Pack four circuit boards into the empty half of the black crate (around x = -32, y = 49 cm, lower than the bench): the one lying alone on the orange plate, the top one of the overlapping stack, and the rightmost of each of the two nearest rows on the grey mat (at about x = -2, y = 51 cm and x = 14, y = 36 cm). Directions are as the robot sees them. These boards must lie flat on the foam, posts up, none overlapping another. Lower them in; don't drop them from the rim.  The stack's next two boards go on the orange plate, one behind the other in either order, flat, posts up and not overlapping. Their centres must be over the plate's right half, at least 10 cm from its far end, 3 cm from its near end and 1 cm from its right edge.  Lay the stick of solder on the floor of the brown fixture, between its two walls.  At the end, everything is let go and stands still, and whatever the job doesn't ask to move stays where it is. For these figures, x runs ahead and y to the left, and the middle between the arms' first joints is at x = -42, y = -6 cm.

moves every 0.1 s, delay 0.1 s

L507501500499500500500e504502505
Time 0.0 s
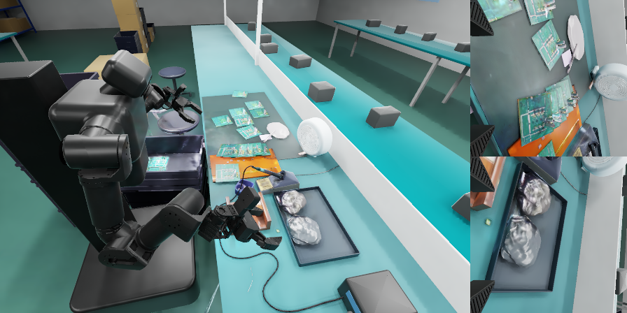C540 R536665352572559536545500411108e416656334 L450666531579557479476498403108e348647484

L525504501495501499500e515507517
L550509501490502499500e532511534
L570512500487503501500e547511549
L580515499488504505500e559504558
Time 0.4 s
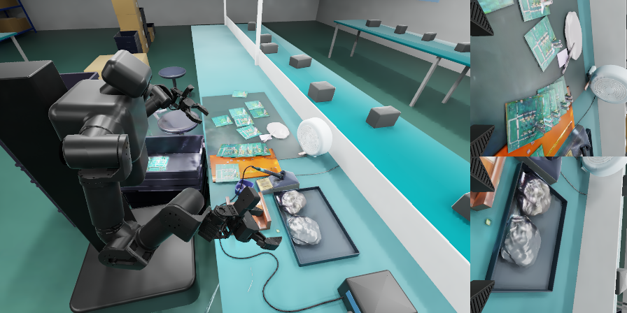C540 R536665352572559536545500411108e416656334 L472671532578555470475484405108e361648498

L579517503491504511500e566493563
L568518512496501517500e568480563
L551516529501497522500e564467560
L530513546505493524500e555457553
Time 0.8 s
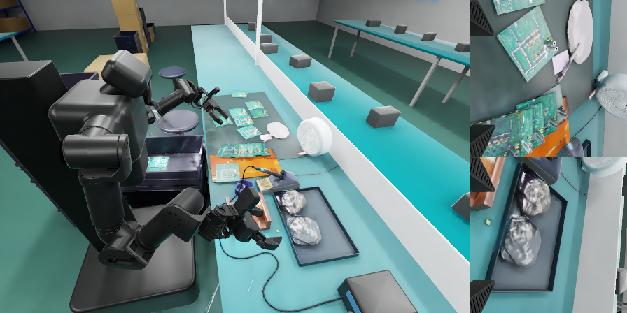C540 R536665352572559536545500411108e416656334 L494677538565569467480474406108e381642519

L509506561509489523500e542452544
L492499565510487521500e529454534
L484495557508488516500e519462523
L487495537505492510500e510477513
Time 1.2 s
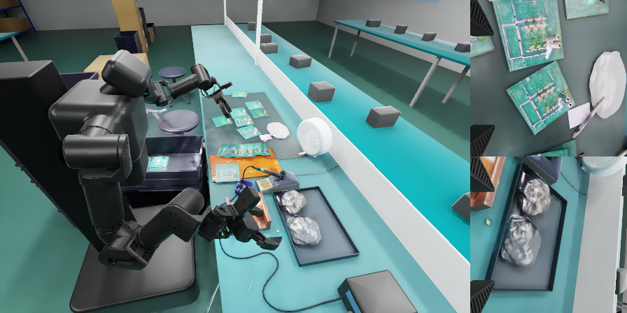C540 R536665352572559536545500411108e416656334 L492677564544589487503484401108e395626534

L494499515502497504500e504491505
L499500503
hold
hold
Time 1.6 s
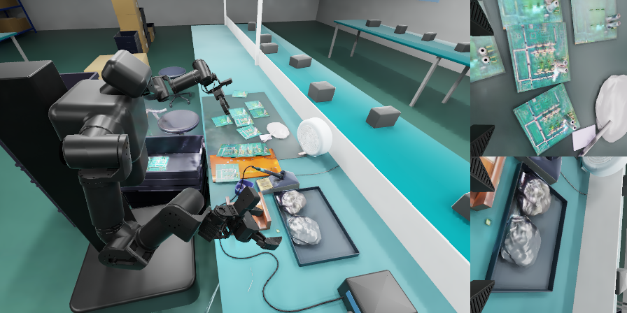C540 R536665352572559536545500411108e416656334 L492677566543590489505485401108e397622536

hold
L501501499e501500500
L504502497e504498501
L509504493500500502500e508495502
L512505491500501503500e513491503
L514506490500501503500e514488504
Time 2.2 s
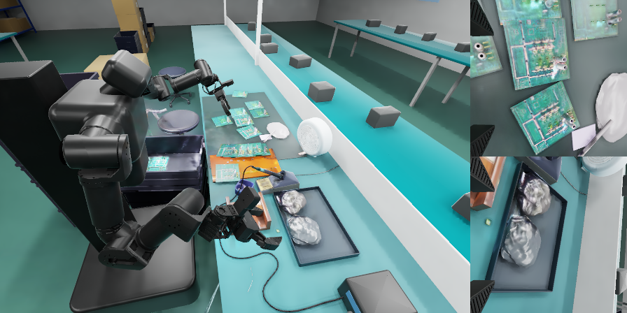C540 R536665352572559536545500411108e416656334 L495679563541591488505485401108e399620537

L513507491501500504500e515486504
L511506494502499505500e515483505
L507505497502498505500e515481505
L502504503503496506500e513480505
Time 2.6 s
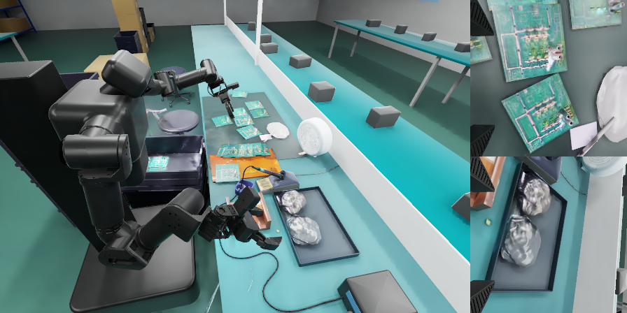C540 R536665352572559536545500411108e416656334 L499681560536593490507486401108e405614538

L498504508503495507500e512479505
L493502513503494507500e510478505
L488500518504492507500e506479505
L484498521505491507500e503480504
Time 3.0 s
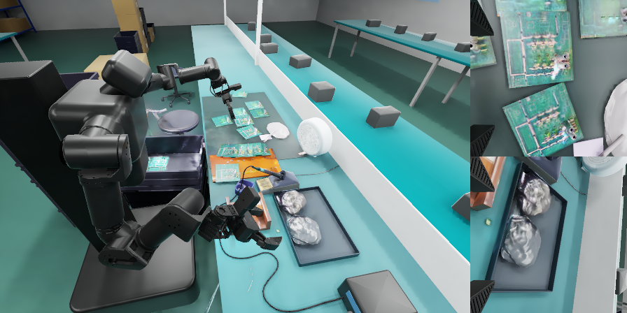C540 R536665352572559536545500411108e416656334 L496682564526596497519492402108e409605540

L482497522504490506500e501482504
L481497522503490506500e499484503
L481497521503491505500e499486503
L484496517502493504500e498489502
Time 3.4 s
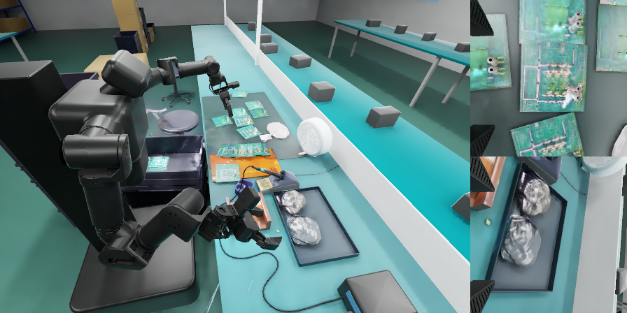C540 R536665352572559536545500411108e416656334 L489681572519598504531498405108e409599542

L487497515502494503500e498492502
L492498508501496502500e499495501
L496499504e499498501
hold
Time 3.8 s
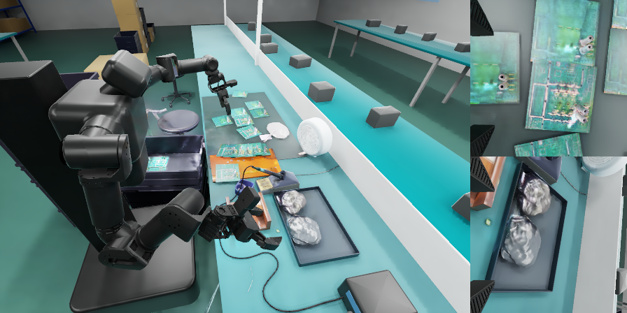C540 R536665352572559536545500411108e416656334 L486681575516599506536500407108e409597542

hold
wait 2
L503510500e503504499
L509530500e511511495
L510537498e513514494
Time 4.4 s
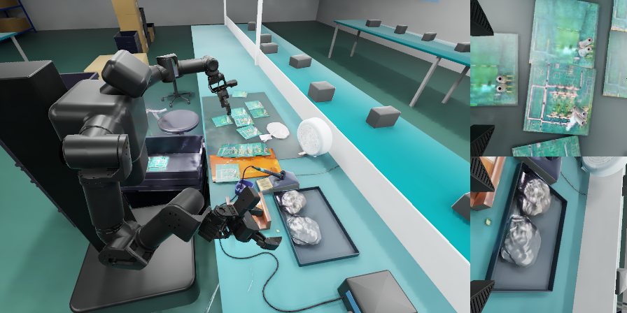C540 R536665352572559536545500411108e416656334 L489687575517598506536500407108e410598541

L503523498e507508497
L499507500
hold
hold
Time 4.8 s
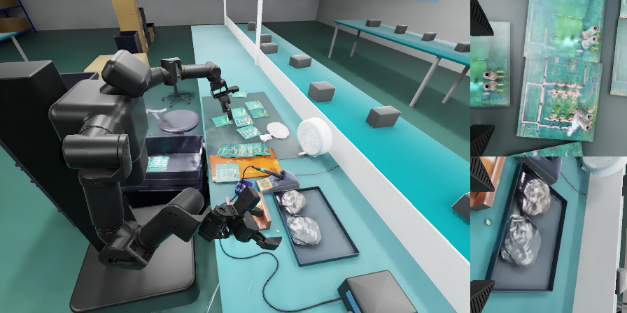C540 R536665352572559536545500411108e416656334 L489691575516599506536500407108e412601540

hold
hold
L501500500500500500460
L501500500500500500460
L500500500500500500460
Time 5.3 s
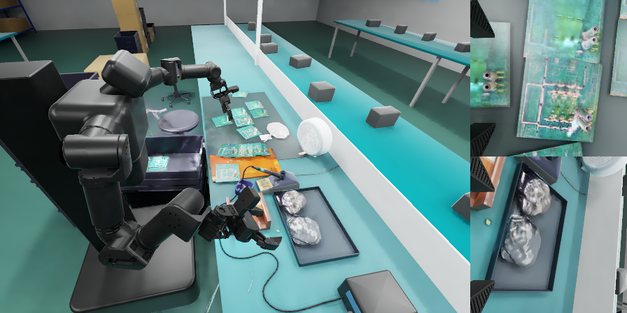C540 R536665352572559536545500411108e416656334 L489691575516599506536500407090e412600541

L500500500500500500460
L500500500500500500460
L500500500500500500460
L500500500500500500463
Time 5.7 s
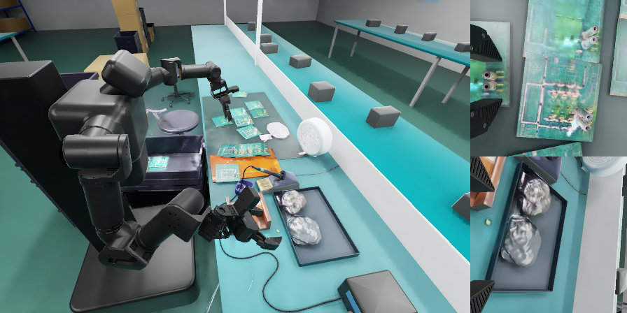C540 R536665352572559536545500411108e416656334 L489691575516599506536500407031e412601540

L500500500500500500477
L500500500500500500489
L500500500500500500489
L500500500500500500489
L497487500
L494474499
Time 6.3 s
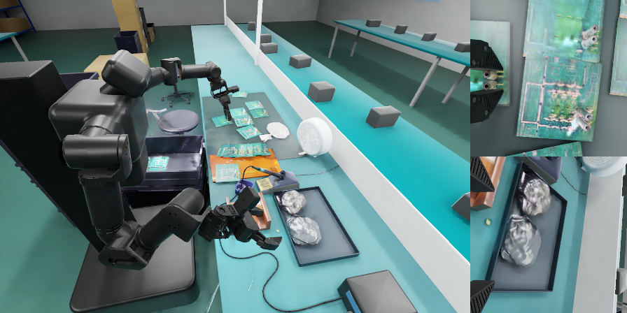C540 R536665352572559536545500411108e416656334 L488690574515599506536500407026e409599541

L482467497500500496490
L470469493500501493490
L457473496501502494490
L459474491500503495490
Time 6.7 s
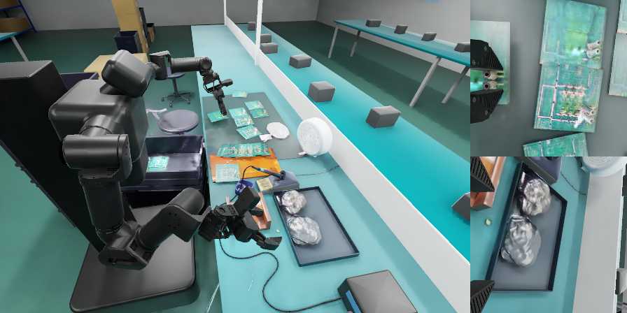C540 R536665352572559536545500411108e416656334 L475676573524597505535497407026e391590544

L465478491500502496490
L470482492500502497490
L483491494
L494497497
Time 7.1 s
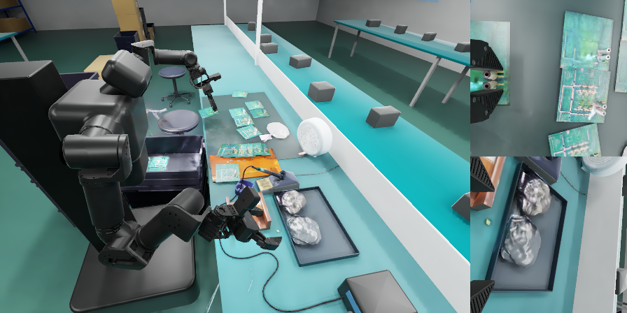C540 R536665352572559536545500411108e416656334 L465670571527596505534496406026e378582544

L501500497
L501500498
hold
hold
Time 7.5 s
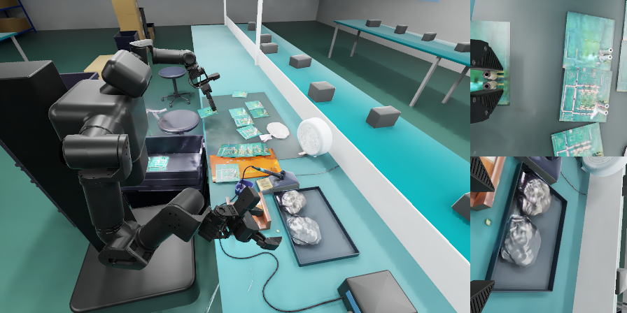C540 R536665352572559536545500411108e416656334 L465670570527596505533495406026e377581543

hold
hold
L490505502e494496499
L463518506500501503490e480487494
L426532506500502506490e465474488
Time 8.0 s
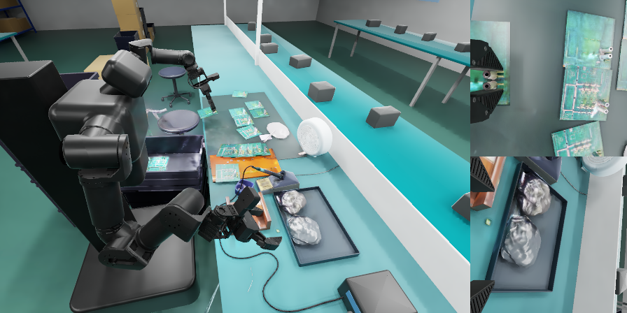C540 R536665352572559536545500411108e416656334 L457674572527596505532496405026e370576540

L399536494497504508490e456464480
L389531477493506508490e458460474
L403520466491505507490e467463474
L435511471493503505490e480475481
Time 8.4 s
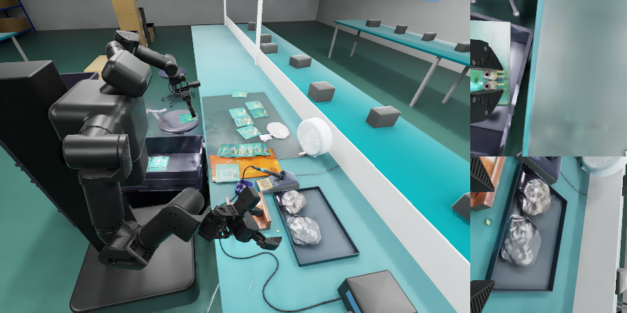C540 R536665352572559536545500411108e416656334 L419683564518598495526490404026e358565534

L473504485497501502490e493489492
L494501495
hold
hold
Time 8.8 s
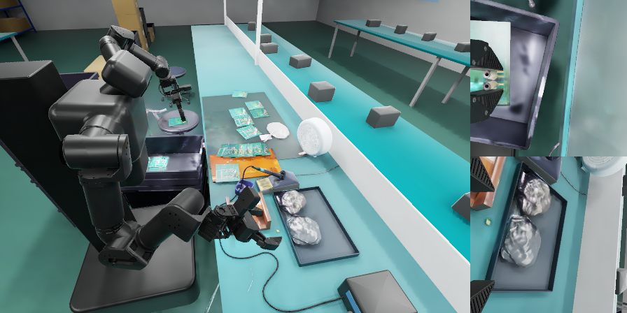C540 R536665352572559536545500411108e416656334 L415684561518598493526489404026e356562531

hold
L500505501e502503502
L503517501499500499490e507510508
L507534502498499499490e514520515
L506551502497498499490e521529519
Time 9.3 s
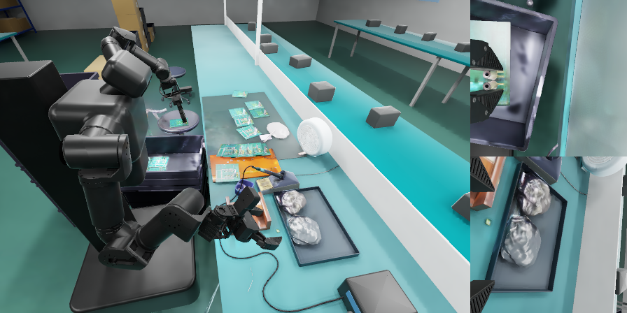C540 R536665352572559536545500411108e416656334 L418693561520598492526486404026e360568535

L504565500e527537521
L498575499e531544520
L493580496500501502490e535549517
L489581494502503503490e537552512
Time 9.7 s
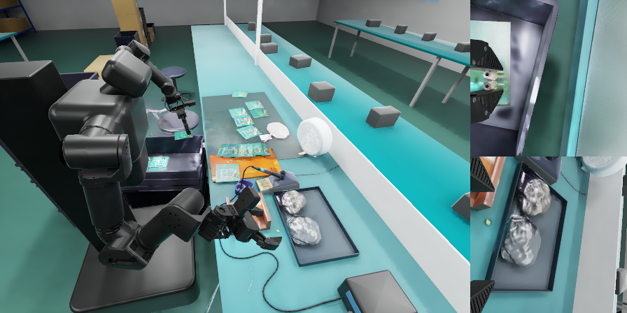C540 R536665352572559536545500411108e416656334 L419723560520597491525486404026e372585541

L486579493504506504490e537553506
L486572492505508503490e536552501
L488562492506510502490e533548496
L491551492506511502490e529542493
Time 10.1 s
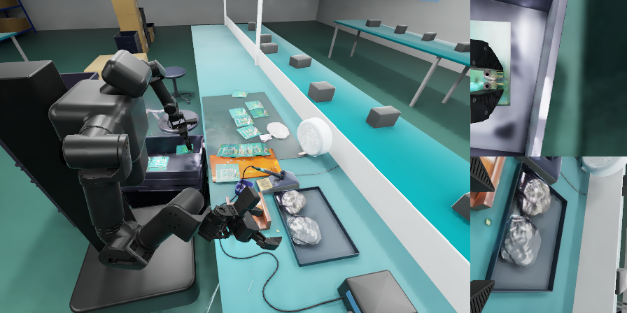C540 R536665352572559536545500411108e416656334 L416748556518598495516492402026e384602543

L498539493505511500490e525534491
L502528495504509499490e518526492
L499516498503505500490e510515494
L498506500e504506498
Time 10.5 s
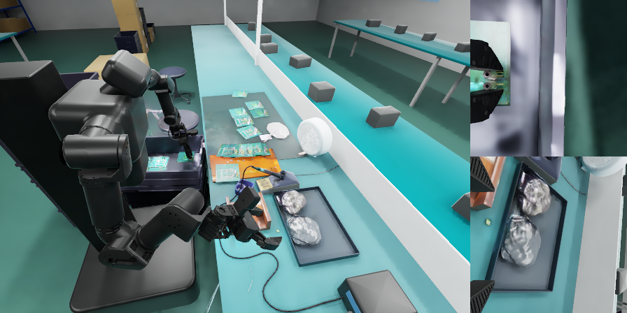C540 R536665352572559536545500411108e416656334 L417760553518598498504497400026e392613540

L499501502
L501500502
L502500502
L502500501
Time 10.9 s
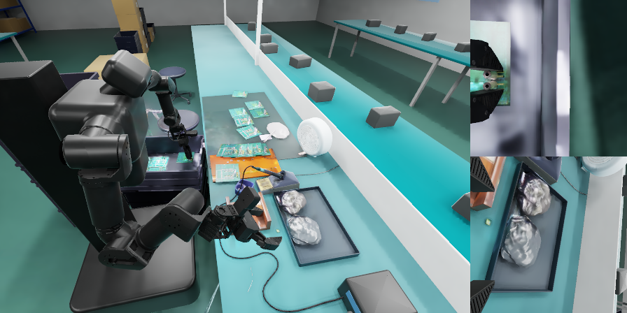C540 R536665352572559536545500411108e416656334 L416760553518598498504497400026e393614540

hold
hold
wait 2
L503505501
L505511501
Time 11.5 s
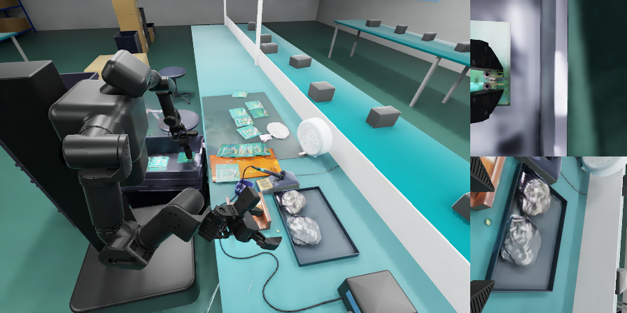C540 R536665352572559536545500411108e416656334 L418762553518598498504498400026e394616539

L507513500
L507513501
L508512501500501500490
L507513501
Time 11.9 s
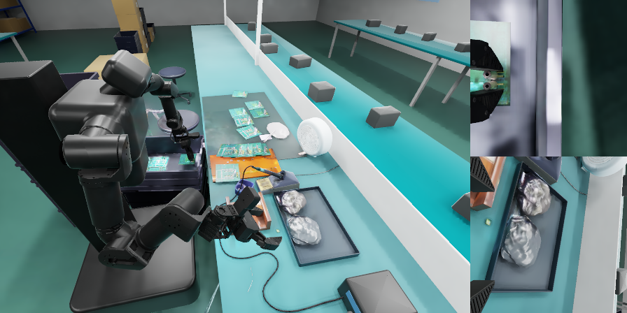C540 R536665352572559536545500411108e416656334 L420767553517598498503497400026e397621536

L507512502
L504508501
L504507501
L505509501
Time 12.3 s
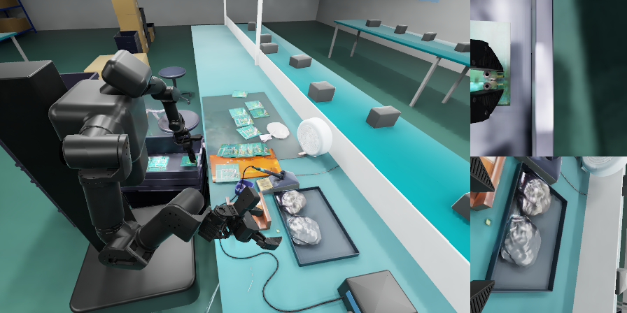C540 R536665352572559536545500411108e416656334 L422771554517598498503497400026e399626533

L506510500
L505508501
L504507501
L504507501
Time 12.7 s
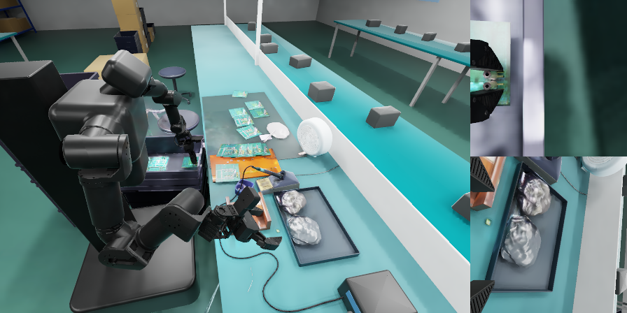C540 R536665352572559536545500411108e416656334 L425774554517598498503497400026e400630530

L503507501
L503506501
L503505501
L503504500
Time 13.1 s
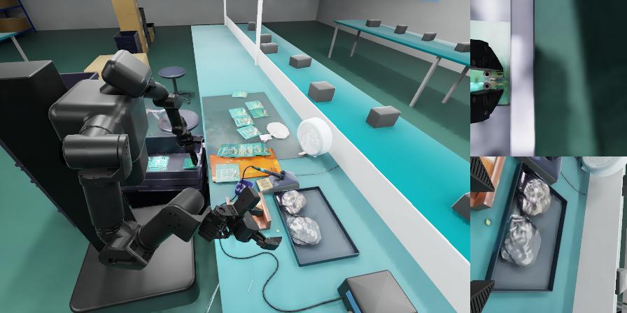C540 R536665352572559536545500411108e416656334 L426776554517598498503497400026e401633528

L502504500
L501504500
L501504500
L501504501
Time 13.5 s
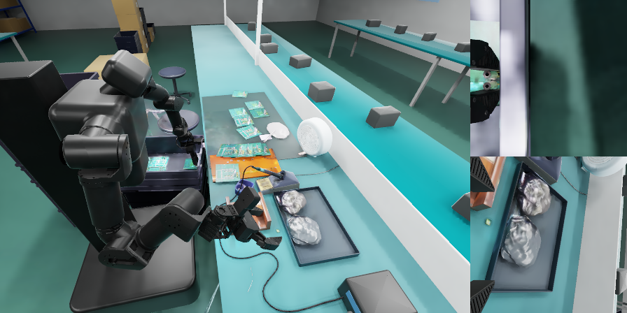C540 R536665352572559536545500411108e416656334 L427778554517598498503497400026e402636526

L502504501
L501502501
L500502500
L500504500
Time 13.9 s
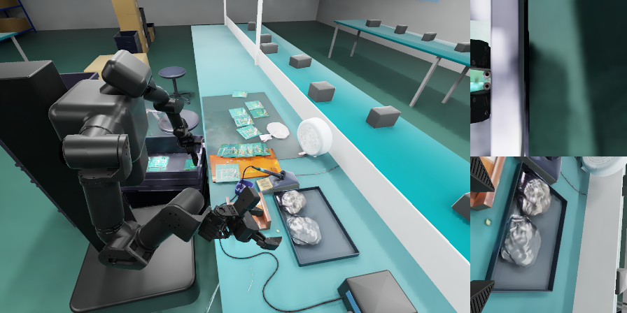C540 R536665352572559536545500411108e416656334 L427779554517598498503498400026e402638523

L500505499
L499504500
L499503501
L499503501500501500514
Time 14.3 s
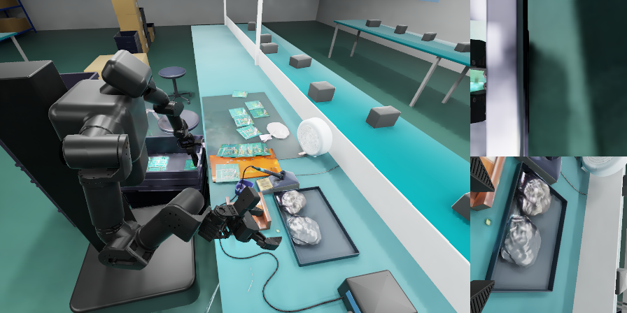C540 R536665352572559536545500411108e416656334 L427780554517598498502497400026e402641521

L500502500500501500513
L499501501500500500511
hold
hold
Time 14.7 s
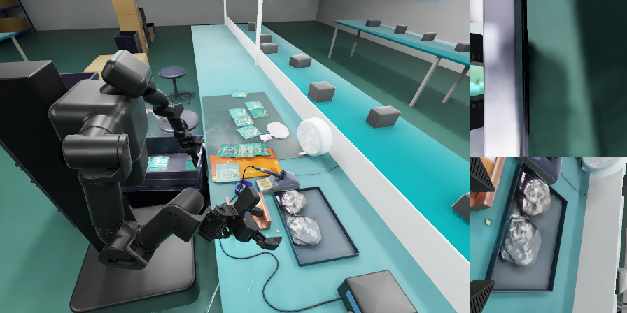C540 R536665352572559536545500411108e416656334 L427781555517598498502497400037e401642520

hold
hold
L499492499
L499485499
L500480499
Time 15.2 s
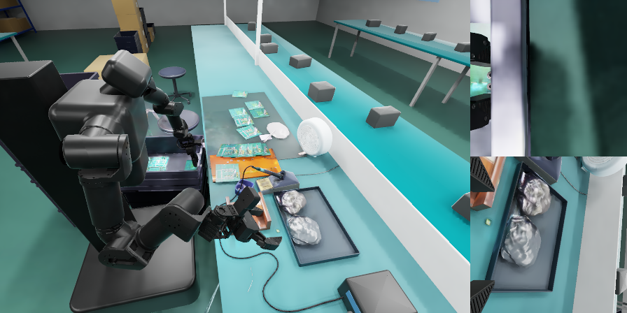C540 R536665352572559536545500411108e416656334 L427778556517599499502498400037e401637524

L499481495
L490475494499500496500
L482468493499500491500
L473459490499499490500
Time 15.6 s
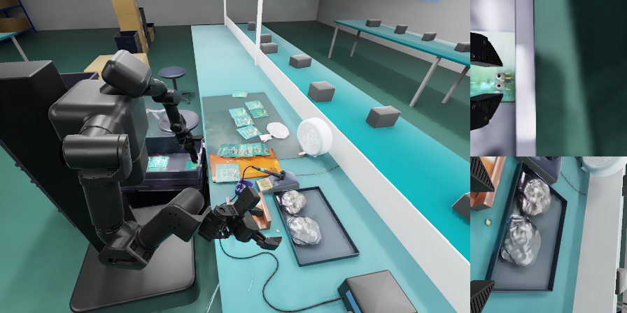C540 R536665352572559536545500411108e416656334 L422765554526597499502498400037e395621536

L472454488499499490500
L485449485499498494500
L498447483500498499500
L517444482500497500505
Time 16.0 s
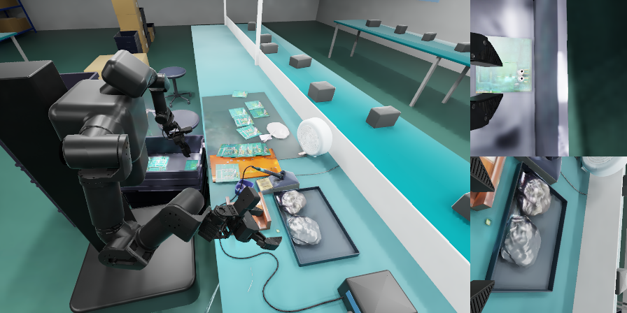C540 R536665352572559536545500411108e416656334 L415745550529596500503499400038e381602542

L526444481500497500505
L529444481500497500500
L528444482500497500500
L527444483500498500500
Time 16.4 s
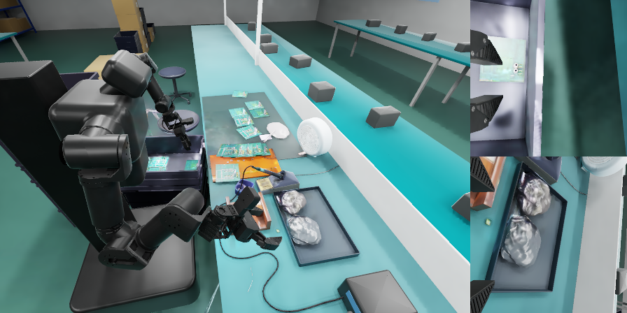C540 R536665352572559536545500411108e416656334 L422726545526596502508500400042e369586541

L526444483501499501500
L525444483501499501500
L525443483501499501500
L524444485501498501500
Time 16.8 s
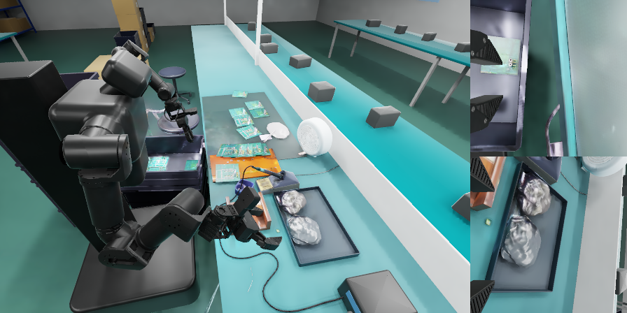C540 R536665352572559536545500411108e416656334 L429705538522597504511501401042e361576538

L525444486501499501500
L522449488502499501500
L521453489502499501500
L512472494
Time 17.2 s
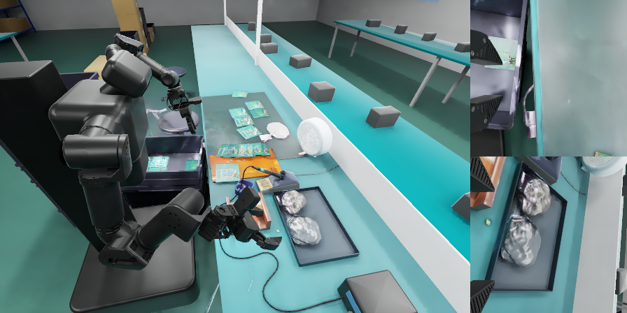C540 R536665352572559536545500411108e416656334 L438684532519598505514503401042e358571535

L507489500
hold
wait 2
L505500502501500499500e502502501
L518501510502500498500e509507506
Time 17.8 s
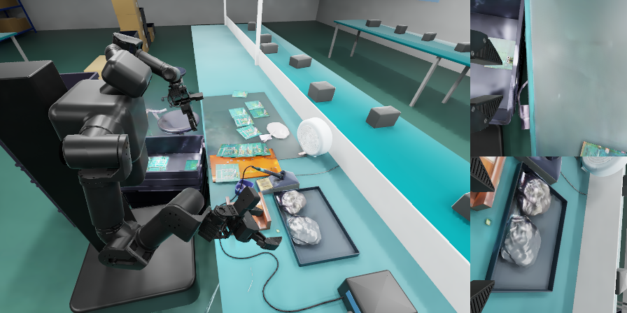C540 R536665352572559536545500411108e416656334 L440683533520598506514504401042e361573537

L538501520504499496500e520515512
L557500529506497493500e531522516
L572499531506495491500e540528517
L583497530506494490500e548533516
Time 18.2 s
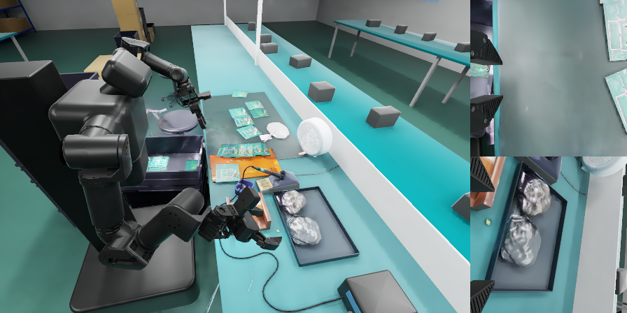C540 R536665352572559536545500411108e416656334 L463683544528595515519510402042e373581541

L592495526505492490500e556536512
L595493519503491490500e561537507
L594493510501490490500e562536500
L587494502499488491500e561535493
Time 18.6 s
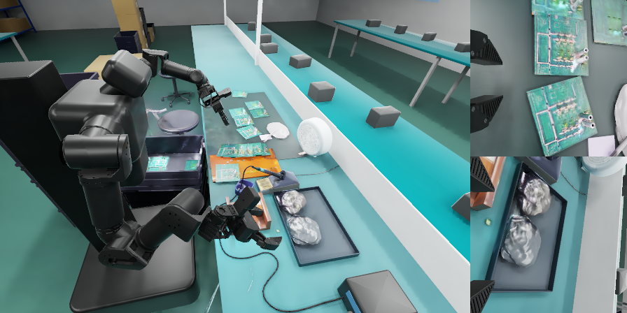C540 R536665352572559536545500411108e416656334 L501681549538589523532511406042e396595543

L577497494496488493500e558533487
L566501488495489495500e554529483
L555502485495490497500e547524480
L542503483495491498500e539519481
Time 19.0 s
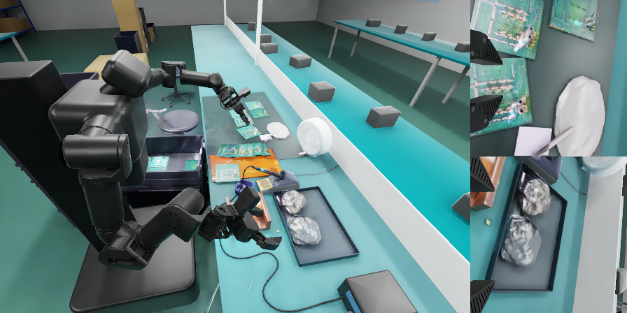C540 R536665352572559536545500411108e416656334 L524681544540588524544504410042e414605539

L529503486496493499500e528513484
L516502492498496500500e517507490
L507500498e507502496
L502500502
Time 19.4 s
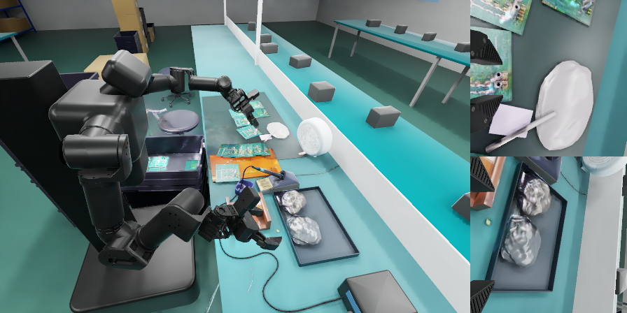C540 R536665352572559536545500411108e416656334 L532681540540589523550500413042e423609534

hold
hold
hold
hold
hold
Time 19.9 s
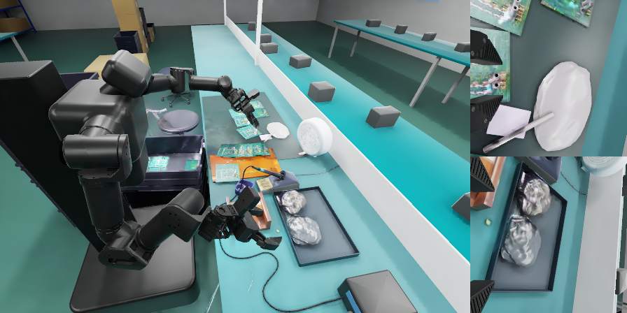C540 R536665352572559536545500411108e416656334 L532682541539589523550500413042e424610533

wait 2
L503509502e504503497
L508527504e511509491
L508533505e512511489
L502522503e507506494
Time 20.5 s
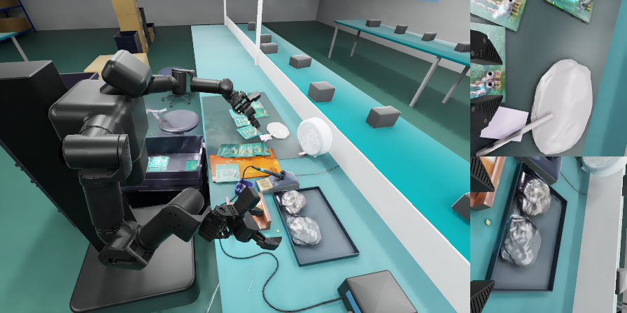C540 R536665352572559536545500411108e416656334 L535690542540589523550500413042e426611532

L500506502
hold
hold
hold
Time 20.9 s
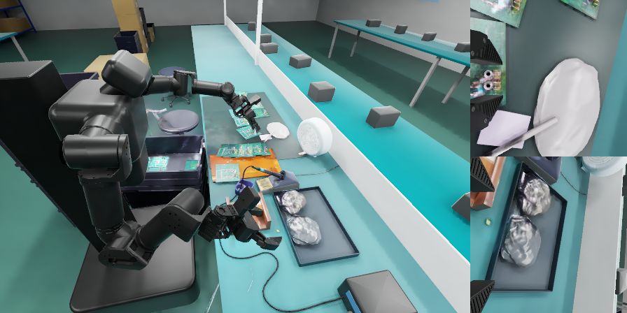C540 R536665352572559536545500411108e416656334 L535691542539589523550500413042e427612531

hold
L500500501499499500472
L500500500500499500472
L500499501500500500478
L500500500500500500489
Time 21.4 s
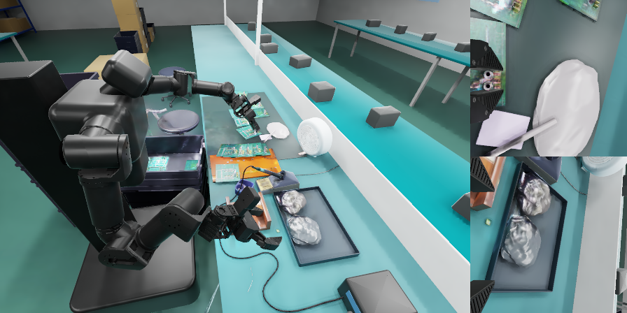C540 R536665352572559536545500411108e416656334 L535691542539589523550500414026e427612531

L500500500500500500489
L500500500500500500489
L494485499500500499490
L488470498500500498490
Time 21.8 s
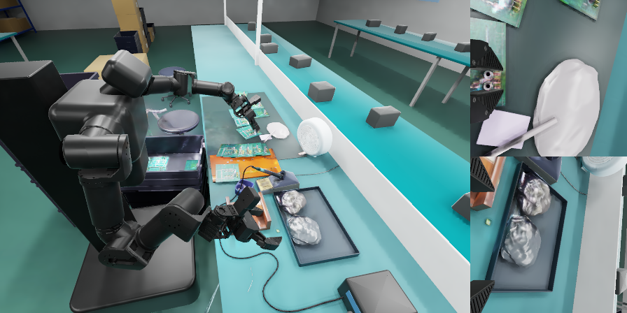C540 R536665352572559536545500411108e416656334 L534690542539589523551500414026e423611533

L474463497500502494490
L461465492501503491490
L451469491502503491490
L451469486501504491490
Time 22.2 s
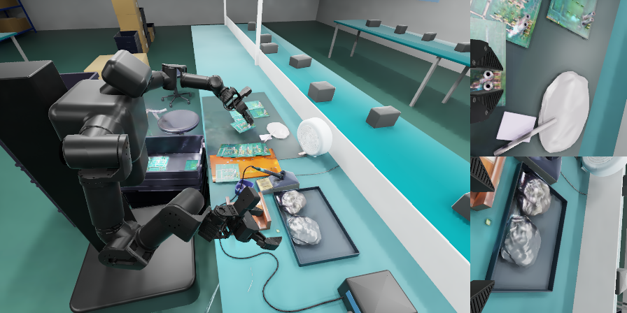C540 R536665352572559536545500411108e416656334 L520675541549584524549496413026e405602541

L451469487500504491490
L450470488500504492490
L454474489501503493490
L458478490501503494490
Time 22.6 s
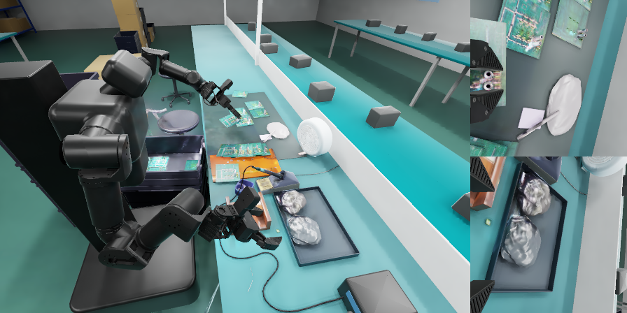C540 R536665352572559536545500411108e416656334 L500660538561576522544490411026e382584544

L476489491500502497490
L491498496
L499501497
hold
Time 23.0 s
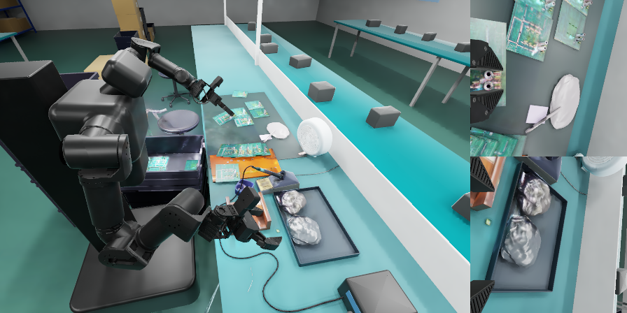C540 R536665352572559536545500411108e416656334 L496659536563575521543489411026e375576542

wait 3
L493508503501500501490e498497499
L472526509502501503490e492487496
L441546514503504506490e485473492
L412556513503507509490e483461487
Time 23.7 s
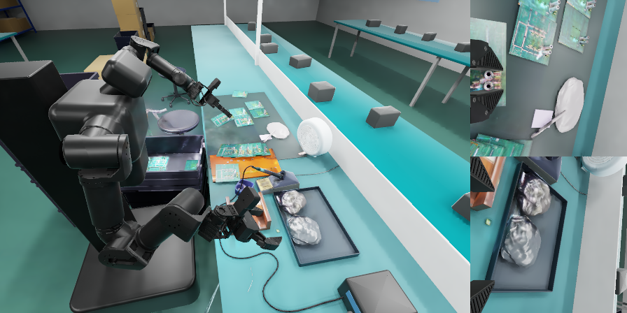C540 R536665352572559536545500411108e416656334 L486667539562575522541493409026e373571540

L393551504502509511490e488453482
L388536491500510512490e496449479
L396518480497511511490e503451478
L417504477495509509490e508460481
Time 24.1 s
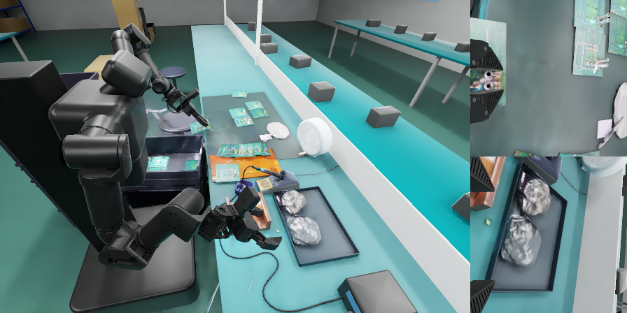C540 R536665352572559536545500411108e416656334 L446680537556582512526497403026e370554534

L447499484497505506490e508474487
L477500493499502503490e504490495
L494501497
hold
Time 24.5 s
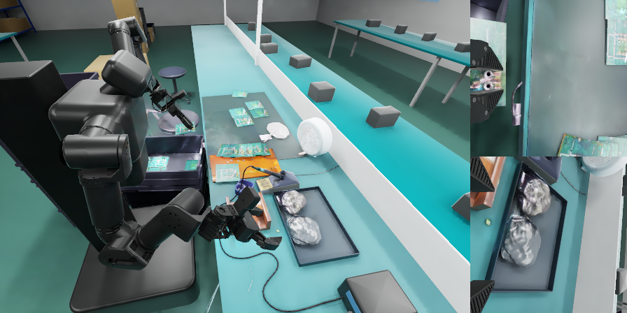C540 R536665352572559536545500411108e416656334 L433680532552585508521496402026e372547531

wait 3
L499502502e500502501
L497509506e500508505
L495520512499499501490e501518511
L493530518499498501490e502527516
L491539522500498501490e503536519
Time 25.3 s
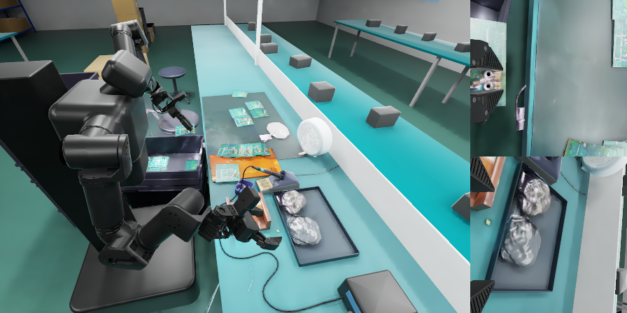C540 R536665352572559536545500411108e416656334 L431689537551586507523495403026e373556535

L488549522500498502490e504544520
L486557520500498503490e505551519
L485564517500499503490e507557516
L485569513500500503490e509562513
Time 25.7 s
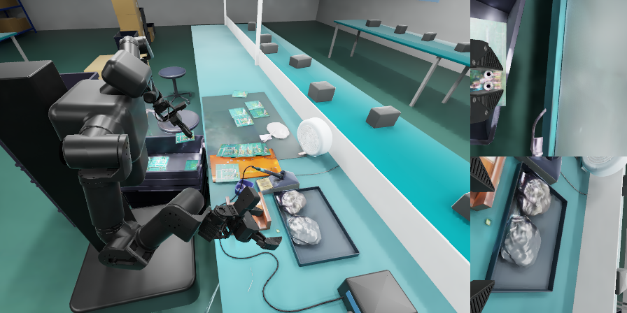C540 R536665352572559536545500411108e416656334 L426713543548588507524494403026e375576541

L485572506501502504490e510565507
L487572499501503504490e512566501
L491571492501504503490e513567495
L494569486501505502490e514566489
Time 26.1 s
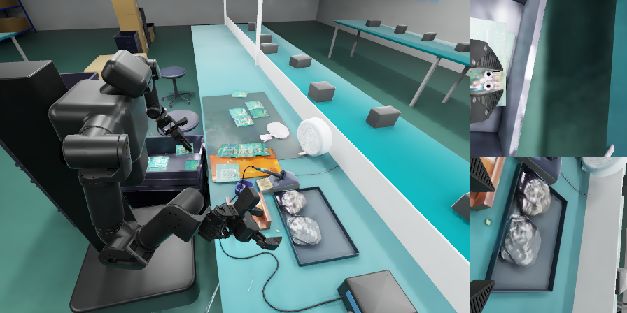C540 R536665352572559536545500411108e416656334 L422738541544590505521495402026e379599542

L499564480501507501490e515562484
L504557476501508501490e515556480
L507550475501507500490e514550478
L509543474501507499490e513544476
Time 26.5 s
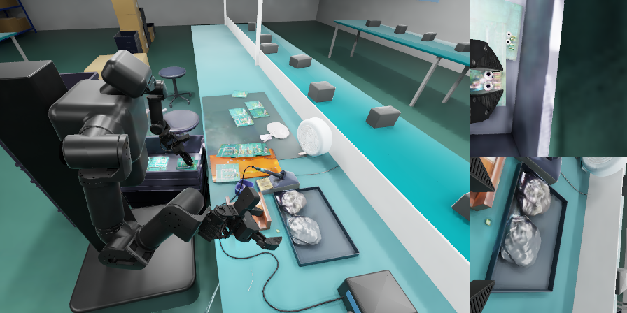C540 R536665352572559536545500411108e416656334 L423764529544590501510496401026e385624534

L510535475502506499490e511536477
L511526479502505499490e509528480
L509518484501504499490e507520485
L506510492501503499490e504512490
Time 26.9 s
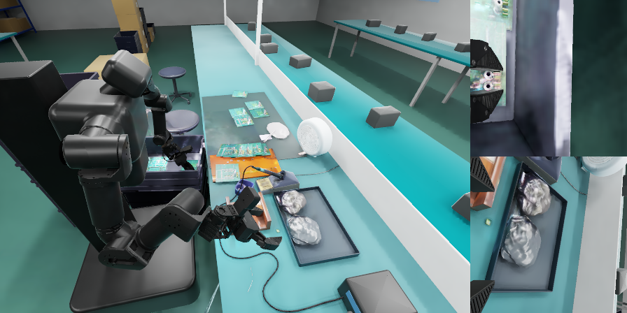C540 R536665352572559536545500411108e416656334 L427773520545589499504497400026e388634528

L503504499e502505496
hold
hold
hold
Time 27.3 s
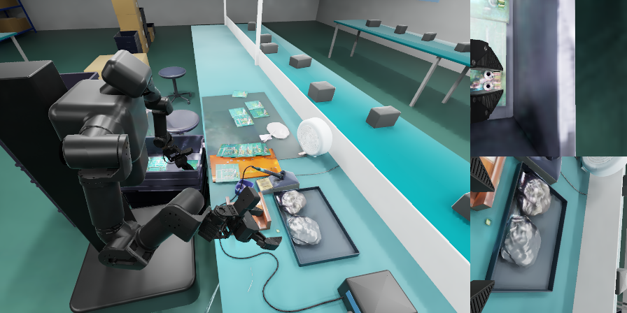C540 R536665352572559536545500411108e416656334 L427774520545589499503498400026e389636527

hold
hold
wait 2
L501502500
L502504499
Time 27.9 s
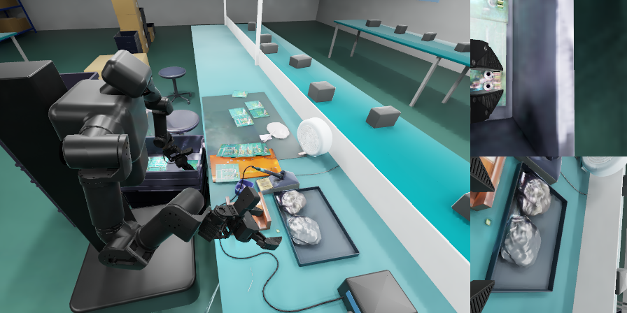C540 R536665352572559536545500411108e416656334 L427775520545589499503498400026e389637526

L502505499
L501504500
L501504501
L501504501
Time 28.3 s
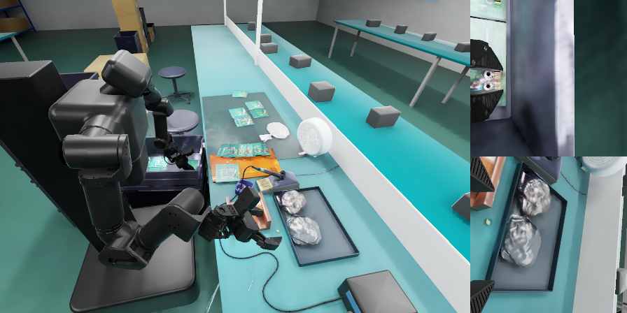C540 R536665352572559536545500411108e416656334 L429776520545589499503498400026e390638525

L502504500
L501504500
L501503500
L500503500
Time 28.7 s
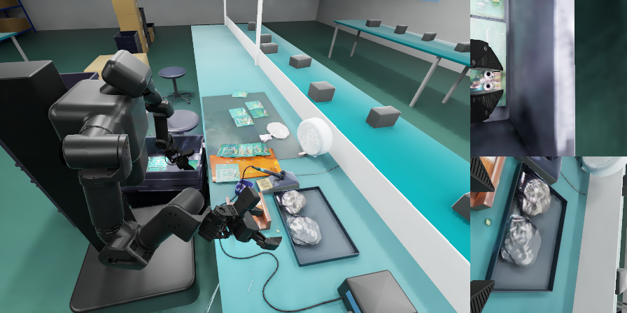C540 R536665352572559536545500411108e416656334 L429777520545589499503498400026e390640523

L499504501
L499505500
L499505501
L500504501
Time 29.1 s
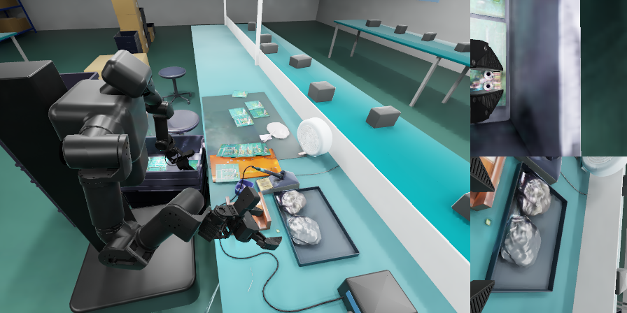C540 R536665352572559536545500411108e416656334 L429779520545589499503497400026e390641522

L499502501500500500514
L499502500500500500513
L500501500500500500511
hold
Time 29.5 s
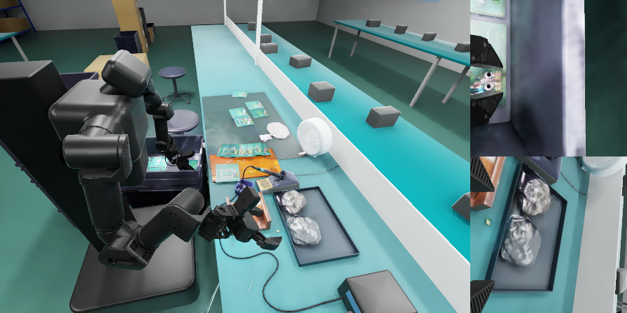C540 R536665352572559536545500411108e416656334 L429780520545589499503498400037e390641522

hold
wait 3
L497484500
L494469501
L493455504500498503500
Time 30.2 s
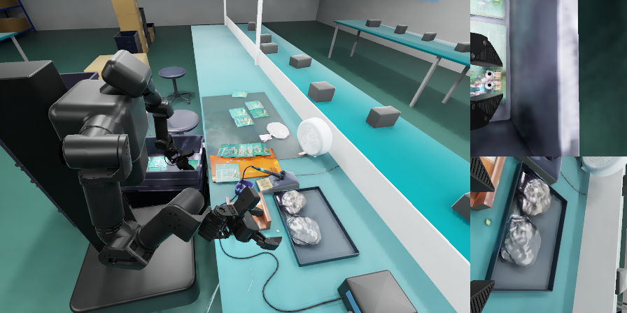C540 R536665352572559536545500411108e416656334 L427772521544590500503499400037e389632529

L493449501500498505500
L496445503500498505500
L496445501500498505500
L496445503500498506500
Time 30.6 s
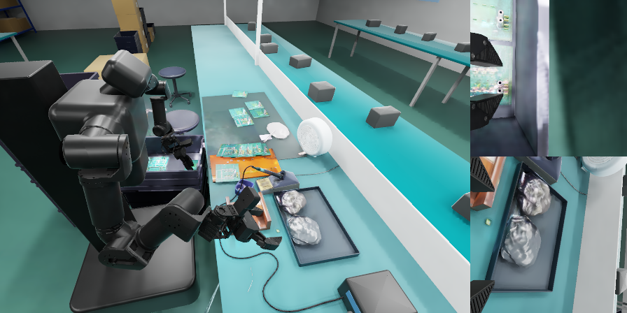C540 R536665352572559536545500411108e416656334 L423751524536593503505501400037e384610540

L496444502500498505500
L499444504501498504505
L498444503501498505505
L499444504501498505505
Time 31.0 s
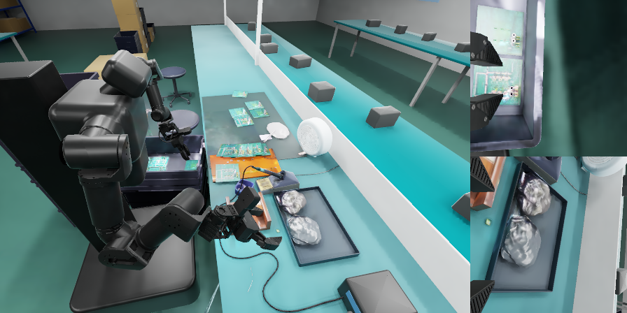C540 R536665352572559536545500411108e416656334 L420729527527596505508503400041e374587542

L499444504501498504500
L498444505501499504500
L497444504501499505500
L499449504501499505500
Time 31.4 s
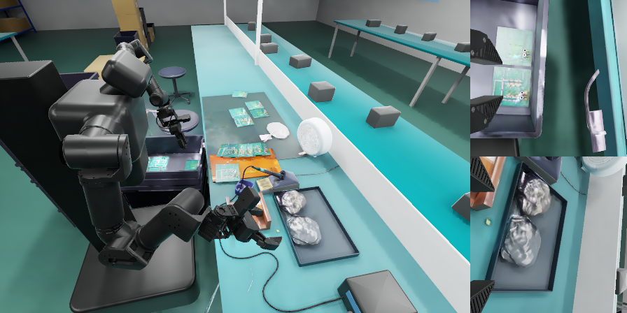C540 R536665352572559536545500411108e416656334 L417707530519598508511506401043e365569538

L500454504501499504500
L501473502
L502491500
L500500498
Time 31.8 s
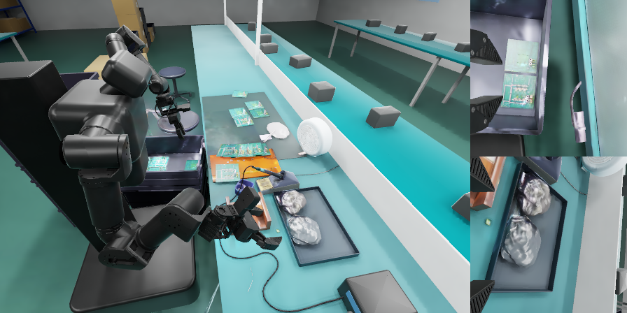C540 R536665352572559536545500411108e416656334 L417698531517598509511507401043e362560534

hold
hold
L516499486498502498500e501508503
L553491452495506494500e505526512
L588472414493514489500e514545519
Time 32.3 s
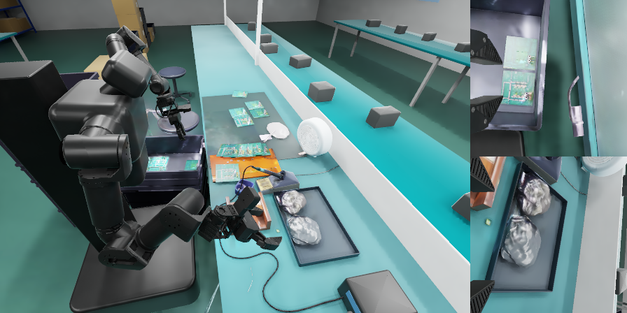C540 R536665352572559536545500411108e416656334 L429696518520598504506502400043e365568537

L597449394494523486500e525551521
L577438405497525485500e531544517
L547451438500520488500e524527510
L520476475501509494500e512511504
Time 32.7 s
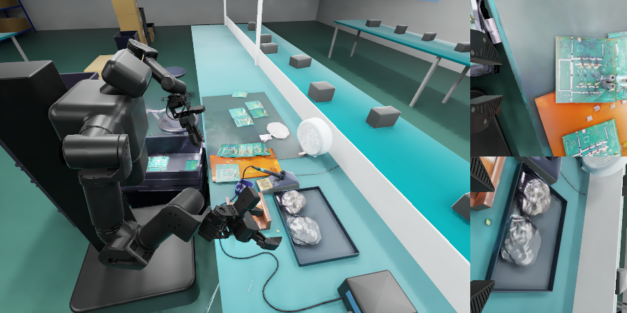C540 R536665352572559536545500411108e416656334 L453678488534594492479499402043e371580542

L506493495
hold
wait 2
L504500498e503503501
L514500493498498498500e511509503
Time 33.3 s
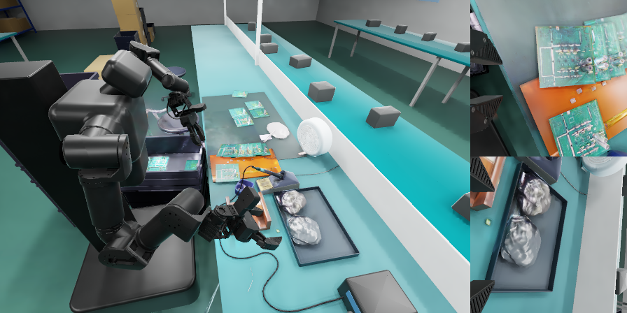C540 R536665352572559536545500411108e416656334 L455676486535593492478500403043e375583543

L527500486496496497500e521517505
L537501480495494497500e533525505
L546501474494493497500e544530504
L550502469494492498500e553531500
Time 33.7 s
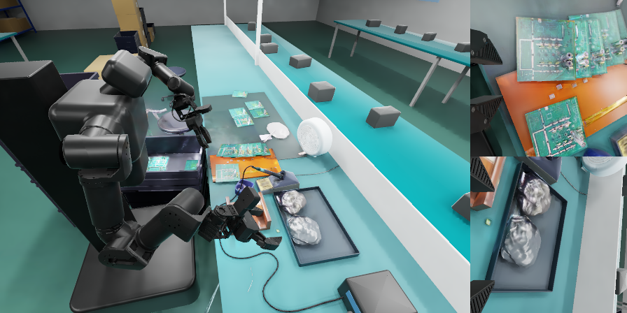C540 R536665352572559536545500411108e416656334 L472676477540591489486494401043e390593544

L550503464495492500500e560531494
L547504460496492502500e565528487
L543504459498493504500e567523481
L537505459501493505500e567518474
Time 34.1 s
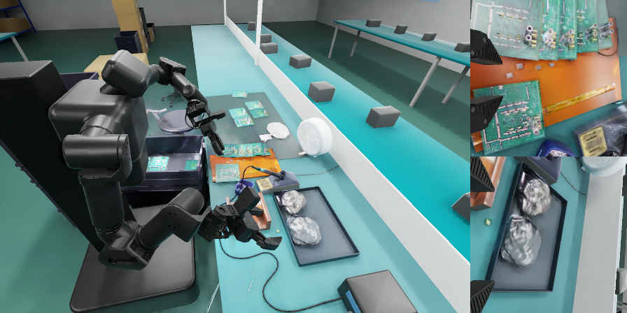C540 R536665352572559536545500411108e416656334 L490677460538592489498489401043e415603538

L530505460503494506500e563512469
L521505462504495506500e557507467
L517503468506496505500e548503467
L511502474506497505500e539500469
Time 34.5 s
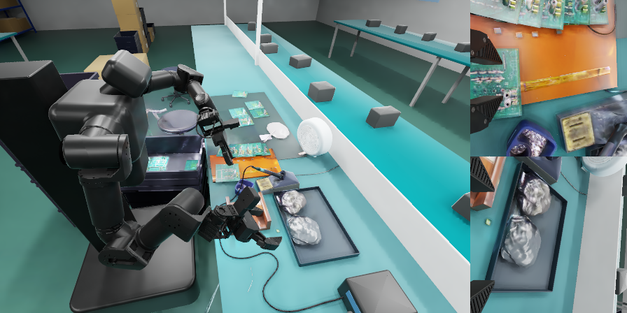C540 R536665352572559536545500411108e416656334 L497679447531595496504494400043e434606528

L507501481505498504500e528499476
L504501491504499502500e516499485
L502502497e507499494
L501502501
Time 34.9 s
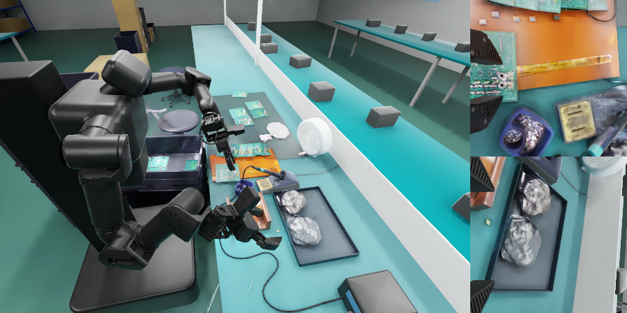C540 R536665352572559536545500411108e416656334 L499679441528596501506500400043e443606521

L501501501
hold
hold
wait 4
L503504500500499500490
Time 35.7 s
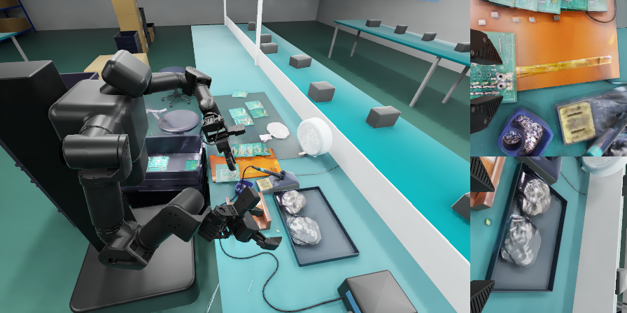C540 R536665352572559536545500411108e416656334 L499679442528596502506500400043e443606520

L506506500500499500490
L506508500500499500492
L505507500e506493496
L504507499500499500500e507490496
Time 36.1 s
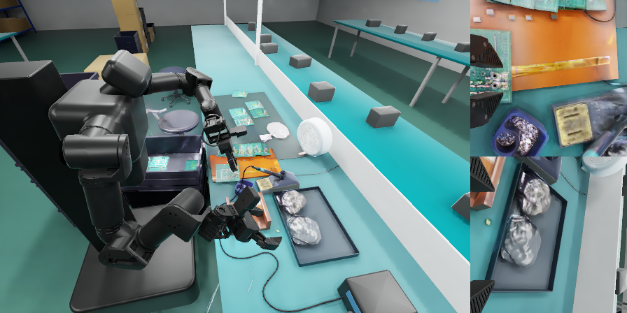C540 R536665352572559536545500411108e416656334 L501682441527596501508499400034e444606520

L504503501
L501504501
L500505500
L500506500
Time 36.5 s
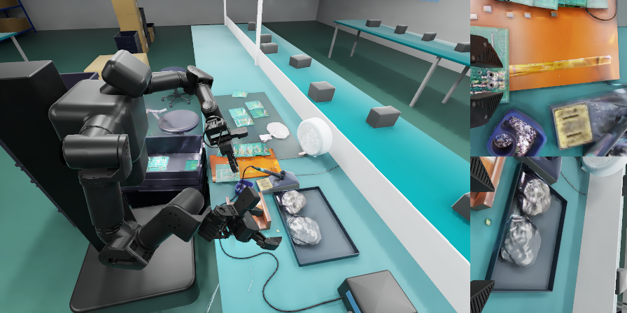C540 R536665352572559536545500411108e416656334 L502683441528596502508500400034e446603519

L500506500e503494498
L500505501e504492498
L500504502
L500504501
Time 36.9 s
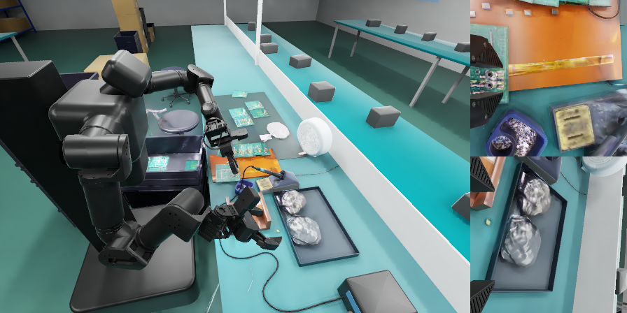C540 R536665352572559536545500411108e416656334 L502685441528596502508500400034e446603518

L500505500
L500505500
L499505500
L500505500e503495498
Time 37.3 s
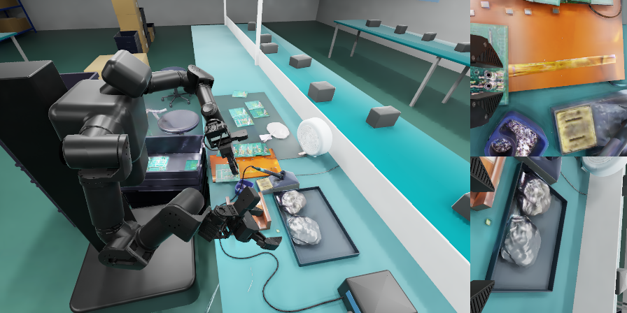C540 R536665352572559536545500411108e416656334 L502687441528596502508500400034e447603518

L500505500e503495498
L500504501
L500504501
L500503500
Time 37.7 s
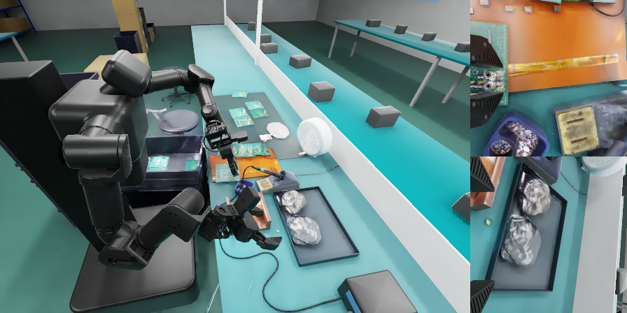C540 R536665352572559536545500411108e416656334 L502688441528596502508500400034e447602518

hold
hold
hold
hold
L500500500500500500480
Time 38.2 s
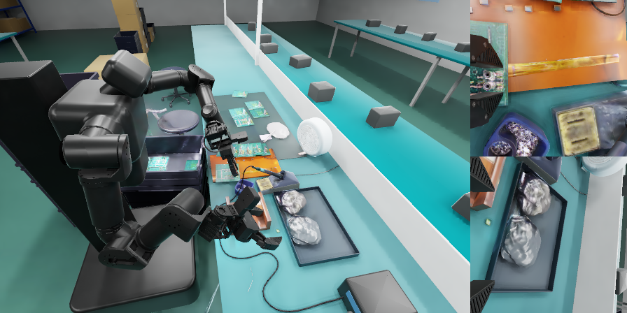C540 R536665352572559536545500411108e416656334 L502689441528596502508500400034e447602518

L500500500500500500480
L500500500500500500484
L500500500500500500489
L500500500500500500489
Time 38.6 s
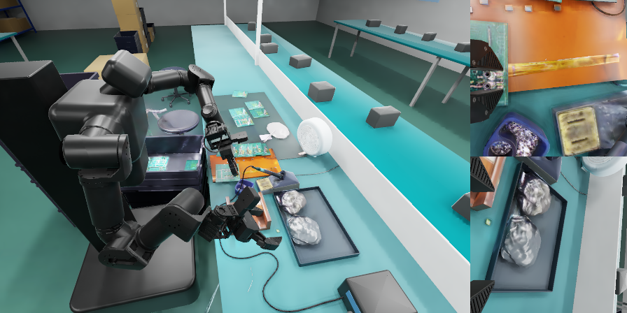C540 R536665352572559536545500411108e416656334 L502689441528596502508500400026e446601519

L500500500500500500489
L495486503
L491471507
L479462515498501497490
L468463522497501495490
L459466525498501496490
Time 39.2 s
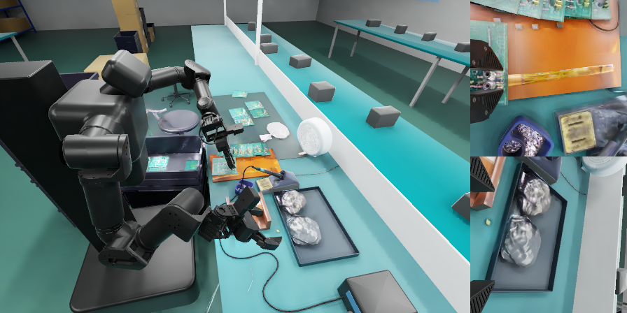C540 R536665352572559536545500411108e416656334 L492676449530595501509498400026e436596528

L460465523498501496490e454481533
L461465524497501496490e448481531
L460466526497501496490
L463470523498501496490
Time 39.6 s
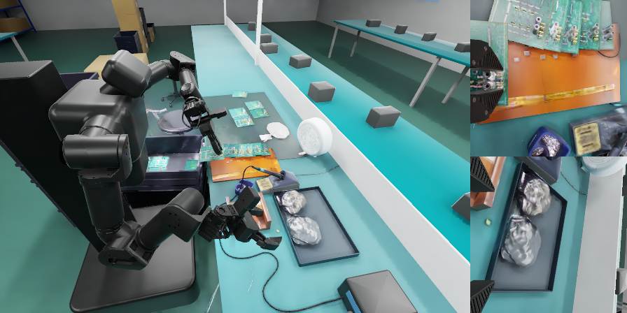C540 R536665352572559536545500411108e416656334 L478664459535594498508495400026e418592539

L468472519498501496490
L483483509
L496493502
L500498499
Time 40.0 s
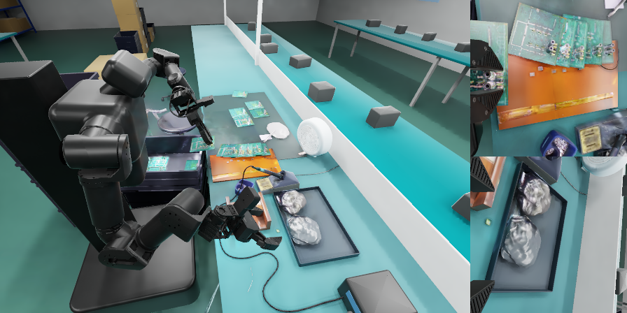C540 R536665352572559536545500411108e416656334 L470658464537593496508493401026e402590544

L500498499
L500498499
L500498499
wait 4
L499502502e497501500
L497509510500498500490e485504502
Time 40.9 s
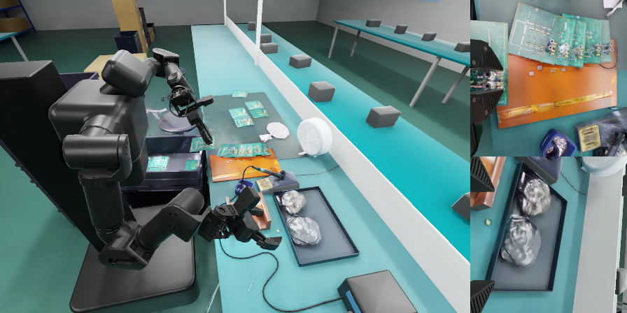C540 R536665352572559536545500411108e416656334 L470658465538592496508493401026e397591544

L493520521499497499490e468506503
L485530531499496500490e452506502
L474538540501494502490e442504498
L464543546502494504490e436499493
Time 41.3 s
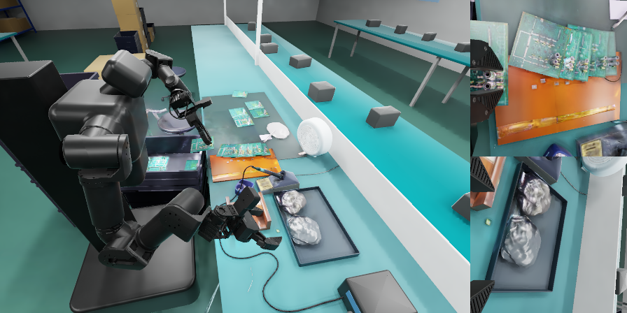C540 R536665352572559536545500411108e416656334 L464669478540592499513493401026e380591543

L451545547503495506490e433494487
L442544548505495508490e436488481
L437539543506496509490e443484478
L439532536505497509490e453482478
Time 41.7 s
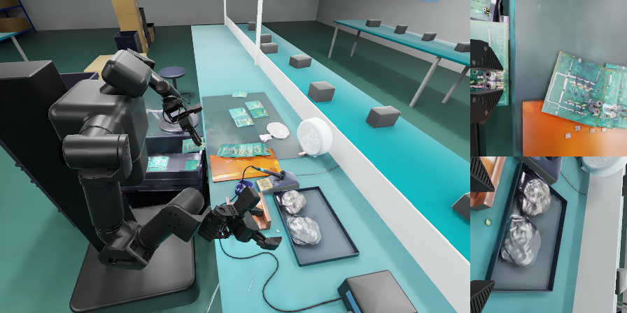C540 R536665352572559536545500411108e416656334 L445683495533594506518501402026e360588538

L448524526504497508490e466483481
L465514516502498506490e480489488
L484506506501499503490e492495495
L496502503
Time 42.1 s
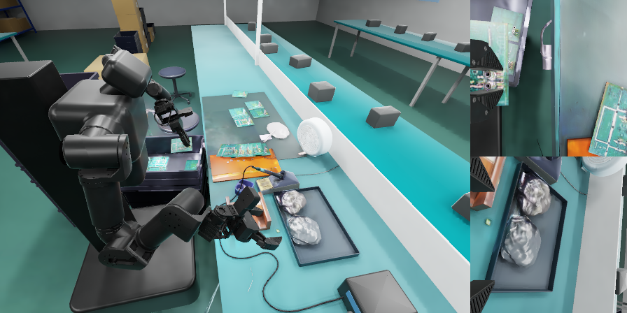C540 R536665352572559536545500411108e416656334 L431690502526596510520505402026e349584532

L499501501
hold
hold
L499503501e502500501
L499510505499498502490e507499504
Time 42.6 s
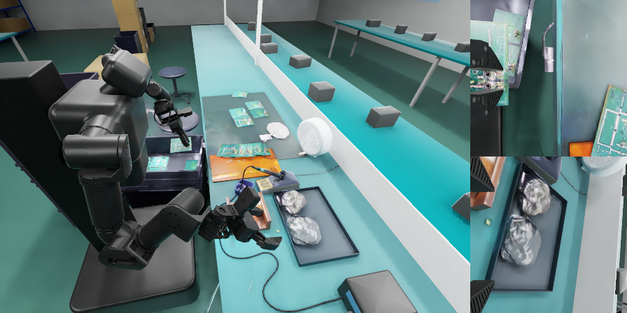C540 R536665352572559536545500411108e416656334 L431690502525596511520506402026e351583533

L497520512498497503490e513499508
L495530519498495504490e519499511
L491540525498494505490e525501514
L488548529499494506490e531504515
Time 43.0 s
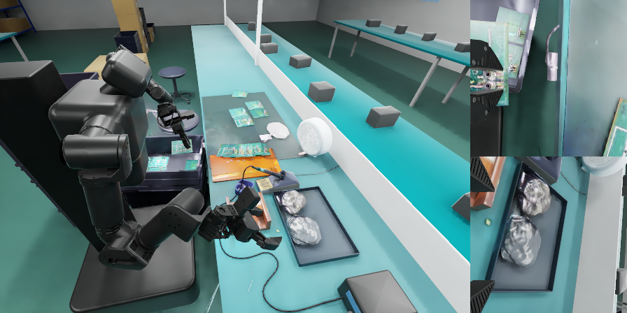C540 R536665352572559536545500411108e416656334 L430703509520598509526503404026e359585537

L484555533500494506490e535509515
L481561535501495505490e537514514
L475565537502496505490e538520512
L471566535502498504490e537526508
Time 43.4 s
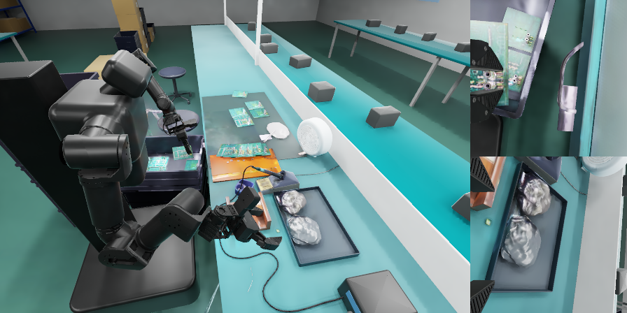C540 R536665352572559536545500411108e416656334 L424727522515598510532505405026e373592542

L468566532503501503490e534532504
L466564528503503502490e530538500
L467560521502505500490e524541495
L466555514501507499490e519543491
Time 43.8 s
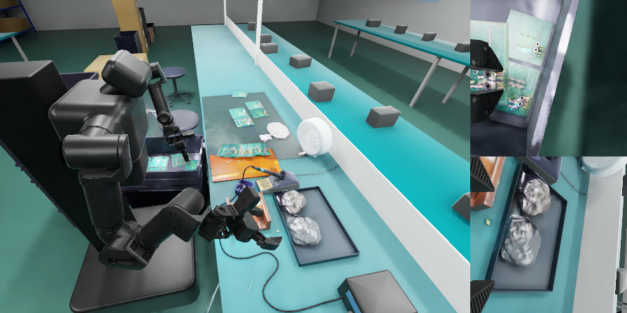C540 R536665352572559536545500411108e416656334 L415749530516598511529506404026e383604542

L466549505500509498490e513543487
L468542498499511498490e507542484
L469536490498511497490e502539483
L473529486498510497490e498535482
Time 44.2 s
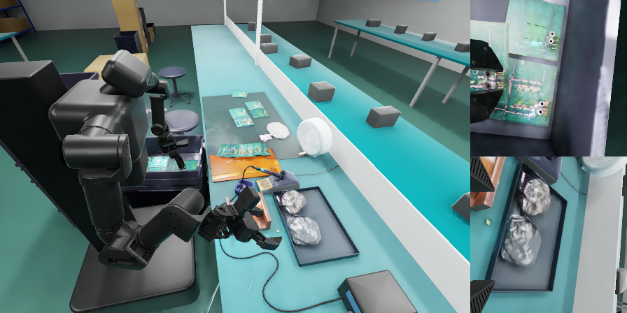C540 R536665352572559536545500411108e416656334 L405766528523597506515503401026e388620537

L475523482497510497490e495530483
L480517483497508497490e494524485
L484512487498506498490e495517488
L490506493499504499490e497509493
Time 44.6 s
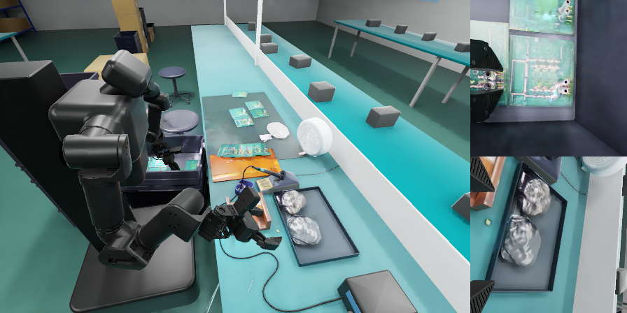C540 R536665352572559536545500411108e416656334 L398773520527596499504498400026e386630531

L495502499e498503498
L498500501
hold
hold
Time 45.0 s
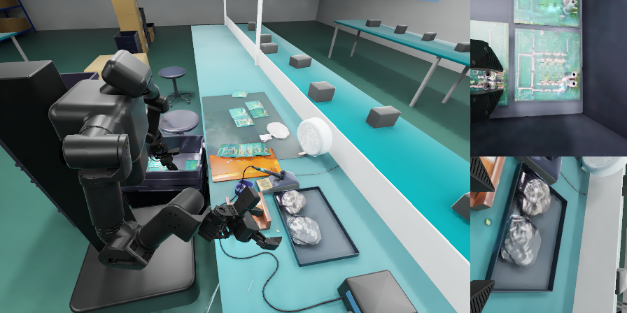C540 R536665352572559536545500411108e416656334 L396774519528596498502497400026e386632530

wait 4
L500503501
L500505501
L500505500
L500504500
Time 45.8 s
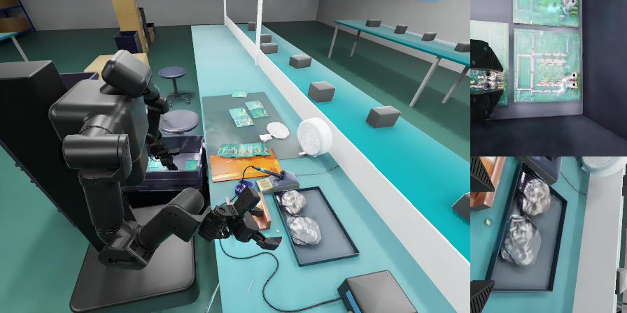C540 R536665352572559536545500411108e416656334 L396775519528596498502498400026e386633529

L500504500
L500505499
L500505499
L500503500
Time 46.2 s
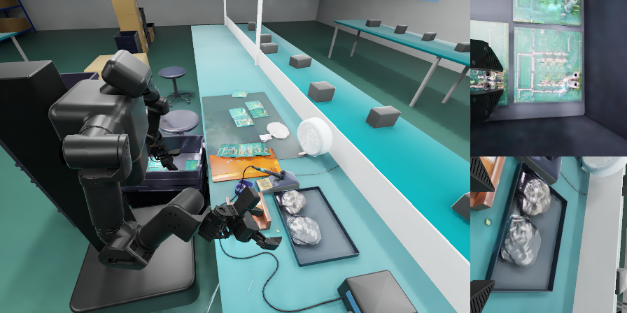C540 R536665352572559536545500411108e416656334 L396777519528596498502497400026e386635528

L500503501
L500504500
L500504499
L500504500
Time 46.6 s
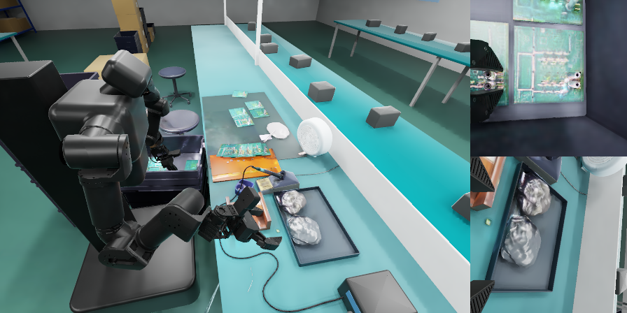C540 R536665352572559536545500411108e416656334 L396778519528596498502497400026e386636527

L500504501
L500503500500501500514
L500502500500501500513
L500501500500500500511
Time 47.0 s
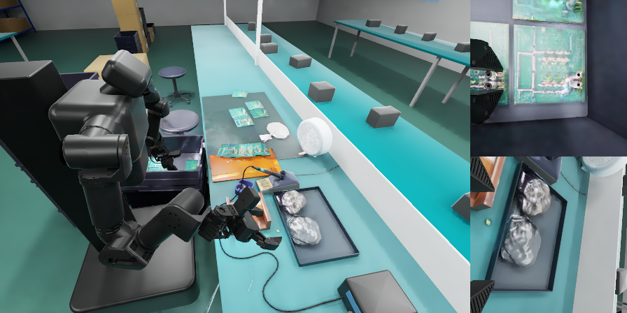C540 R536665352572559536545500411108e416656334 L396779520528596498502498400033e385637526

hold
hold
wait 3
L500484500
L500468500
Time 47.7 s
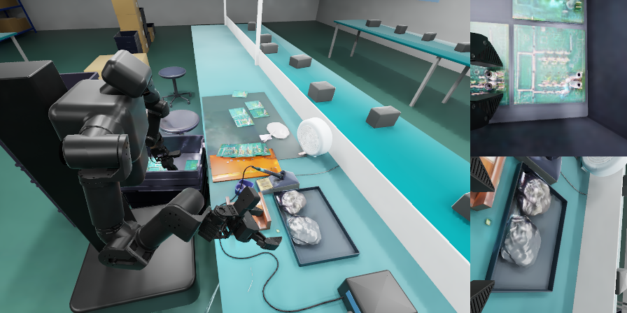C540 R536665352572559536545500411108e416656334 L396777519528596498502498400037e386633528

L510455504500500501500
L520451502499501502500
L531449504
L531449502500500501500
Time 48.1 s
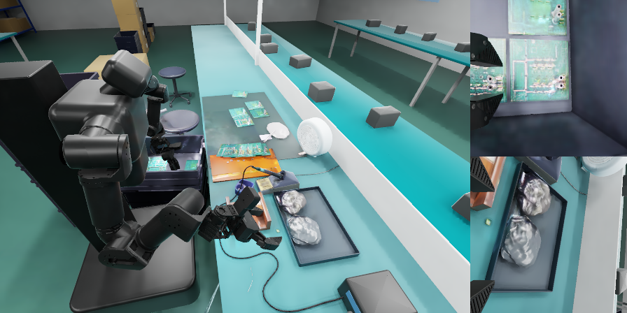C540 R536665352572559536545500411108e416656334 L402756522524597498500498400037e384612539

L531449502
L535448502500501500500
L534448503
L536448503500501500500
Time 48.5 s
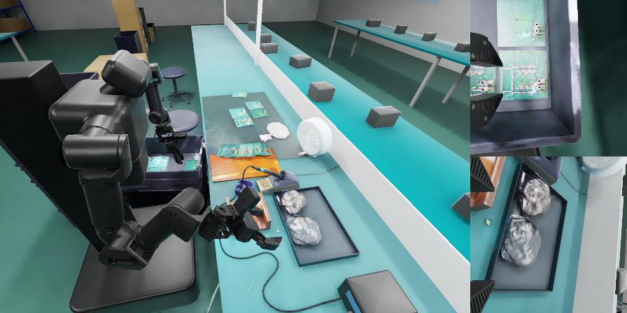C540 R536665352572559536545500411108e416656334 L412736524521598499499499400037e375593542

L534448503
L535447504500501499500
L533448504500502500505
L534448504500502500505
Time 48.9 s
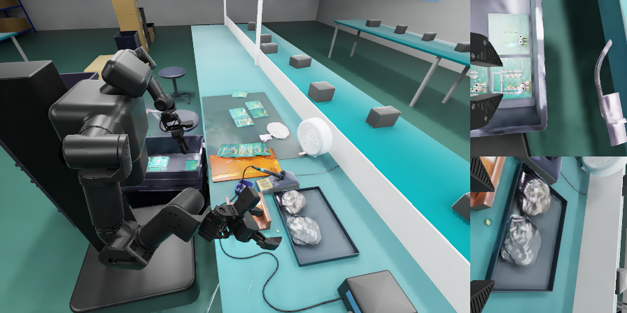C540 R536665352572559536545500411108e416656334 L422719526519598498498499400038e368581541

L534447505501502500500
L532447506
L533447506501502500500
L531448507
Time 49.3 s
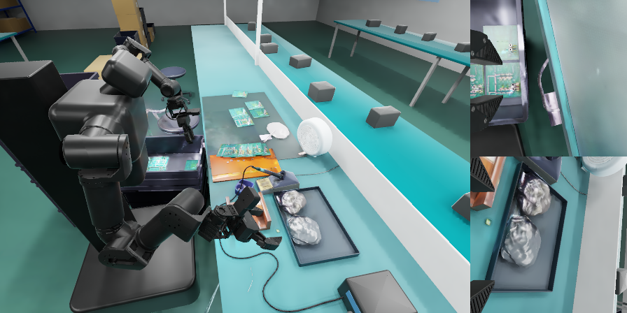C540 R536665352572559536545500411108e416656334 L433699528516599498496499400042e364575539

L533447507501502500500
L531447508501502501500
L533447510
L532448511502502499500
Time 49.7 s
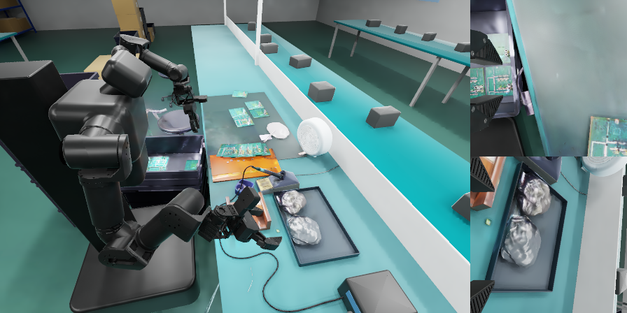C540 R536665352572559536545500411108e416656334 L445676530514599498494498400042e368574540

L530451509502502500500
L529453508
L518472507
L508490505
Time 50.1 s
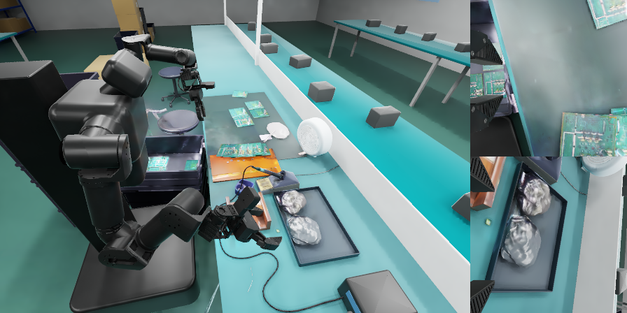C540 R536665352572559536545500411108e416656334 L454662532514599499492500400042e372575542

hold
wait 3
L504503497e504504502
L517510485497500498500e512514505
L534518468493500496500e523525507
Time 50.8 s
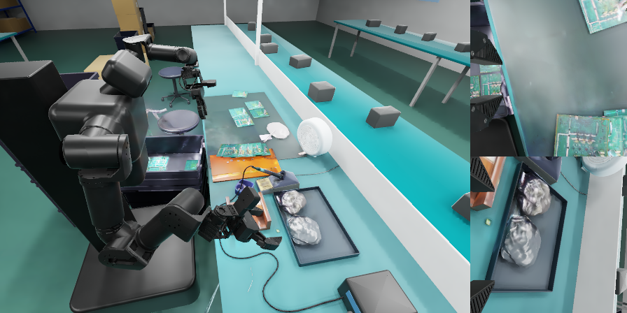C540 R536665352572559536545500411108e416656334 L456663530515599498492499400042e377579543

L548522454492501494500e535533508
L556523443492501495500e547536505
L558521437494502497500e558532501
L555518437497503499500e565524495
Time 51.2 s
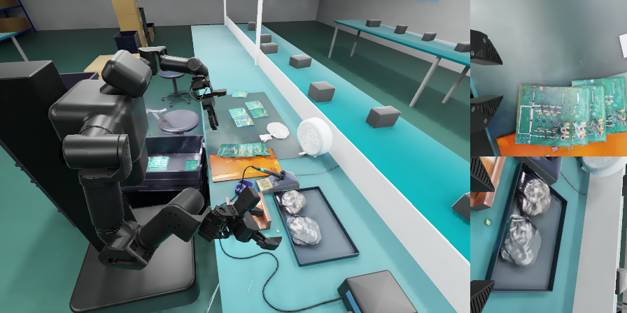C540 R536665352572559536545500411108e416656334 L478672508521597488491489401042e393590544

L548514441501503500500e565514489
L539511452506503501500e561505485
L530508464508503501500e552498484
L521505477508502501500e540494485
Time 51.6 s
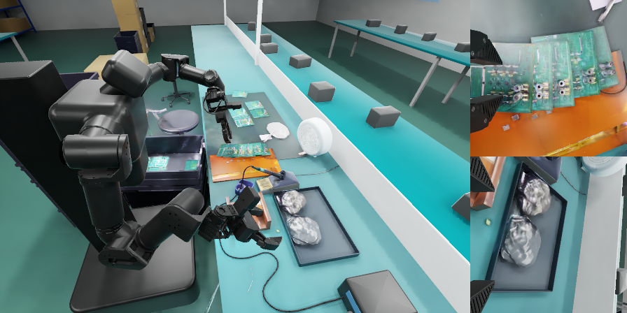C540 R536665352572559536545500411108e416656334 L496677487520598493486496401042e417595540

L512503489506501501500e524494490
L505501497e510497496
hold
hold
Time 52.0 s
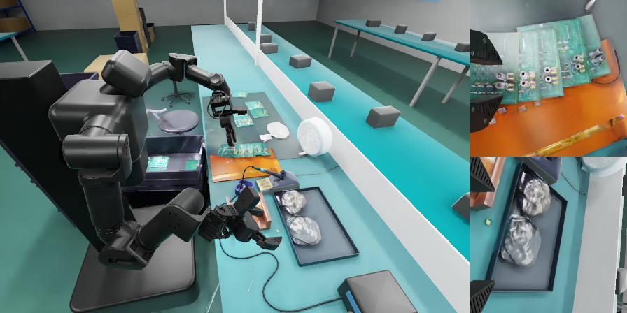C540 R536665352572559536545500411108e416656334 L498677485519598497486500401042e424594537

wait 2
L502510500e503503498
L506529498500501500500e508510495
L505535496500502501500e510513493
L500521497e505508496
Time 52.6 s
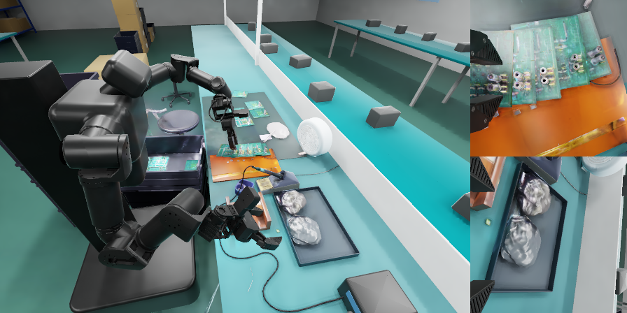C540 R536665352572559536545500411108e416656334 L500686484519598497484500401042e426596536

L500506500
hold
hold
hold
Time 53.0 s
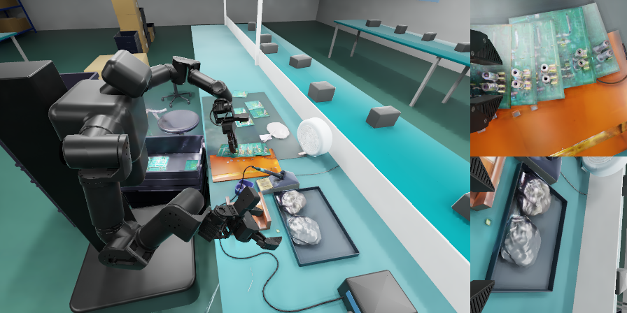C540 R536665352572559536545500411108e416656334 L500687484519598497484500401042e427597535

hold
L500500500500500500472
L500500499500500499472
L500500500500500499478
L500500500500500500488
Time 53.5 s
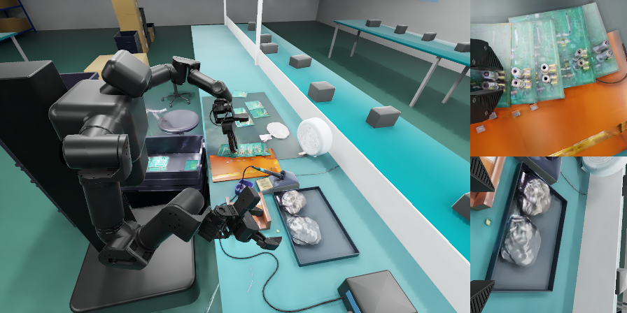C540 R536665352572559536545500411108e416656334 L500687484519598497484500401026e427597535

L500500500500500500488
L500500500500500500488
L495487501
L491474503
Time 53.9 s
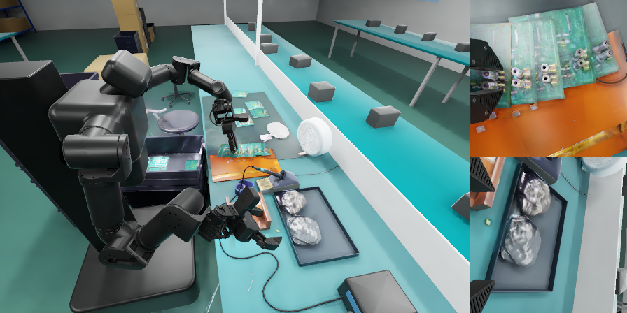C540 R536665352572559536545500411108e416656334 L499686485519598497484500401027e424596536

L479467509499499499490
L468468514499498498490
L461470516500497498490
L461469514499498498490
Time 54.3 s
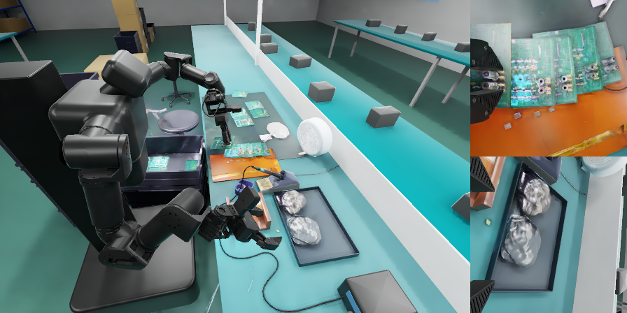C540 R536665352572559536545500411108e416656334 L485672491520598497488499401027e410592542

L467473512499498498490
L472477511
L485487504
L497494501
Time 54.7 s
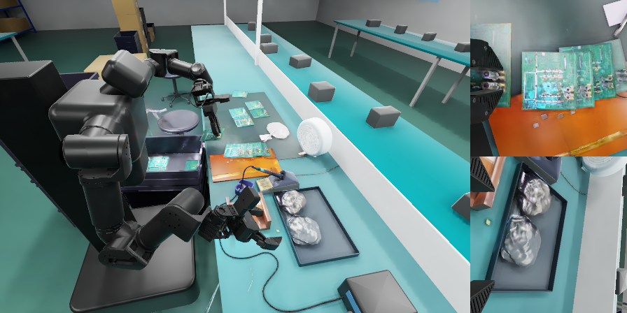C540 R536665352572559536545500411108e416656334 L476665495521598497490499400027e399590544

L501498499
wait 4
L497502503500499500490e494500501
L488509512500498500490e482501501
L476519525501496500490e465501501
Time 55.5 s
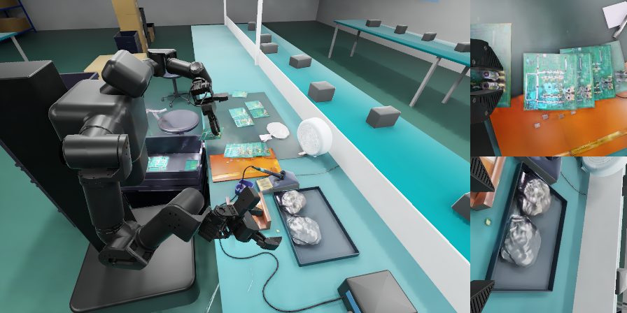C540 R536665352572559536545500411108e416656334 L474667498522597498492499400027e391590544

L463527534501494500490e450500499
L451530537501494501490e440498495
L440531536501494503490e435496489
L434528531502494503490e435492482
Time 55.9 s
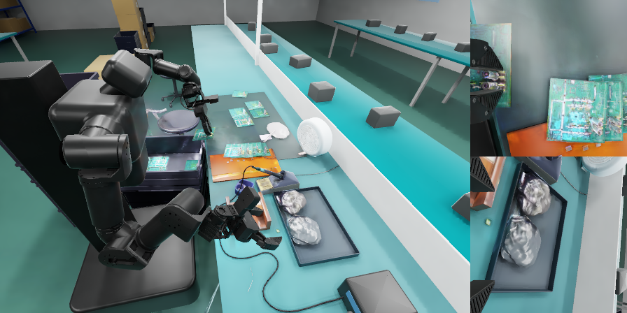C540 R536665352572559536545500411108e416656334 L457677512522597501499502400027e373589542

L432524526502494503490e437489477
L435519518501495504490e444488474
L444514513500496504490e454488474
L456509507500498503490e466490478
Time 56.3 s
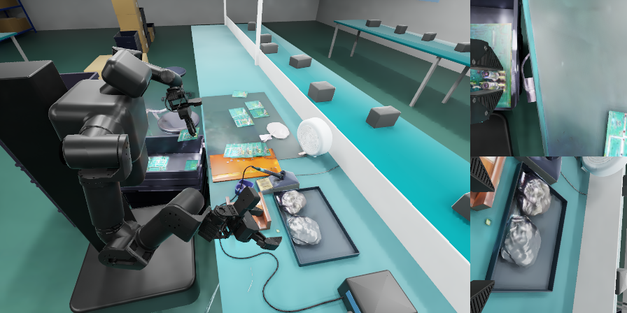C540 R536665352572559536545500411108e416656334 L431685522518598505506504400026e350585533

L472505503e479493485
L488503499e491497493
L496501499
hold
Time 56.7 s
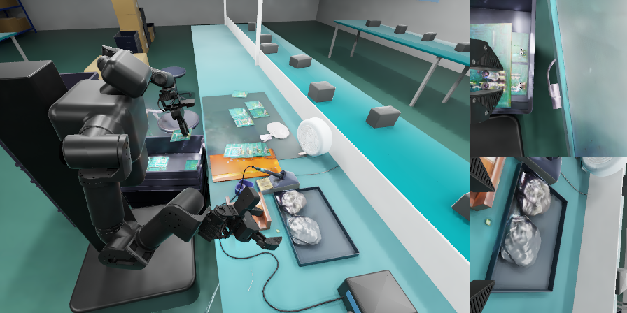C540 R536665352572559536545500411108e416656334 L426686522517598505506504400026e345583529

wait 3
L500503501500499500490e502499501
L502509504498497501490e507498505
L503519509496495502490e515497511
L504529515495493502490e523496515
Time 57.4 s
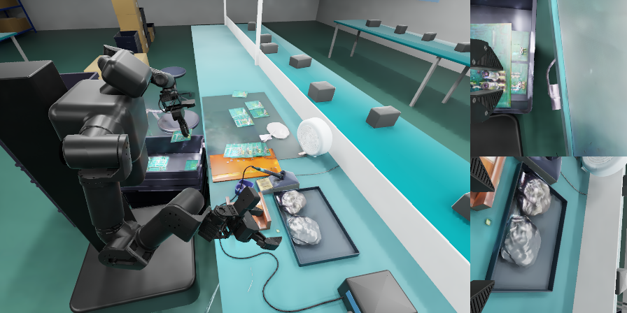C540 R536665352572559536545500411108e416656334 L428691524516599502511501401026e350582532

L501540520495492503490e529497518
L497550525495491504490e535501520
L491559530497491505490e539506520
L483566534499492505490e542512518
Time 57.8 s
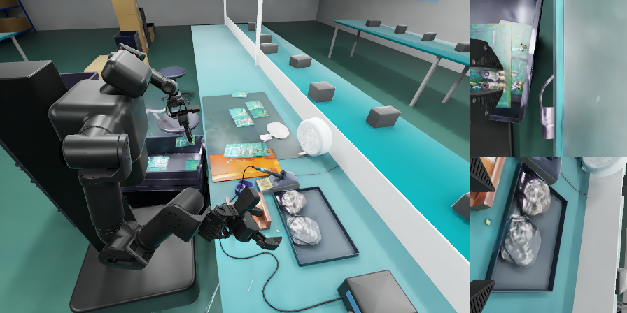C540 R536665352572559536545500411108e416656334 L429707532514599498521495402026e361584538

L474571535500494505490e542519515
L465573536501497505490e540526511
L459571534503500505490e537531507
L454566530503503504490e532535502
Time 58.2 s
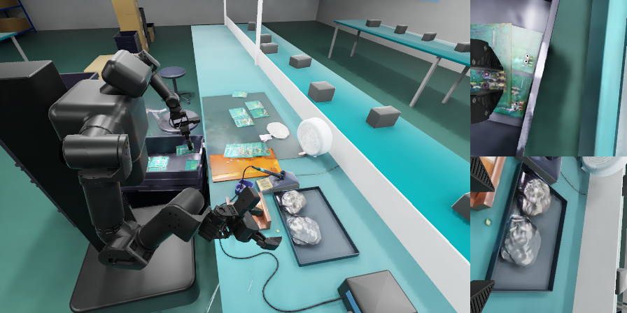C540 R536665352572559536545500411108e416656334 L420735544510599499525496403026e376593543

L451559523503507503490e525538498
L451551518503509502490e518538495
L455543509501510502490e513537492
L460535504500510502490e508533491
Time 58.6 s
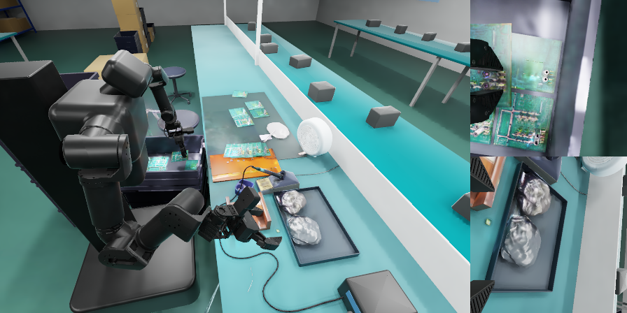C540 R536665352572559536545500411108e416656334 L404756550509600499514498401026e385607542

L467526501500510501490e504528491
L475518499500508500490e501520492
L483510499500505500490e500512495
L491504501e500505498
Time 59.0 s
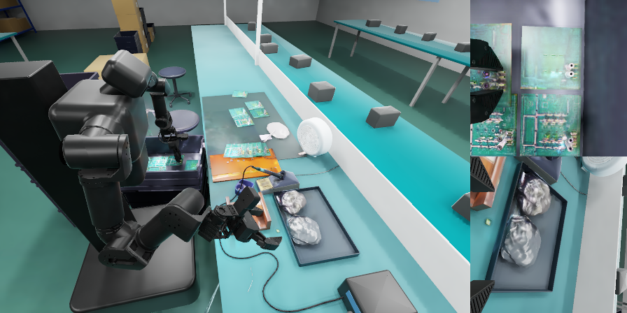C540 R536665352572559536545500411108e416656334 L395764548509600497503497400026e387615539

L497501502
L499500502
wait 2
L500506504
L500512506
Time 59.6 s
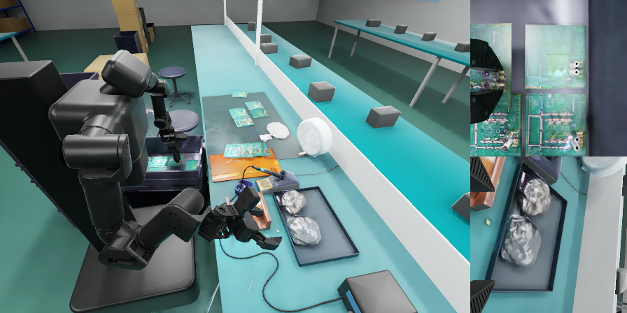C540 R536665352572559536545500411108e416656334 L395766549509600497503497400026e387619538

L499514506
L499513506
L500512507
L500510505
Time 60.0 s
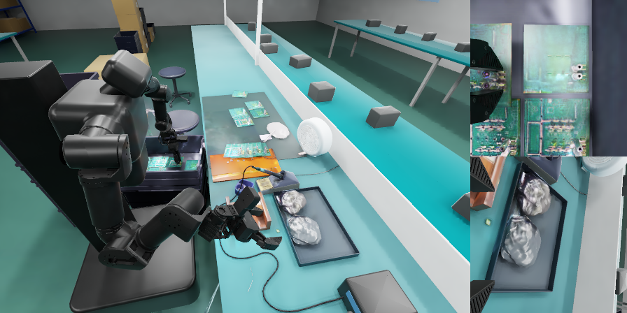C540 R536665352572559536545500411108e416656334 L394771551509600497503497400026e388624535

L500508506
L500508505
L501508505
L500507504
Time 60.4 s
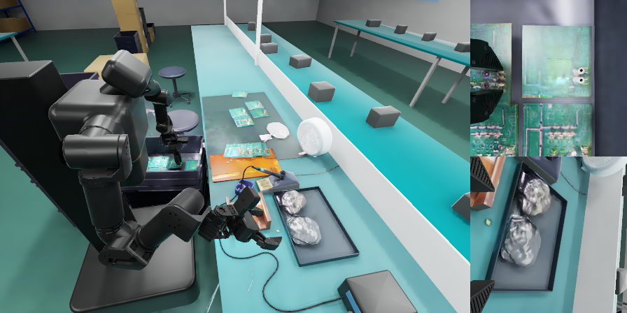C540 R536665352572559536545500411108e416656334 L394774552509600497502497400026e389628532

L500506504
L500506504500501500490
L501506503
L501505504
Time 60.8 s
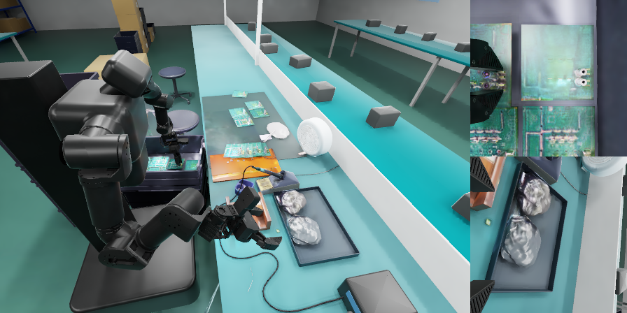C540 R536665352572559536545500411108e416656334 L394777553509600497501497400026e389632530

L501504503
L500504503
L500504503
L500504503
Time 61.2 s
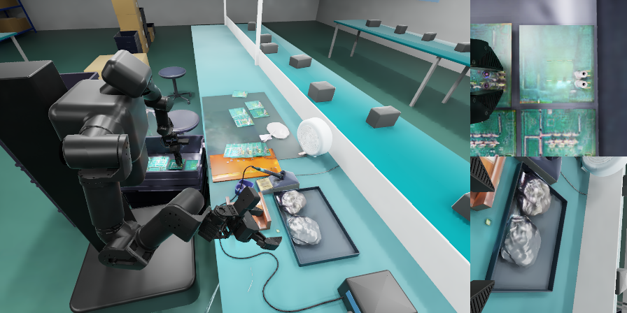C540 R536665352572559536545500411108e416656334 L394778554509600497501497400026e389635528

L500503503
L499503502
L499504501
L500505501
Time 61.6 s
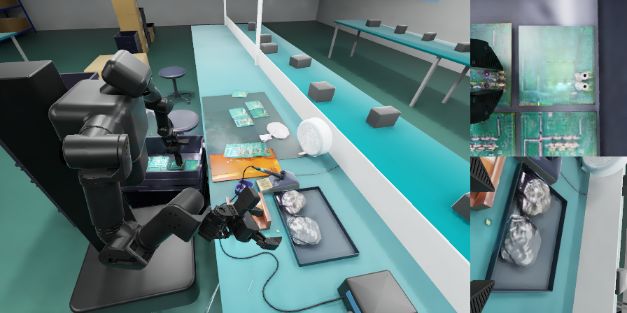C540 R536665352572559536545500411108e416656334 L394780554509600497501497400026e389637525

L500504501
L500503502
L499502501500500500514
L500502501500500500512
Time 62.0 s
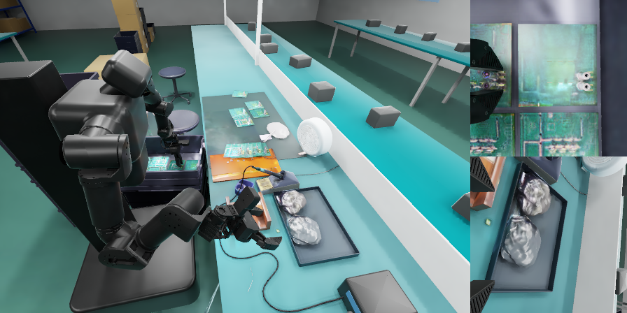C540 R536665352572559536545500411108e416656334 L394781554509600497501497400027e388640523

L500501501501500500510
hold
hold
hold
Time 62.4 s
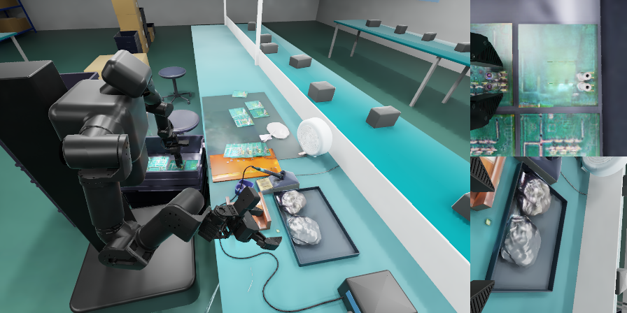C540 R536665352572559536545500411108e416656334 L394781554509600498501498400037e388639524

hold
L500492500
L500485500
L501481499
L502482494
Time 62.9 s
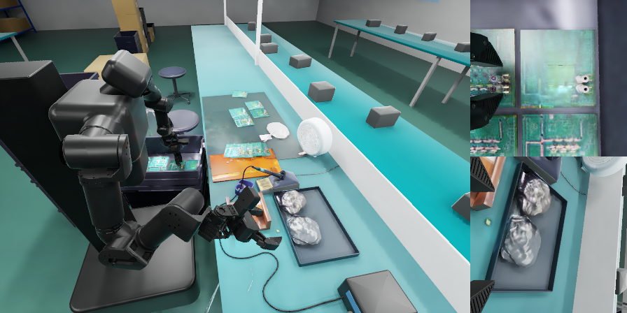C540 R536665352572559536545500411108e416656334 L394775555509600498501498400037e389631530

L507479489
L512476484
L521468474
L525461468499499498500
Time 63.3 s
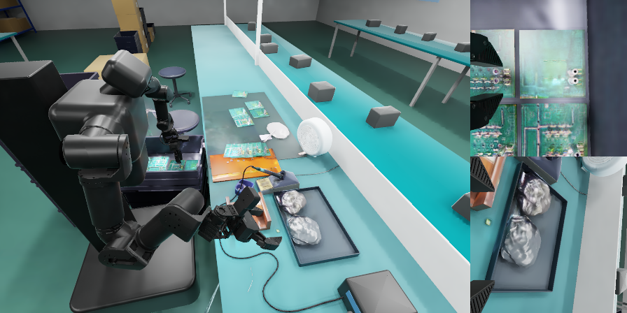C540 R536665352572559536545500411108e416656334 L397766551508600499501499400037e388618537

L529458464498499497500
L529458463
L532458465
L532457466499500497500
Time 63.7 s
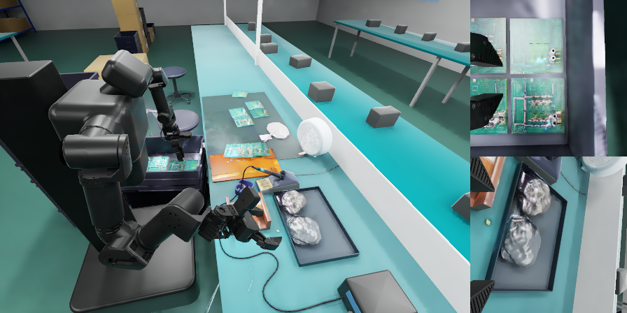C540 R536665352572559536545500411108e416656334 L408747537510600498501498400037e382600543

L531457466
L529457466
L530457466499500498505
L530456467500500497505
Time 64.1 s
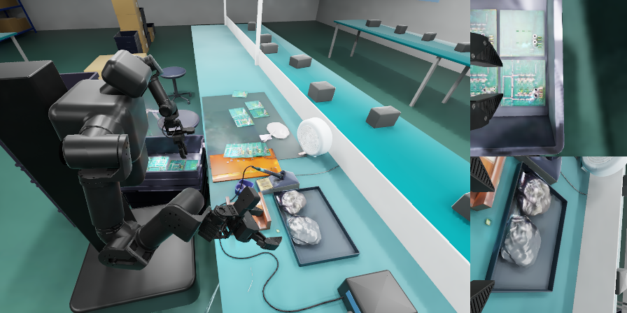C540 R536665352572559536545500411108e416656334 L418731525511599499502498400039e375590543

L529456467500501497505
L529457467
L529457468
L529456469
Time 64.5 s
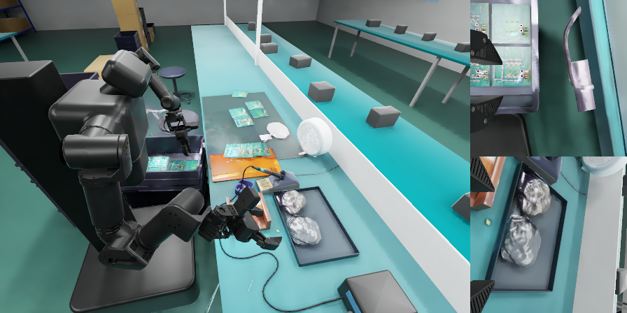C540 R536665352572559536545500411108e416656334 L428714512512599498502498400043e371585542

L528456469500501497500
L529456469500501497500
L527456469
L529456470500502497500
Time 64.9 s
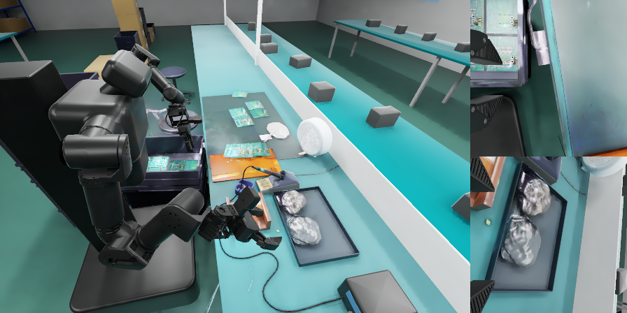C540 R536665352572559536545500411108e416656334 L437699502513599498502498400043e372584542

L529457470501502497500
L528457469501501497500
L526459471500502497500
L524461473
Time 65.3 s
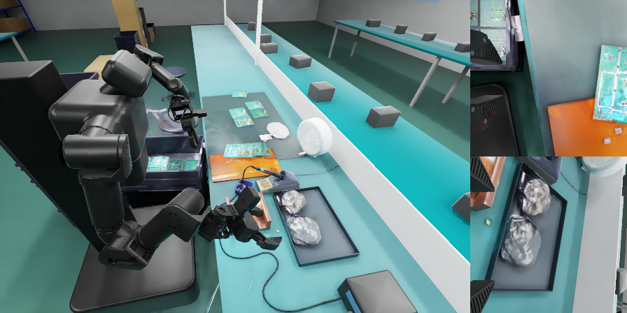C540 R536665352572559536545500411108e416656334 L447682490516599498502498400043e377587544

L516477485
L508492495
hold
hold
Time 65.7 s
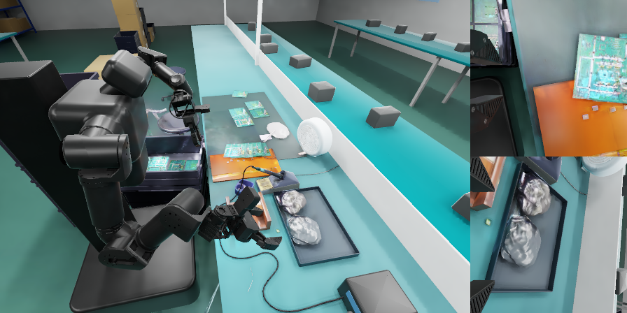C540 R536665352572559536545500411108e416656334 L452677486518598499500498400043e384590544

L513501502501500497500e506503501
L545504504501502491500e522511502
L582506504500503485500e541521501
L605505501500504481500e553527497
L608502496499505480500e555529492
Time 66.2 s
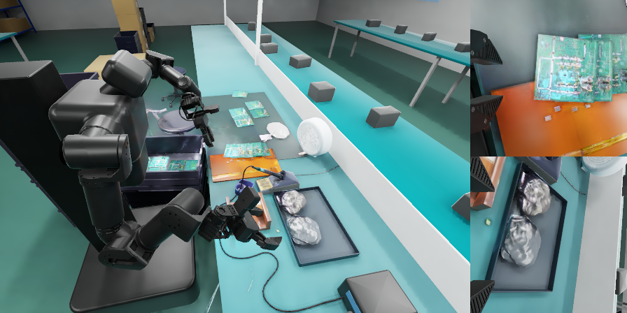C540 R536665352572559536545500411108e416656334 L480678487536593498495500400043e394595544

L591499491499504484500e547525489
L558499494499502490500e532516491
L524500497500500496500e513507496
L506500502
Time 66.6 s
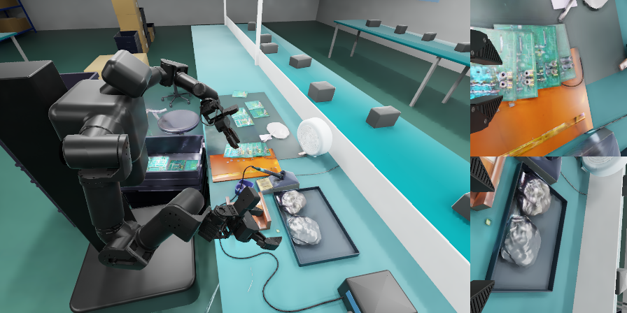C540 R536665352572559536545500411108e416656334 L506678484550586496491500400043e408602541

hold
hold
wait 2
L505510499e505504498
L513527497e513513493
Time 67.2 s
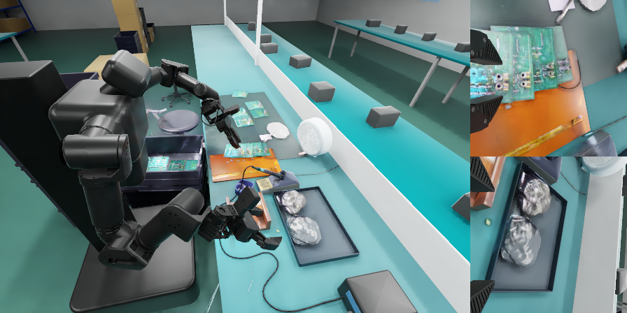C540 R536665352572559536545500411108e416656334 L508680484551586496491500400043e411604540

L513534496e515516492
L505522498e508509495
L500507501
hold
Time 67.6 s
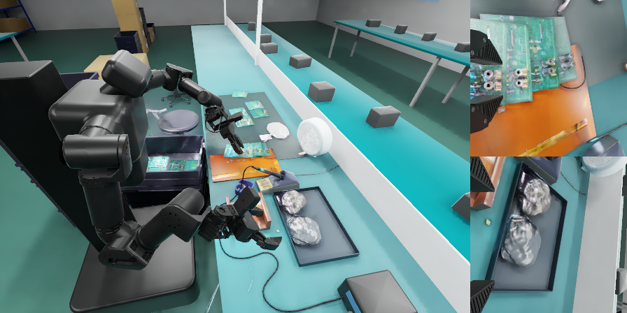C540 R536665352572559536545500411108e416656334 L510687483550586496491500400043e414607539

hold
hold
L500500500500500500471
L500500500500500500471
L500500500500500500477
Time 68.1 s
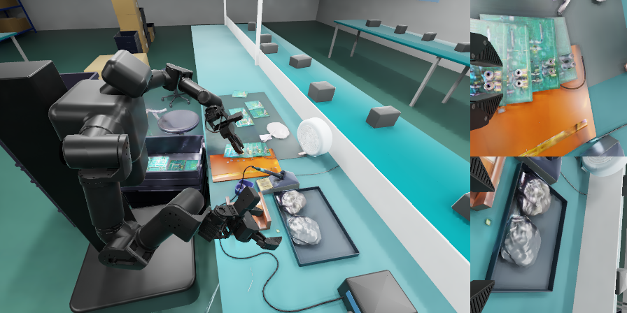C540 R536665352572559536545500411108e416656334 L510687483550586496491500400026e413607539

L500500500500500500489
L500500500500500500489
L500500500500500500489
L498488498
L496476495
L495469480499499502490
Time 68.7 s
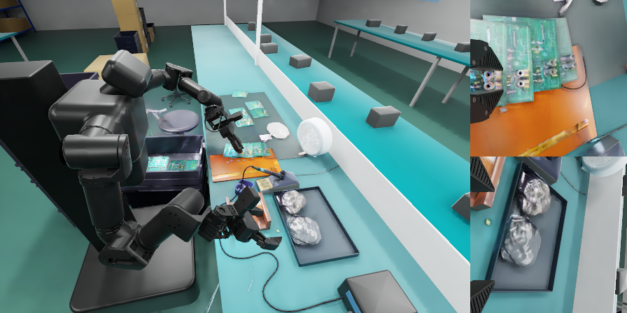C540 R536665352572559536545500411108e416656334 L509684483549587496492500400026e414606538

L494469467498498504490
L493469459498498504490
L492470460498498503490
L493474465498499503490
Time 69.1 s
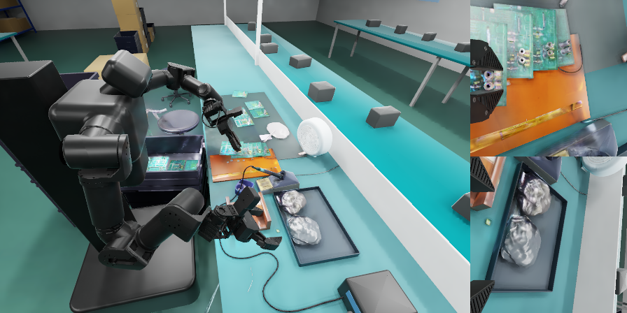C540 R536665352572559536545500411108e416656334 L504671467542590496497497400026e420606536

L494478471499499502490
L499486484
L500494492
L501498499
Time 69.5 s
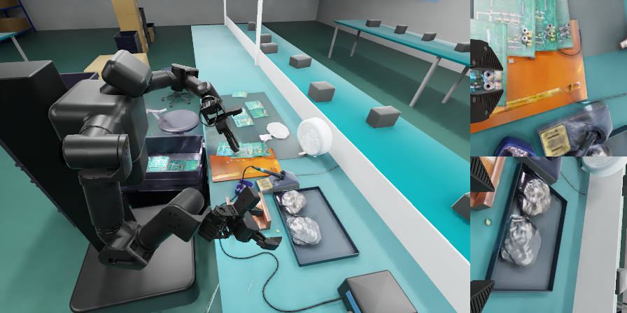C540 R536665352572559536545500411108e416656334 L503667462541591496498496400026e424606534

hold
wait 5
L503503495499499501490e505500497
L512512484496497503490e518501490
L524524473495495506490e534500479
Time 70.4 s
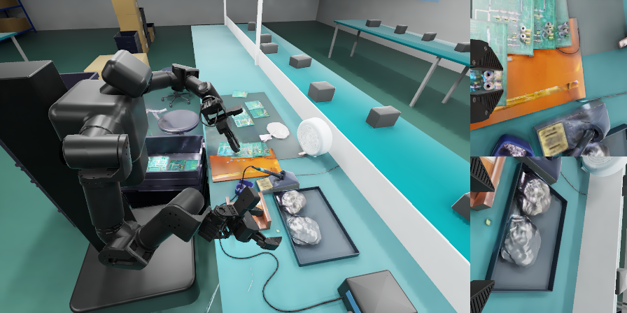C540 R536665352572559536545500411108e416656334 L507670457539592493500492400026e431605530

L534533468497493506490e546495469
L543536472501492504490e551489461
L547534483505492501490e548483457
L549526497508491498490e541480458
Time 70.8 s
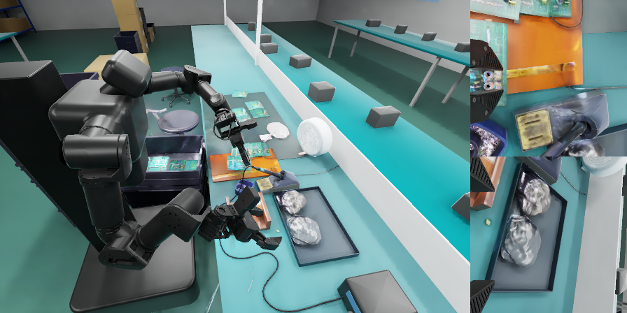C540 R536665352572559536545500411108e416656334 L522681445536593496510492401026e445603519

L545516506509493496490e530481465
L532507509507495496490e518487477
L514503508504497498490e507494491
L503502505
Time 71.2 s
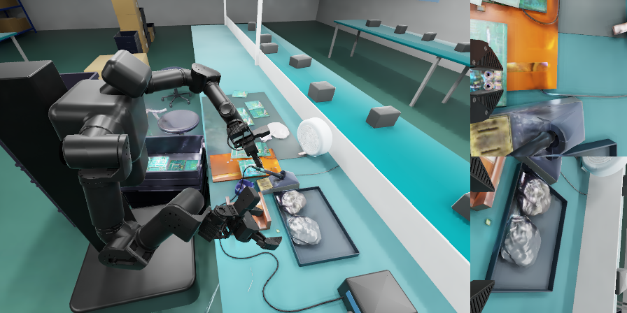C540 R536665352572559536545500411108e416656334 L534685446540591506517499401026e455597509

L500502502
L501501502
L501501502
hold
hold
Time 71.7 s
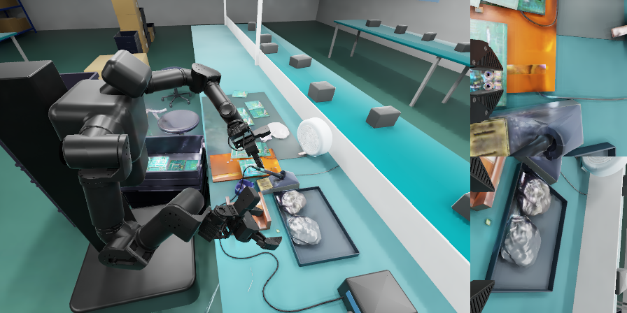C540 R536665352572559536545500411108e416656334 L534685447540591507517500401026e455597508

hold
L500502500
L499503500
L499505500
L499505500
L500505500
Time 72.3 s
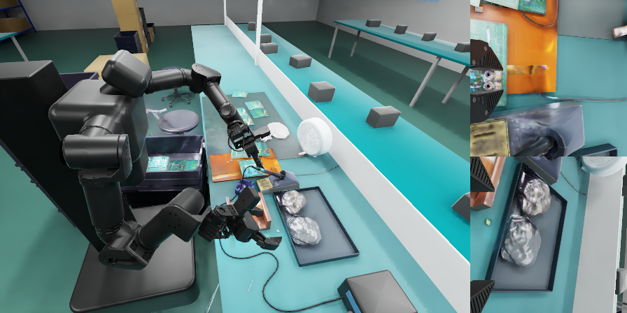C540 R536665352572559536545500411108e416656334 L534686447540591507517500401026e455598508

L500503500
L500504500
L500504500
L500505500
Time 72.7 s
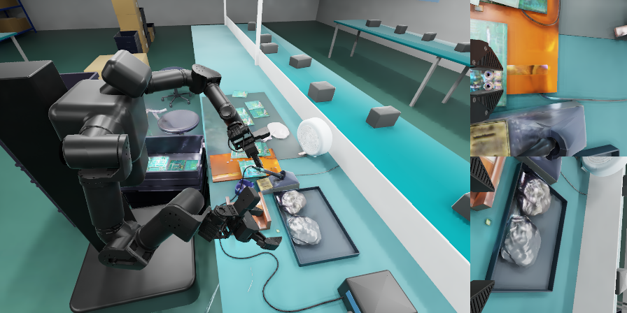C540 R536665352572559536545500411108e416656334 L534688447540591507517500401026e455598508

L500505500
L500505500
L500503500500500500514
L500502500500500500513
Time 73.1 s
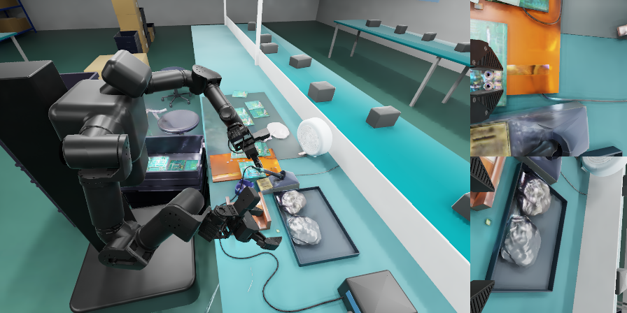C540 R536665352572559536545500411108e416656334 L534689447540591507517500401027e455599507

L500501500500500500511
hold
hold
hold
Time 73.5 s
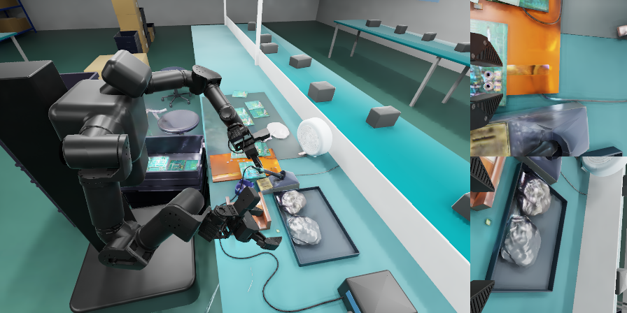C540 R536665352572559536545500411108e416656334 L534689447540591507517500401038e455598508

hold
L498488500
L496475500
L490467511499503498500
L484467523499505496500
L481470533500506496505
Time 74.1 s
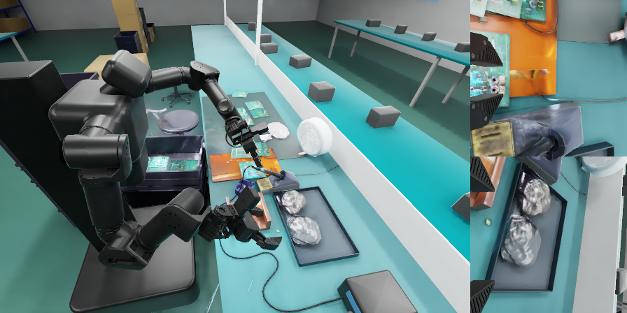C540 R536665352572559536545500411108e416656334 L530679453542591506515500401038e450594515

L479471531500508496505
L479472533500507496505
L479473532500507496500
L482476527500506496500
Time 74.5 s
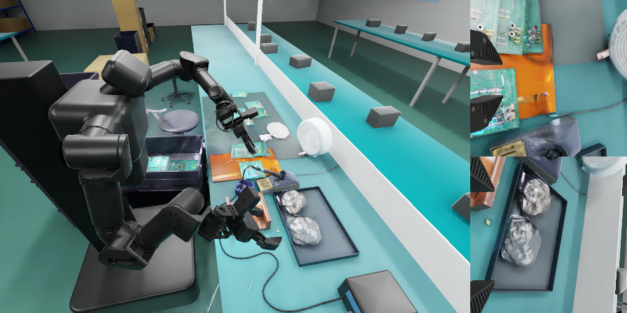C540 R536665352572559536545500411108e416656334 L522667468548588501504499400043e435588530

L484479524500505497500
L490488512500503499500
L497495504
L499499498
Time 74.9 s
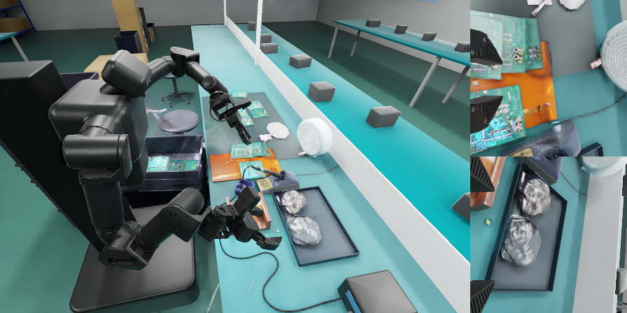C540 R536665352572559536545500411108e416656334 L519663473550587500501499400043e428586535

L499499498
L499499498
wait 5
L499515510e495508503
L493544532500502503500e486521507
L487556542501501507500e483524508
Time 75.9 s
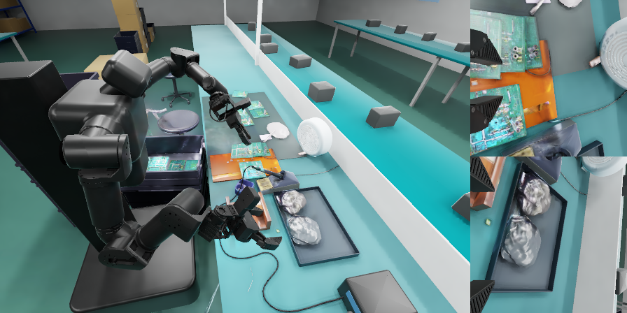C540 R536665352572559536545500411108e416656334 L518669476549587498497499400043e426588536

L490535528501498505500e491514504
L498509507
hold
hold
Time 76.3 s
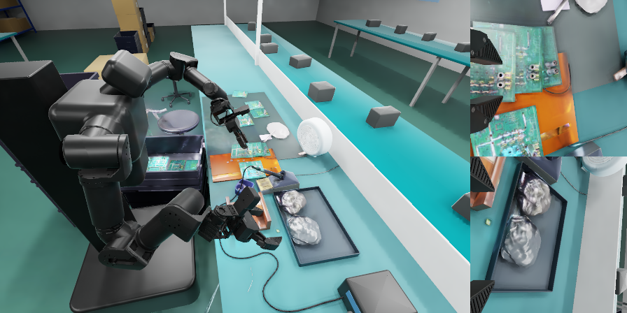C540 R536665352572559536545500411108e416656334 L515678483546589499499500400043e424593537

hold
L505510500e506503497
L514529499e515510491
L515535500e518512489
L506522502e509507494
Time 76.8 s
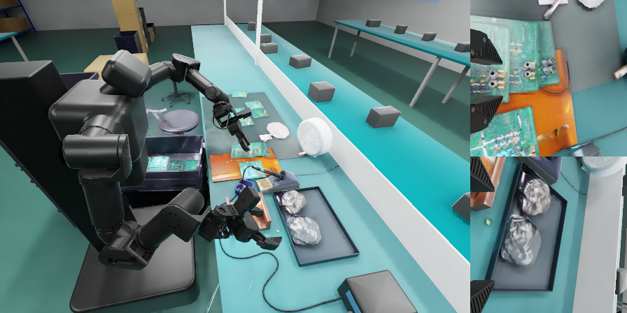C540 R536665352572559536545500411108e416656334 L520686482546589499498500400043e427595535

L502506503
hold
hold
hold
L501500501500501500470
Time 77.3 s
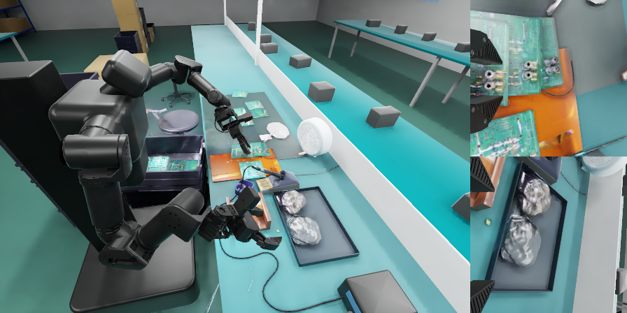C540 R536665352572559536545500411108e416656334 L520687483545589499499500400040e428596535

L501500500500501500470
L500500501500500500477
L500501500500500500489
L500500500500500500489
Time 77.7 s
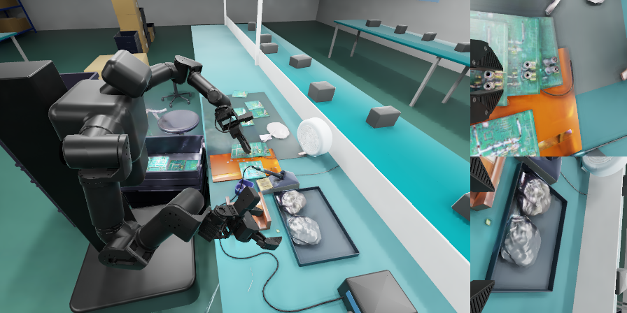C540 R536665352572559536545500411108e416656334 L520687483546589499498500400026e428595535

L500500500500500500489
L497486495500498500490
L494471490500497500490
L492466477498495498490
L490471471498493498490
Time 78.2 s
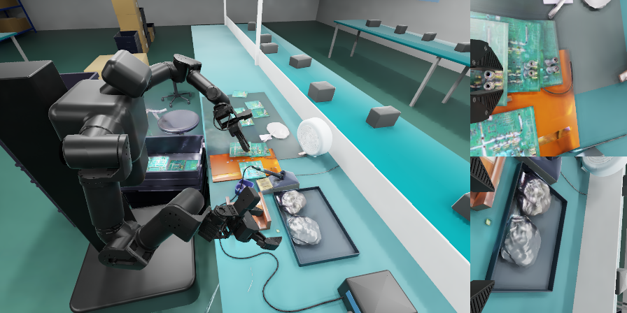C540 R536665352572559536545500411108e416656334 L518679480546589502504500400026e428595535

L491486478498496499490
L497494490
hold
L501498499
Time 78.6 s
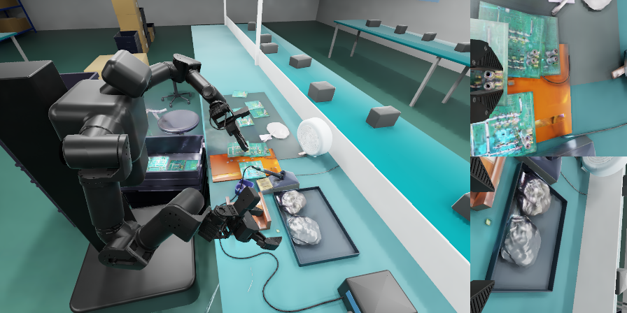C540 R536665352572559536545500411108e416656334 L516676475546589502508498400026e427594535

L501498499
L501498499
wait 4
L499503492e505503497
L495510473501499501490e516510489
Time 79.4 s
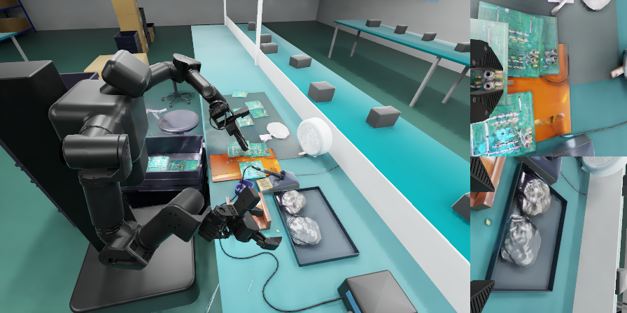C540 R536665352572559536545500411108e416656334 L516676473547588503509499400026e431597532

L486518450502498502490e528520479
L473522432501497503490e532529471
L462522429499496504490e530534467
L460518438498496505490e523531469
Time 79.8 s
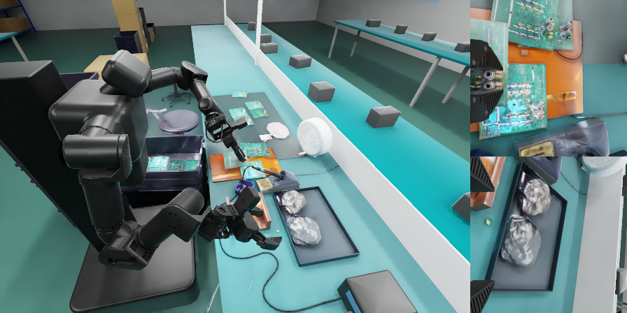C540 R536665352572559536545500411108e416656334 L506684449543590507516501401026e439604525

L470511460498498505490e514521479
L486505482e505509491
L497501497
hold
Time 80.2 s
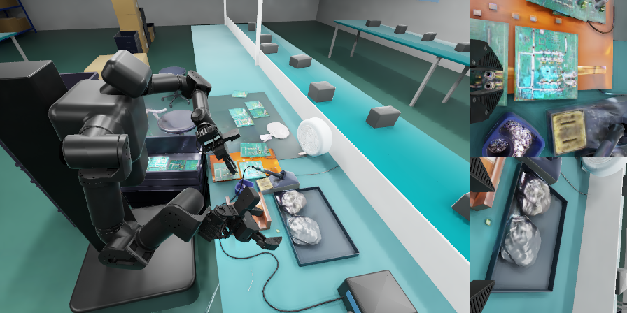C540 R536665352572559536545500411108e416656334 L501685441540591506516500401026e443610519

hold
hold
R500500500500500500460 L499502500
R500500500500500500460 L498503500
R500500500500500500460 L498505500
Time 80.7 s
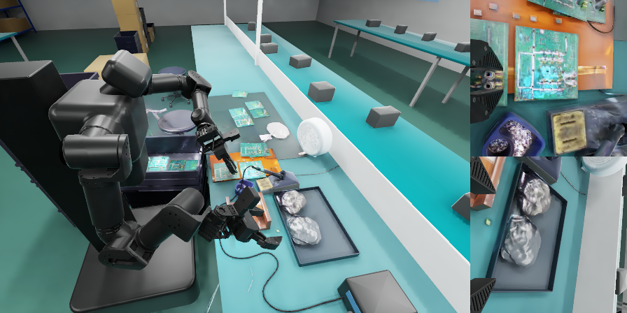C540 R536665352572559536545500411088e416656334 L500686441540591506517500401026e443610519

R500500500500500500460 L498505500500499500490
R500500500500500500460 L498505500e506493497
R500500500500500500460 L498505500e507490497
R500500500500500500466e499498493 L500504500
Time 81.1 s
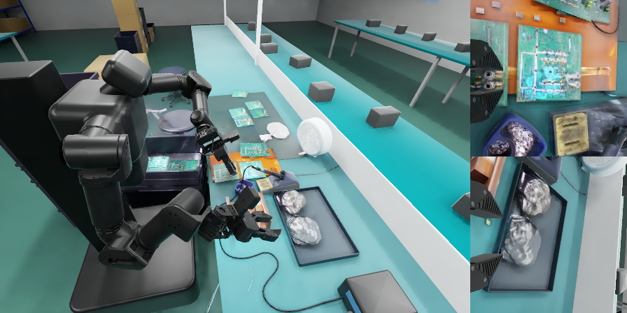C540 R536665353572559536545500411030e416656333 L500687441540591506518499402026e444609519

R500500500500500500479e499498492 L499505500
R499500497499500500490 L500505500
L501505501
L501504501501500500514e505493497
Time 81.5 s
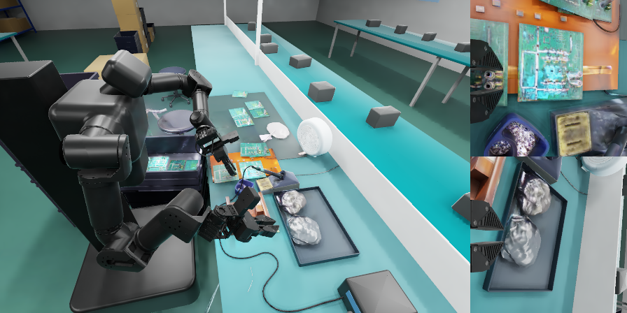C540 R536665352572559536545500411016e415655332 L500689441540591506517499402026e445607518

L500504501501500500513e506491497
L500502502501500500511
L499502501
hold
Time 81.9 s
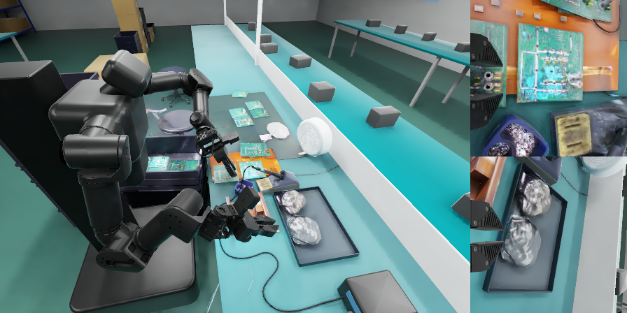C540 R536665352572559536545500411016e415655332 L500689441540591507518500402037e446606518

hold
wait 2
L498488500
L497475501
L495463507
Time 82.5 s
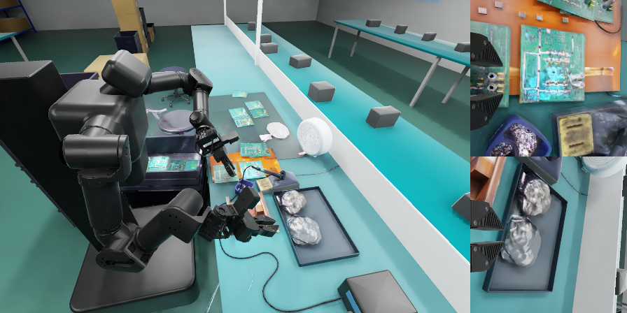C540 R536665352572559536545500411016e415655331 L499685441539592508518501402037e445603519

L491459515
L488457520499500499506e484467523
L488457520499500499506e482465522
L491463519500501499507
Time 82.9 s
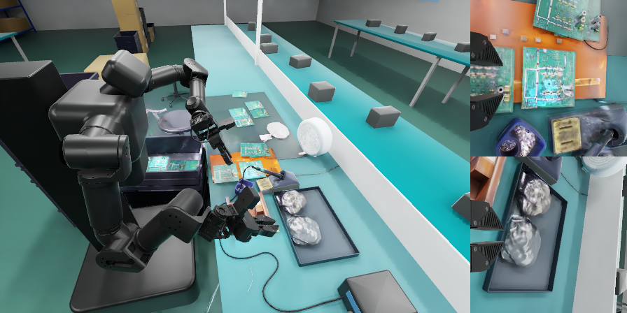C540 R536665352572559536545500411016e415655331 L493668449539592507518500402042e439594527

L492471516
L497482508
L500492502e499492501
Le502495499
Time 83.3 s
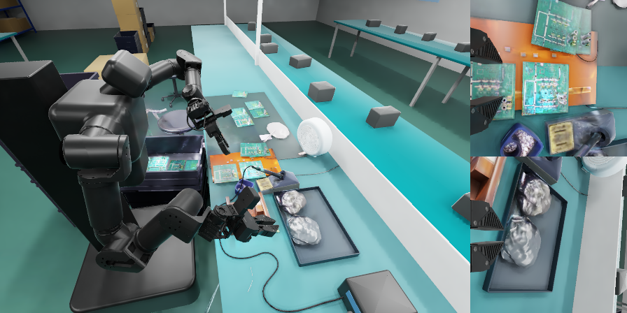C540 R536665352572559536545500411016e415655331 L492662453540592506517499401045e435589531

hold
hold
hold
R501500501e502499498
R501501504498496501500e504497491
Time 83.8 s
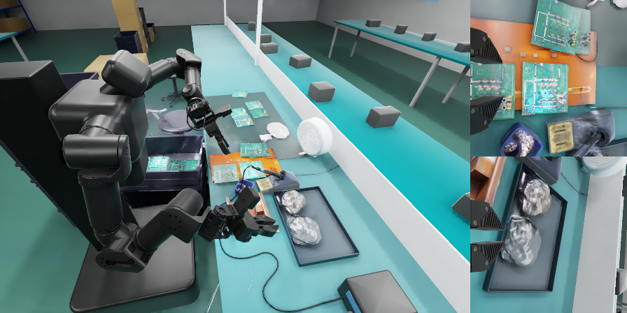C540 R536664353572559536545500411016e416655330 L492662452540592506517500401045e435588531

R501502507495491502500e508493481
R501504511493487502500e512488472
R499506512491485503500e515482464
R495511509488483506500e518476459
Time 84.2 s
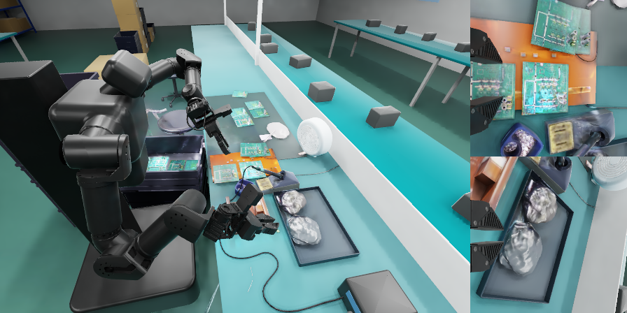C540 R535667356562567542561493421016e421648318 L492662452540592506517500401045e435588531

R492515503486481508500e521470456
R488519495484481509500e521463454
R484522485483483511500e520456455
R480522474482484513500e521451458
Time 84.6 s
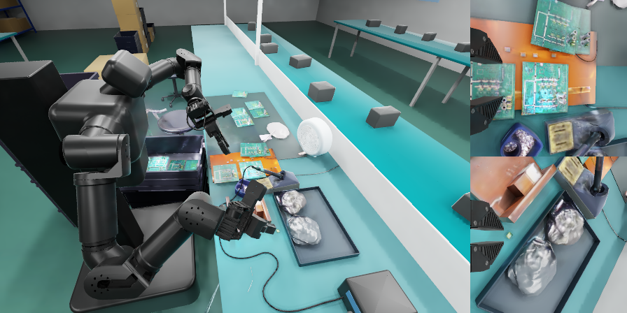C540 R529674353541583539580488442016e428633301 L492662452540592506517500401045e435588531

R479519463482486514500e520446462
R478516453481490515500e518444467
R478511446481493515500e516443473
R478505443483495514500e513445479
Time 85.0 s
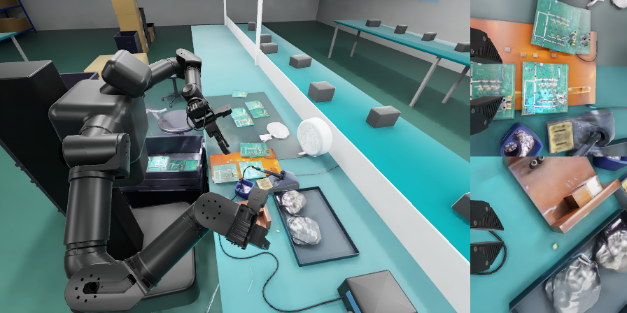C540 R520680335518596520590493456016e434613289 L492662452540592506517500401045e435588531

R480499443485497513500e509448484
R481496447486499512500e508454489
R485493455488500509500e506462493
R489492466492500506500e503471496
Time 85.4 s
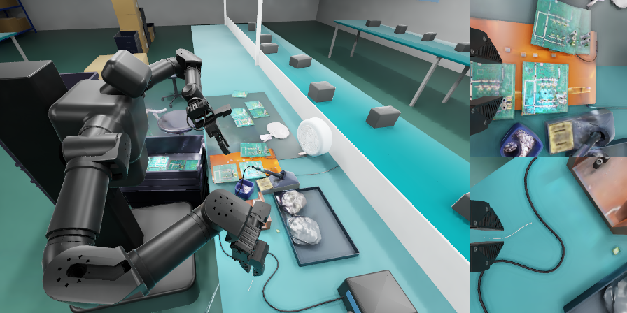C540 R514678317504600504591498458016e437598285 L492662452540592506517500401045e435588531

R493495480495500504500e502483498
R496499491498500502500e502493500
R499500498
hold
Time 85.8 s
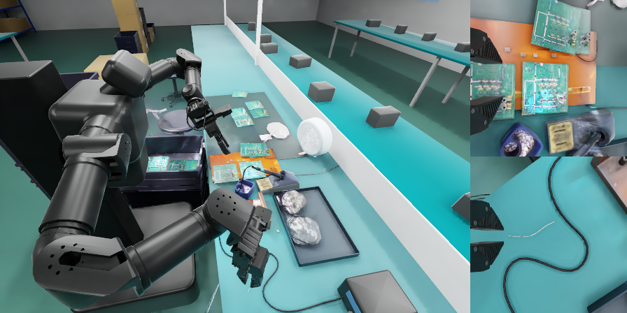C540 R512677312500600500591500459016e438592284 L492662452540592506517500401045e435588531

hold
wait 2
R502510500500501500500e501513502
R504532504500502500500e503535507
R504550515e507549514
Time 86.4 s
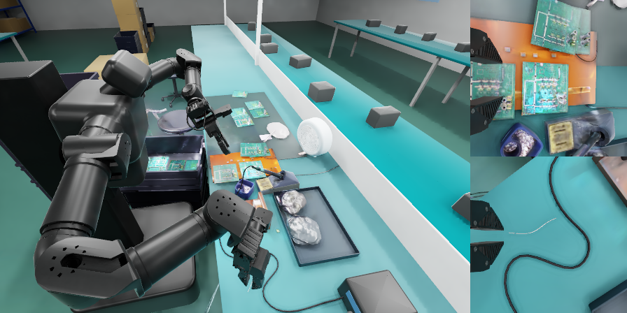C540 R514682311502600499590498457016e438597285 L492662452540592506517500401045e435588531

R503543521501499502500e509541515
R502520515e506520509
R503504506
hold
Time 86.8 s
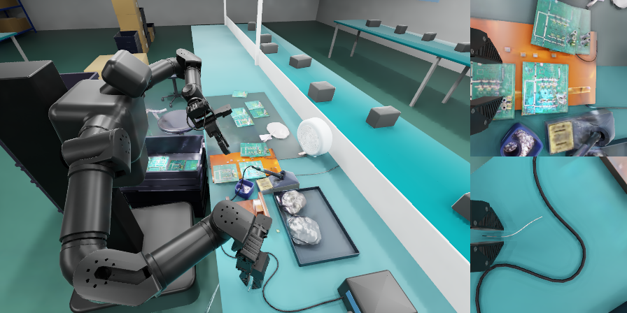C540 R515692316500600499591500458016e440608288 L492662452540592506517500401045e435588531

hold
hold
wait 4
R500503500
R500506500
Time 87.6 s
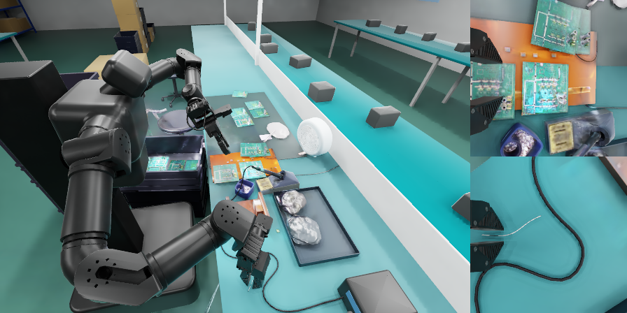C540 R515693316500600500591500458016e440608289 L492662452540592506517500401045e435588531

R499506500
R499506500
R499507500
R500508500
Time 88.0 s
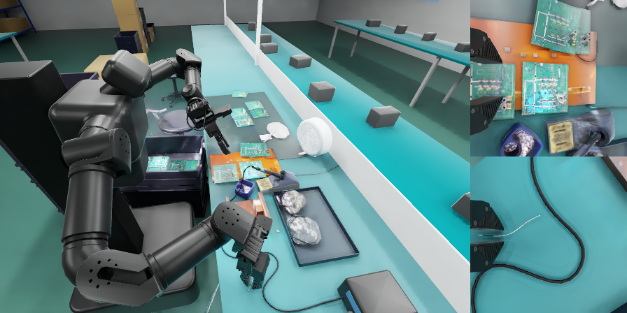C540 R515695317500600500591500458015e440609289 L492662452540592506517500401045e435588531

R500509499
R500500500
R500500500
hold
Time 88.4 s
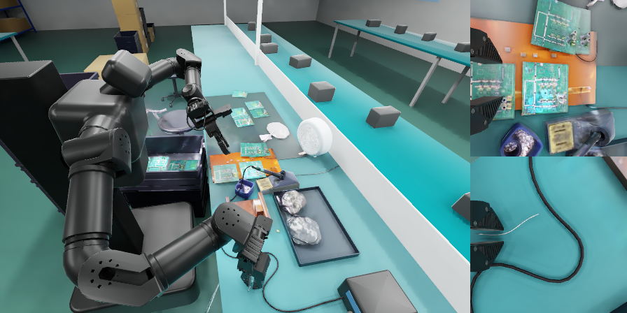C540 R516695316500600500591500458015e440610289 L492662452540592506517500401045e435588531

hold
hold
R500500500500500499485
R500500500500500499485
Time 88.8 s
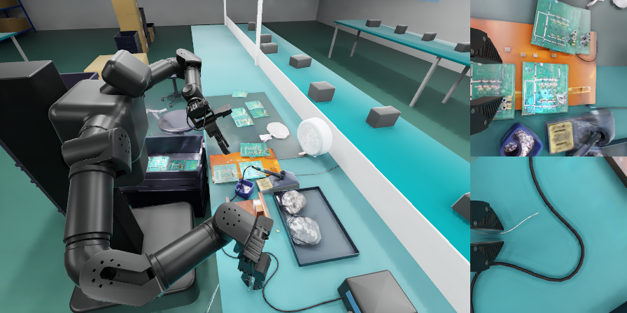C540 R516695316500600500591499458010e441610290 L492662452540592506517500401045e435588531

R499500500500500500491
hold
hold
hold
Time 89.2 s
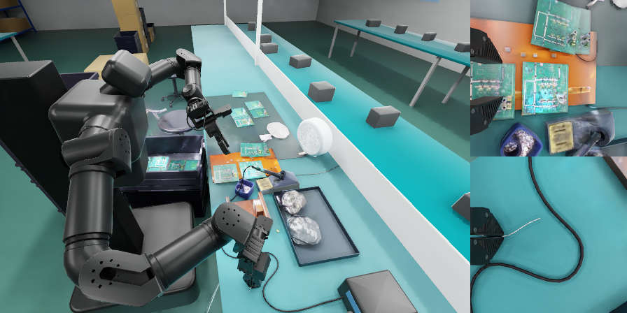C540 R515695317500600500591500458003e441609289 L492662452540592506517500401045e435588531

R500492502
R499483505
R499482511
R499486515501501499498
R499493512
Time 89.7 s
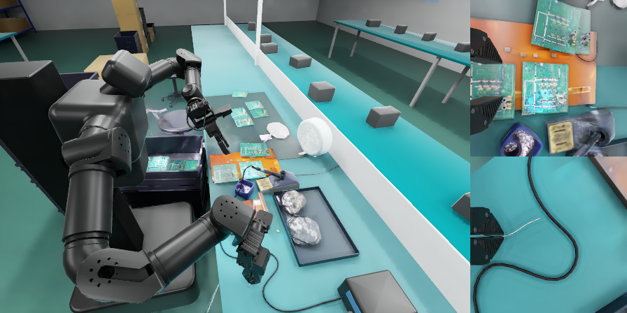C540 R515689320501600500590499457003e441608289 L492662452540592506517500401045e435588531

R500497506
hold
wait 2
R501501503e502500501
R503501510502500500498e504500502
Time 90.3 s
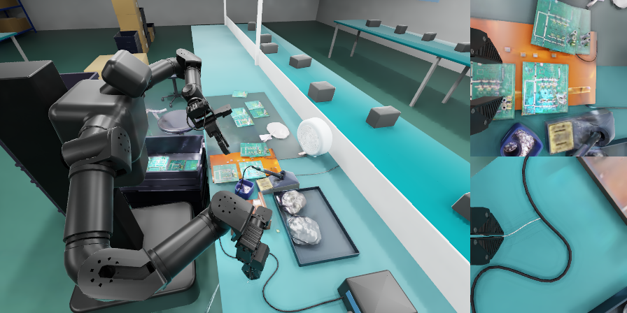C540 R515689321501600501590500457003e442608290 L492662452540592506517500401045e435588531

R506501519504500499498e508500504
R509500526505500498498e512498505
R510499532505500498498e516496507
R511497536505499498498e520494508
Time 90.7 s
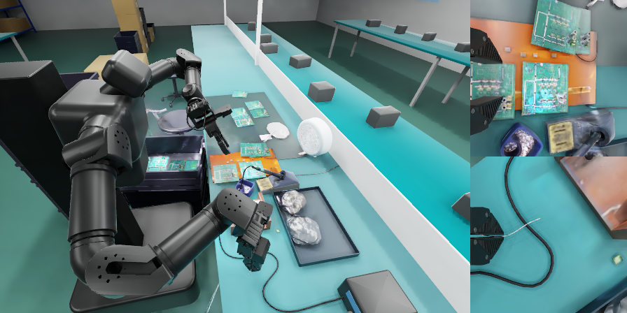C540 R517690333502600508590502457003e447607292 L492662452540592506517500401045e435588531

R511494537504499498498e521491509
R509492534503500499498e522488510
R508489531e522486509
R506488525e520483509
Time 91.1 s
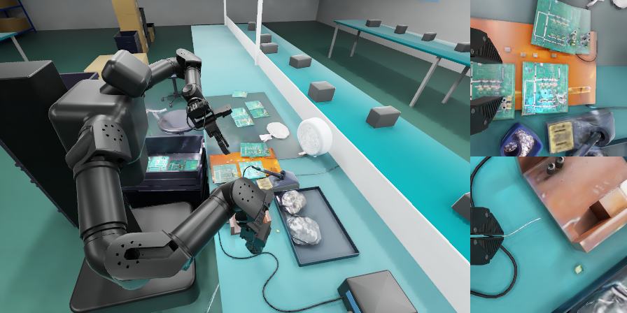C540 R519688347502599512590503457003e455602295 L492662452540592506517500401045e435588531

R504487521e517481507
R502486514498501498498e514481506
R502486508498501498498e512482505
R501488505498500499498e509484504
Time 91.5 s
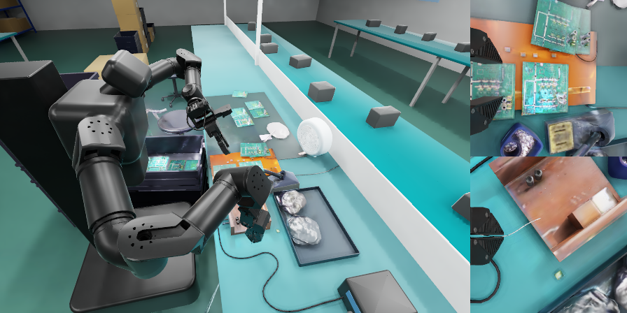C540 R518683352503599510590502456003e460596298 L492662452540592506517500401045e435588531

R501491502497500499498e507487504
R501494500e505492503
R502496500e502496501
hold
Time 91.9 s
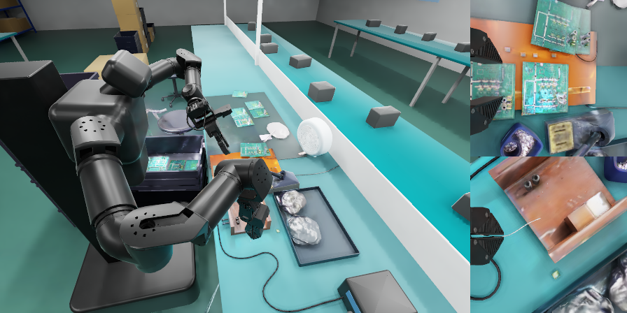C540 R518681352504600508590500456003e462593298 L492662452540592506517500401045e435588531

hold
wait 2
R500502504e503500503
R499507515500500501498e510501510
R497511528500499502498e519501519
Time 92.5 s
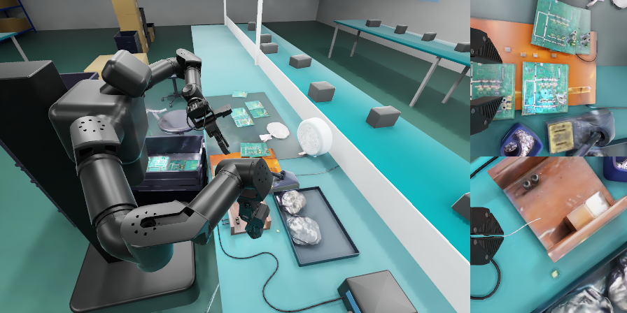C540 R518682355503600508590501456003e465593301 L492662452540592506517500401045e435588531

R496512537499499503498e525500527
R496511539497498502498e528498533
R497508537496498501498e527495535
R497505531495498501498e523493533
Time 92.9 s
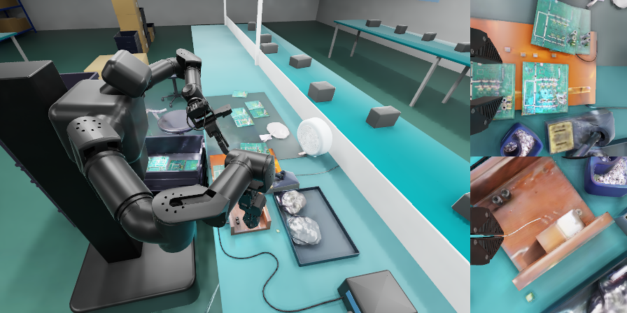C540 R515687371500600504591502458003e474592312 L492662452540592506517500401045e435588531

R499502523495499500498e518493528
R500500514496499499498e511495518
R501500504e504497507
hold
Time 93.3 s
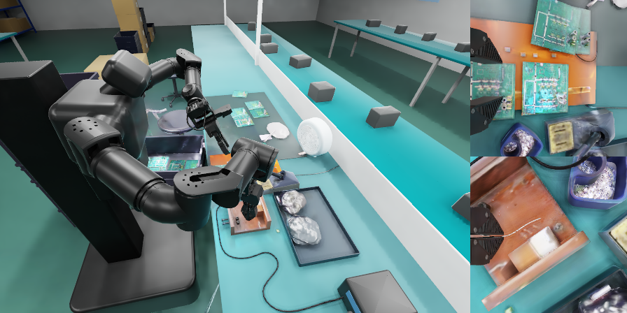C540 R515687376500600500591500459003e479591319 L492662452540592506517500401045e435588531

hold
hold
hold
R501503500
R501506500
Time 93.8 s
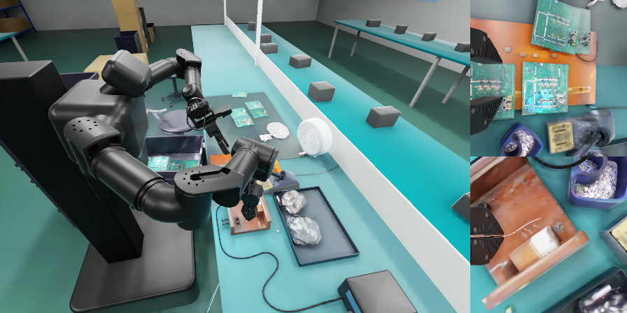C540 R516688375501600500591499459003e479590320 L492662452540592506517500401045e435588531

R500508499
R499508499e501492501
R500507499e502490501
R501503497500500500514
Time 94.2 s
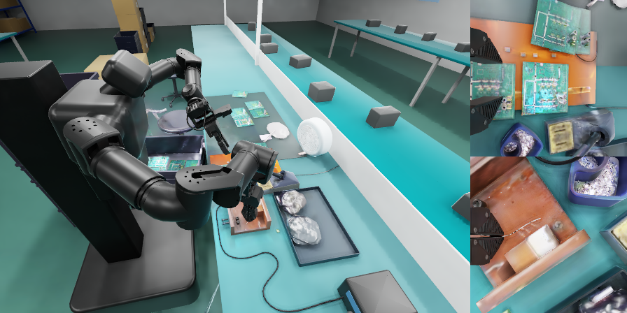C540 R516691375500600500591500459003e479589320 L492662452540592506517500401045e435588531

R501501499500500500508
R500501500500500500505
hold
hold
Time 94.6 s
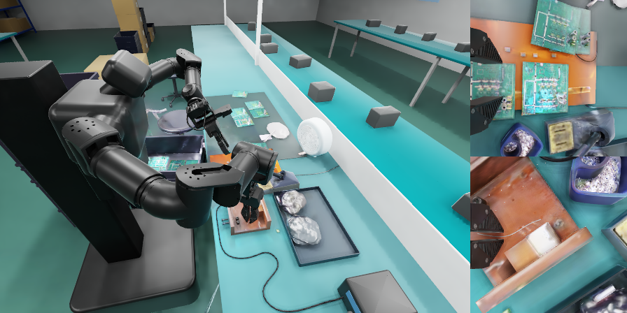C540 R516691375500600500591500458009e479588320 L492662452540592506517500401045e435588531

hold
R498484497
R497468494
R497454486
R494449479e485466477
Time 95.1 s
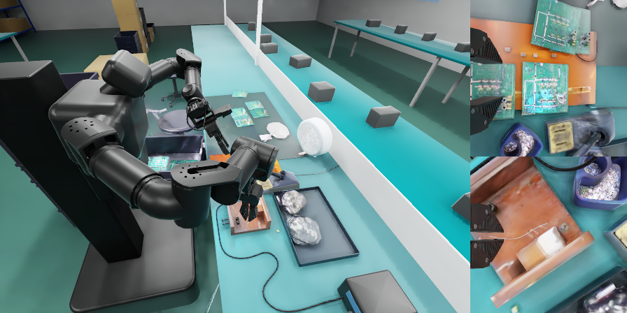C540 R514681372499600500591501459009e477583317 L492662452540592506517500401045e435588531

R493453478e484465478
R495459479
R497477487
R499492496
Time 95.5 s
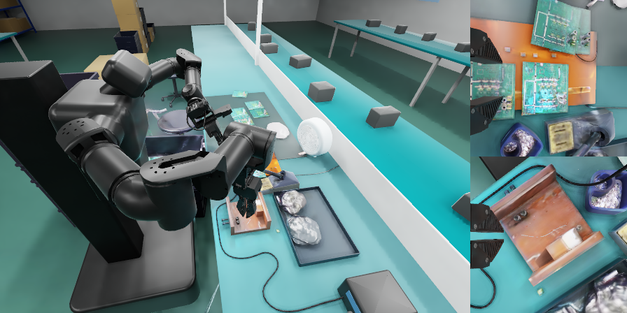C540 R511666365500600500591500459009e473574310 L492662452540592506517500401045e435588531

hold
hold
hold
hold
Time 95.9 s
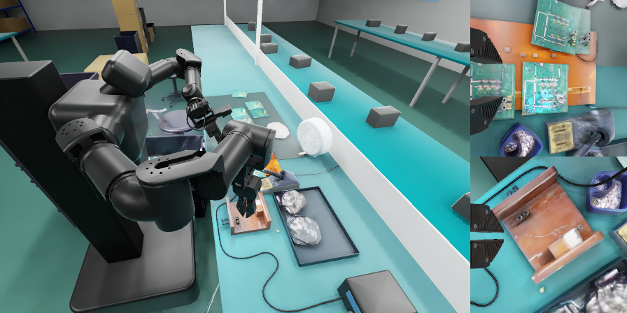C540 R511666365500600500591500459009e472574309 L492662452540592506517500401045e435588531

hold
hold
hold
hold
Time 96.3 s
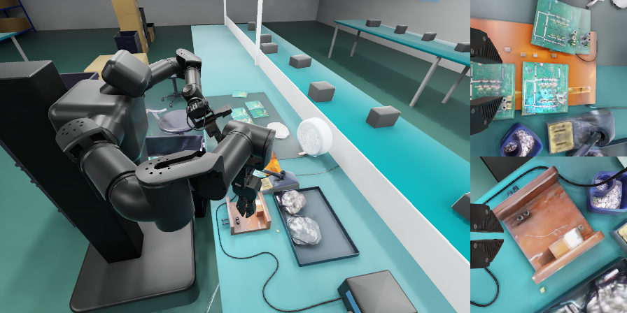C540 R511666365500600500591500459009e472574309 L492662452540592506517500401045e435588531

hold
hold
hold
hold
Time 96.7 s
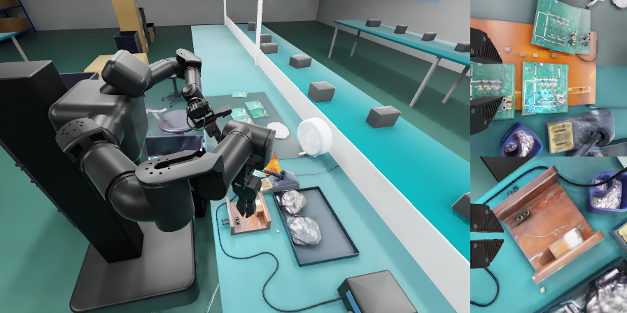C540 R511666365500600500591500459009e472574309 L492662452540592506517500401045e435588531

hold
hold
hold
hold
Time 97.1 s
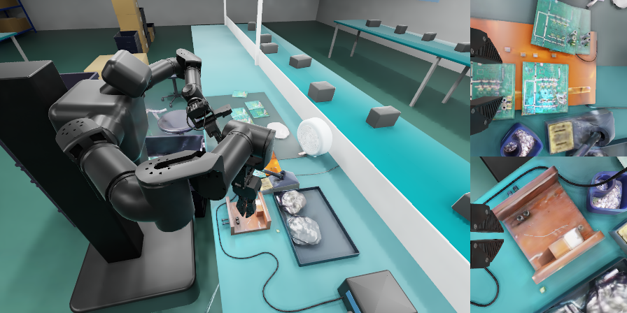C540 R511666365500600500591500459009e472574309 L492662452540592506517500401045e435588531

done
